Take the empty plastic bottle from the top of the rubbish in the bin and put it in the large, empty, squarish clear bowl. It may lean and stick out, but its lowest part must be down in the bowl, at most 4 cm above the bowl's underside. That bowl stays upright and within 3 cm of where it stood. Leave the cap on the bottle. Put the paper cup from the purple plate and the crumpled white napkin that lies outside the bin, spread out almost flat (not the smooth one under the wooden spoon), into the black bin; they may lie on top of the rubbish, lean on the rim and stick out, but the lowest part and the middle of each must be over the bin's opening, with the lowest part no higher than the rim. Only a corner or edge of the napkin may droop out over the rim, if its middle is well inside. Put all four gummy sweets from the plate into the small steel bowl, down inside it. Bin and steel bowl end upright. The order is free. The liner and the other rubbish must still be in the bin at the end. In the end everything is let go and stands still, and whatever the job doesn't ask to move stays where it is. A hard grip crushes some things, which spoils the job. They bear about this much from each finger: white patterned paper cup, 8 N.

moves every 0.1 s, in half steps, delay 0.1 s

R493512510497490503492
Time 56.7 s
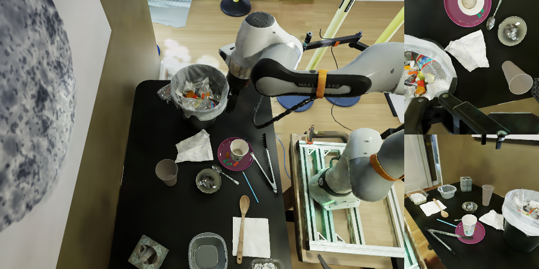C564 R527697378488599495478493403089e643624329

R485526521494482506492
R475544537487468510494
R463556548483460514500
R456564558482456516500
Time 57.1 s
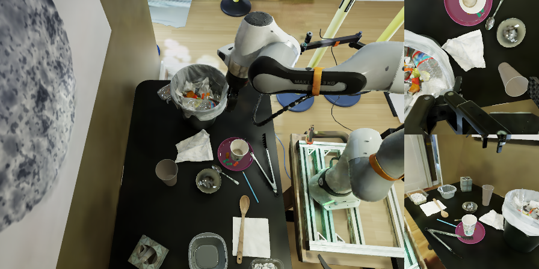C564 R526701381487599491488489401081e641624330

R449564562483454517500
R441562565483452517500
R437562567486452517500
R448542553490466513500
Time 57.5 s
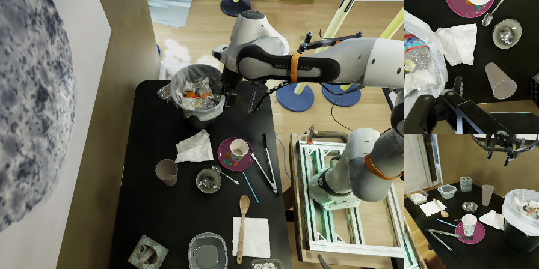C564 R522711388483596478511479403081e630625335

R451544553490466510500
R454544553487462510500
R461532545487468510500
R459540555487468510500
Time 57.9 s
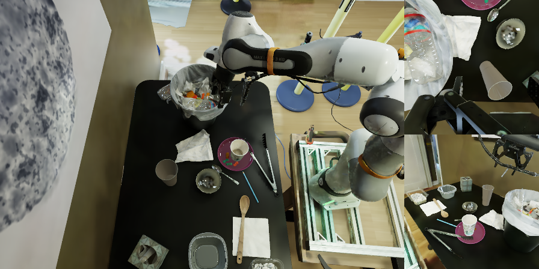C564 R516720395482593469530475408081e616629340

R455548560487464510500
R458542554489468511500
R454548558489466511500
R451552561486466511500
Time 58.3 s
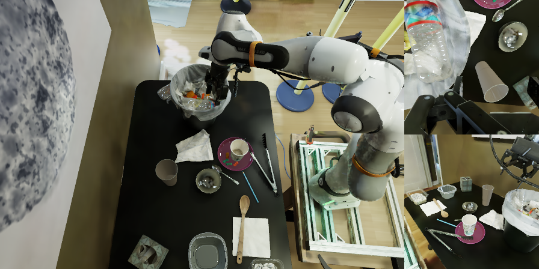C564 R512727401483591462543472414081e606635345

R451550558486466511500
R448552561487468510500
R448552558489470511500
R451546553490472510500
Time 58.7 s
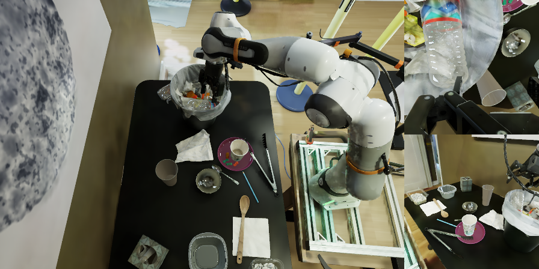C564 R507737410486588454558470424081e594645354

R455536545490476510500
R462522536492482509500
R466514531493484507500
R470508527494486509500
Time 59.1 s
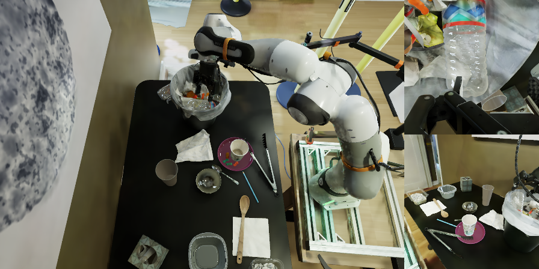C564 R504743415488586450565468431081e588655361

R473504524496488507500
R476504521496490507500
R479504518494492506500
R479504516493492507500
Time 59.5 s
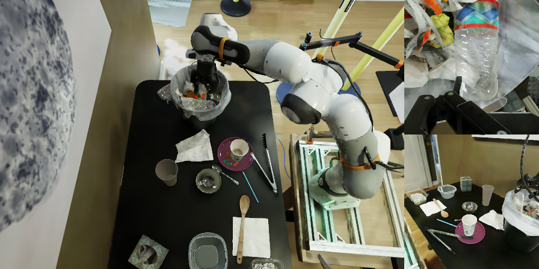C564 R502745417489585449568469433081e586660365

R480504517493492507500
R482502516494492506500
R484498513496494507500
R486494509497496506500
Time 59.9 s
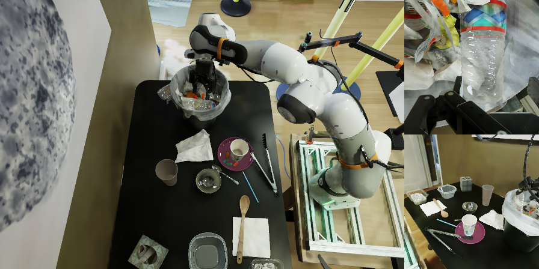C564 R501747419490585448570468436081e585664367

R487490504497496506500
R489488503496496504500
R490488501496496504500
R492492503
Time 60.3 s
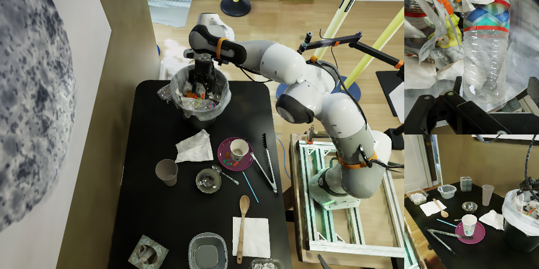C564 R500747419490584447571468437081e585666368

R494496503
hold
hold
hold
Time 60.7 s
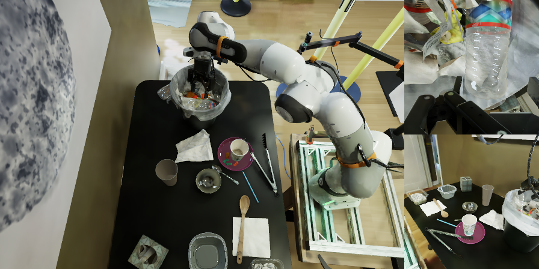C564 R499746420489583446572469438081e584667369

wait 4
R496524487503502497500
R491542477504502496500
R489550475504502496500
R487556473504504496500
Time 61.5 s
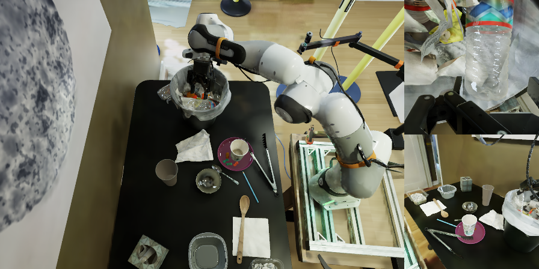C564 R498748418490583446572468438081e584668369

R490552476504504496500
R494546480506504497500
R499534487506504497500
R500528489504504499500
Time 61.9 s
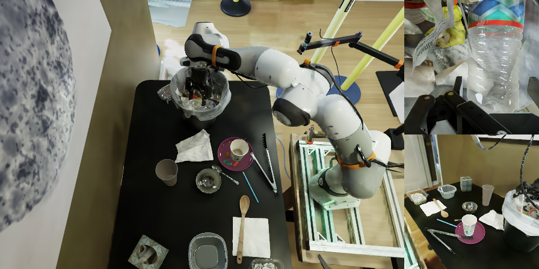C564 R496755414492584446572467438081e582669367

R500524492504504499500
R500524492504504499500
R501524490504504499500
R500524489506504500500
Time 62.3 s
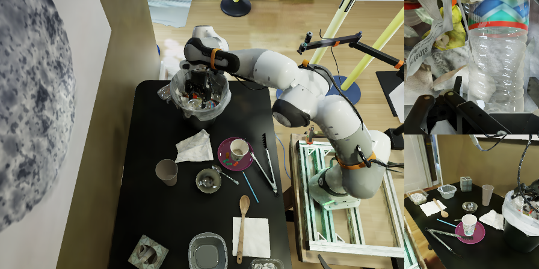C564 R496758413492584446571467438081e581669367

R500524489506504500500
R501518490
R501512493
R503506494
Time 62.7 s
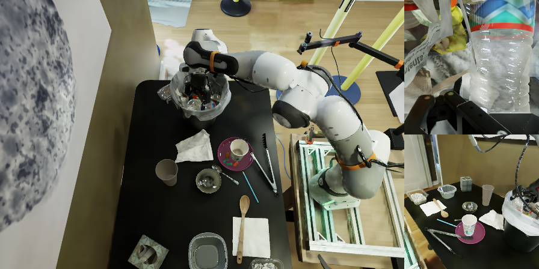C564 R496760412492584446571467438081e581669366

R503504497
R503504497
R503504497
R506504494
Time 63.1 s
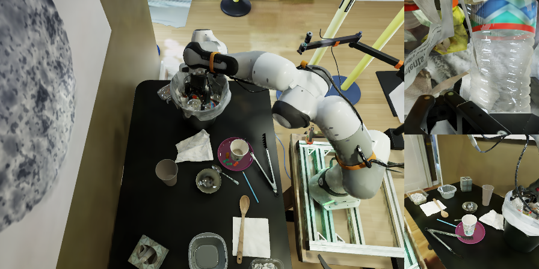C564 R495761412491585447571468437081e581668366

R507502493
R507500496
R506500497
R506500500
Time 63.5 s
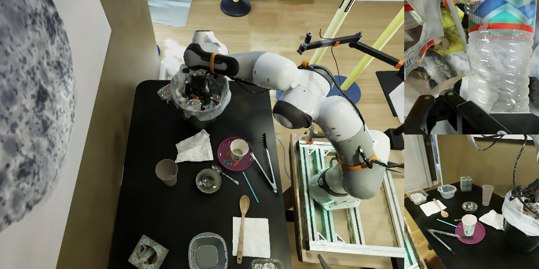C564 R496761411491585448570468436081e581667365

hold
hold
R501500501499498499460
R501500501499498499460
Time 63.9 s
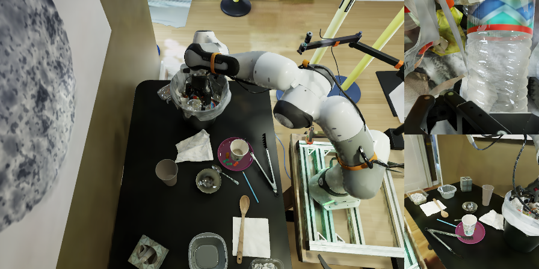C564 R496761411490585448570468436079e581666364

R501500501499498499460
R501500501499498499460
R501500501499498499460
R501500501499498499460
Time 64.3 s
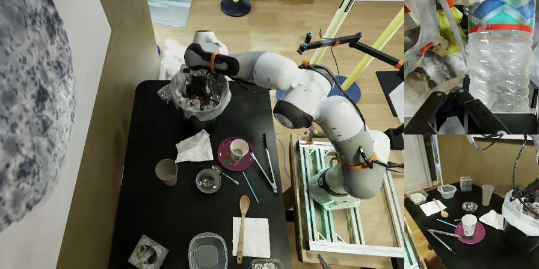C564 R496761411491585448570468436063e581666364

R500500503500498500460
hold
hold
R497500503
R497502503
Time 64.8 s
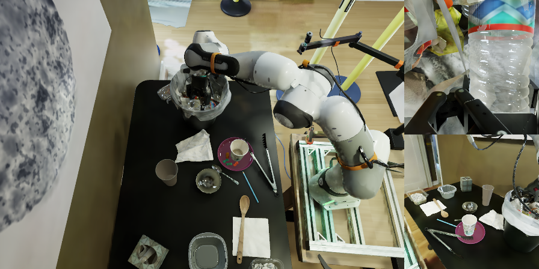C564 R497761411491585448570468436063e581666364

R497502503
R497504503
hold
hold
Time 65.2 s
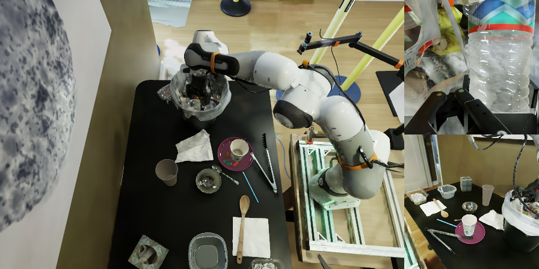C564 R496761411491585448570468437063e581666365

hold
hold
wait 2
R494474500
R487450501
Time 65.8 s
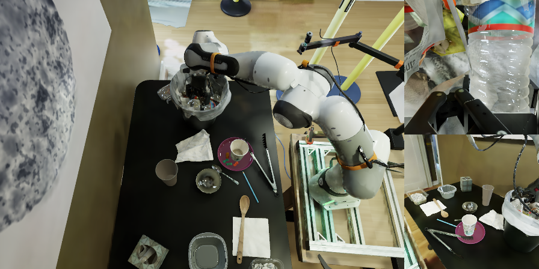C564 R496761411491585448571468437063e581667365

R482426501
R480410503
R483392500
R487378499500506497490
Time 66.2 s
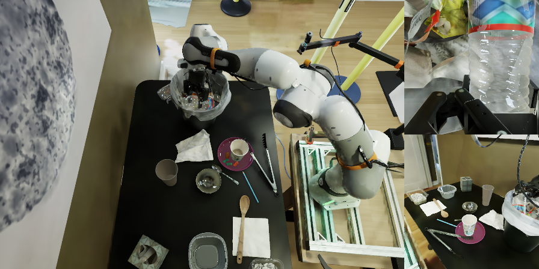C564 R494752412491585448572469438063e582667365

R494358497500506497490
R499344496500506497490
R500344472501506499490
R501352448501506501490
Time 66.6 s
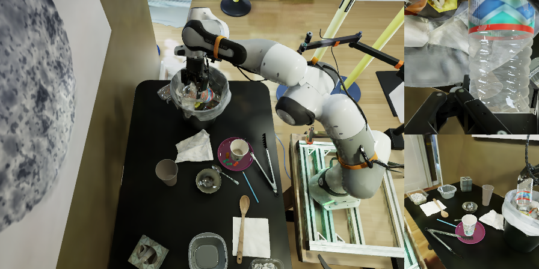C564 R492730412491585448572470438063e584663365

R502394421501506501490
R505432401501506501490
R509464385501508501490
R511488407501508501490
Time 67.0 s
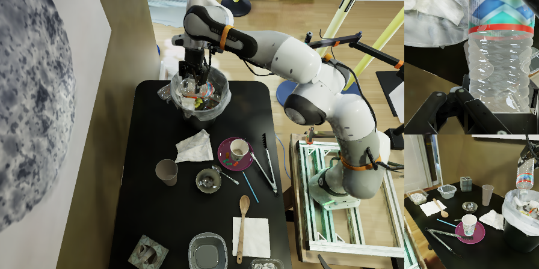C564 R491716404489585449573472437063e587656361

R515498405501508504490
R521502402501510507490
R522504395501510507490
R524502411501510507490
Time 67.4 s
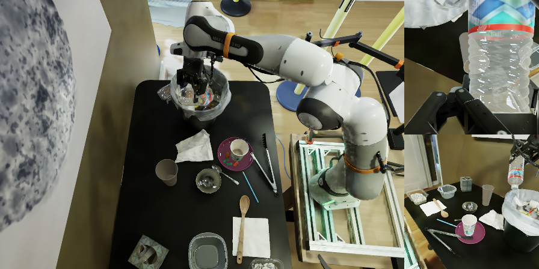C564 R490715391487586450573475437063e592646352

R526502405503510506490
R526504402503510506490
R526506394503510506490
R526506411503510506490
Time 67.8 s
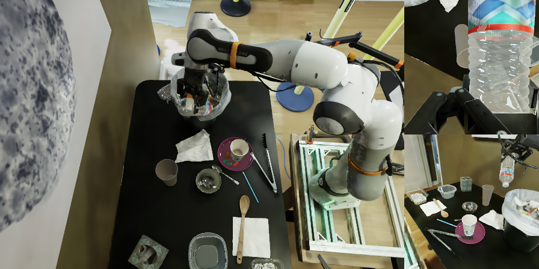C564 R490715379484586451573478436063e598639345

R528510409503510506490
R526514408503510506490
R526518399503510506490
R527514416501510504490
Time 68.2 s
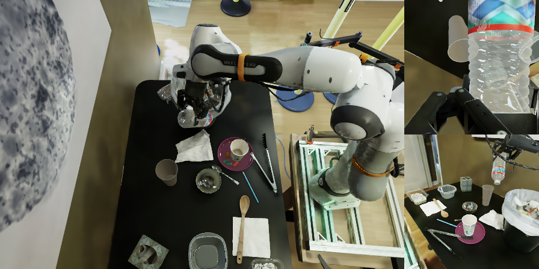C564 R490717367481586452574480435063e604634340

R526516414501510504490
R526518414501510504490
R525524404503510506490
R524520419501510504490
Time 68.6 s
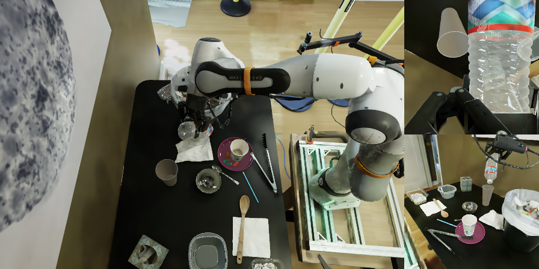C564 R490719355479586454574483435063e609631336

R525522415500510506490
R525524415500512506490
R525528407500512506490
R524522422499512504490
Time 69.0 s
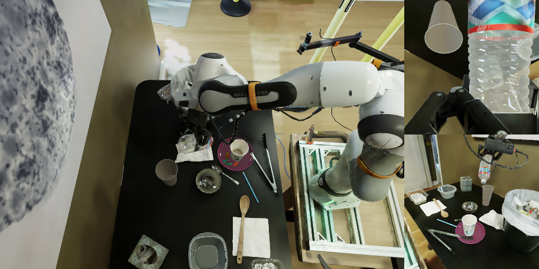C564 R491722345478587455574485434063e612629333

R524524419497510506490
R522526418497512506490
R524532411497512506490
R525526426499512504490
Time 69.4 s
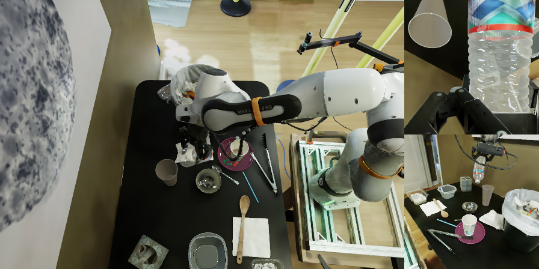C564 R491726334476586456574487434063e614628330

R525528424499510504490
R524528422499512504490
R524530414500512506490
R524526431499512504490
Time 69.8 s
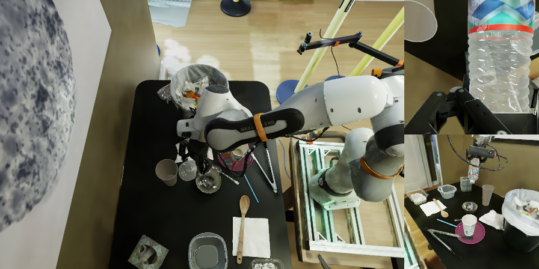C564 R491730322474586456574488434063e615628328

R527528428499510504490
R527528428499512504490
R525532421499512504490
R527526436500512503490
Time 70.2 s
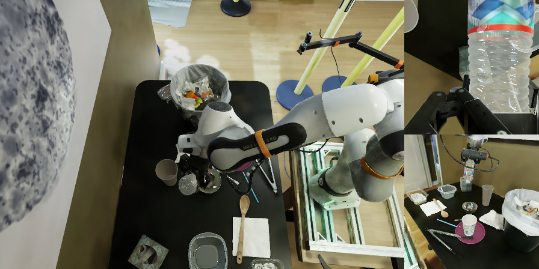C564 R491734311473586457574490433063e615627325

R527528433500510503490
R524532433500512503490
R522538424501512504490
R521534442500512503490
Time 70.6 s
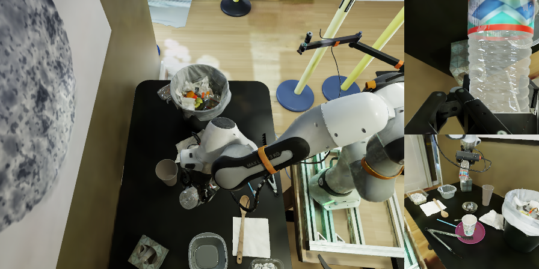C564 R492738298470585457574492433063e615628323

R520538438500510503490
R518542436500512503490
R517546429503512503490
R517540446503510503490
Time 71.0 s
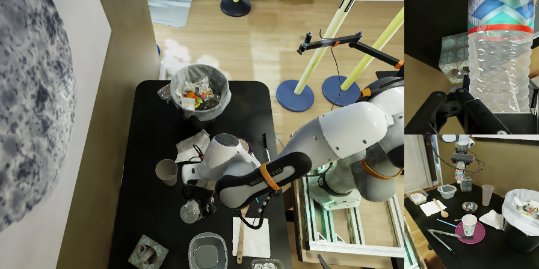C564 R493741288469585457573493433063e614628320

R518542442501510501490
R517542441501512501490
R515544433503512503490
R514538449503512503490
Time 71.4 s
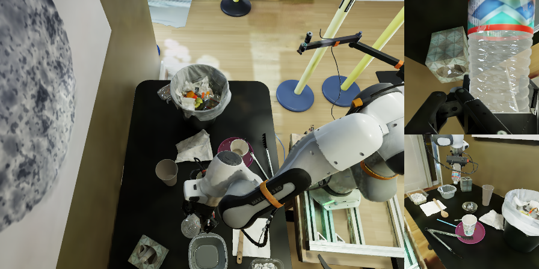C564 R494746275467585458573495432063e610630317

R512538445503510503490
R510538442503512503490
R505540432503512503490
R505536446501512501490
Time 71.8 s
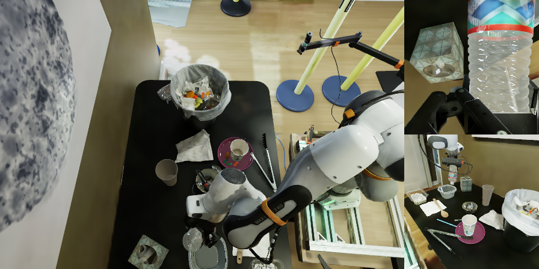C564 R495751264466585459573497432063e607632313

R504542445500510503490
R503548446501512504490
R501554439503510506490
R503548455504508504490
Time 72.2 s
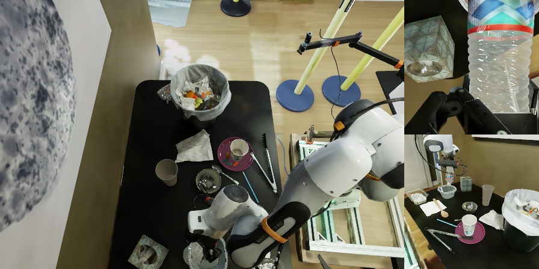C564 R495756253464584459572497431063e602635310

R503562460503508503490
R500572469503510503490
R498586470504510504490
R500572483504508504490
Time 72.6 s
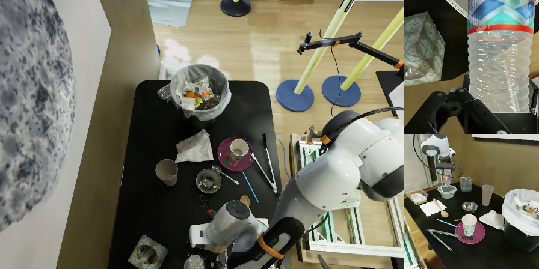C564 R496762246463584459571497430063e597639306

R499582496506506503490
R496582507504506501490
R496582516504504501490
R497578517504504501490
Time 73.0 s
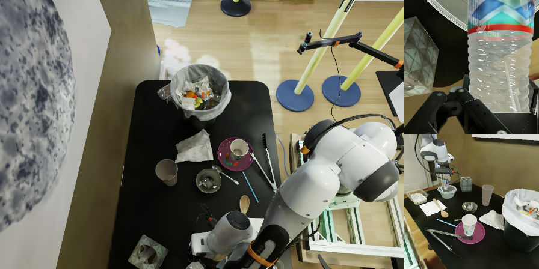C564 R496773241463584460571498430063e588645306

R500564517506504503490
R501554516506504503490
R506546514507504501490
R510542513507504501490
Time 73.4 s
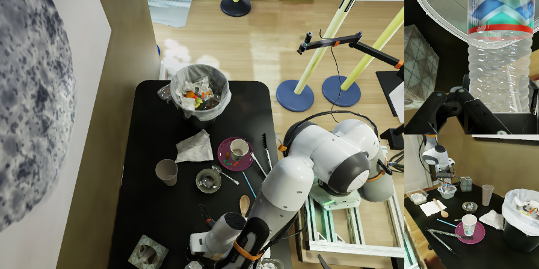C564 R494781242462583459570497429063e578654312

R511538514507504501490e472532517
R514536514507502501490
R516536515507502501490
R516536515508502500490
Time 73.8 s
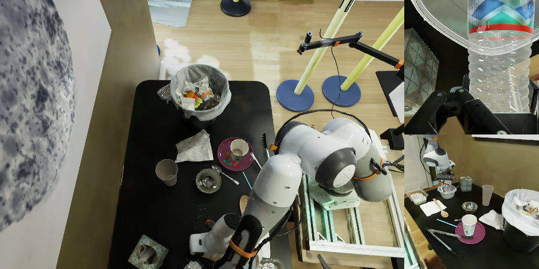C564 R494784241461583459570498429063e575658314

R517532514507504499490
R516524513508504500490
R516518513507504501490
R516514513507502501490
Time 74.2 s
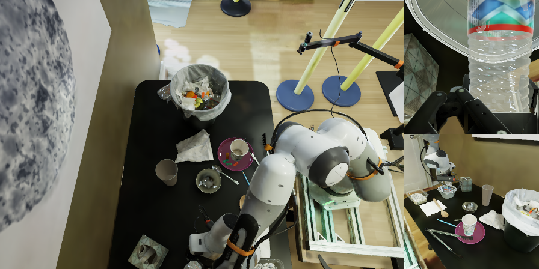C564 R494787242462583459570497429063e573661316

R518514513507502501490
R518514515508502500490
R518514515508504500490
R520512511507502499490
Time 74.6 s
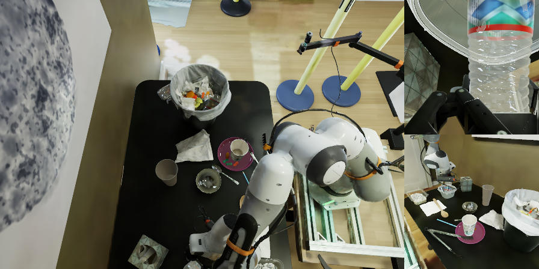C564 R493787242461583460570498428063e572661316

R520510508507502499490
R516504507
R507500507e504494496
R501496507e504494499
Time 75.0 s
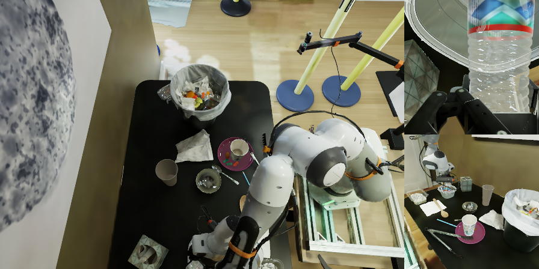C564 R496789243461584462569500428063e572662315

R499494507
R493490501
R493490499
R494494497
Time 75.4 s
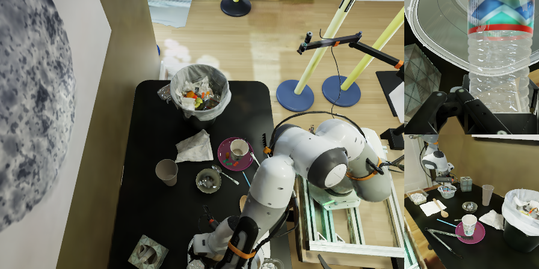C564 R496789244461584464569501427063e572661315

R497496497
R501500496
R503500494
R503502494
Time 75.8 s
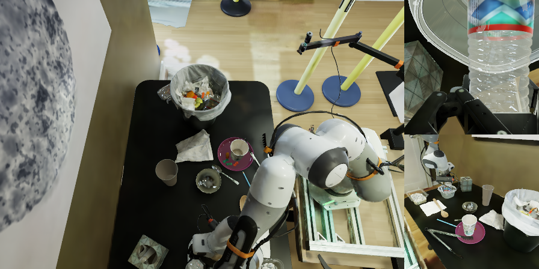C564 R495788244460584464569501428063e572661315

R503502497
hold
hold
R501504501
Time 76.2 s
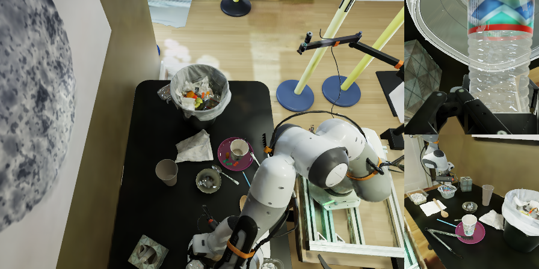C564 R496788243461584463569501428063e572661315

R503504500
R503504500
R501504499
R501504499
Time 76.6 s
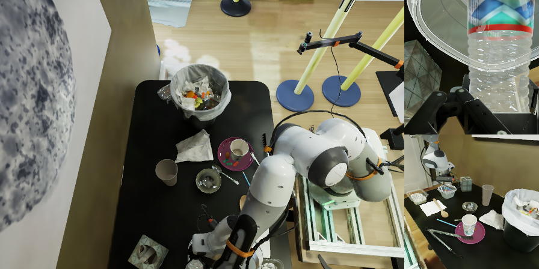C564 R496788243461584463569500428063e572661315

R501504499
hold
hold
hold
hold
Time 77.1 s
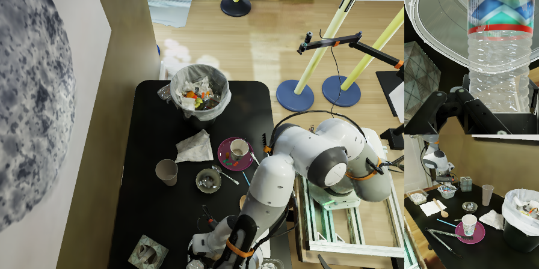C564 R496789243461584463569500428063e572661316

hold
R500500500499500501526
R500500500499500501526
R499500501500500500526e497502506
R497500506501500501519e500500503
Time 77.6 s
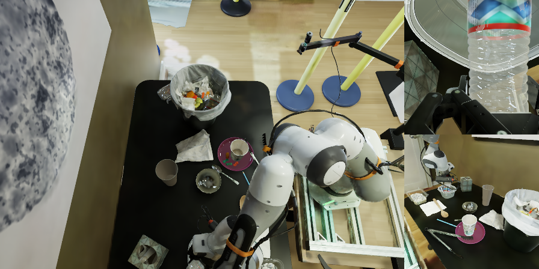C564 R496788243462584462570499428079e572662316

R497500506501500501510
R497500503
hold
hold
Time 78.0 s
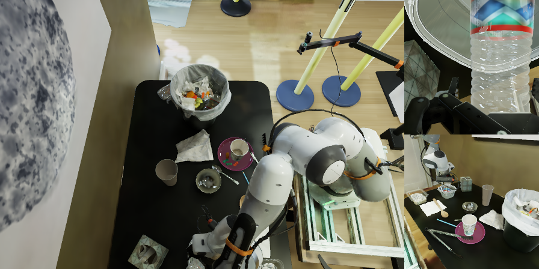C564 R496788243461584462570500428089e572662317

hold
hold
hold
hold
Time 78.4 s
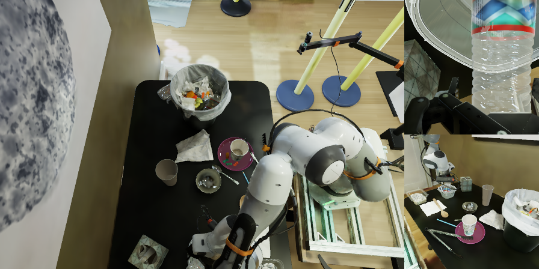C564 R496789243461584462570500428089e571662317

hold
hold
hold
hold
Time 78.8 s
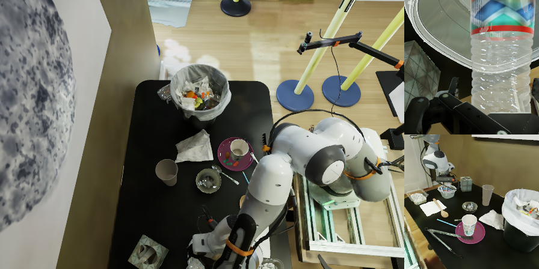C564 R496789243461584462569500428089e572661317

hold
R510468510
R518440518
R530398530
R543362537
R548368556506498494500
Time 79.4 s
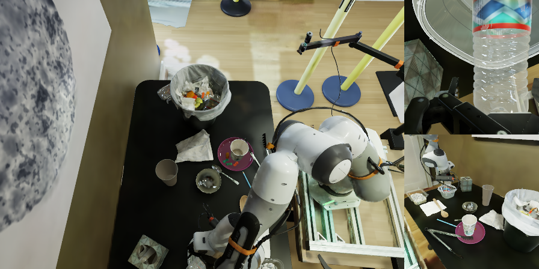C564 R497784245461584462569500428089e576656315

R555384572511500489500
R563408576514500486500
R570446583517502477500
R568480590518502473500
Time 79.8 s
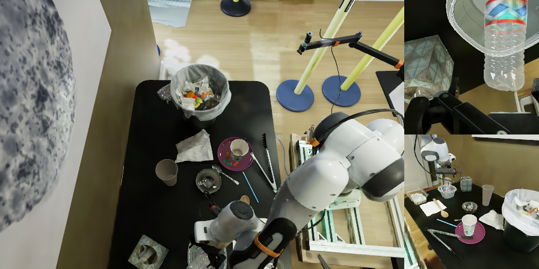C564 R500770255464587467570502429089e595640307

R560504596521502470500
R544506572515502479500
R538506566515500479500
R537504565515500479500
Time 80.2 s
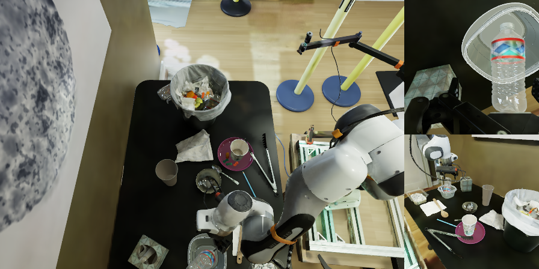C564 R507771270475594478569502428089e603634307

R539504575518498476500
R530498558514500480500
R530498561514500480500
R533500563515500479500
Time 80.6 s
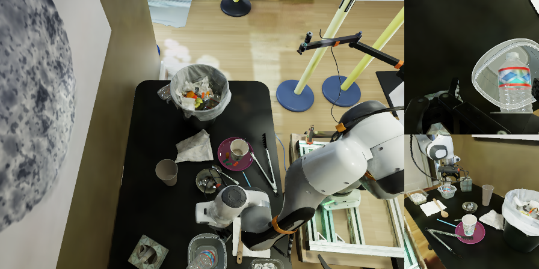C564 R511773281484598487570502428089e604633309

R536502575518498476500
R527498555514500480500
R526496559514500480500
R524498564515500479500
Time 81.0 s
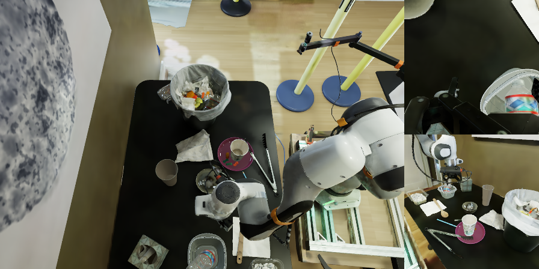C564 R515776292494600497570502428089e605633310

R526498573520498474500
R516494555515500482500
R513498558515500482500
R513502564518500479500
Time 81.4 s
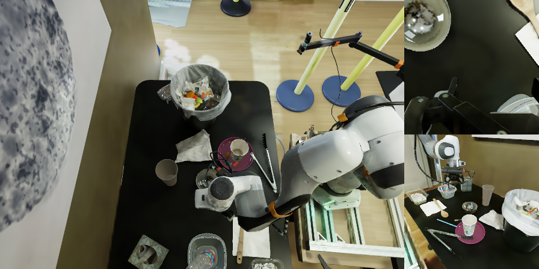C564 R519777302503600504570501429089e604633311

R517508576523500474500
R507506558517500480500
R506508562518500482500
R509510568520498477500
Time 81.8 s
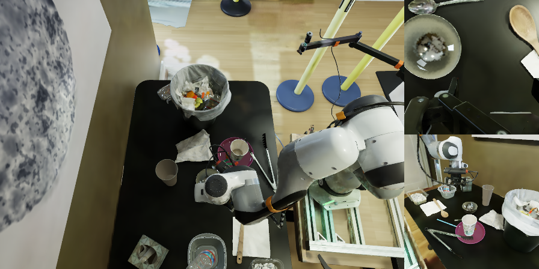C564 R523778313513598513570501429089e603634311

R512512582523500474500
R503508562517500480500
R505510566520500480500
R507510572521500479500
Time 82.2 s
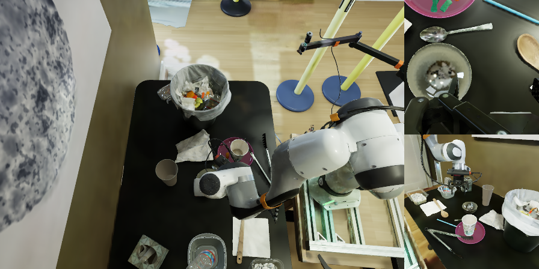C564 R527781324523595523570501429089e599636310

R513510583524500476500
R505506564517500480500
R505508566518500479500
R506508574520500477500
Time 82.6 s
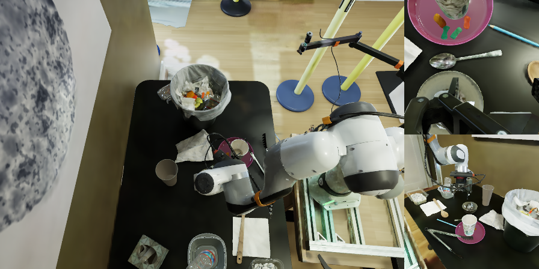C564 R531783335532589533571501429089e594639309

R510510583523500474500
R503506565518500479500
R503508568518500479500
R503506565518500479500
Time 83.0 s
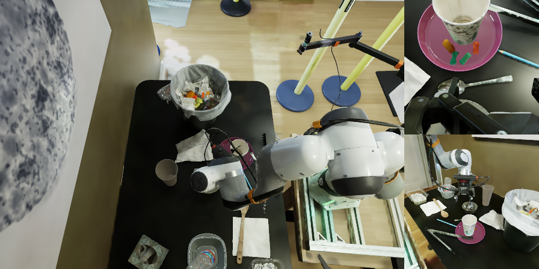C564 R534785346540582541571501429089e589643308

R505506566518500479500
R503504559517500480500
R497502545513500484500
R496500535510500487500
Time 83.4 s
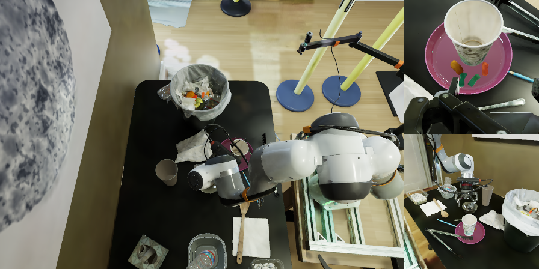C564 R537787355546575548571501429089e585648307

R494498528508500489500
R494496525507500487500
R494494523506500489500
R493494521504500490500
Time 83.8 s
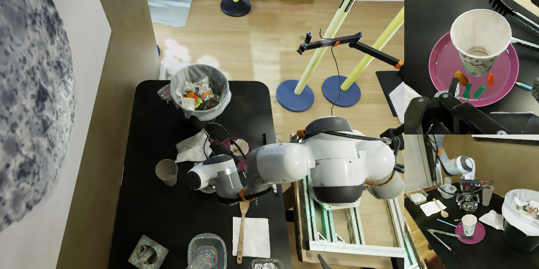C564 R537787359549571550571501429089e583650306

R493494521504500490500
R493494521504500490500
R493494518504498490500
R492494511503498492500
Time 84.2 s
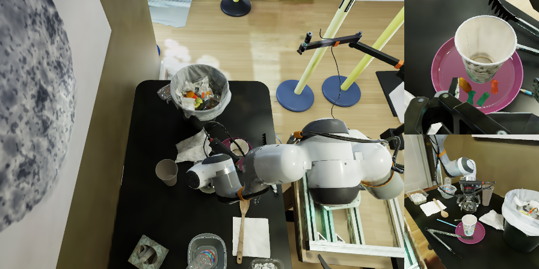C564 R538788362551568552571502429089e581652306

R492494506501500493500
R490492501e494506506
R489490500e494504506
R489490500
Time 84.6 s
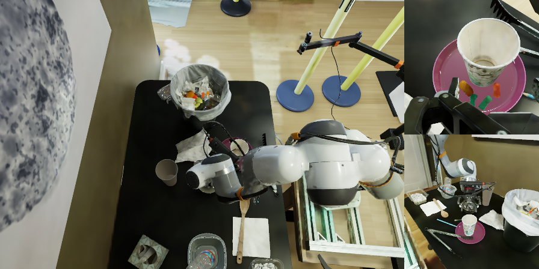C564 R538788363551567553571502430089e580653306

R490492496
R491494494
R494498494
R497502497
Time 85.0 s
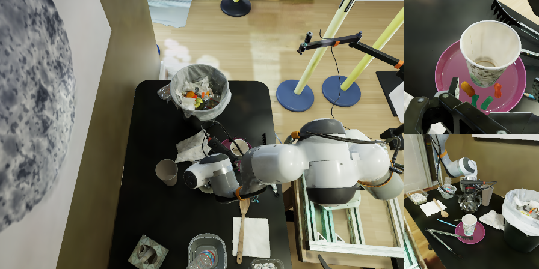C564 R537787363552567553571501429089e580653306

hold
hold
hold
hold
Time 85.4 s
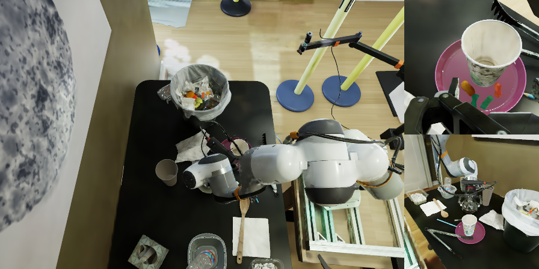C564 R537787364553566553571500430089e580654306

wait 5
R514522508
R527546521
R537562534
R541570538
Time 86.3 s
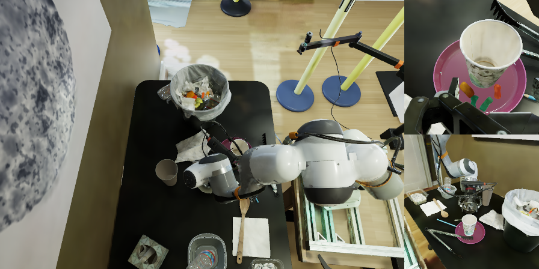C564 R538789365553566553571500429089e579655307

R540564537
R533550532
R527534527
R523524523
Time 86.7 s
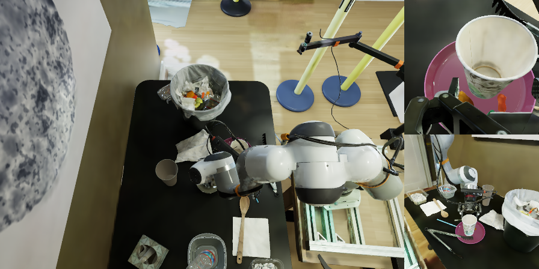C564 R544798370555566552570498429089e576659308

R516514518500496506500
R514510517500496506500
R514506520501496504500
R517504523
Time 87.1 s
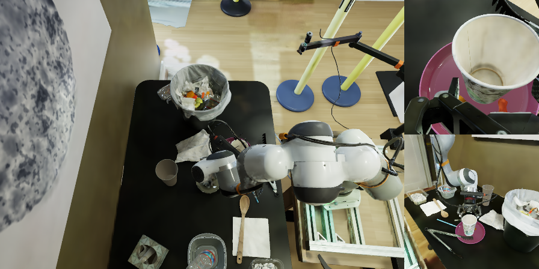C564 R546800371555566551570498428089e575659308

R517504525501496504500
R517504528501496504500
R513502524501496504500
R510500521501494504500
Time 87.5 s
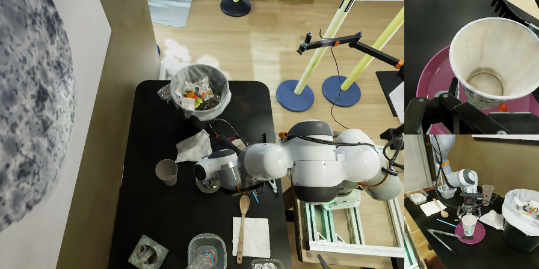C564 R548801373555566551569498428089e575659309

R506500517503494503500
R504498513503494503500
R503498511503494503500
R503498511503494503500
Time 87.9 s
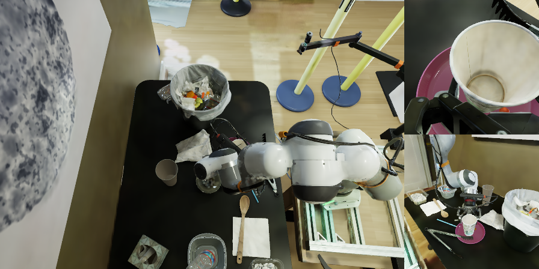C564 R549801374554567551570498428089e575659309

R504498510
R504496507
R501496501
R500496497
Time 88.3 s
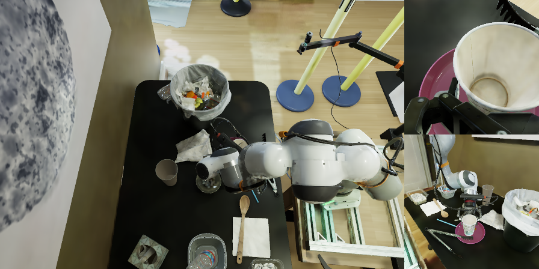C564 R549801375553566553571499430089e575659309

R499496496
R499496496
R500496497
hold
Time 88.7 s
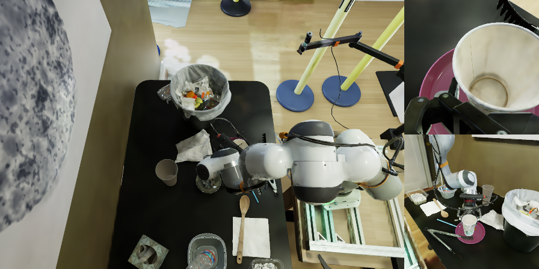C564 R549801375552566553571500430089e575659308

hold
hold
hold
hold
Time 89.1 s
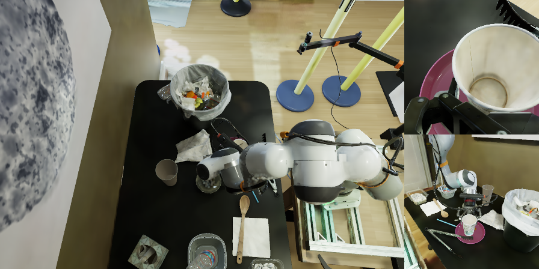C564 R549801375552567553571500430089e575658309

hold
R501500501500500500495
R501500501500500500495
hold
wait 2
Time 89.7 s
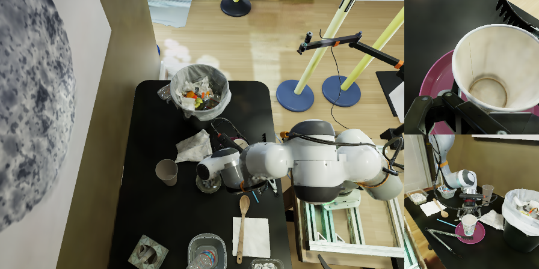C564 R549801375552567553571500430084e576658309

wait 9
R501488501
R503474503
R504454504
R506438503
R507406499
R508378494
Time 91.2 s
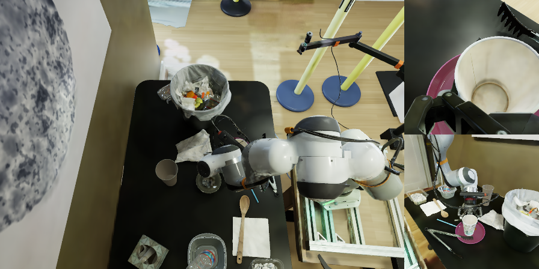C564 R549796377552567553571501430084e578654310

R507376490
R507384487
R508422486496498496500
R511454489496498496500
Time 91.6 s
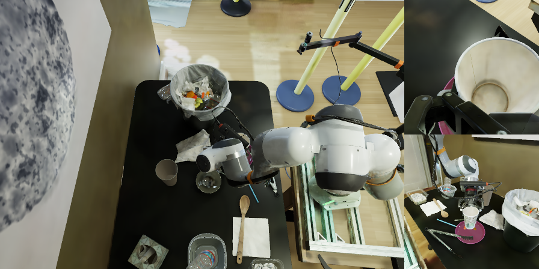C564 R548780377551567553570503429084e587645312

R510480493497498494500
R510492496499498493500
R506494497500496492500
R503494497500496492500
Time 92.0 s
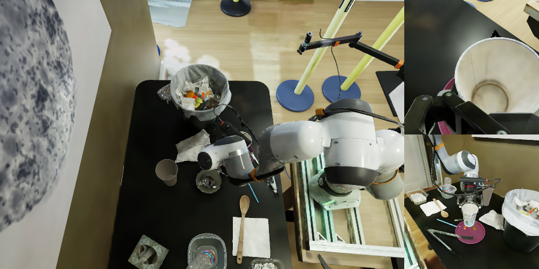C564 R550776376551568552570502429084e591641313

R500494497500498494500
hold
hold
R497502503
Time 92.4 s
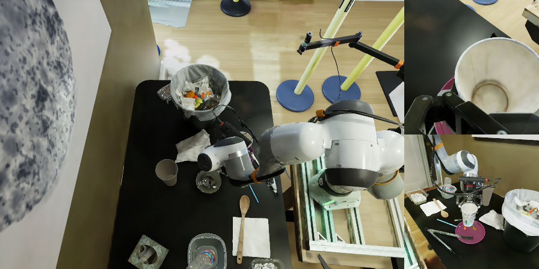C564 R550776375552567553571500430084e591641313

R496502501
R496502501
R494504500
R497504500
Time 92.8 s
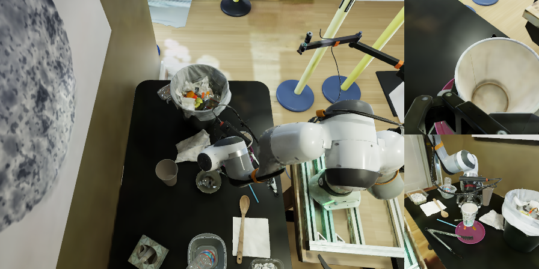C564 R550775376552567553571500430084e591641312

R499504499
hold
hold
hold
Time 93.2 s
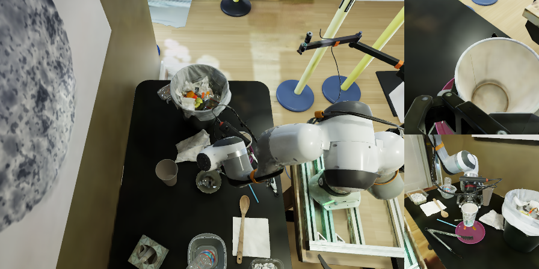C564 R550776376552567553571500429084e590642312

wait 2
R490472513
R479444524
R465406541
R455378551
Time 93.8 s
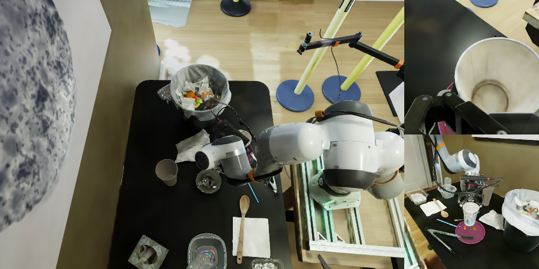C564 R548771378554566553570500429084e591641313

R451360555
R449352560
R451354561
R452356565
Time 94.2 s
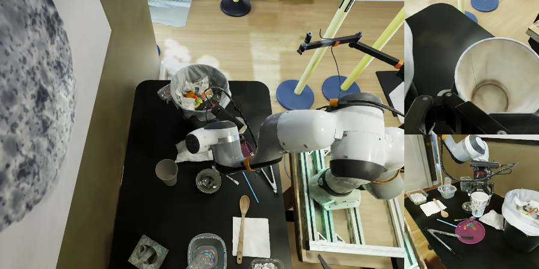C564 R540751386554567551570499428084e595638317

R448362570
R444366574
R437376581
R431382589
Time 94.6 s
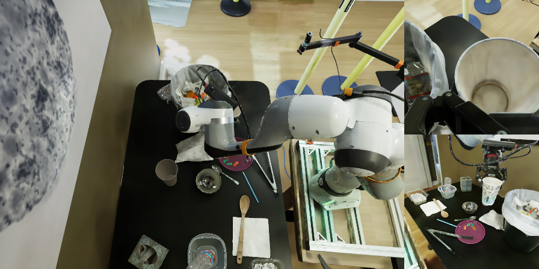C564 R533734394553568551570499428084e597636320

R430408591504496499500
R428434589506498497500
R428458584506500497500
R444480560507500496500
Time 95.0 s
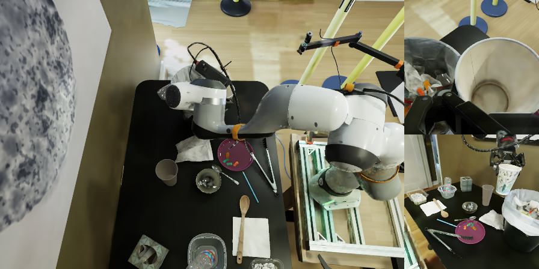C564 R524719406551569551571500430084e594638322

R439498561506500494500
R437508564504500496500
R428514575e421578540
R442512564
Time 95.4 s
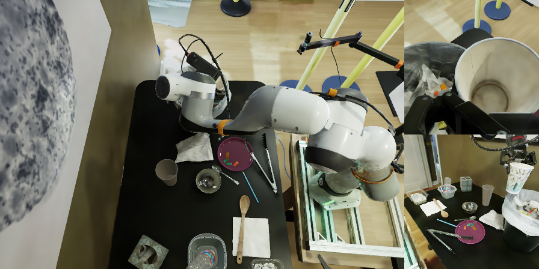C564 R516718415552568552571499430084e584646325

R445528564
R445540561
R448542553
R452554548
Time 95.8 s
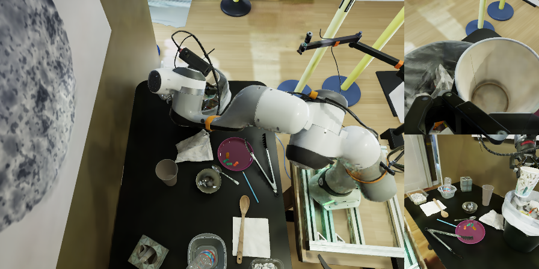C564 R510723423552567552571499430084e577655329

R458566543
R465578533
R470584527
R475562523
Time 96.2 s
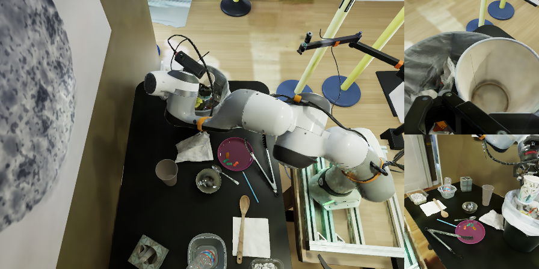C564 R506733426554566551571497429084e571663333

R477558520503500506500
R480550517504500507500
R483548514504500510500
R484542513504500510500
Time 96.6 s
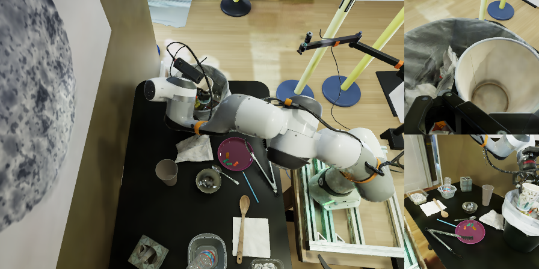C564 R506740427555566552571496430084e569667333

R487538513504502510500
R489536511503502508500
R492534511503502508500
R490532513504502510500
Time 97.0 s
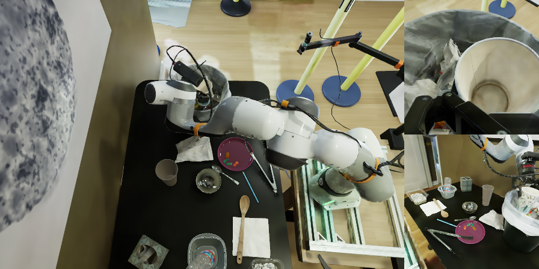C564 R505745427555566552572496430084e568669334

R490530513504502510500
R490530510504502510500
R492530509503502508500
R492524509503502508500
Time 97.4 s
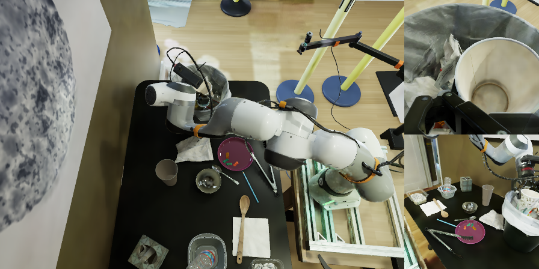C564 R505748428555566552572496430084e567671334

R493518510503502508500
R492512511504502510500
R492510511504502510500
R493510510504502510500
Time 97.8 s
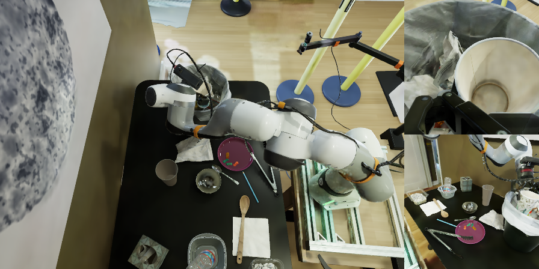C564 R505749428555565552571496430084e567671334

R493510510503502508500
R496508507501502507500
R499506504
hold
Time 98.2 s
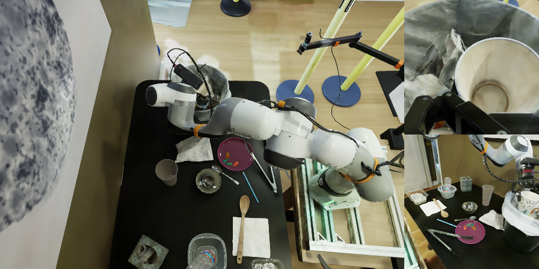C564 R504751429553567552571499429084e567671335

hold
hold
R503496497
R503494500
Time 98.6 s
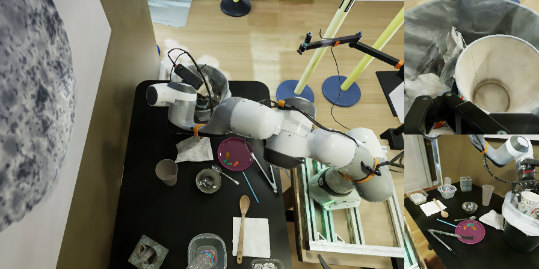C564 R503751429552567552571500429084e567671335

R503494500
R503494500
R503494500
R503496500
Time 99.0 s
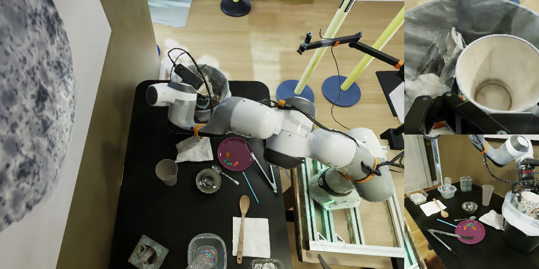C564 R504751429552567552571500429084e567671335

hold
hold
hold
hold
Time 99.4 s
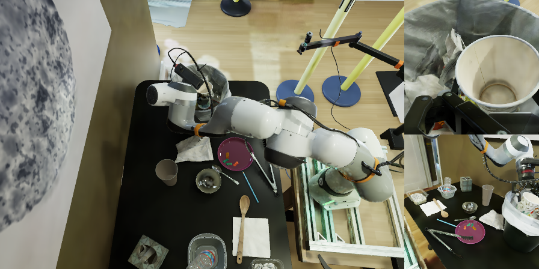C564 R504750429553567552571500429084e567671335

R500500500501500499505
R500500500501500499505
hold
hold
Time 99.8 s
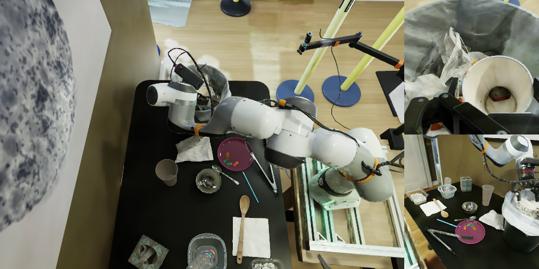C564 R504750429553567552571500429089e567671335

hold
hold
hold
hold
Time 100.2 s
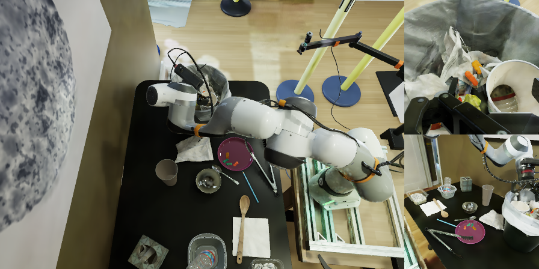C564 R504750429553567553571500430089e567671335

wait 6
R486474486
R472450472
R450414451
R433390437500498503500
R442406422494498506500
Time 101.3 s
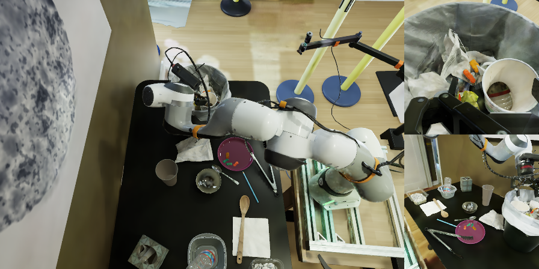C564 R500742423553566553570501429089e567670333

R456432414489496509500
R471458410483496511500
R490482402477498514500
R502498395473500519500
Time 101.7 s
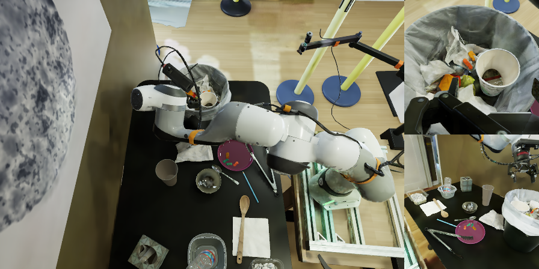C564 R493733413550568554572502430089e568668330

R514508390470500519500
R514510412475500517500
R525524418475500520468
R534540421475500523468
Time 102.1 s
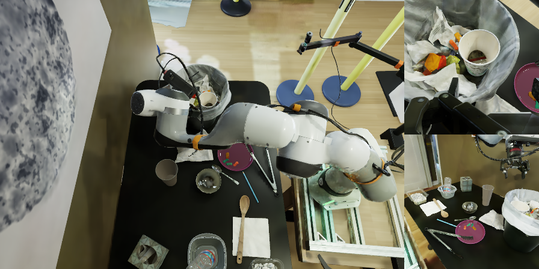C564 R494732399546575547572500431086e573659325

R543552416472500526470
R539542429476500521481
R546546430475500520490
R549552430476498521500
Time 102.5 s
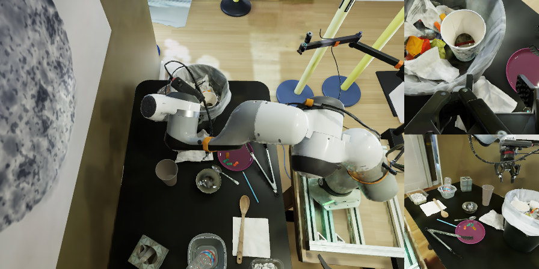C564 R499739392540582542572500431056e580651323

R556562429473498524500
R548550440477500520500
R552550442477500520500
R551552443476500521500
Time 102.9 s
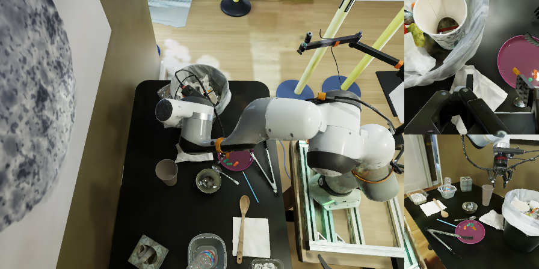C564 R505747386535586536573499431056e586644323

R555560442476500524500
R546546450480500520500
R549548450480502520500
R549550450480502520500
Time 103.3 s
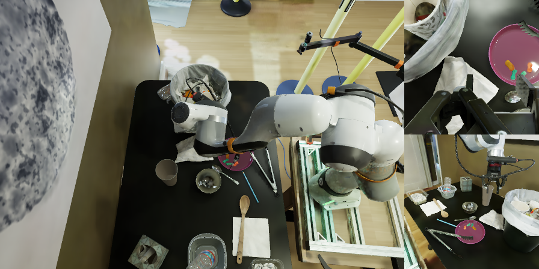C564 R512755382529591530573499432056e592639324

R554558449479500521500
R542544457482500518500
R544546456482500518500
R544548456480500520500
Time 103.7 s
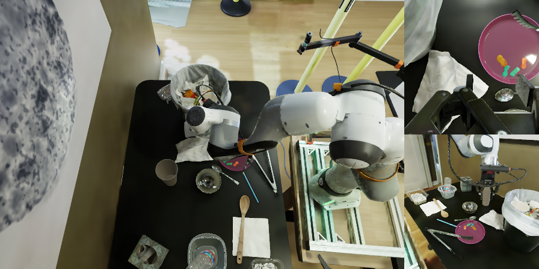C564 R520765377524594524574499432056e597636325

R549556453479500521500
R541542462482500518500
R544542464480498520500
R544544464480498520500
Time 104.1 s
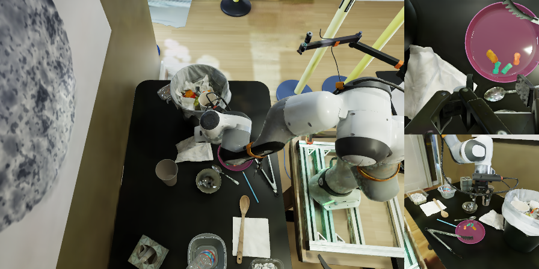C564 R527774373519596519573499432056e599635325

R548552463479498521500
R538538470482498518500
R538540470483498517500
R538542470482496518500
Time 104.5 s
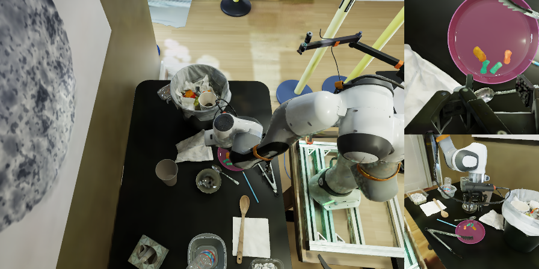C564 R534782369513598512573499432056e600634327

R544552467482496521500
R534538477486498517500
R531548486490498516500
R520552491492498514500
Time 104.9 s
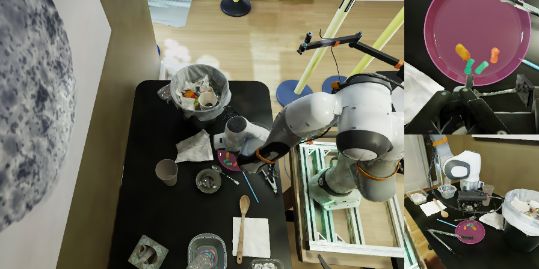C564 R541790364507600505573498432056e599635329

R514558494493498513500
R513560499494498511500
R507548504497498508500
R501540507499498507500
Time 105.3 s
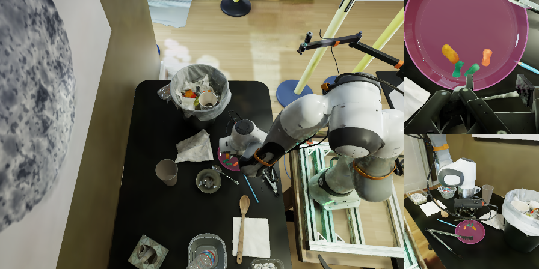C564 R545798361503600500574498432056e596637331

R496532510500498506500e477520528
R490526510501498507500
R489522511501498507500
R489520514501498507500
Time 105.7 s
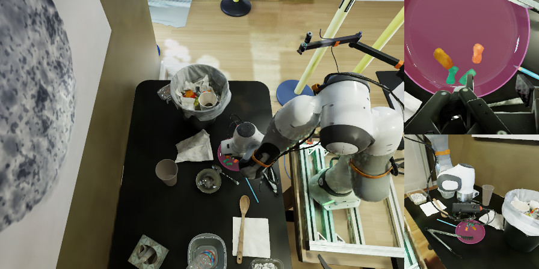C564 R546803360503600500574498432056e592640334

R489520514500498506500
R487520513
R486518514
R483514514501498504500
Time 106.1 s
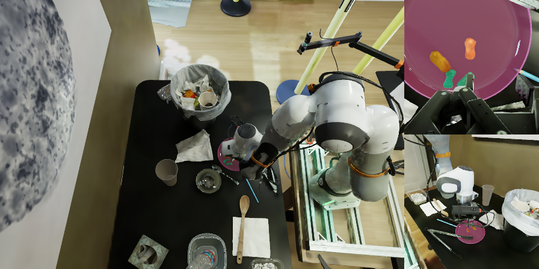C564 R547806360503600499573498432056e590642336

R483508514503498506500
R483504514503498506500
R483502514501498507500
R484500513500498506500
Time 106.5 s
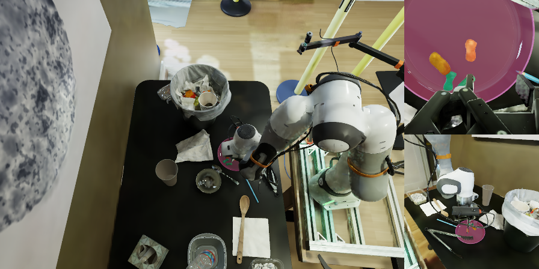C564 R547807360503600499574498432056e589643337

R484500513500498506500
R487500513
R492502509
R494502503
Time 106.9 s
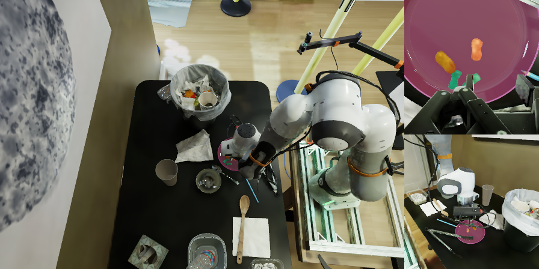C564 R545807362500600500574499433056e589643338

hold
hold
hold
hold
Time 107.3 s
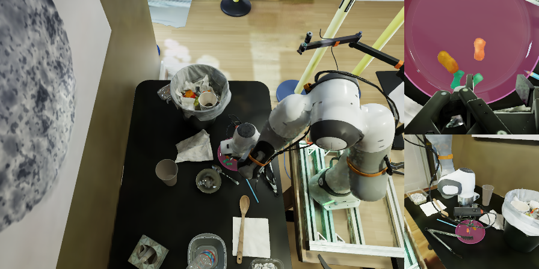C564 R545808362500600499574500433056e589643338

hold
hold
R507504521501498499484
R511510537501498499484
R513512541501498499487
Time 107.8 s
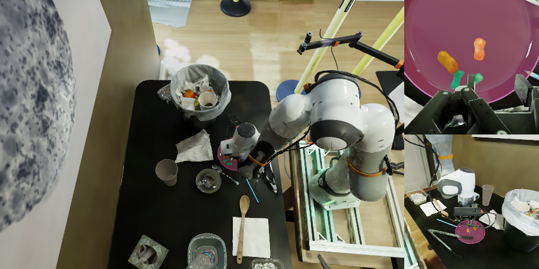C564 R545808363500600499575500433044e589644339

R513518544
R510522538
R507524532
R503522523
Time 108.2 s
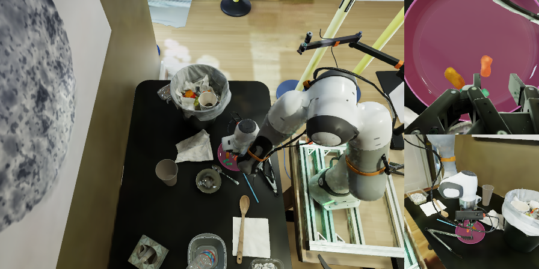C564 R547810368500600500574500433040e588645342

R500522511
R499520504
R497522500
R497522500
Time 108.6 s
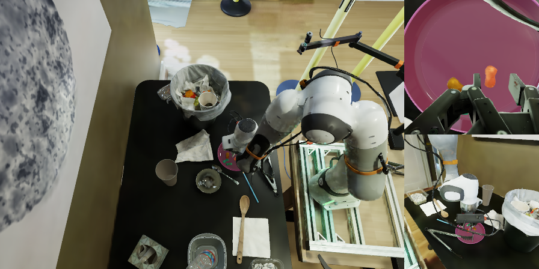C564 R547813370501600500574500433040e586648344

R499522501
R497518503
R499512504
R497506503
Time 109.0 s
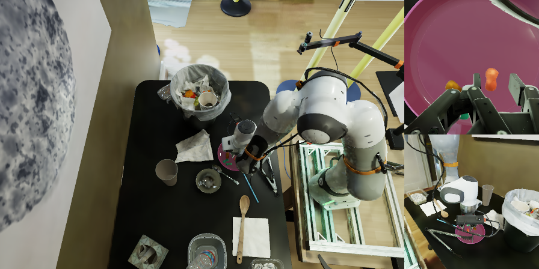C564 R547815370501600500575499433040e585649345

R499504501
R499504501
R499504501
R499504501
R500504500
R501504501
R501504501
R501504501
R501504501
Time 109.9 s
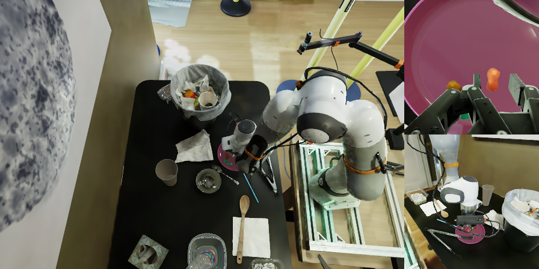C564 R547815370500600500575500434040e585650346

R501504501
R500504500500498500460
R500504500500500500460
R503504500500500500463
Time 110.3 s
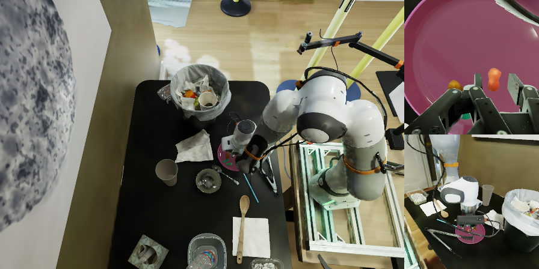C564 R546815371499600501575501434028e585650346

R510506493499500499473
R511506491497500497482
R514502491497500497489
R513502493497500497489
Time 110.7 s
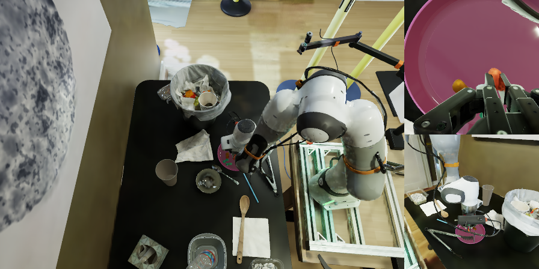C564 R546815371499600501575501434012e585650346

R513502493497500497489
R514502491
R514502491
R513502493
R514502491
R514502491
R513502493
R514502491
R514502491
R514502491
R514502491
R514502491
R514502491
R514502491
R514502491
R514502491
R514502491
R514502491
R513472490
R513440490
R501402482499510496490
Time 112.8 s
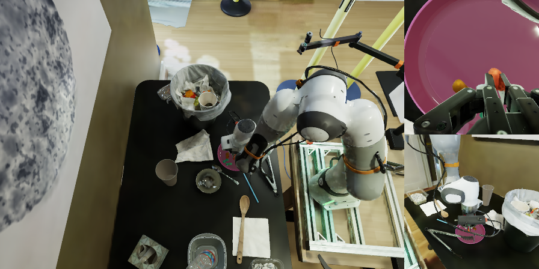C564 R546815371499600500575501434012e586649346

R490366470500522497490
R473364453500538500490
R466378435499548501490
R466410427496554501490
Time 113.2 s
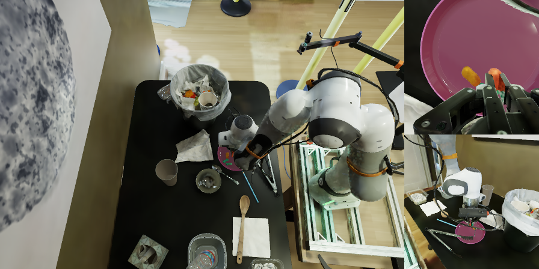C564 R540802369500600501566501425012e590642337

R470438431496558499490
R471458438496560499490
R467470442496560499490
R459472442497560500490
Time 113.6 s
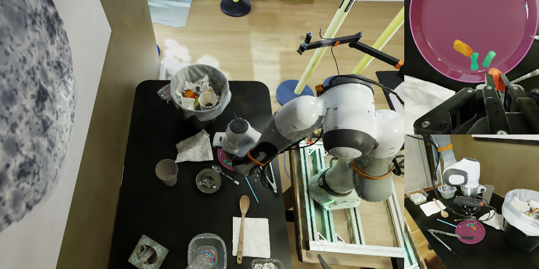C564 R535797361500600501548501412012e593639331

R453476442497560500490
R450480442496562499490
R450484442496562499490
R449486444496562499490
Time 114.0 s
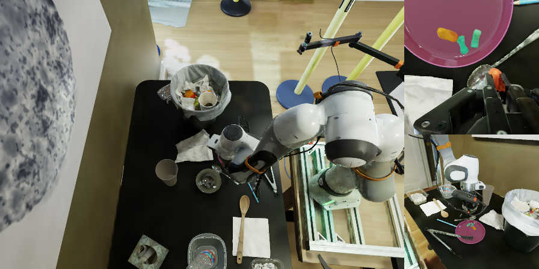C564 R527795353499600501519501402012e592640325

R447486445496562499490
R447486445496562499490
R449486444496562499490
R447492442496562499490
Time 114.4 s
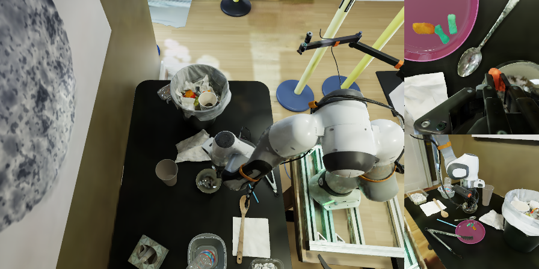C564 R520795346499600501492501400012e589642319

R447498442496562499490
R455520449497554497490
R463536458497544497490
R473544468497536497490
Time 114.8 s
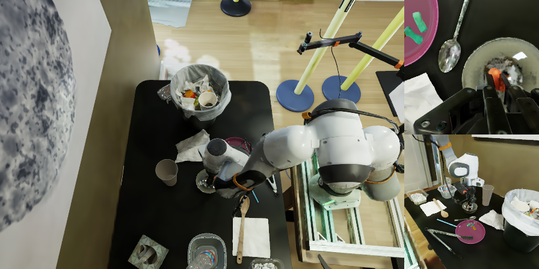C564 R513798340499600501468501405012e585646315

R477542475497530497490
R482534479497522500490
R484524479496514501490
R486514480497510503490
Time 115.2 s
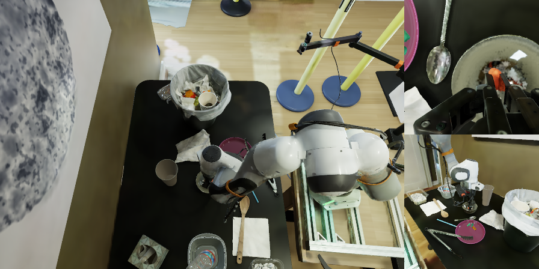C564 R512806339502600502460502408012e580652312

R487508482496510504490
R487504484496510504490e497502508
R489502486496508504490
R489502489496508504490
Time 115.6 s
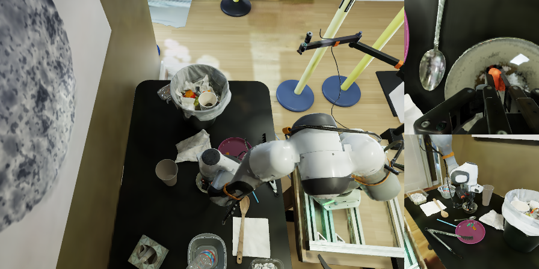C564 R512810338502600502459502409012e577655312

R490498490497508503490
R489492489497506503490
R490486487497506503490
R489482486497506503490
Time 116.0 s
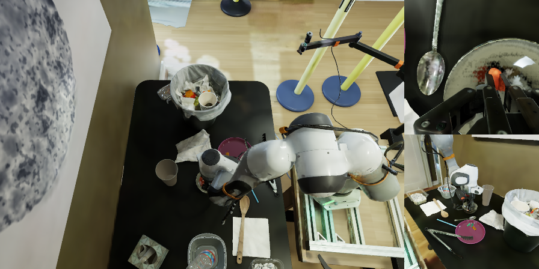C564 R512812338502600501459502409012e576656313

R490482487497506503490
R490482487497506503490
R493482487497506503490
R497484489497504503490
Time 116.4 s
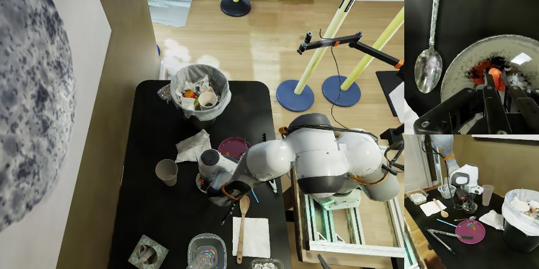C564 R510812338501600501458502409012e576656313

R501486490
R504488493
R507492496
R510496499
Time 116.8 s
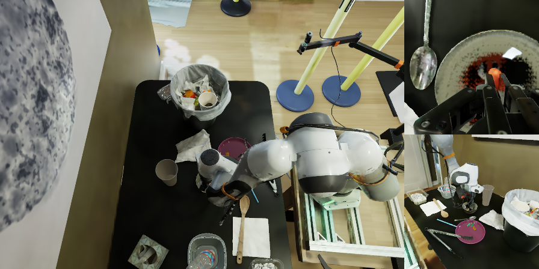C564 R509810337499600500456500410012e577655313

R511498500
R508500500
R504500499
hold
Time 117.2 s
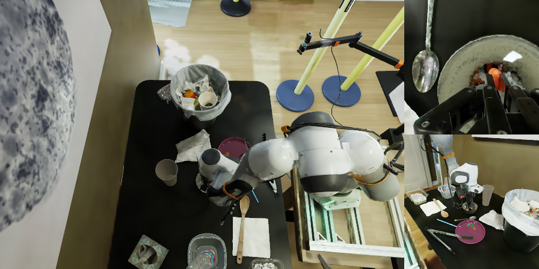C564 R510810337500600500456500410012e577655313

hold
hold
hold
hold
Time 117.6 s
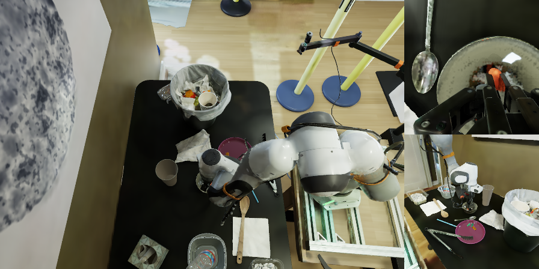C564 R511810336500600500456500410012e577655313

hold
R497500503500500500521
R497500503500500500521
R497500503500500500520
R497500503500500500511
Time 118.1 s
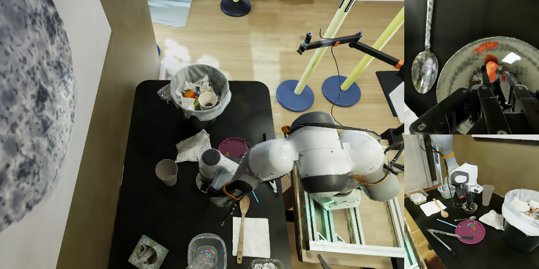C564 R511810336500600500456500410030e577655313

hold
hold
hold
hold
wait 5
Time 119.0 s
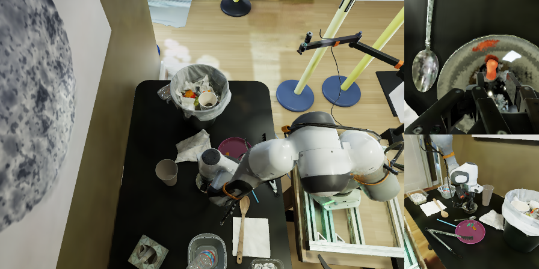C564 R510809337500600500456500410032e578654313

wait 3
R503472500
R503440500
R511408511499512499524
R524386521499524499524
R543402537500538497521
R558430544500546497512
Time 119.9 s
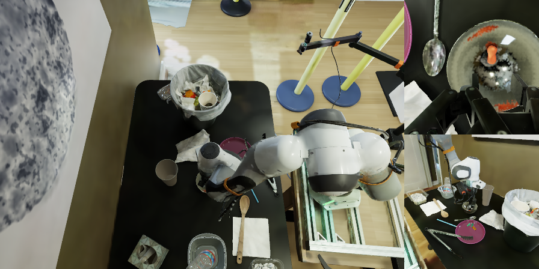C564 R509797341498600500449499414053e583649313

R567462549500552497500
R568486551501554496500
R564498549501556496500
R557502548500556497500
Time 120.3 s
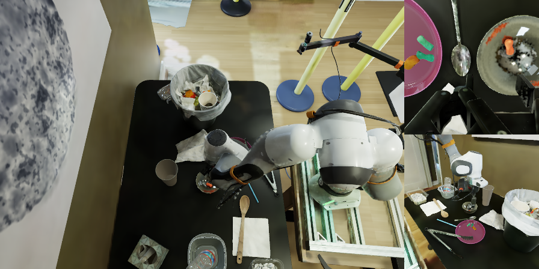C564 R515793349499600500431499427056e588643315

R551502548499558499500
R548500551500558500500
R547498552500558500500
R548498554500558500500
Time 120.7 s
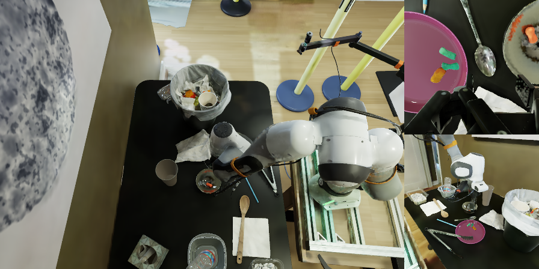C564 R523794358500600500413500451056e588643316

R547500555500558500500
R547500555500558500500
R547504555501558501500
R547508555501558501500
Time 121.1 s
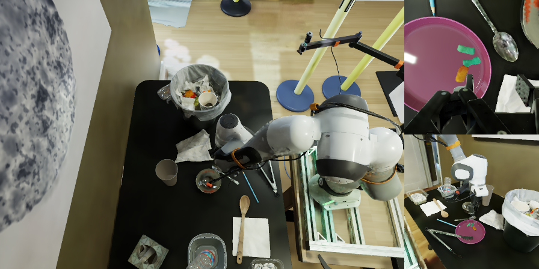C564 R528794367500600499403500476056e588643318

R543524551503554500500
R537536545503546500500
R530544541504540499500
R523544531504530499500
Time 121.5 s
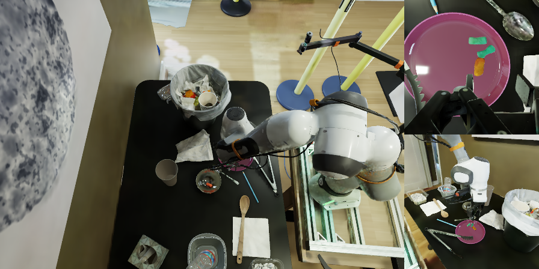C564 R533796373499600498400499497056e587643320

R513544521504520499500
R503542511504514499500
R497538508504510499500
R494536509504508499500
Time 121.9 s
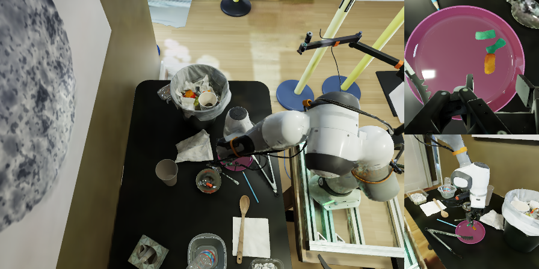C564 R536800375500600498400500506056e584646322

R494534509506506500500
R496532510506506500500
R496532510506506500500
R499528510
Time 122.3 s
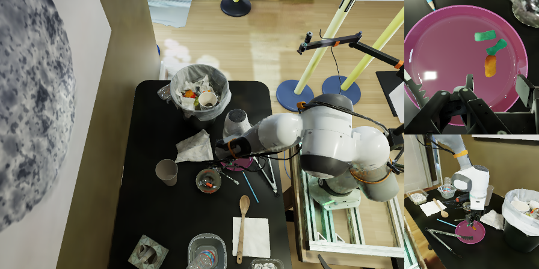C564 R536804375500600498400500508056e582648322

R497522508
R497516508
R497512508
R496510507
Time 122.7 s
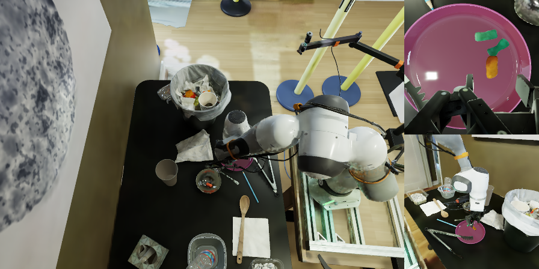C564 R536805376500600499400500509056e580650322

R496510507
R497510506
R499508504
R500504503
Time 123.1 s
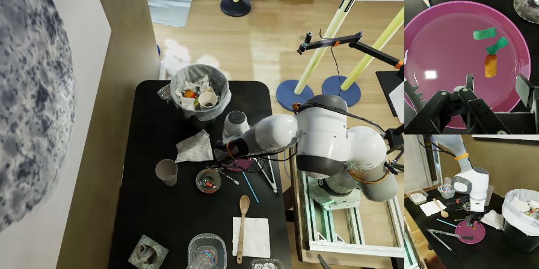C564 R536806376500600500400500510056e580650323

hold
hold
hold
hold
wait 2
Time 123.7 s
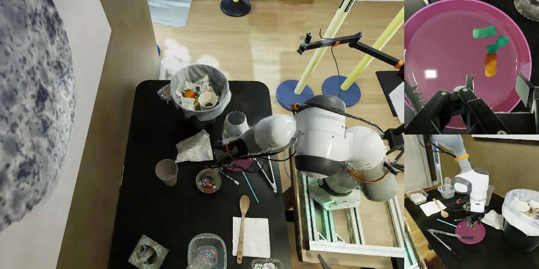C564 R536807377500600501400500510056e579651323

R500502497499510499486
R500506497497518500486
R499514496497530500489
R500520494499538499500
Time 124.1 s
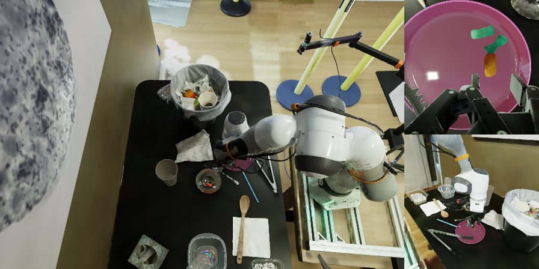C564 R536807377499600500402499518042e579652323

R500528494499536499500
R500532494499530499500
R499530496500522497500
R499528499500514497500
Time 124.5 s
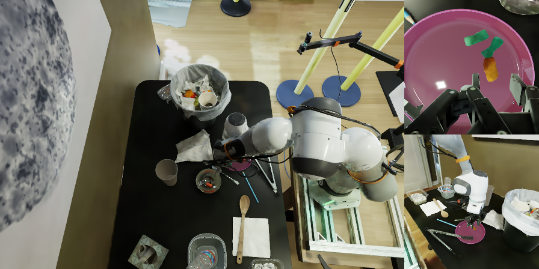C564 R536810376499600500406499533043e577653322

R497524500501506499500
R497524500
R499524501
R499520504
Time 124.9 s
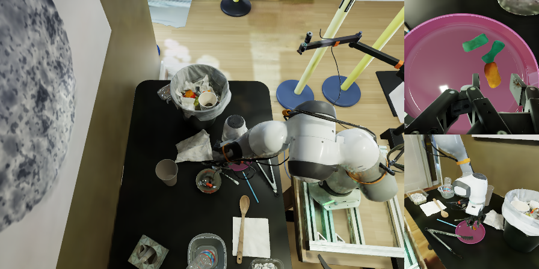C564 R536813375500600500407500537043e575656322

R499514504
R497508506
R497504506
R499504504
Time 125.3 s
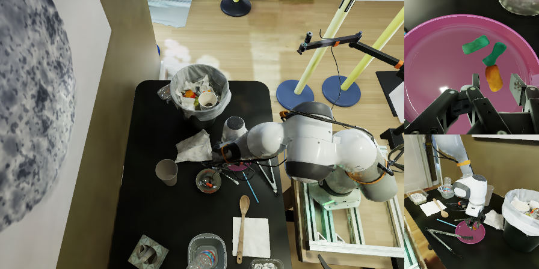C564 R536815376500600500407500538043e574657322

R499502504
R500502503
hold
hold
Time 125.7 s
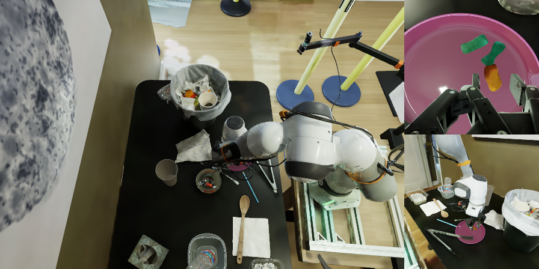C564 R536815376500600500407500537043e574658322

hold
hold
hold
R500500500500500500460
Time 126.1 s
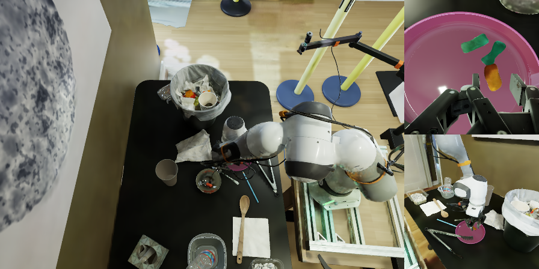C564 R536815376500600500407500537043e574658322

R500500500500502500460
R500502500500502500460
R501502499499500499470
R501504499499500499480
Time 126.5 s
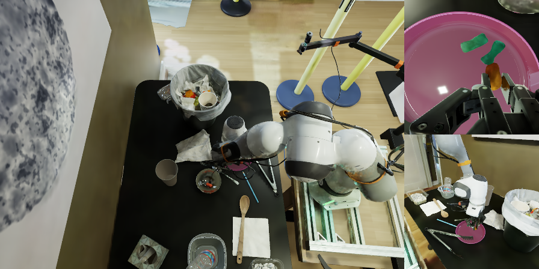C564 R535815376500600500407500537019e574658322

R501504499499500499483
R501504499499500499483
R501504499499500499483
R501504499
R501504499
R501504499
R501504499
R501504499
R501504499
R501504499
R501504499
hold
hold
R501504499
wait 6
R501474499
R501446499
R494406486500494500490
R486370472500488500490
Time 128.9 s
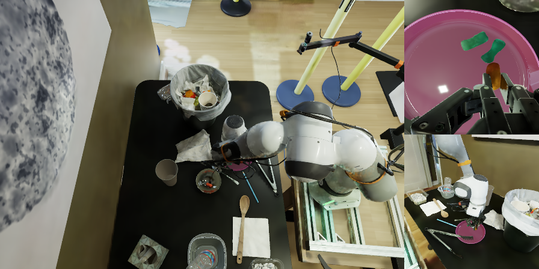C564 R535814377501600501407500536017e575657322

R474370441497478503490
R473384414494470503490
R485416418494474503490
R487444417497470500490
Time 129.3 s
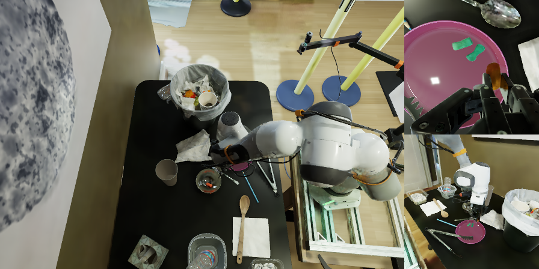C564 R527799371500600501402499521017e582649316

R485462418496466499490
R494472438497474497490
R484476434497468500490
R474476427497462500490
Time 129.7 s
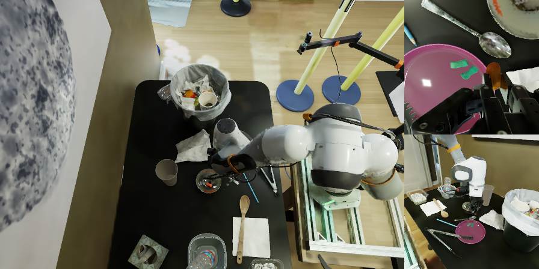C564 R524797361501600501400501507017e585646313

R477476441496468501490
R469474432496466501490
R463474427496460501490
R471474441497468500490
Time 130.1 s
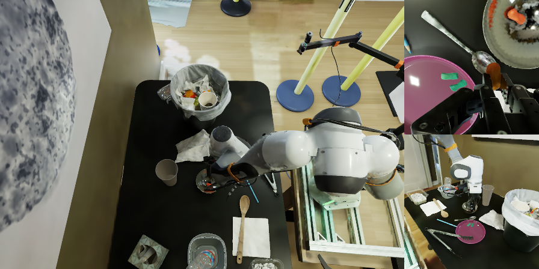C564 R520796354501600501400501492017e586646310

R467480434497466500490
R464486428497460500490
R473490442497468500490
R479512453499474501490
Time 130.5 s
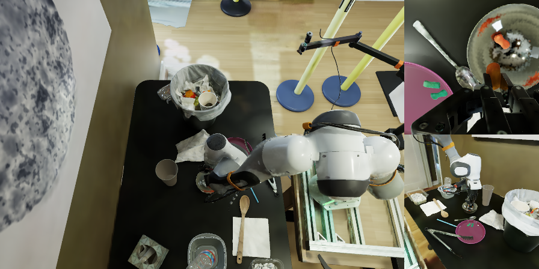C564 R514796344500600500403500475017e586647308

R484528468500478500490
R486540475500480500490
R482540482501484501490
R480530489501488504490
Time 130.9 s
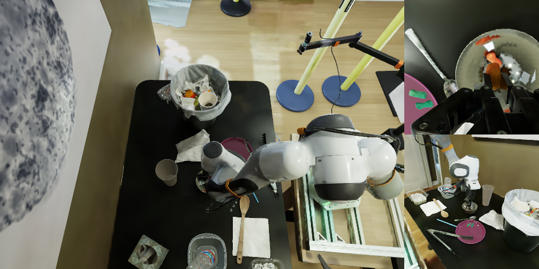C564 R513801338502600499407502463017e583650307

R482522496501494504490
R484516499500496506490
R486512500500498506490
R487510501500498506490
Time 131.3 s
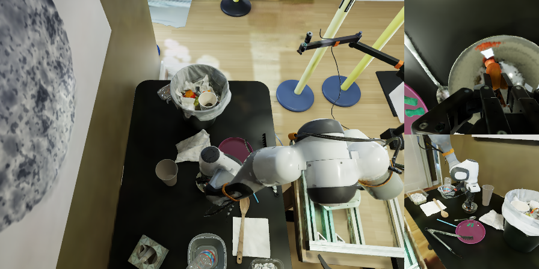C564 R512806337503600500408502461017e580653306

R489508500500500506490
R489508500501500507490
R489508500501500507490
R489502500501500507490
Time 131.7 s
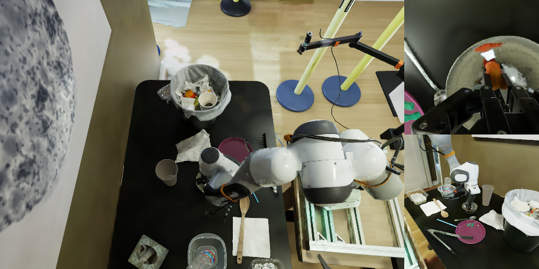C564 R512809337503600500408502461017e578656307

R489496500
R489490500
R489486500
R489486500
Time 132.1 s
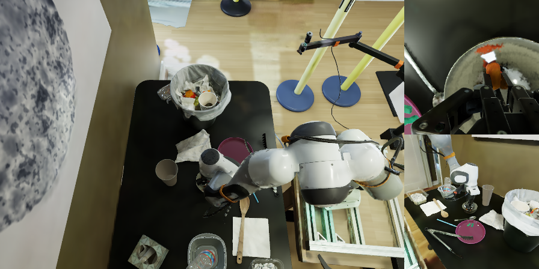C564 R512810337502600500408502461017e577657307

R493486499
R497488497
R501490496
R501490496
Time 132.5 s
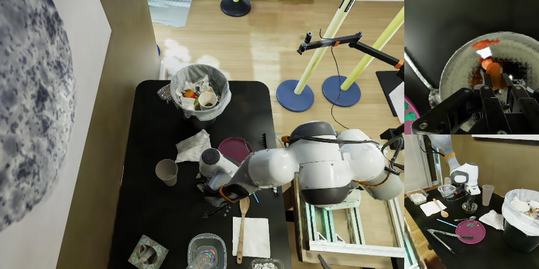C564 R510810338500600501408500461017e577657307

R504492496
R506494497
R508498497
R508500500
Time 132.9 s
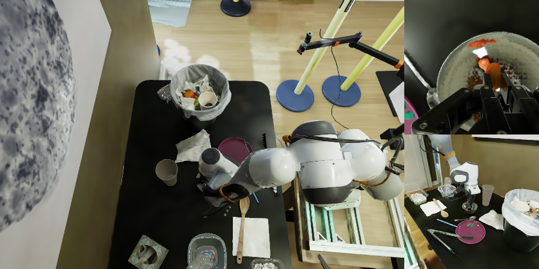C564 R510809337499600500408499461017e578656307

R507500501
R504500501
hold
hold
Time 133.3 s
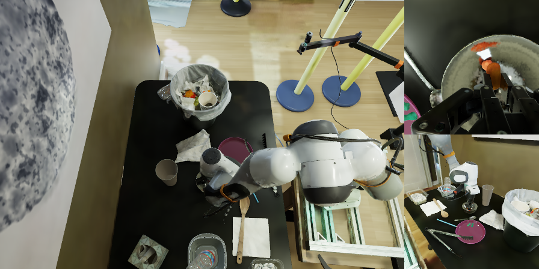C564 R511809337500600500408500461017e578655307

hold
hold
R499500501500498500516
R499500501500498500516
R499500501500500500516
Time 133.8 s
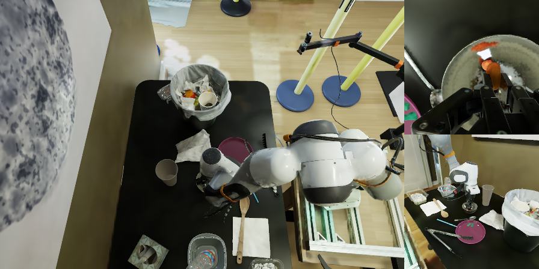C564 R511809337500600500408500460025e578655307

R499500501500500500508
hold
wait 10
R499470499
R499440499
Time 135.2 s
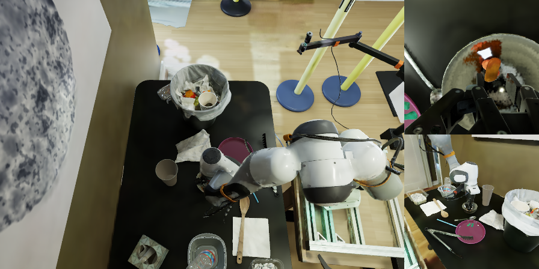C564 R510808337499600500408499460033e579654307

R511412511501486499524
R531396520500474497524
R552414527499464496521
R567438532497456494512
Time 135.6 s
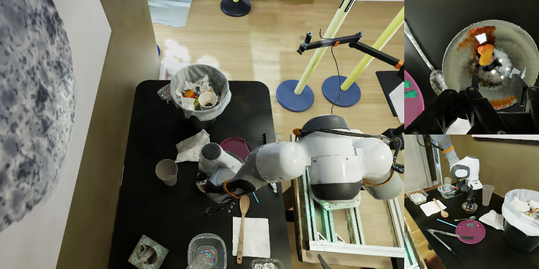C564 R509799340498600501412498453049e583650308

R571466536499452493500
R571486539500450494500
R565498542500448494500
R560502542500448497500
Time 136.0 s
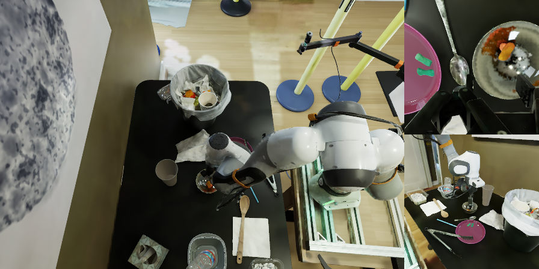C564 R517793345499600500425499434057e589643313

R554502542501446499500
R553502541500446500500
R551500539500446500500
R551500539500446500500
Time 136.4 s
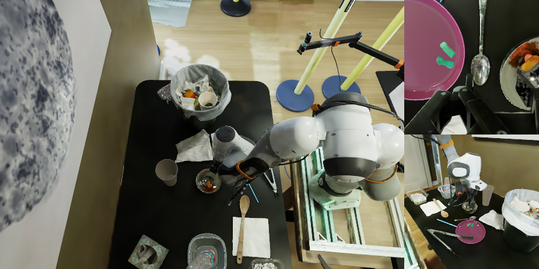C564 R524794352500600499446500416057e590641319

R551504539501446501500
R550508538501448501500
R547524535501452501500
R541534530503458500500
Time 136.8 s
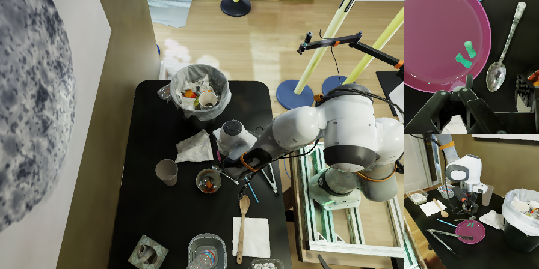C564 R531795359500600499469499405057e592640324

R534540525501464499500
R524536518501474499500
R514538514501484499500
R509540508503490500500
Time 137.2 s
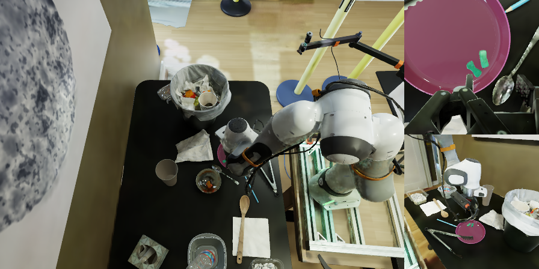C564 R535799362500600499488499401057e591640329

R506540506
R504540504
R503538506
R501538507
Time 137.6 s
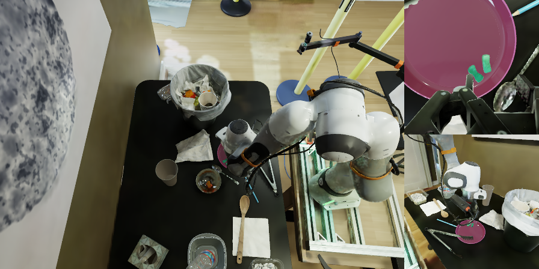C564 R536802362500600499490499400057e589642330

R500536508501500499500
R497532508
R494526509
R493522507
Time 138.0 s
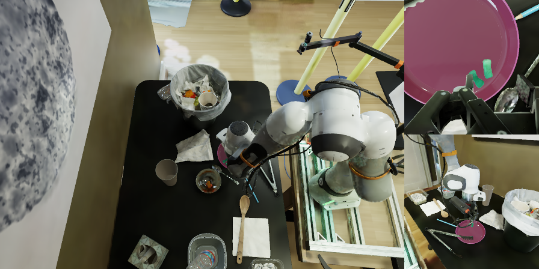C564 R537805363500600499491499400057e587644331

R494518506
R494518506
R496516504
R497512503
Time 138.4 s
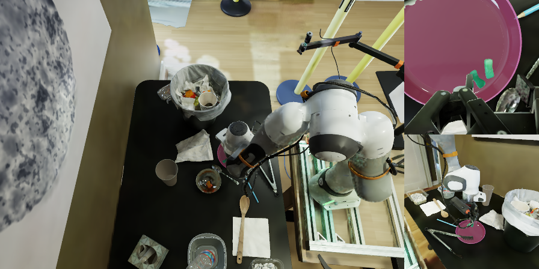C564 R537806363500600499491499400057e586645331

R497508503
R499502501
hold
R500496500
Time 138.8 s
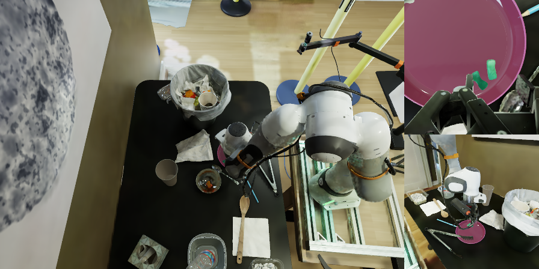C564 R536807363501600500490500400057e585646331

R501494499
R501496499
R501496499
R501496499
R501496499
R501496499
R501496499
R514506497500506500473
R523514494500510500473
R525516494500510500476
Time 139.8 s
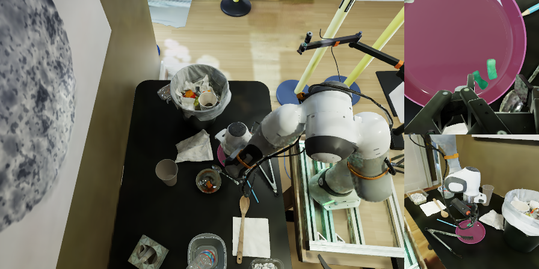C564 R536808363500600500489500401049e584646331

R524524496500508500486
R518528499500506500495
R514530500
R511528503
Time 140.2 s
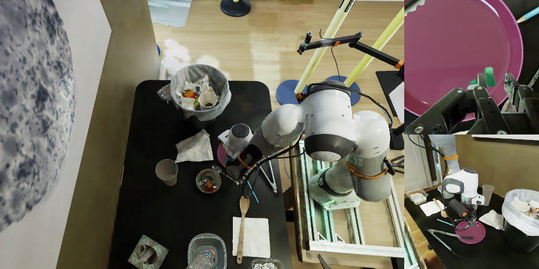C564 R539809362499600499485499401030e584647332

R508528503
R506528503
R503530500
R501530501
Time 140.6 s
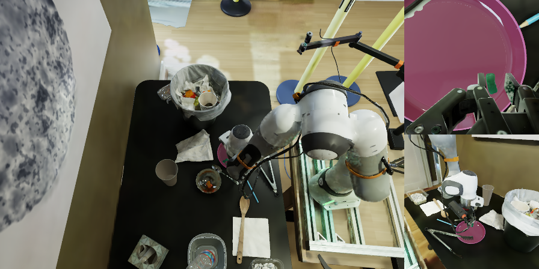C564 R540812362500600500485500401030e583648334

R499526501
R497522503
R496518504
R496514504
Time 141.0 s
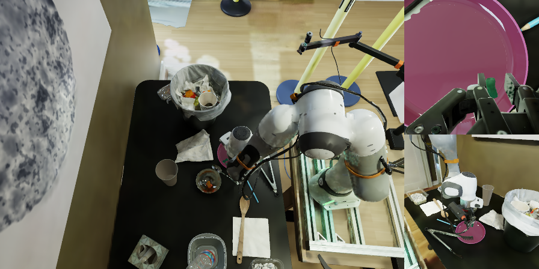C564 R541813362500600500485500401030e582650335

R496514504
R497514503
R497512503
R499510501
R499506501
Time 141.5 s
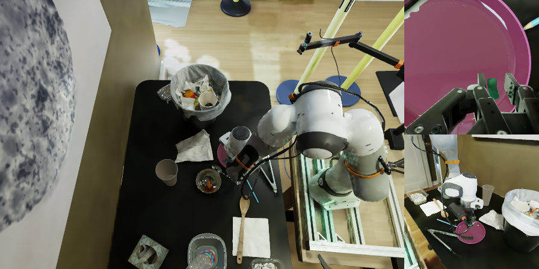C564 R540815363500600500484500401030e581650335

hold
hold
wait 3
R500500500500502500471
R500500500500502500471
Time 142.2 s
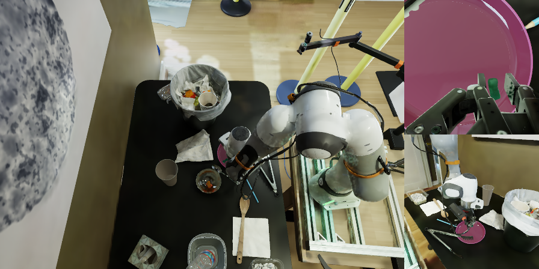C564 R540815363500600500484500401028e581651335

R501500499500502500474
R501502496499500499484
R501500496499500499490
R501500496499500499490
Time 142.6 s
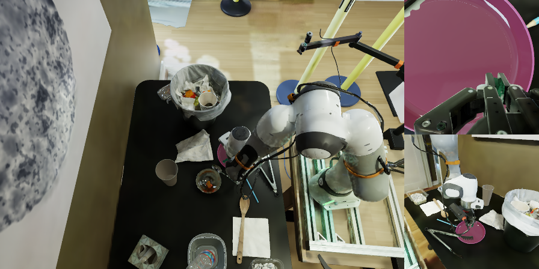C564 R540815363500600500484500401010e581651335

R501500496499500499490
R501500496
R501500496
R501500496
R501500496
R501500496
R501500496
R501500496
R503500497
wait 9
R503472497
R503446497
R493406490
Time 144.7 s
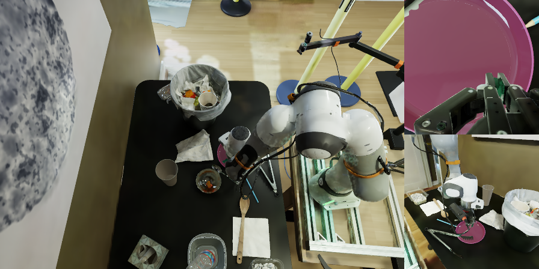C564 R540815362501600499484499401010e582649334

R482370485
R465372468
R457386449
R462414445
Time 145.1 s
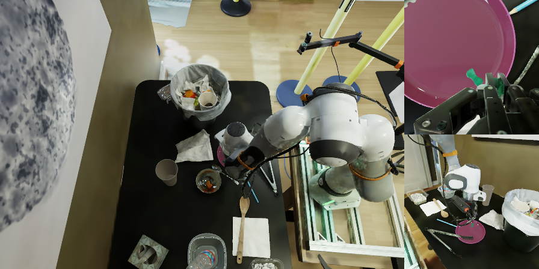C564 R534803360501600499485499401010e587644328

R459446445
R452466449
R445478454
R435486455
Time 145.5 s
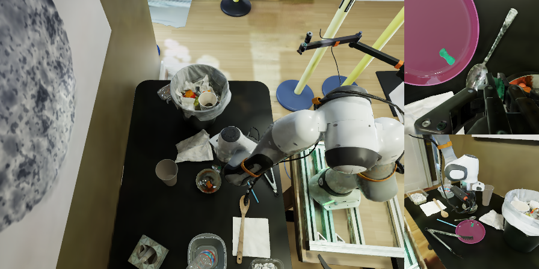C564 R527795349501600498485498401010e591640322

R428492456504504501490
R429500461506504500490
R438522469506502500490
R449538480506502500490
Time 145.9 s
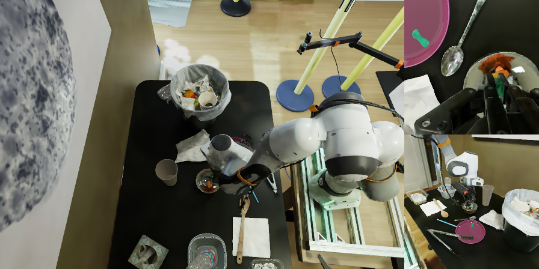C564 R518794340500600497485498401010e590642318

R459548490506502500490
R465548496
R470538499503504503490
R473530502501506504490
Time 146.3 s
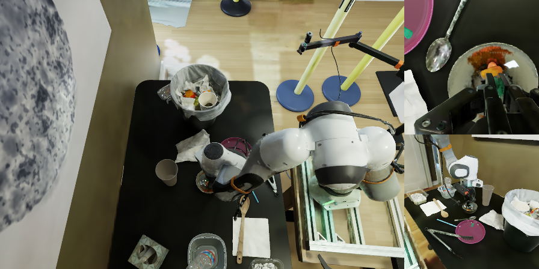C564 R514801336503600499486500401010e584647315

R477524506503506506490
R479518510501506507490
R480518511501504507490
R483516511501504507490
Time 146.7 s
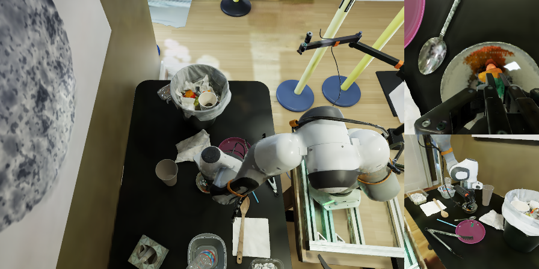C564 R513805336503600499485500401010e581651314

R483516511501504507490
R483516511501504507491
R482510510501504507491
R482504510503502508491
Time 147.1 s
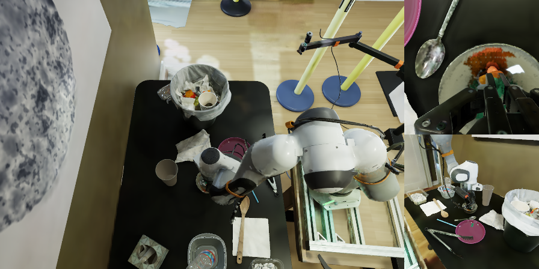C564 R513808336504600499485500401010e579652314

R482498513501502510491
R483496511500502508491
R484494510501502507491
R486494511501502507491
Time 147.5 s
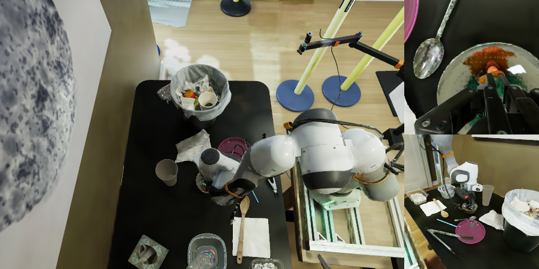C564 R512808336503600499484500401010e578653314

R487494510501502507491
R492496506
R497498503
hold
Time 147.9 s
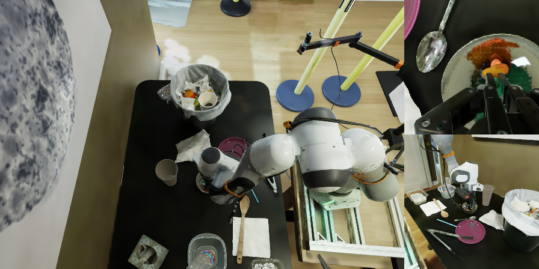C564 R510808337500600500483500401010e578653315

hold
R504498499
R504498499
R504498499
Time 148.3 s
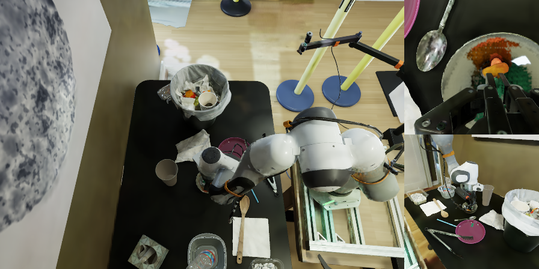C564 R510808337500600500483500401010e578653315

R504498499
R504498499
R504498499
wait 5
R501496499500500500523
R501496499500500500523
R500498500500500500522
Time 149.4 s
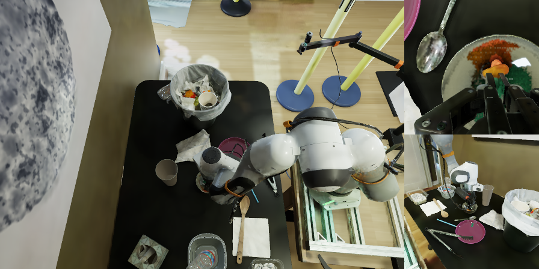C564 R511808337500600500483500401015e578653315

R500498500500500500513
hold
hold
hold
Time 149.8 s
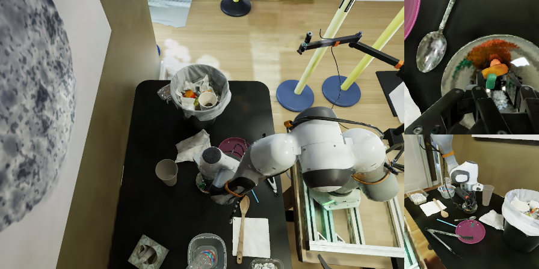C564 R511807337500600500484500401033e579652315

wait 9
R501472501
R501444501
R514416517499486499524
R530398530500476497524
R545416548499462496521
R558440561499456496512
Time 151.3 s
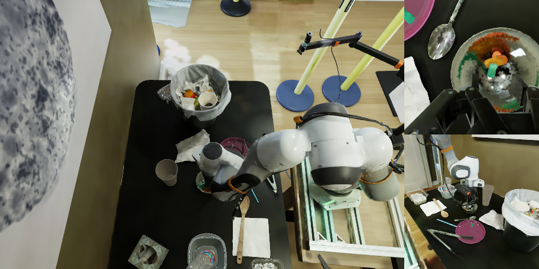C564 R510798340498600501490501400049e584647316

R564470566499452496500
R564490569500450494500
R560500570501448496500
R553504566500448497500
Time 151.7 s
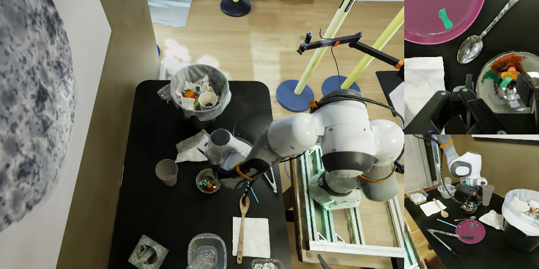C564 R520793351500600500516500401057e590641322

R547506563500446500500
R544508563500446500500
R537522556501452501500
R530532547501460501500
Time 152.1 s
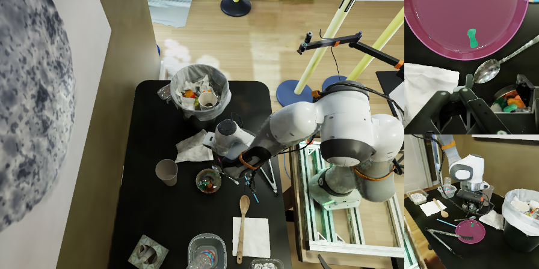C564 R527795359501600499538499407057e591640328

R523538537501468501500
R514540528501474501500
R506534520501482501500
R499534513501488501500
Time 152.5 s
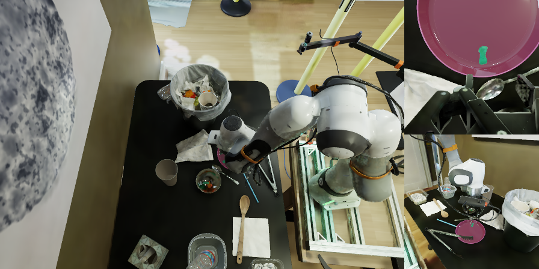C564 R531798364501600499551499414057e590641332

R494534509501494501500
R492534506
R490534507
R489534509
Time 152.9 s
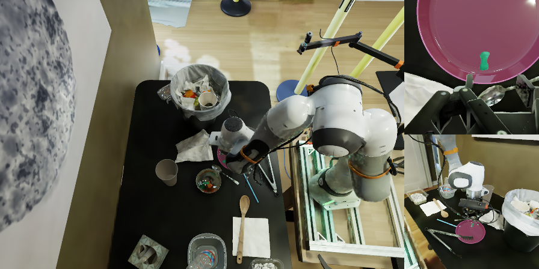C564 R532801365501600500554499416057e589643334

R489534509501498501500
R486534509
R483528509
R483522509
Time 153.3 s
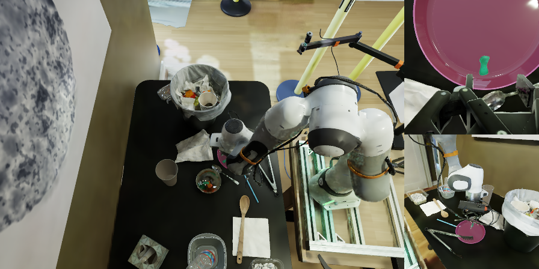C564 R533804365501600500555500416057e587644334

R482516507
R482514507
R482512507
R482514507
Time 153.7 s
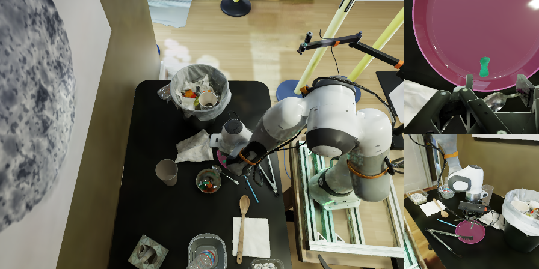C564 R533805365501600500555500416057e586645335

R484512507
R490512504
R494508503
hold
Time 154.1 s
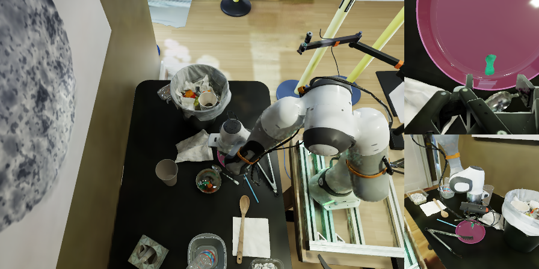C564 R531807366500600500555500416057e585647336

hold
R501496499
R501494499
R501496499
R501496499
R501496499
R501496499
R501496499
R501496499
R508508503500502500479
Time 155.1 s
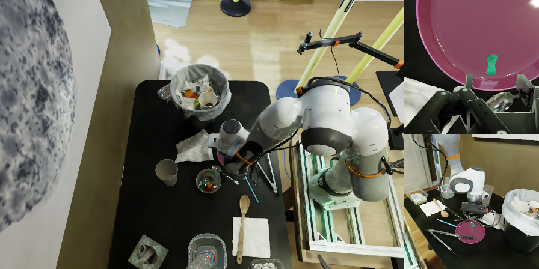C564 R531807366500600500555500416057e584647336

R514518506500506500479
R516520507500506500482
R516528507499506499492
R513532504
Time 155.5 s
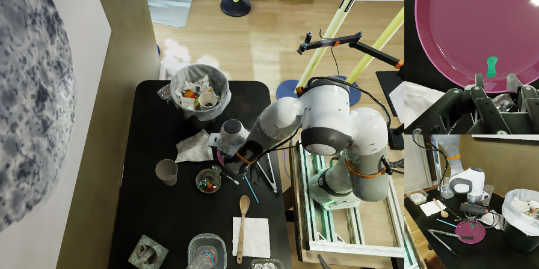C564 R532808367500600500553500415035e584648337

R510534504
R506528503
R501528501
R499528501
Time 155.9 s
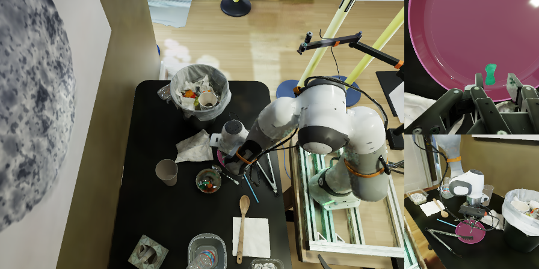C564 R533811367500600500552500414035e583649338

R497530503
R496530504
R496526504
R496522504
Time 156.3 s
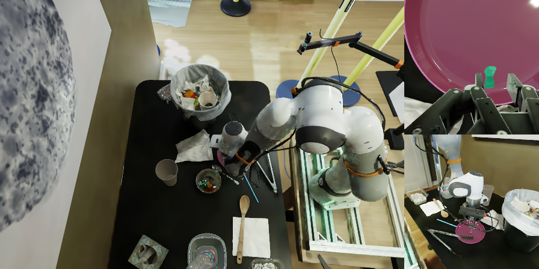C564 R534813367500600500552500414035e582651339

R496516504
R496514504
R496512504
R497508503
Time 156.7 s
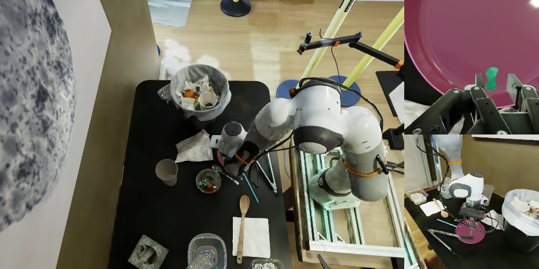C564 R533814367500600500552500414035e581652339

R499506501
hold
hold
hold
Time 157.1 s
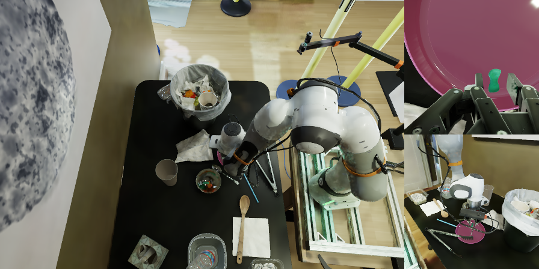C564 R533815367500600500552500414035e580653340

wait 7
R501498499500500500465
R501498499500500500465
R501498499500500500468
R504498499500500500477
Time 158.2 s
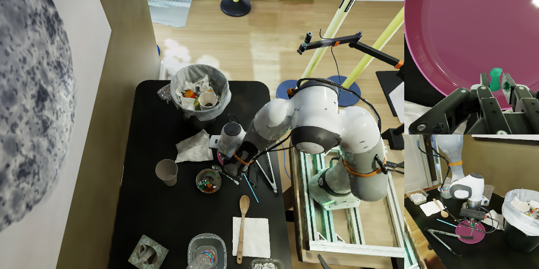C564 R532815367500600500552500414013e580653340

R504500499500500500487
R506500500500500500489
R506500500500500500489
R504500499500500500489
R504498499
R504498499
R504498499
R504498499
R504500499
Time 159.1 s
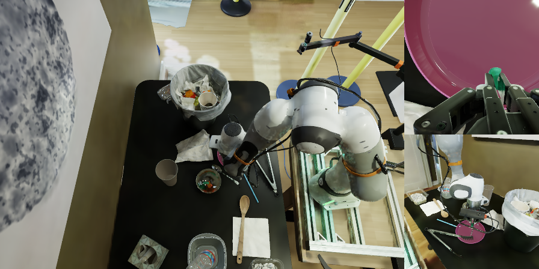C564 R533815367500600500552500414012e580653340

hold
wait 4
R499466501
R497432500
R486394483
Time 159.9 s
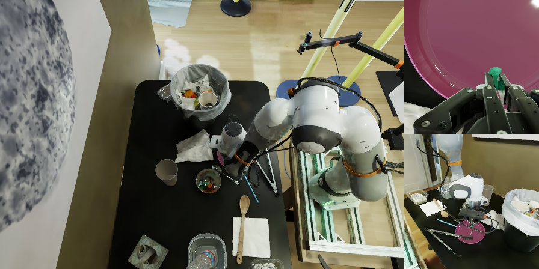C564 R533814367500600500552500414012e581651339

R474362466
R462376442
R454404424
R453438417
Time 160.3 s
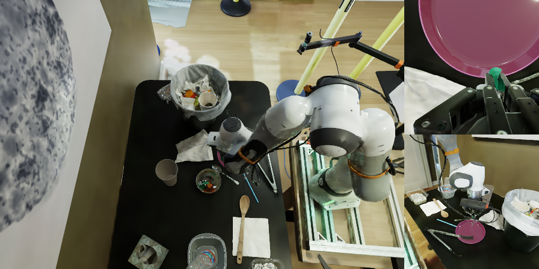C564 R528800363498600499553500415012e588643333

R470468442503502494490
R466486449503504494490
R457492452503504494490
R443492444504504496490
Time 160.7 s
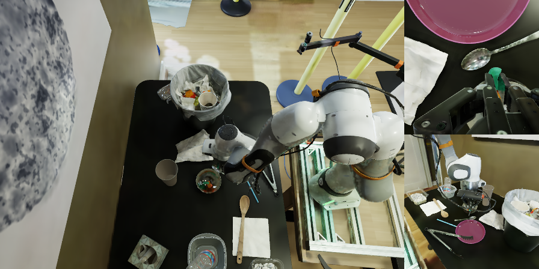C564 R523794351498600498553500415012e592640328

R447494456504504496490
R446516455504504496490
R450534462506504494490
R450548468506504494490
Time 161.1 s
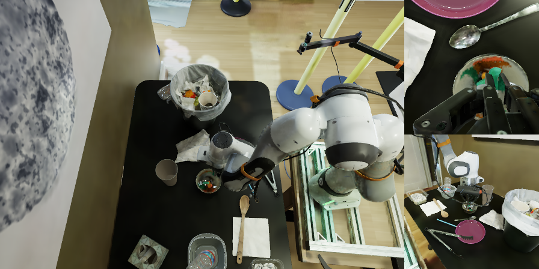C564 R518793342498600498553499415012e591640324

R452550469506502494490
R457542478504502496490
R465540487
R470536496
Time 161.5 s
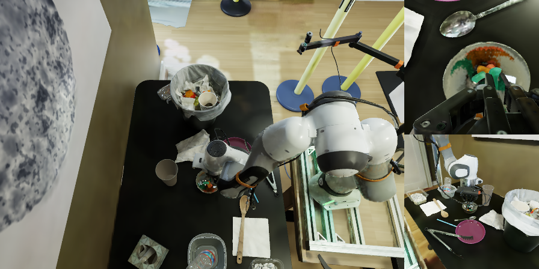C564 R514799337500600499553499415012e586645322

R475534500
R475532503
R473530502503506500490
R473530502501506501490
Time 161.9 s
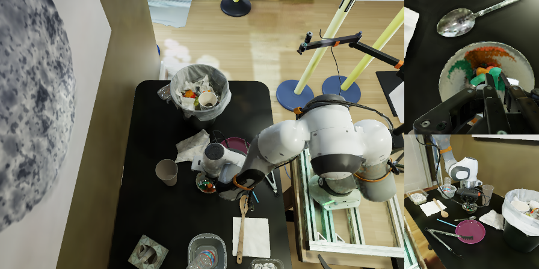C564 R514802337501600499554499416012e583647321

R473530502501506501490
R473528502503506503490
R473522502
R475516500
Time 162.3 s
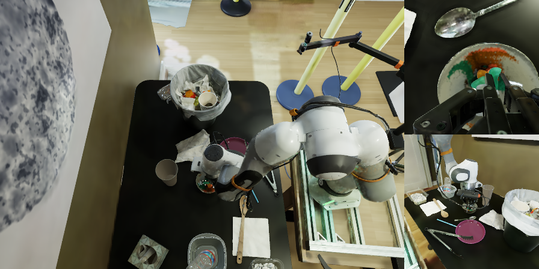C564 R514805337501600499553499415012e581649321

R475512500
R475510500
R476508502
R476508502
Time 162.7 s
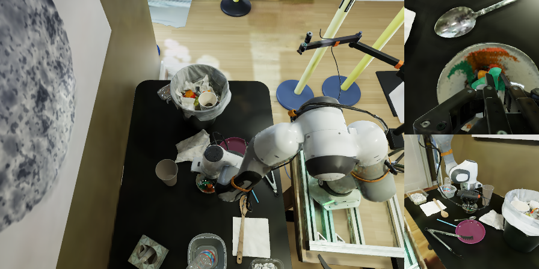C564 R513806337501600499553499415012e581650321

R480508500
R486508500
R493506499
hold
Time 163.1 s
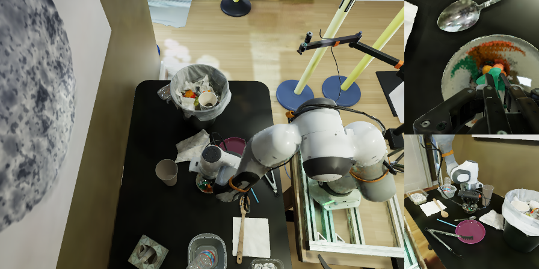C564 R511807337500600500551500414012e580651321

hold
R503496500
R503496500
R503496503
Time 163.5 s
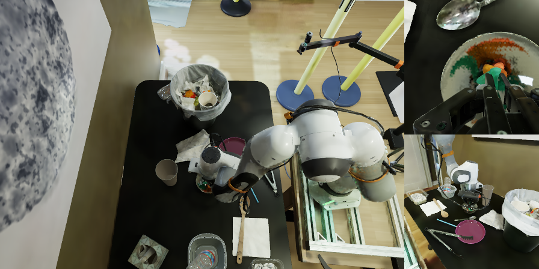C564 R510807337500600500551500414012e579652321

R503496503
R503496503
R503496503
R503496503
R503496503
R503496503500498500521
R503496503500498500521
R503496500500498500521
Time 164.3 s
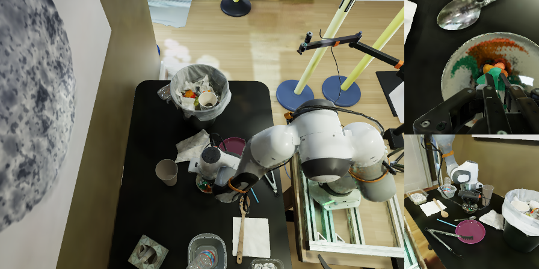C564 R510807337500600500551500414016e579652321

R503496500500498500511
R503496500
R503496500
R504498501
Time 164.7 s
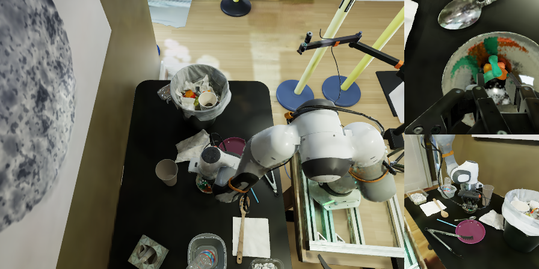C564 R510807337500600500552500414032e579651321

R506498500
R506500500
hold
hold
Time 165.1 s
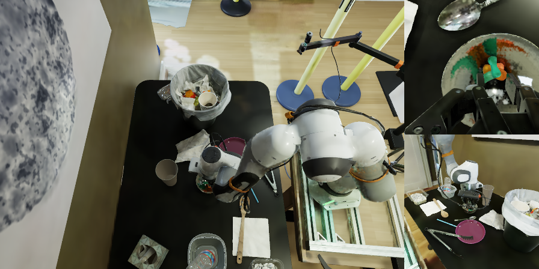C564 R511807337500600500552500414032e579651321

hold
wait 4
R499472501
R497442503500502500500
R485418524499514499524
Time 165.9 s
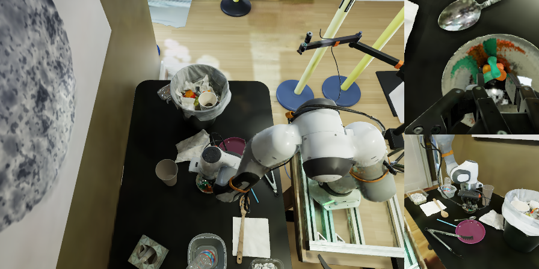C564 R510805338499600501552501415032e581649321

R476406541497528497524
R465428558497542497522
R455460571499548496512
R465488550499538496500
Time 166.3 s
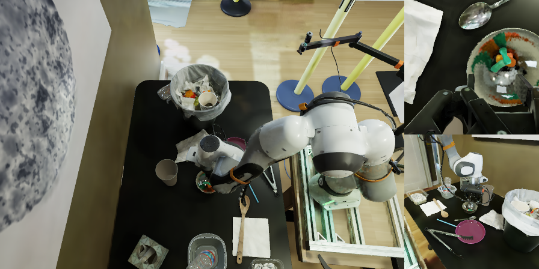C564 R507794344498600500542501409055e585645322

R458512551499540496500
R451524555499544496500
R455528543499536496500
R446532551497540494500
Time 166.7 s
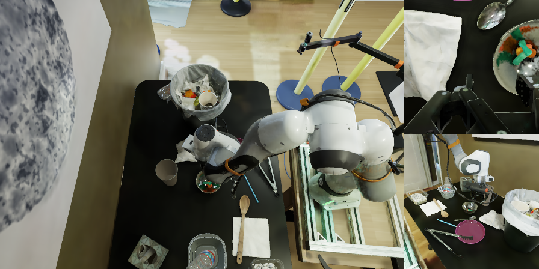C564 R502791354498600501524502403056e584647324

R441532557496544496500
R448530544496538496500
R449540545497536497500
R453548538497532497500
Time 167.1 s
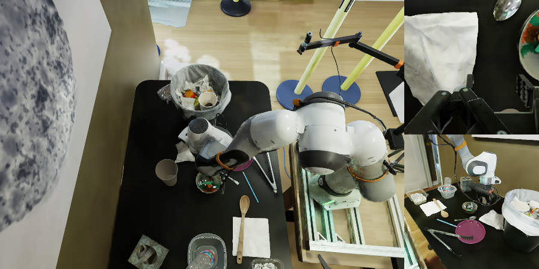C564 R497793361499600501509501400056e580651325

R456554533497532497500
R459552530496528496500
R468544519496522496500
R473542510496516496500
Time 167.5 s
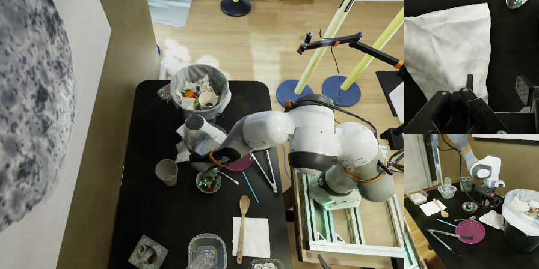C564 R494797367499600502497502400056e576656327

R477540503496512499500
R480540497496510499500
R482540496496510499500
R480540497496510499500
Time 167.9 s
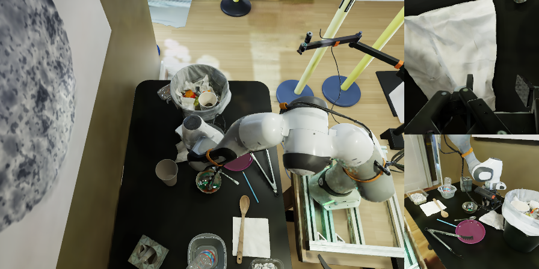C564 R493800369500600502495502400056e573659327

R480540497496510499500
R480540497496510499500
R482536496494508500500
R480530494494508500500
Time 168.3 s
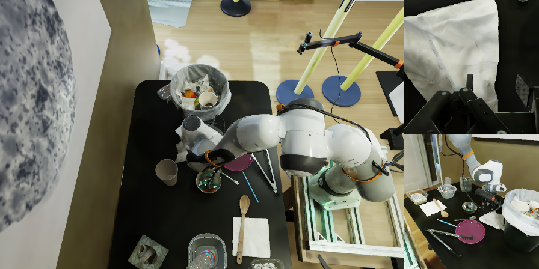C564 R493803369500600502494502400056e572661327

R482524493496508501500
R482522490496508501500
R482520490496508501500
R482520490496508501500
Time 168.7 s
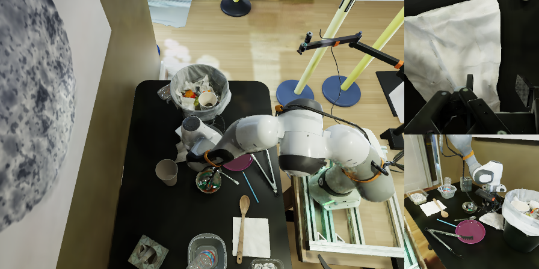C564 R492804369500600502493502400056e571662328

R484518493496506501500
R490516496
R494510500
hold
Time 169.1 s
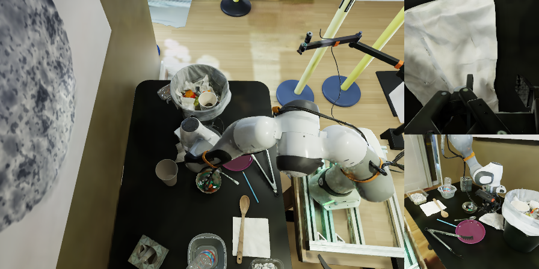C564 R490807368500600500490500401056e570664328

hold
R503494497
R504494496
R504494496
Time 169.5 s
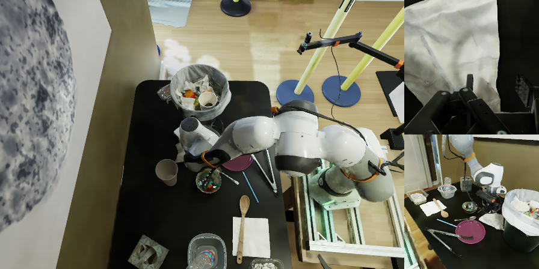C564 R490807369500600500490500401056e570665329

R506494497
R506494497
R506494497
R506494497
R506494497
R510510496500500497494
R516524496500500497494
R517528497
R514536497
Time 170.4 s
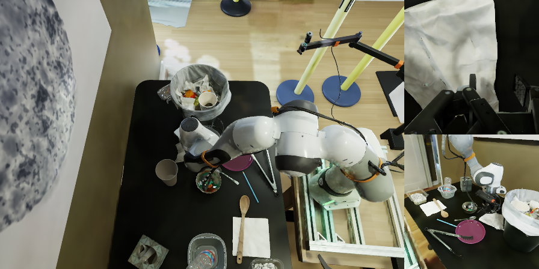C564 R491807368501600499490499401050e570665328

R508538500
R504540504
R499534507
R496534510
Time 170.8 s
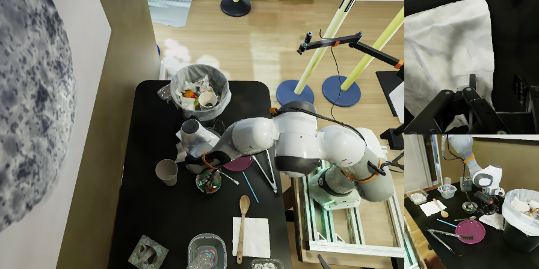C564 R493811366503600498489499401050e569666328

R492534511503498506500
R492536511503498506500
R490536513503498506500
R490532513504498504500
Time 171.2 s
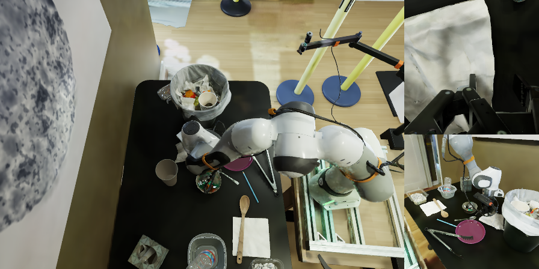C564 R494813366502600498489498401050e569667329

R487526513504496504500
R486522511503496506500
R483518511503496506500
R484518513503496506500
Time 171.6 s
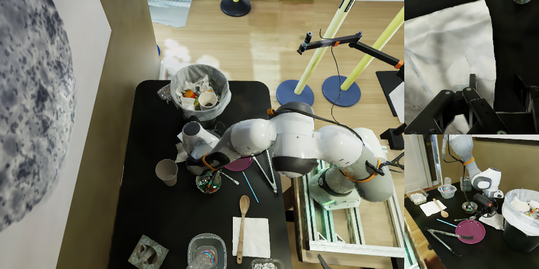C564 R494814366503600498489499401050e568668329

R484518513503496506500
R489516511
R492514509
R494508503
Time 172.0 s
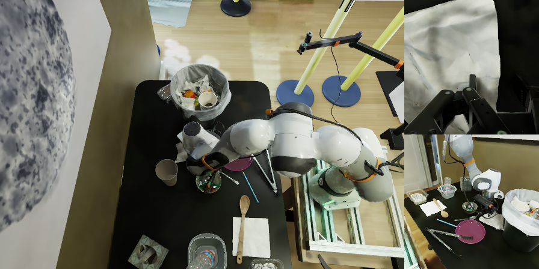C564 R493815367501600499490499401050e568669329

R496506501
R500506500
R501506499
R501506499
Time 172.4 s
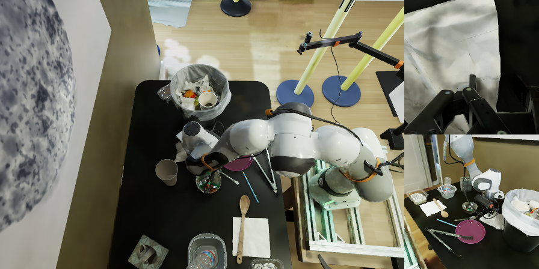C564 R492816368500600499490499400050e567670330

R501506499
R501504499
R501504499
R501504499
R501504499
R501504499
R501504499
R501504499501500499460
R501504499501500499460
R503504497501500499460
R506508491500500497463
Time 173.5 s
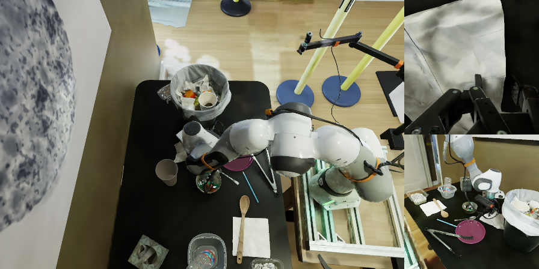C564 R491815369499600500490500401029e567670330

R510510487500500497471
R516512490499500496483
R517512497500500494491
R517510497500502494491
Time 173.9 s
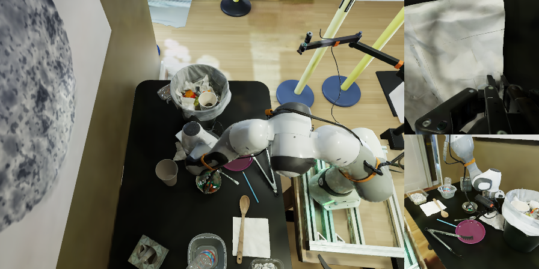C564 R490815368498600500491500400009e567670330

R517508497500502494491
R517508497
R517508497
R517508497
R517508497
R517508497
R517508497
R517508497
R517508497
R517508497
R517508497
R517508497
R517508497
R517508497
R517508497
R517508497
R517508497
R517508497
R517476497
R517444497
R518396499
R518352499
R518316496
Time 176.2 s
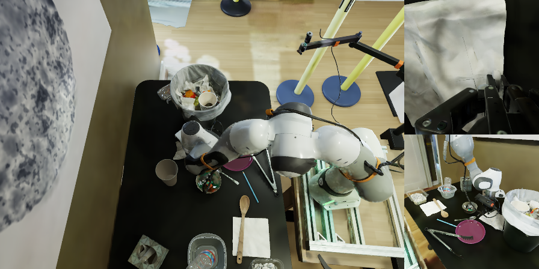C564 R489810369498600500491500400009e569667329

R525344491
R534342489
R541342490500504494492
R542332491501504493492
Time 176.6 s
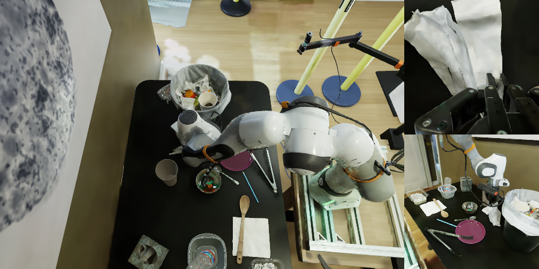C564 R487790369498600500492499400009e576656327

R541364490500504494492
R540358489500504494492
R542352491500504494492
R542338494501504493492
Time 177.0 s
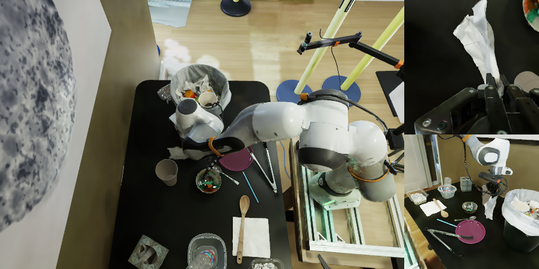C564 R487774369498600499492499400009e582648326

R541322493500506494492
R538360493500506494492
R537358497500506494492
R535358504501506493492
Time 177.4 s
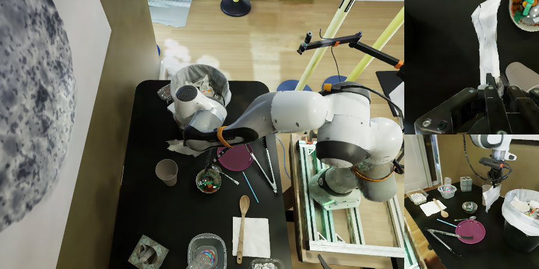C564 R488752368498600499492499400009e592640327

R535344518503506494492
R534332528503506494492
R536328544501506496492
R538330558503506494492
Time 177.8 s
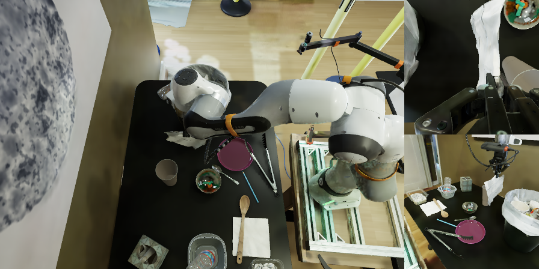C564 R489732371498600499493499400009e598636328

R540342576503506494492
R540352590503504494492
R540364604503504494492
R540370613501502493492
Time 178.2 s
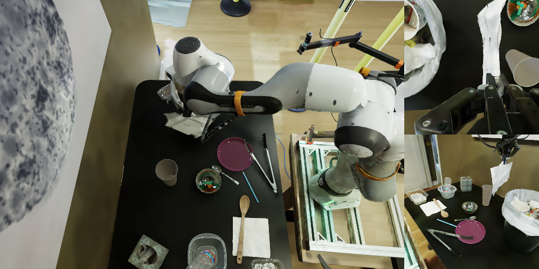C564 R490714380497600499491499400009e601634330

R536396612501502493492
R527420606501502493492
R520442599501502493492
R516462569501502493492
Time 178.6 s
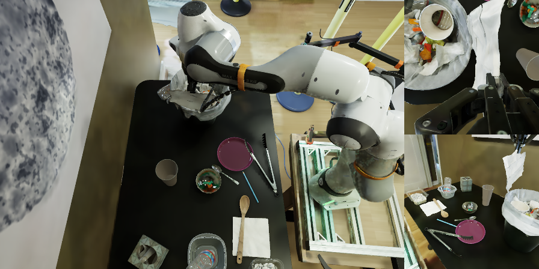C564 R494698398498600499491499400009e598636335

R516480572501502493492
R519492578500502494492
R523496590
R523494573
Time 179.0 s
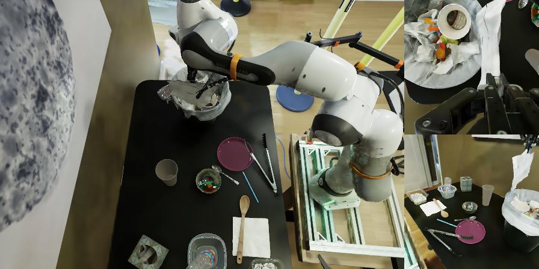C564 R494699408498600500492500400009e594640340

R523502573
R523510571
R523518576e485526538
R523510562
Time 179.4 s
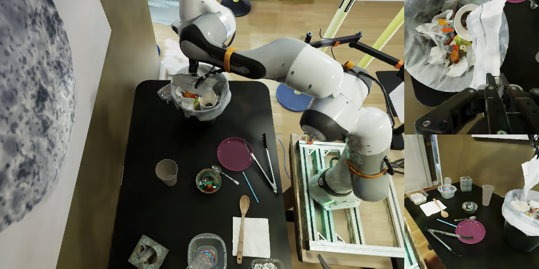C564 R495703418499600500492499400009e590644344

R520518562
R517522562
R514532568
R512520554
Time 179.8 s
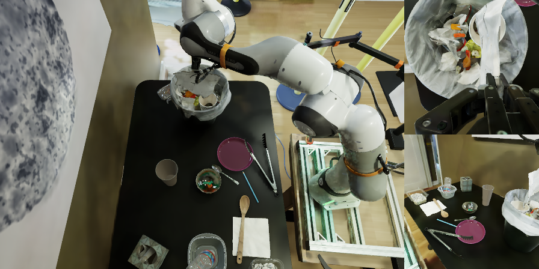C564 R498711428501600499492499400009e587649349

R510528555
R509532554
R507540558
R507526547
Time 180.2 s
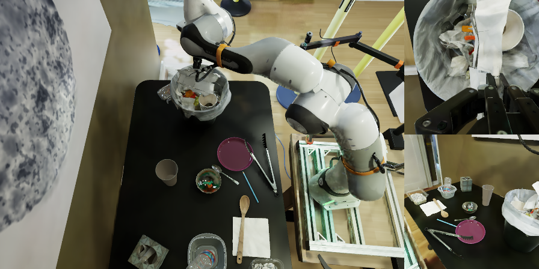C564 R499719435501600499491499400009e585653353

R509530551
R509528548
R507526547
R507522544
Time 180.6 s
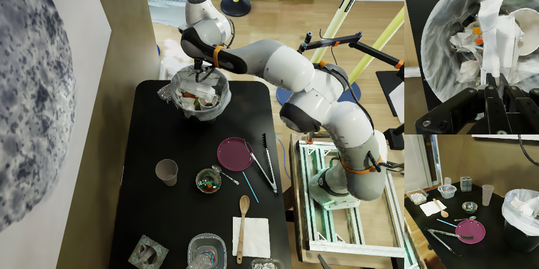C564 R499728441501600499491499400009e583657357

R504510535
R504502530
R503496525
R503492523
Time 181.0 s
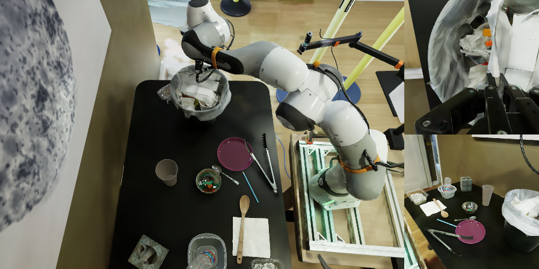C564 R500735446501600498491499400009e582661360

R503488520
R503488520
R503486520
R503488520
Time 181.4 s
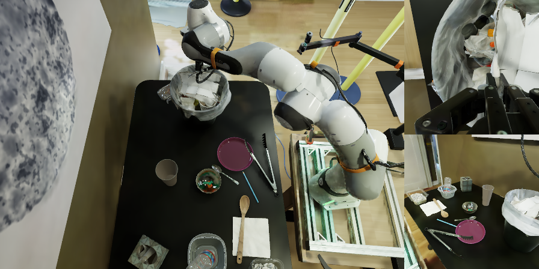C564 R500737448501600498491499400009e581663361

R504486518
R503482514
R503476511
R503472508
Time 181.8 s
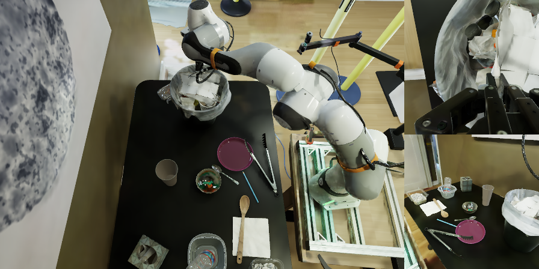C564 R500739449501600498491499400009e581664362

R501470507
R503470506
R504474504
R507480501
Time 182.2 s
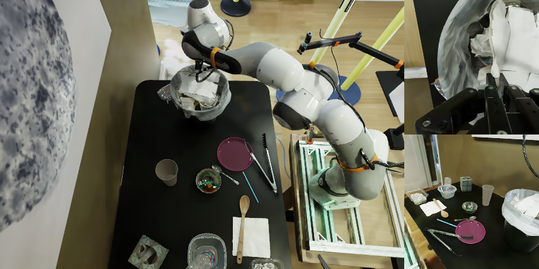C564 R500737451500600500491500400009e581664362

R508486497
R508492494
R507496493
R507500490
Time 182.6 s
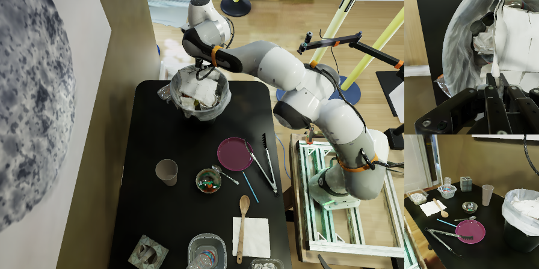C564 R500735451499600500491500400009e582664363

R507502493
R506502494
R504502496
R503502497
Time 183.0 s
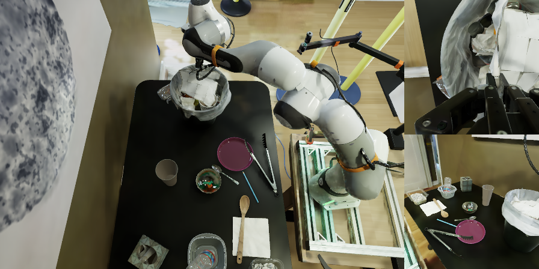C564 R500736451500600499491499400009e582664363

hold
hold
hold
hold
hold
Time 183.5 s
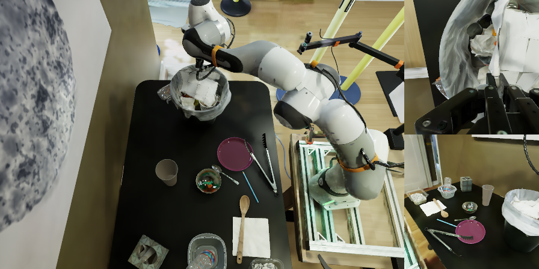C564 R500736450500600499490499400009e582664362

hold
hold
hold
hold
R499500501501500501540
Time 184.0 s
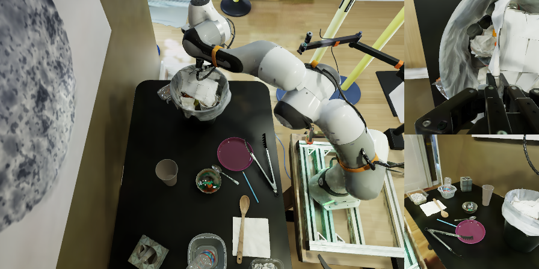C564 R501736450501600499490499400009e582663362

R499500501501500501540
R499500501501500501540
R497500503501500501531
R499500504501500501522
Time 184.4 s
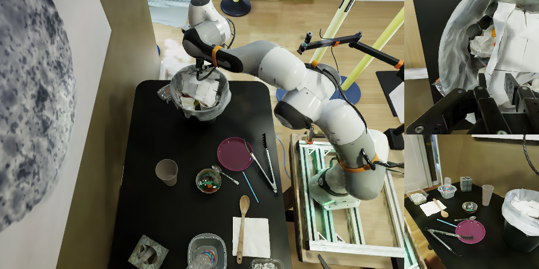C564 R501736450500600499490499400033e582663362

R499500504501500501513
hold
hold
hold
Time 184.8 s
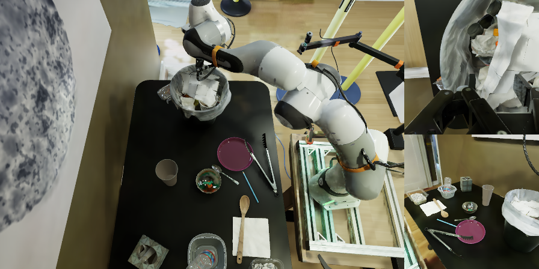C564 R501736450500600500490500400051e582663362

hold
hold
hold
hold
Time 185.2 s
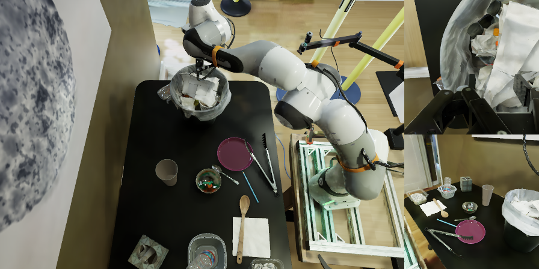C564 R501736450500600500490500400051e582663362

hold
R500474500
R500446500
R504408496
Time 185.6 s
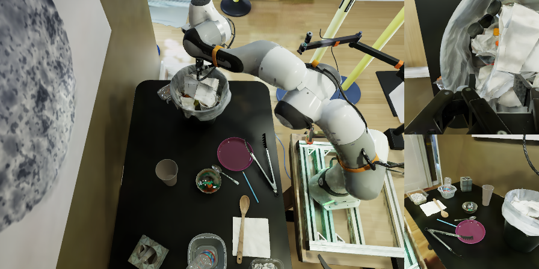C564 R500734450499600500490500400051e583662362

R510378493
R530370476499500496538
R548376463499502496538
R563410447499502496535
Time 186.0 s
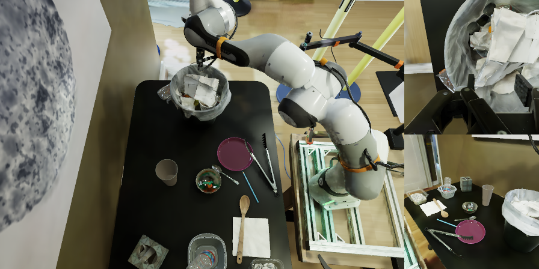C564 R502719449499600501491501400058e585658360

R572438433497502497526
R573464426494502497517
R570478426496502499508
R565484435
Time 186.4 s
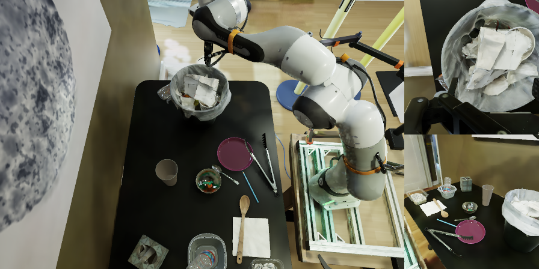C564 R511707442500600501491501400089e592647353

R559488443
R549488450
R538490462
R530490470
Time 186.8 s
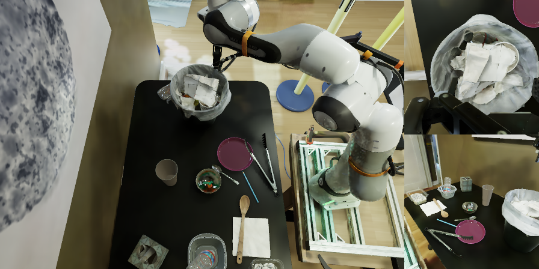C564 R519705433501600500491500400089e601638346

R524492479
R520492483
R518492487
R516490490
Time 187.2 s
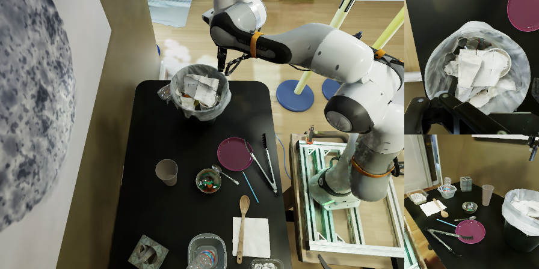C564 R522705430501600499491499400089e605634344

R516488490
R511488491
R507488496
R503490500
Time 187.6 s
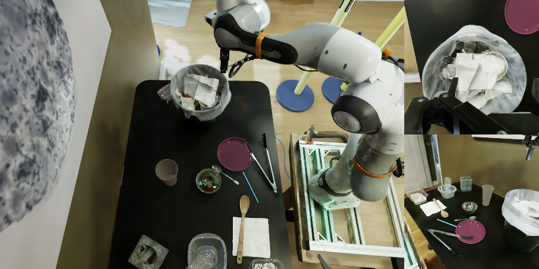C564 R525704428500600499491499400089e608633343

R501492504
R500494506
R499494507
R497494506
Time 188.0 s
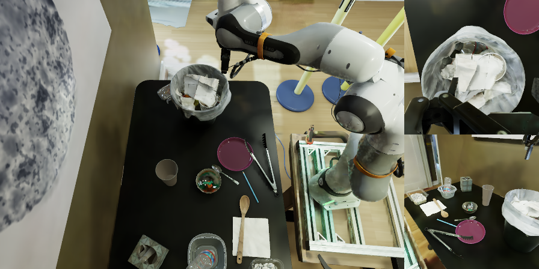C564 R525704428500600499491499400089e609632342

R499494504
R499494504
R500496503
R499498501
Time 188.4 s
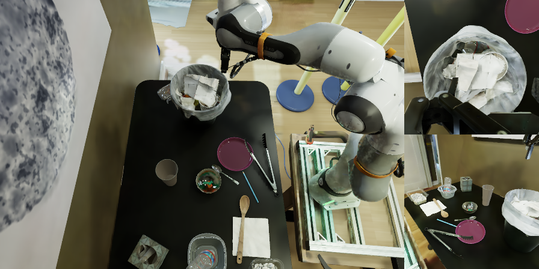C564 R525703428500600500490500401089e609632342

hold
hold
hold
hold
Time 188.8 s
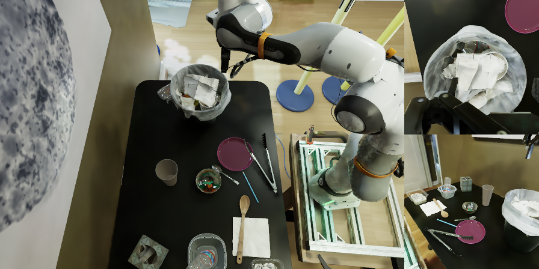C564 R525703428500600500490500401089e609632342

hold
hold
hold
hold
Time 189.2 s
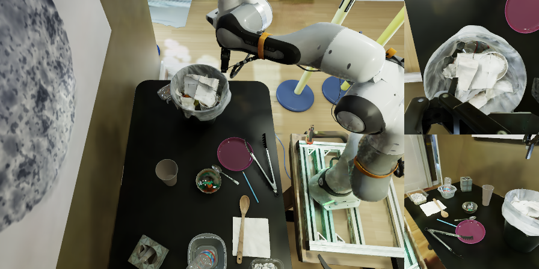C564 R525703428500600500490500401089e609632342

hold
hold
hold
hold
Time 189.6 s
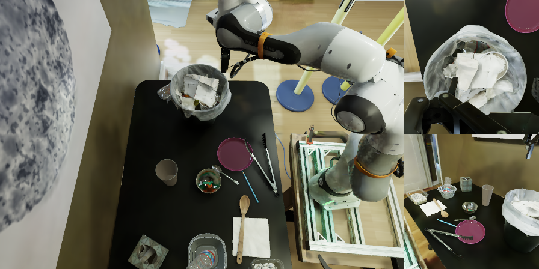C564 R525703428500600500490500401089e609632342

done
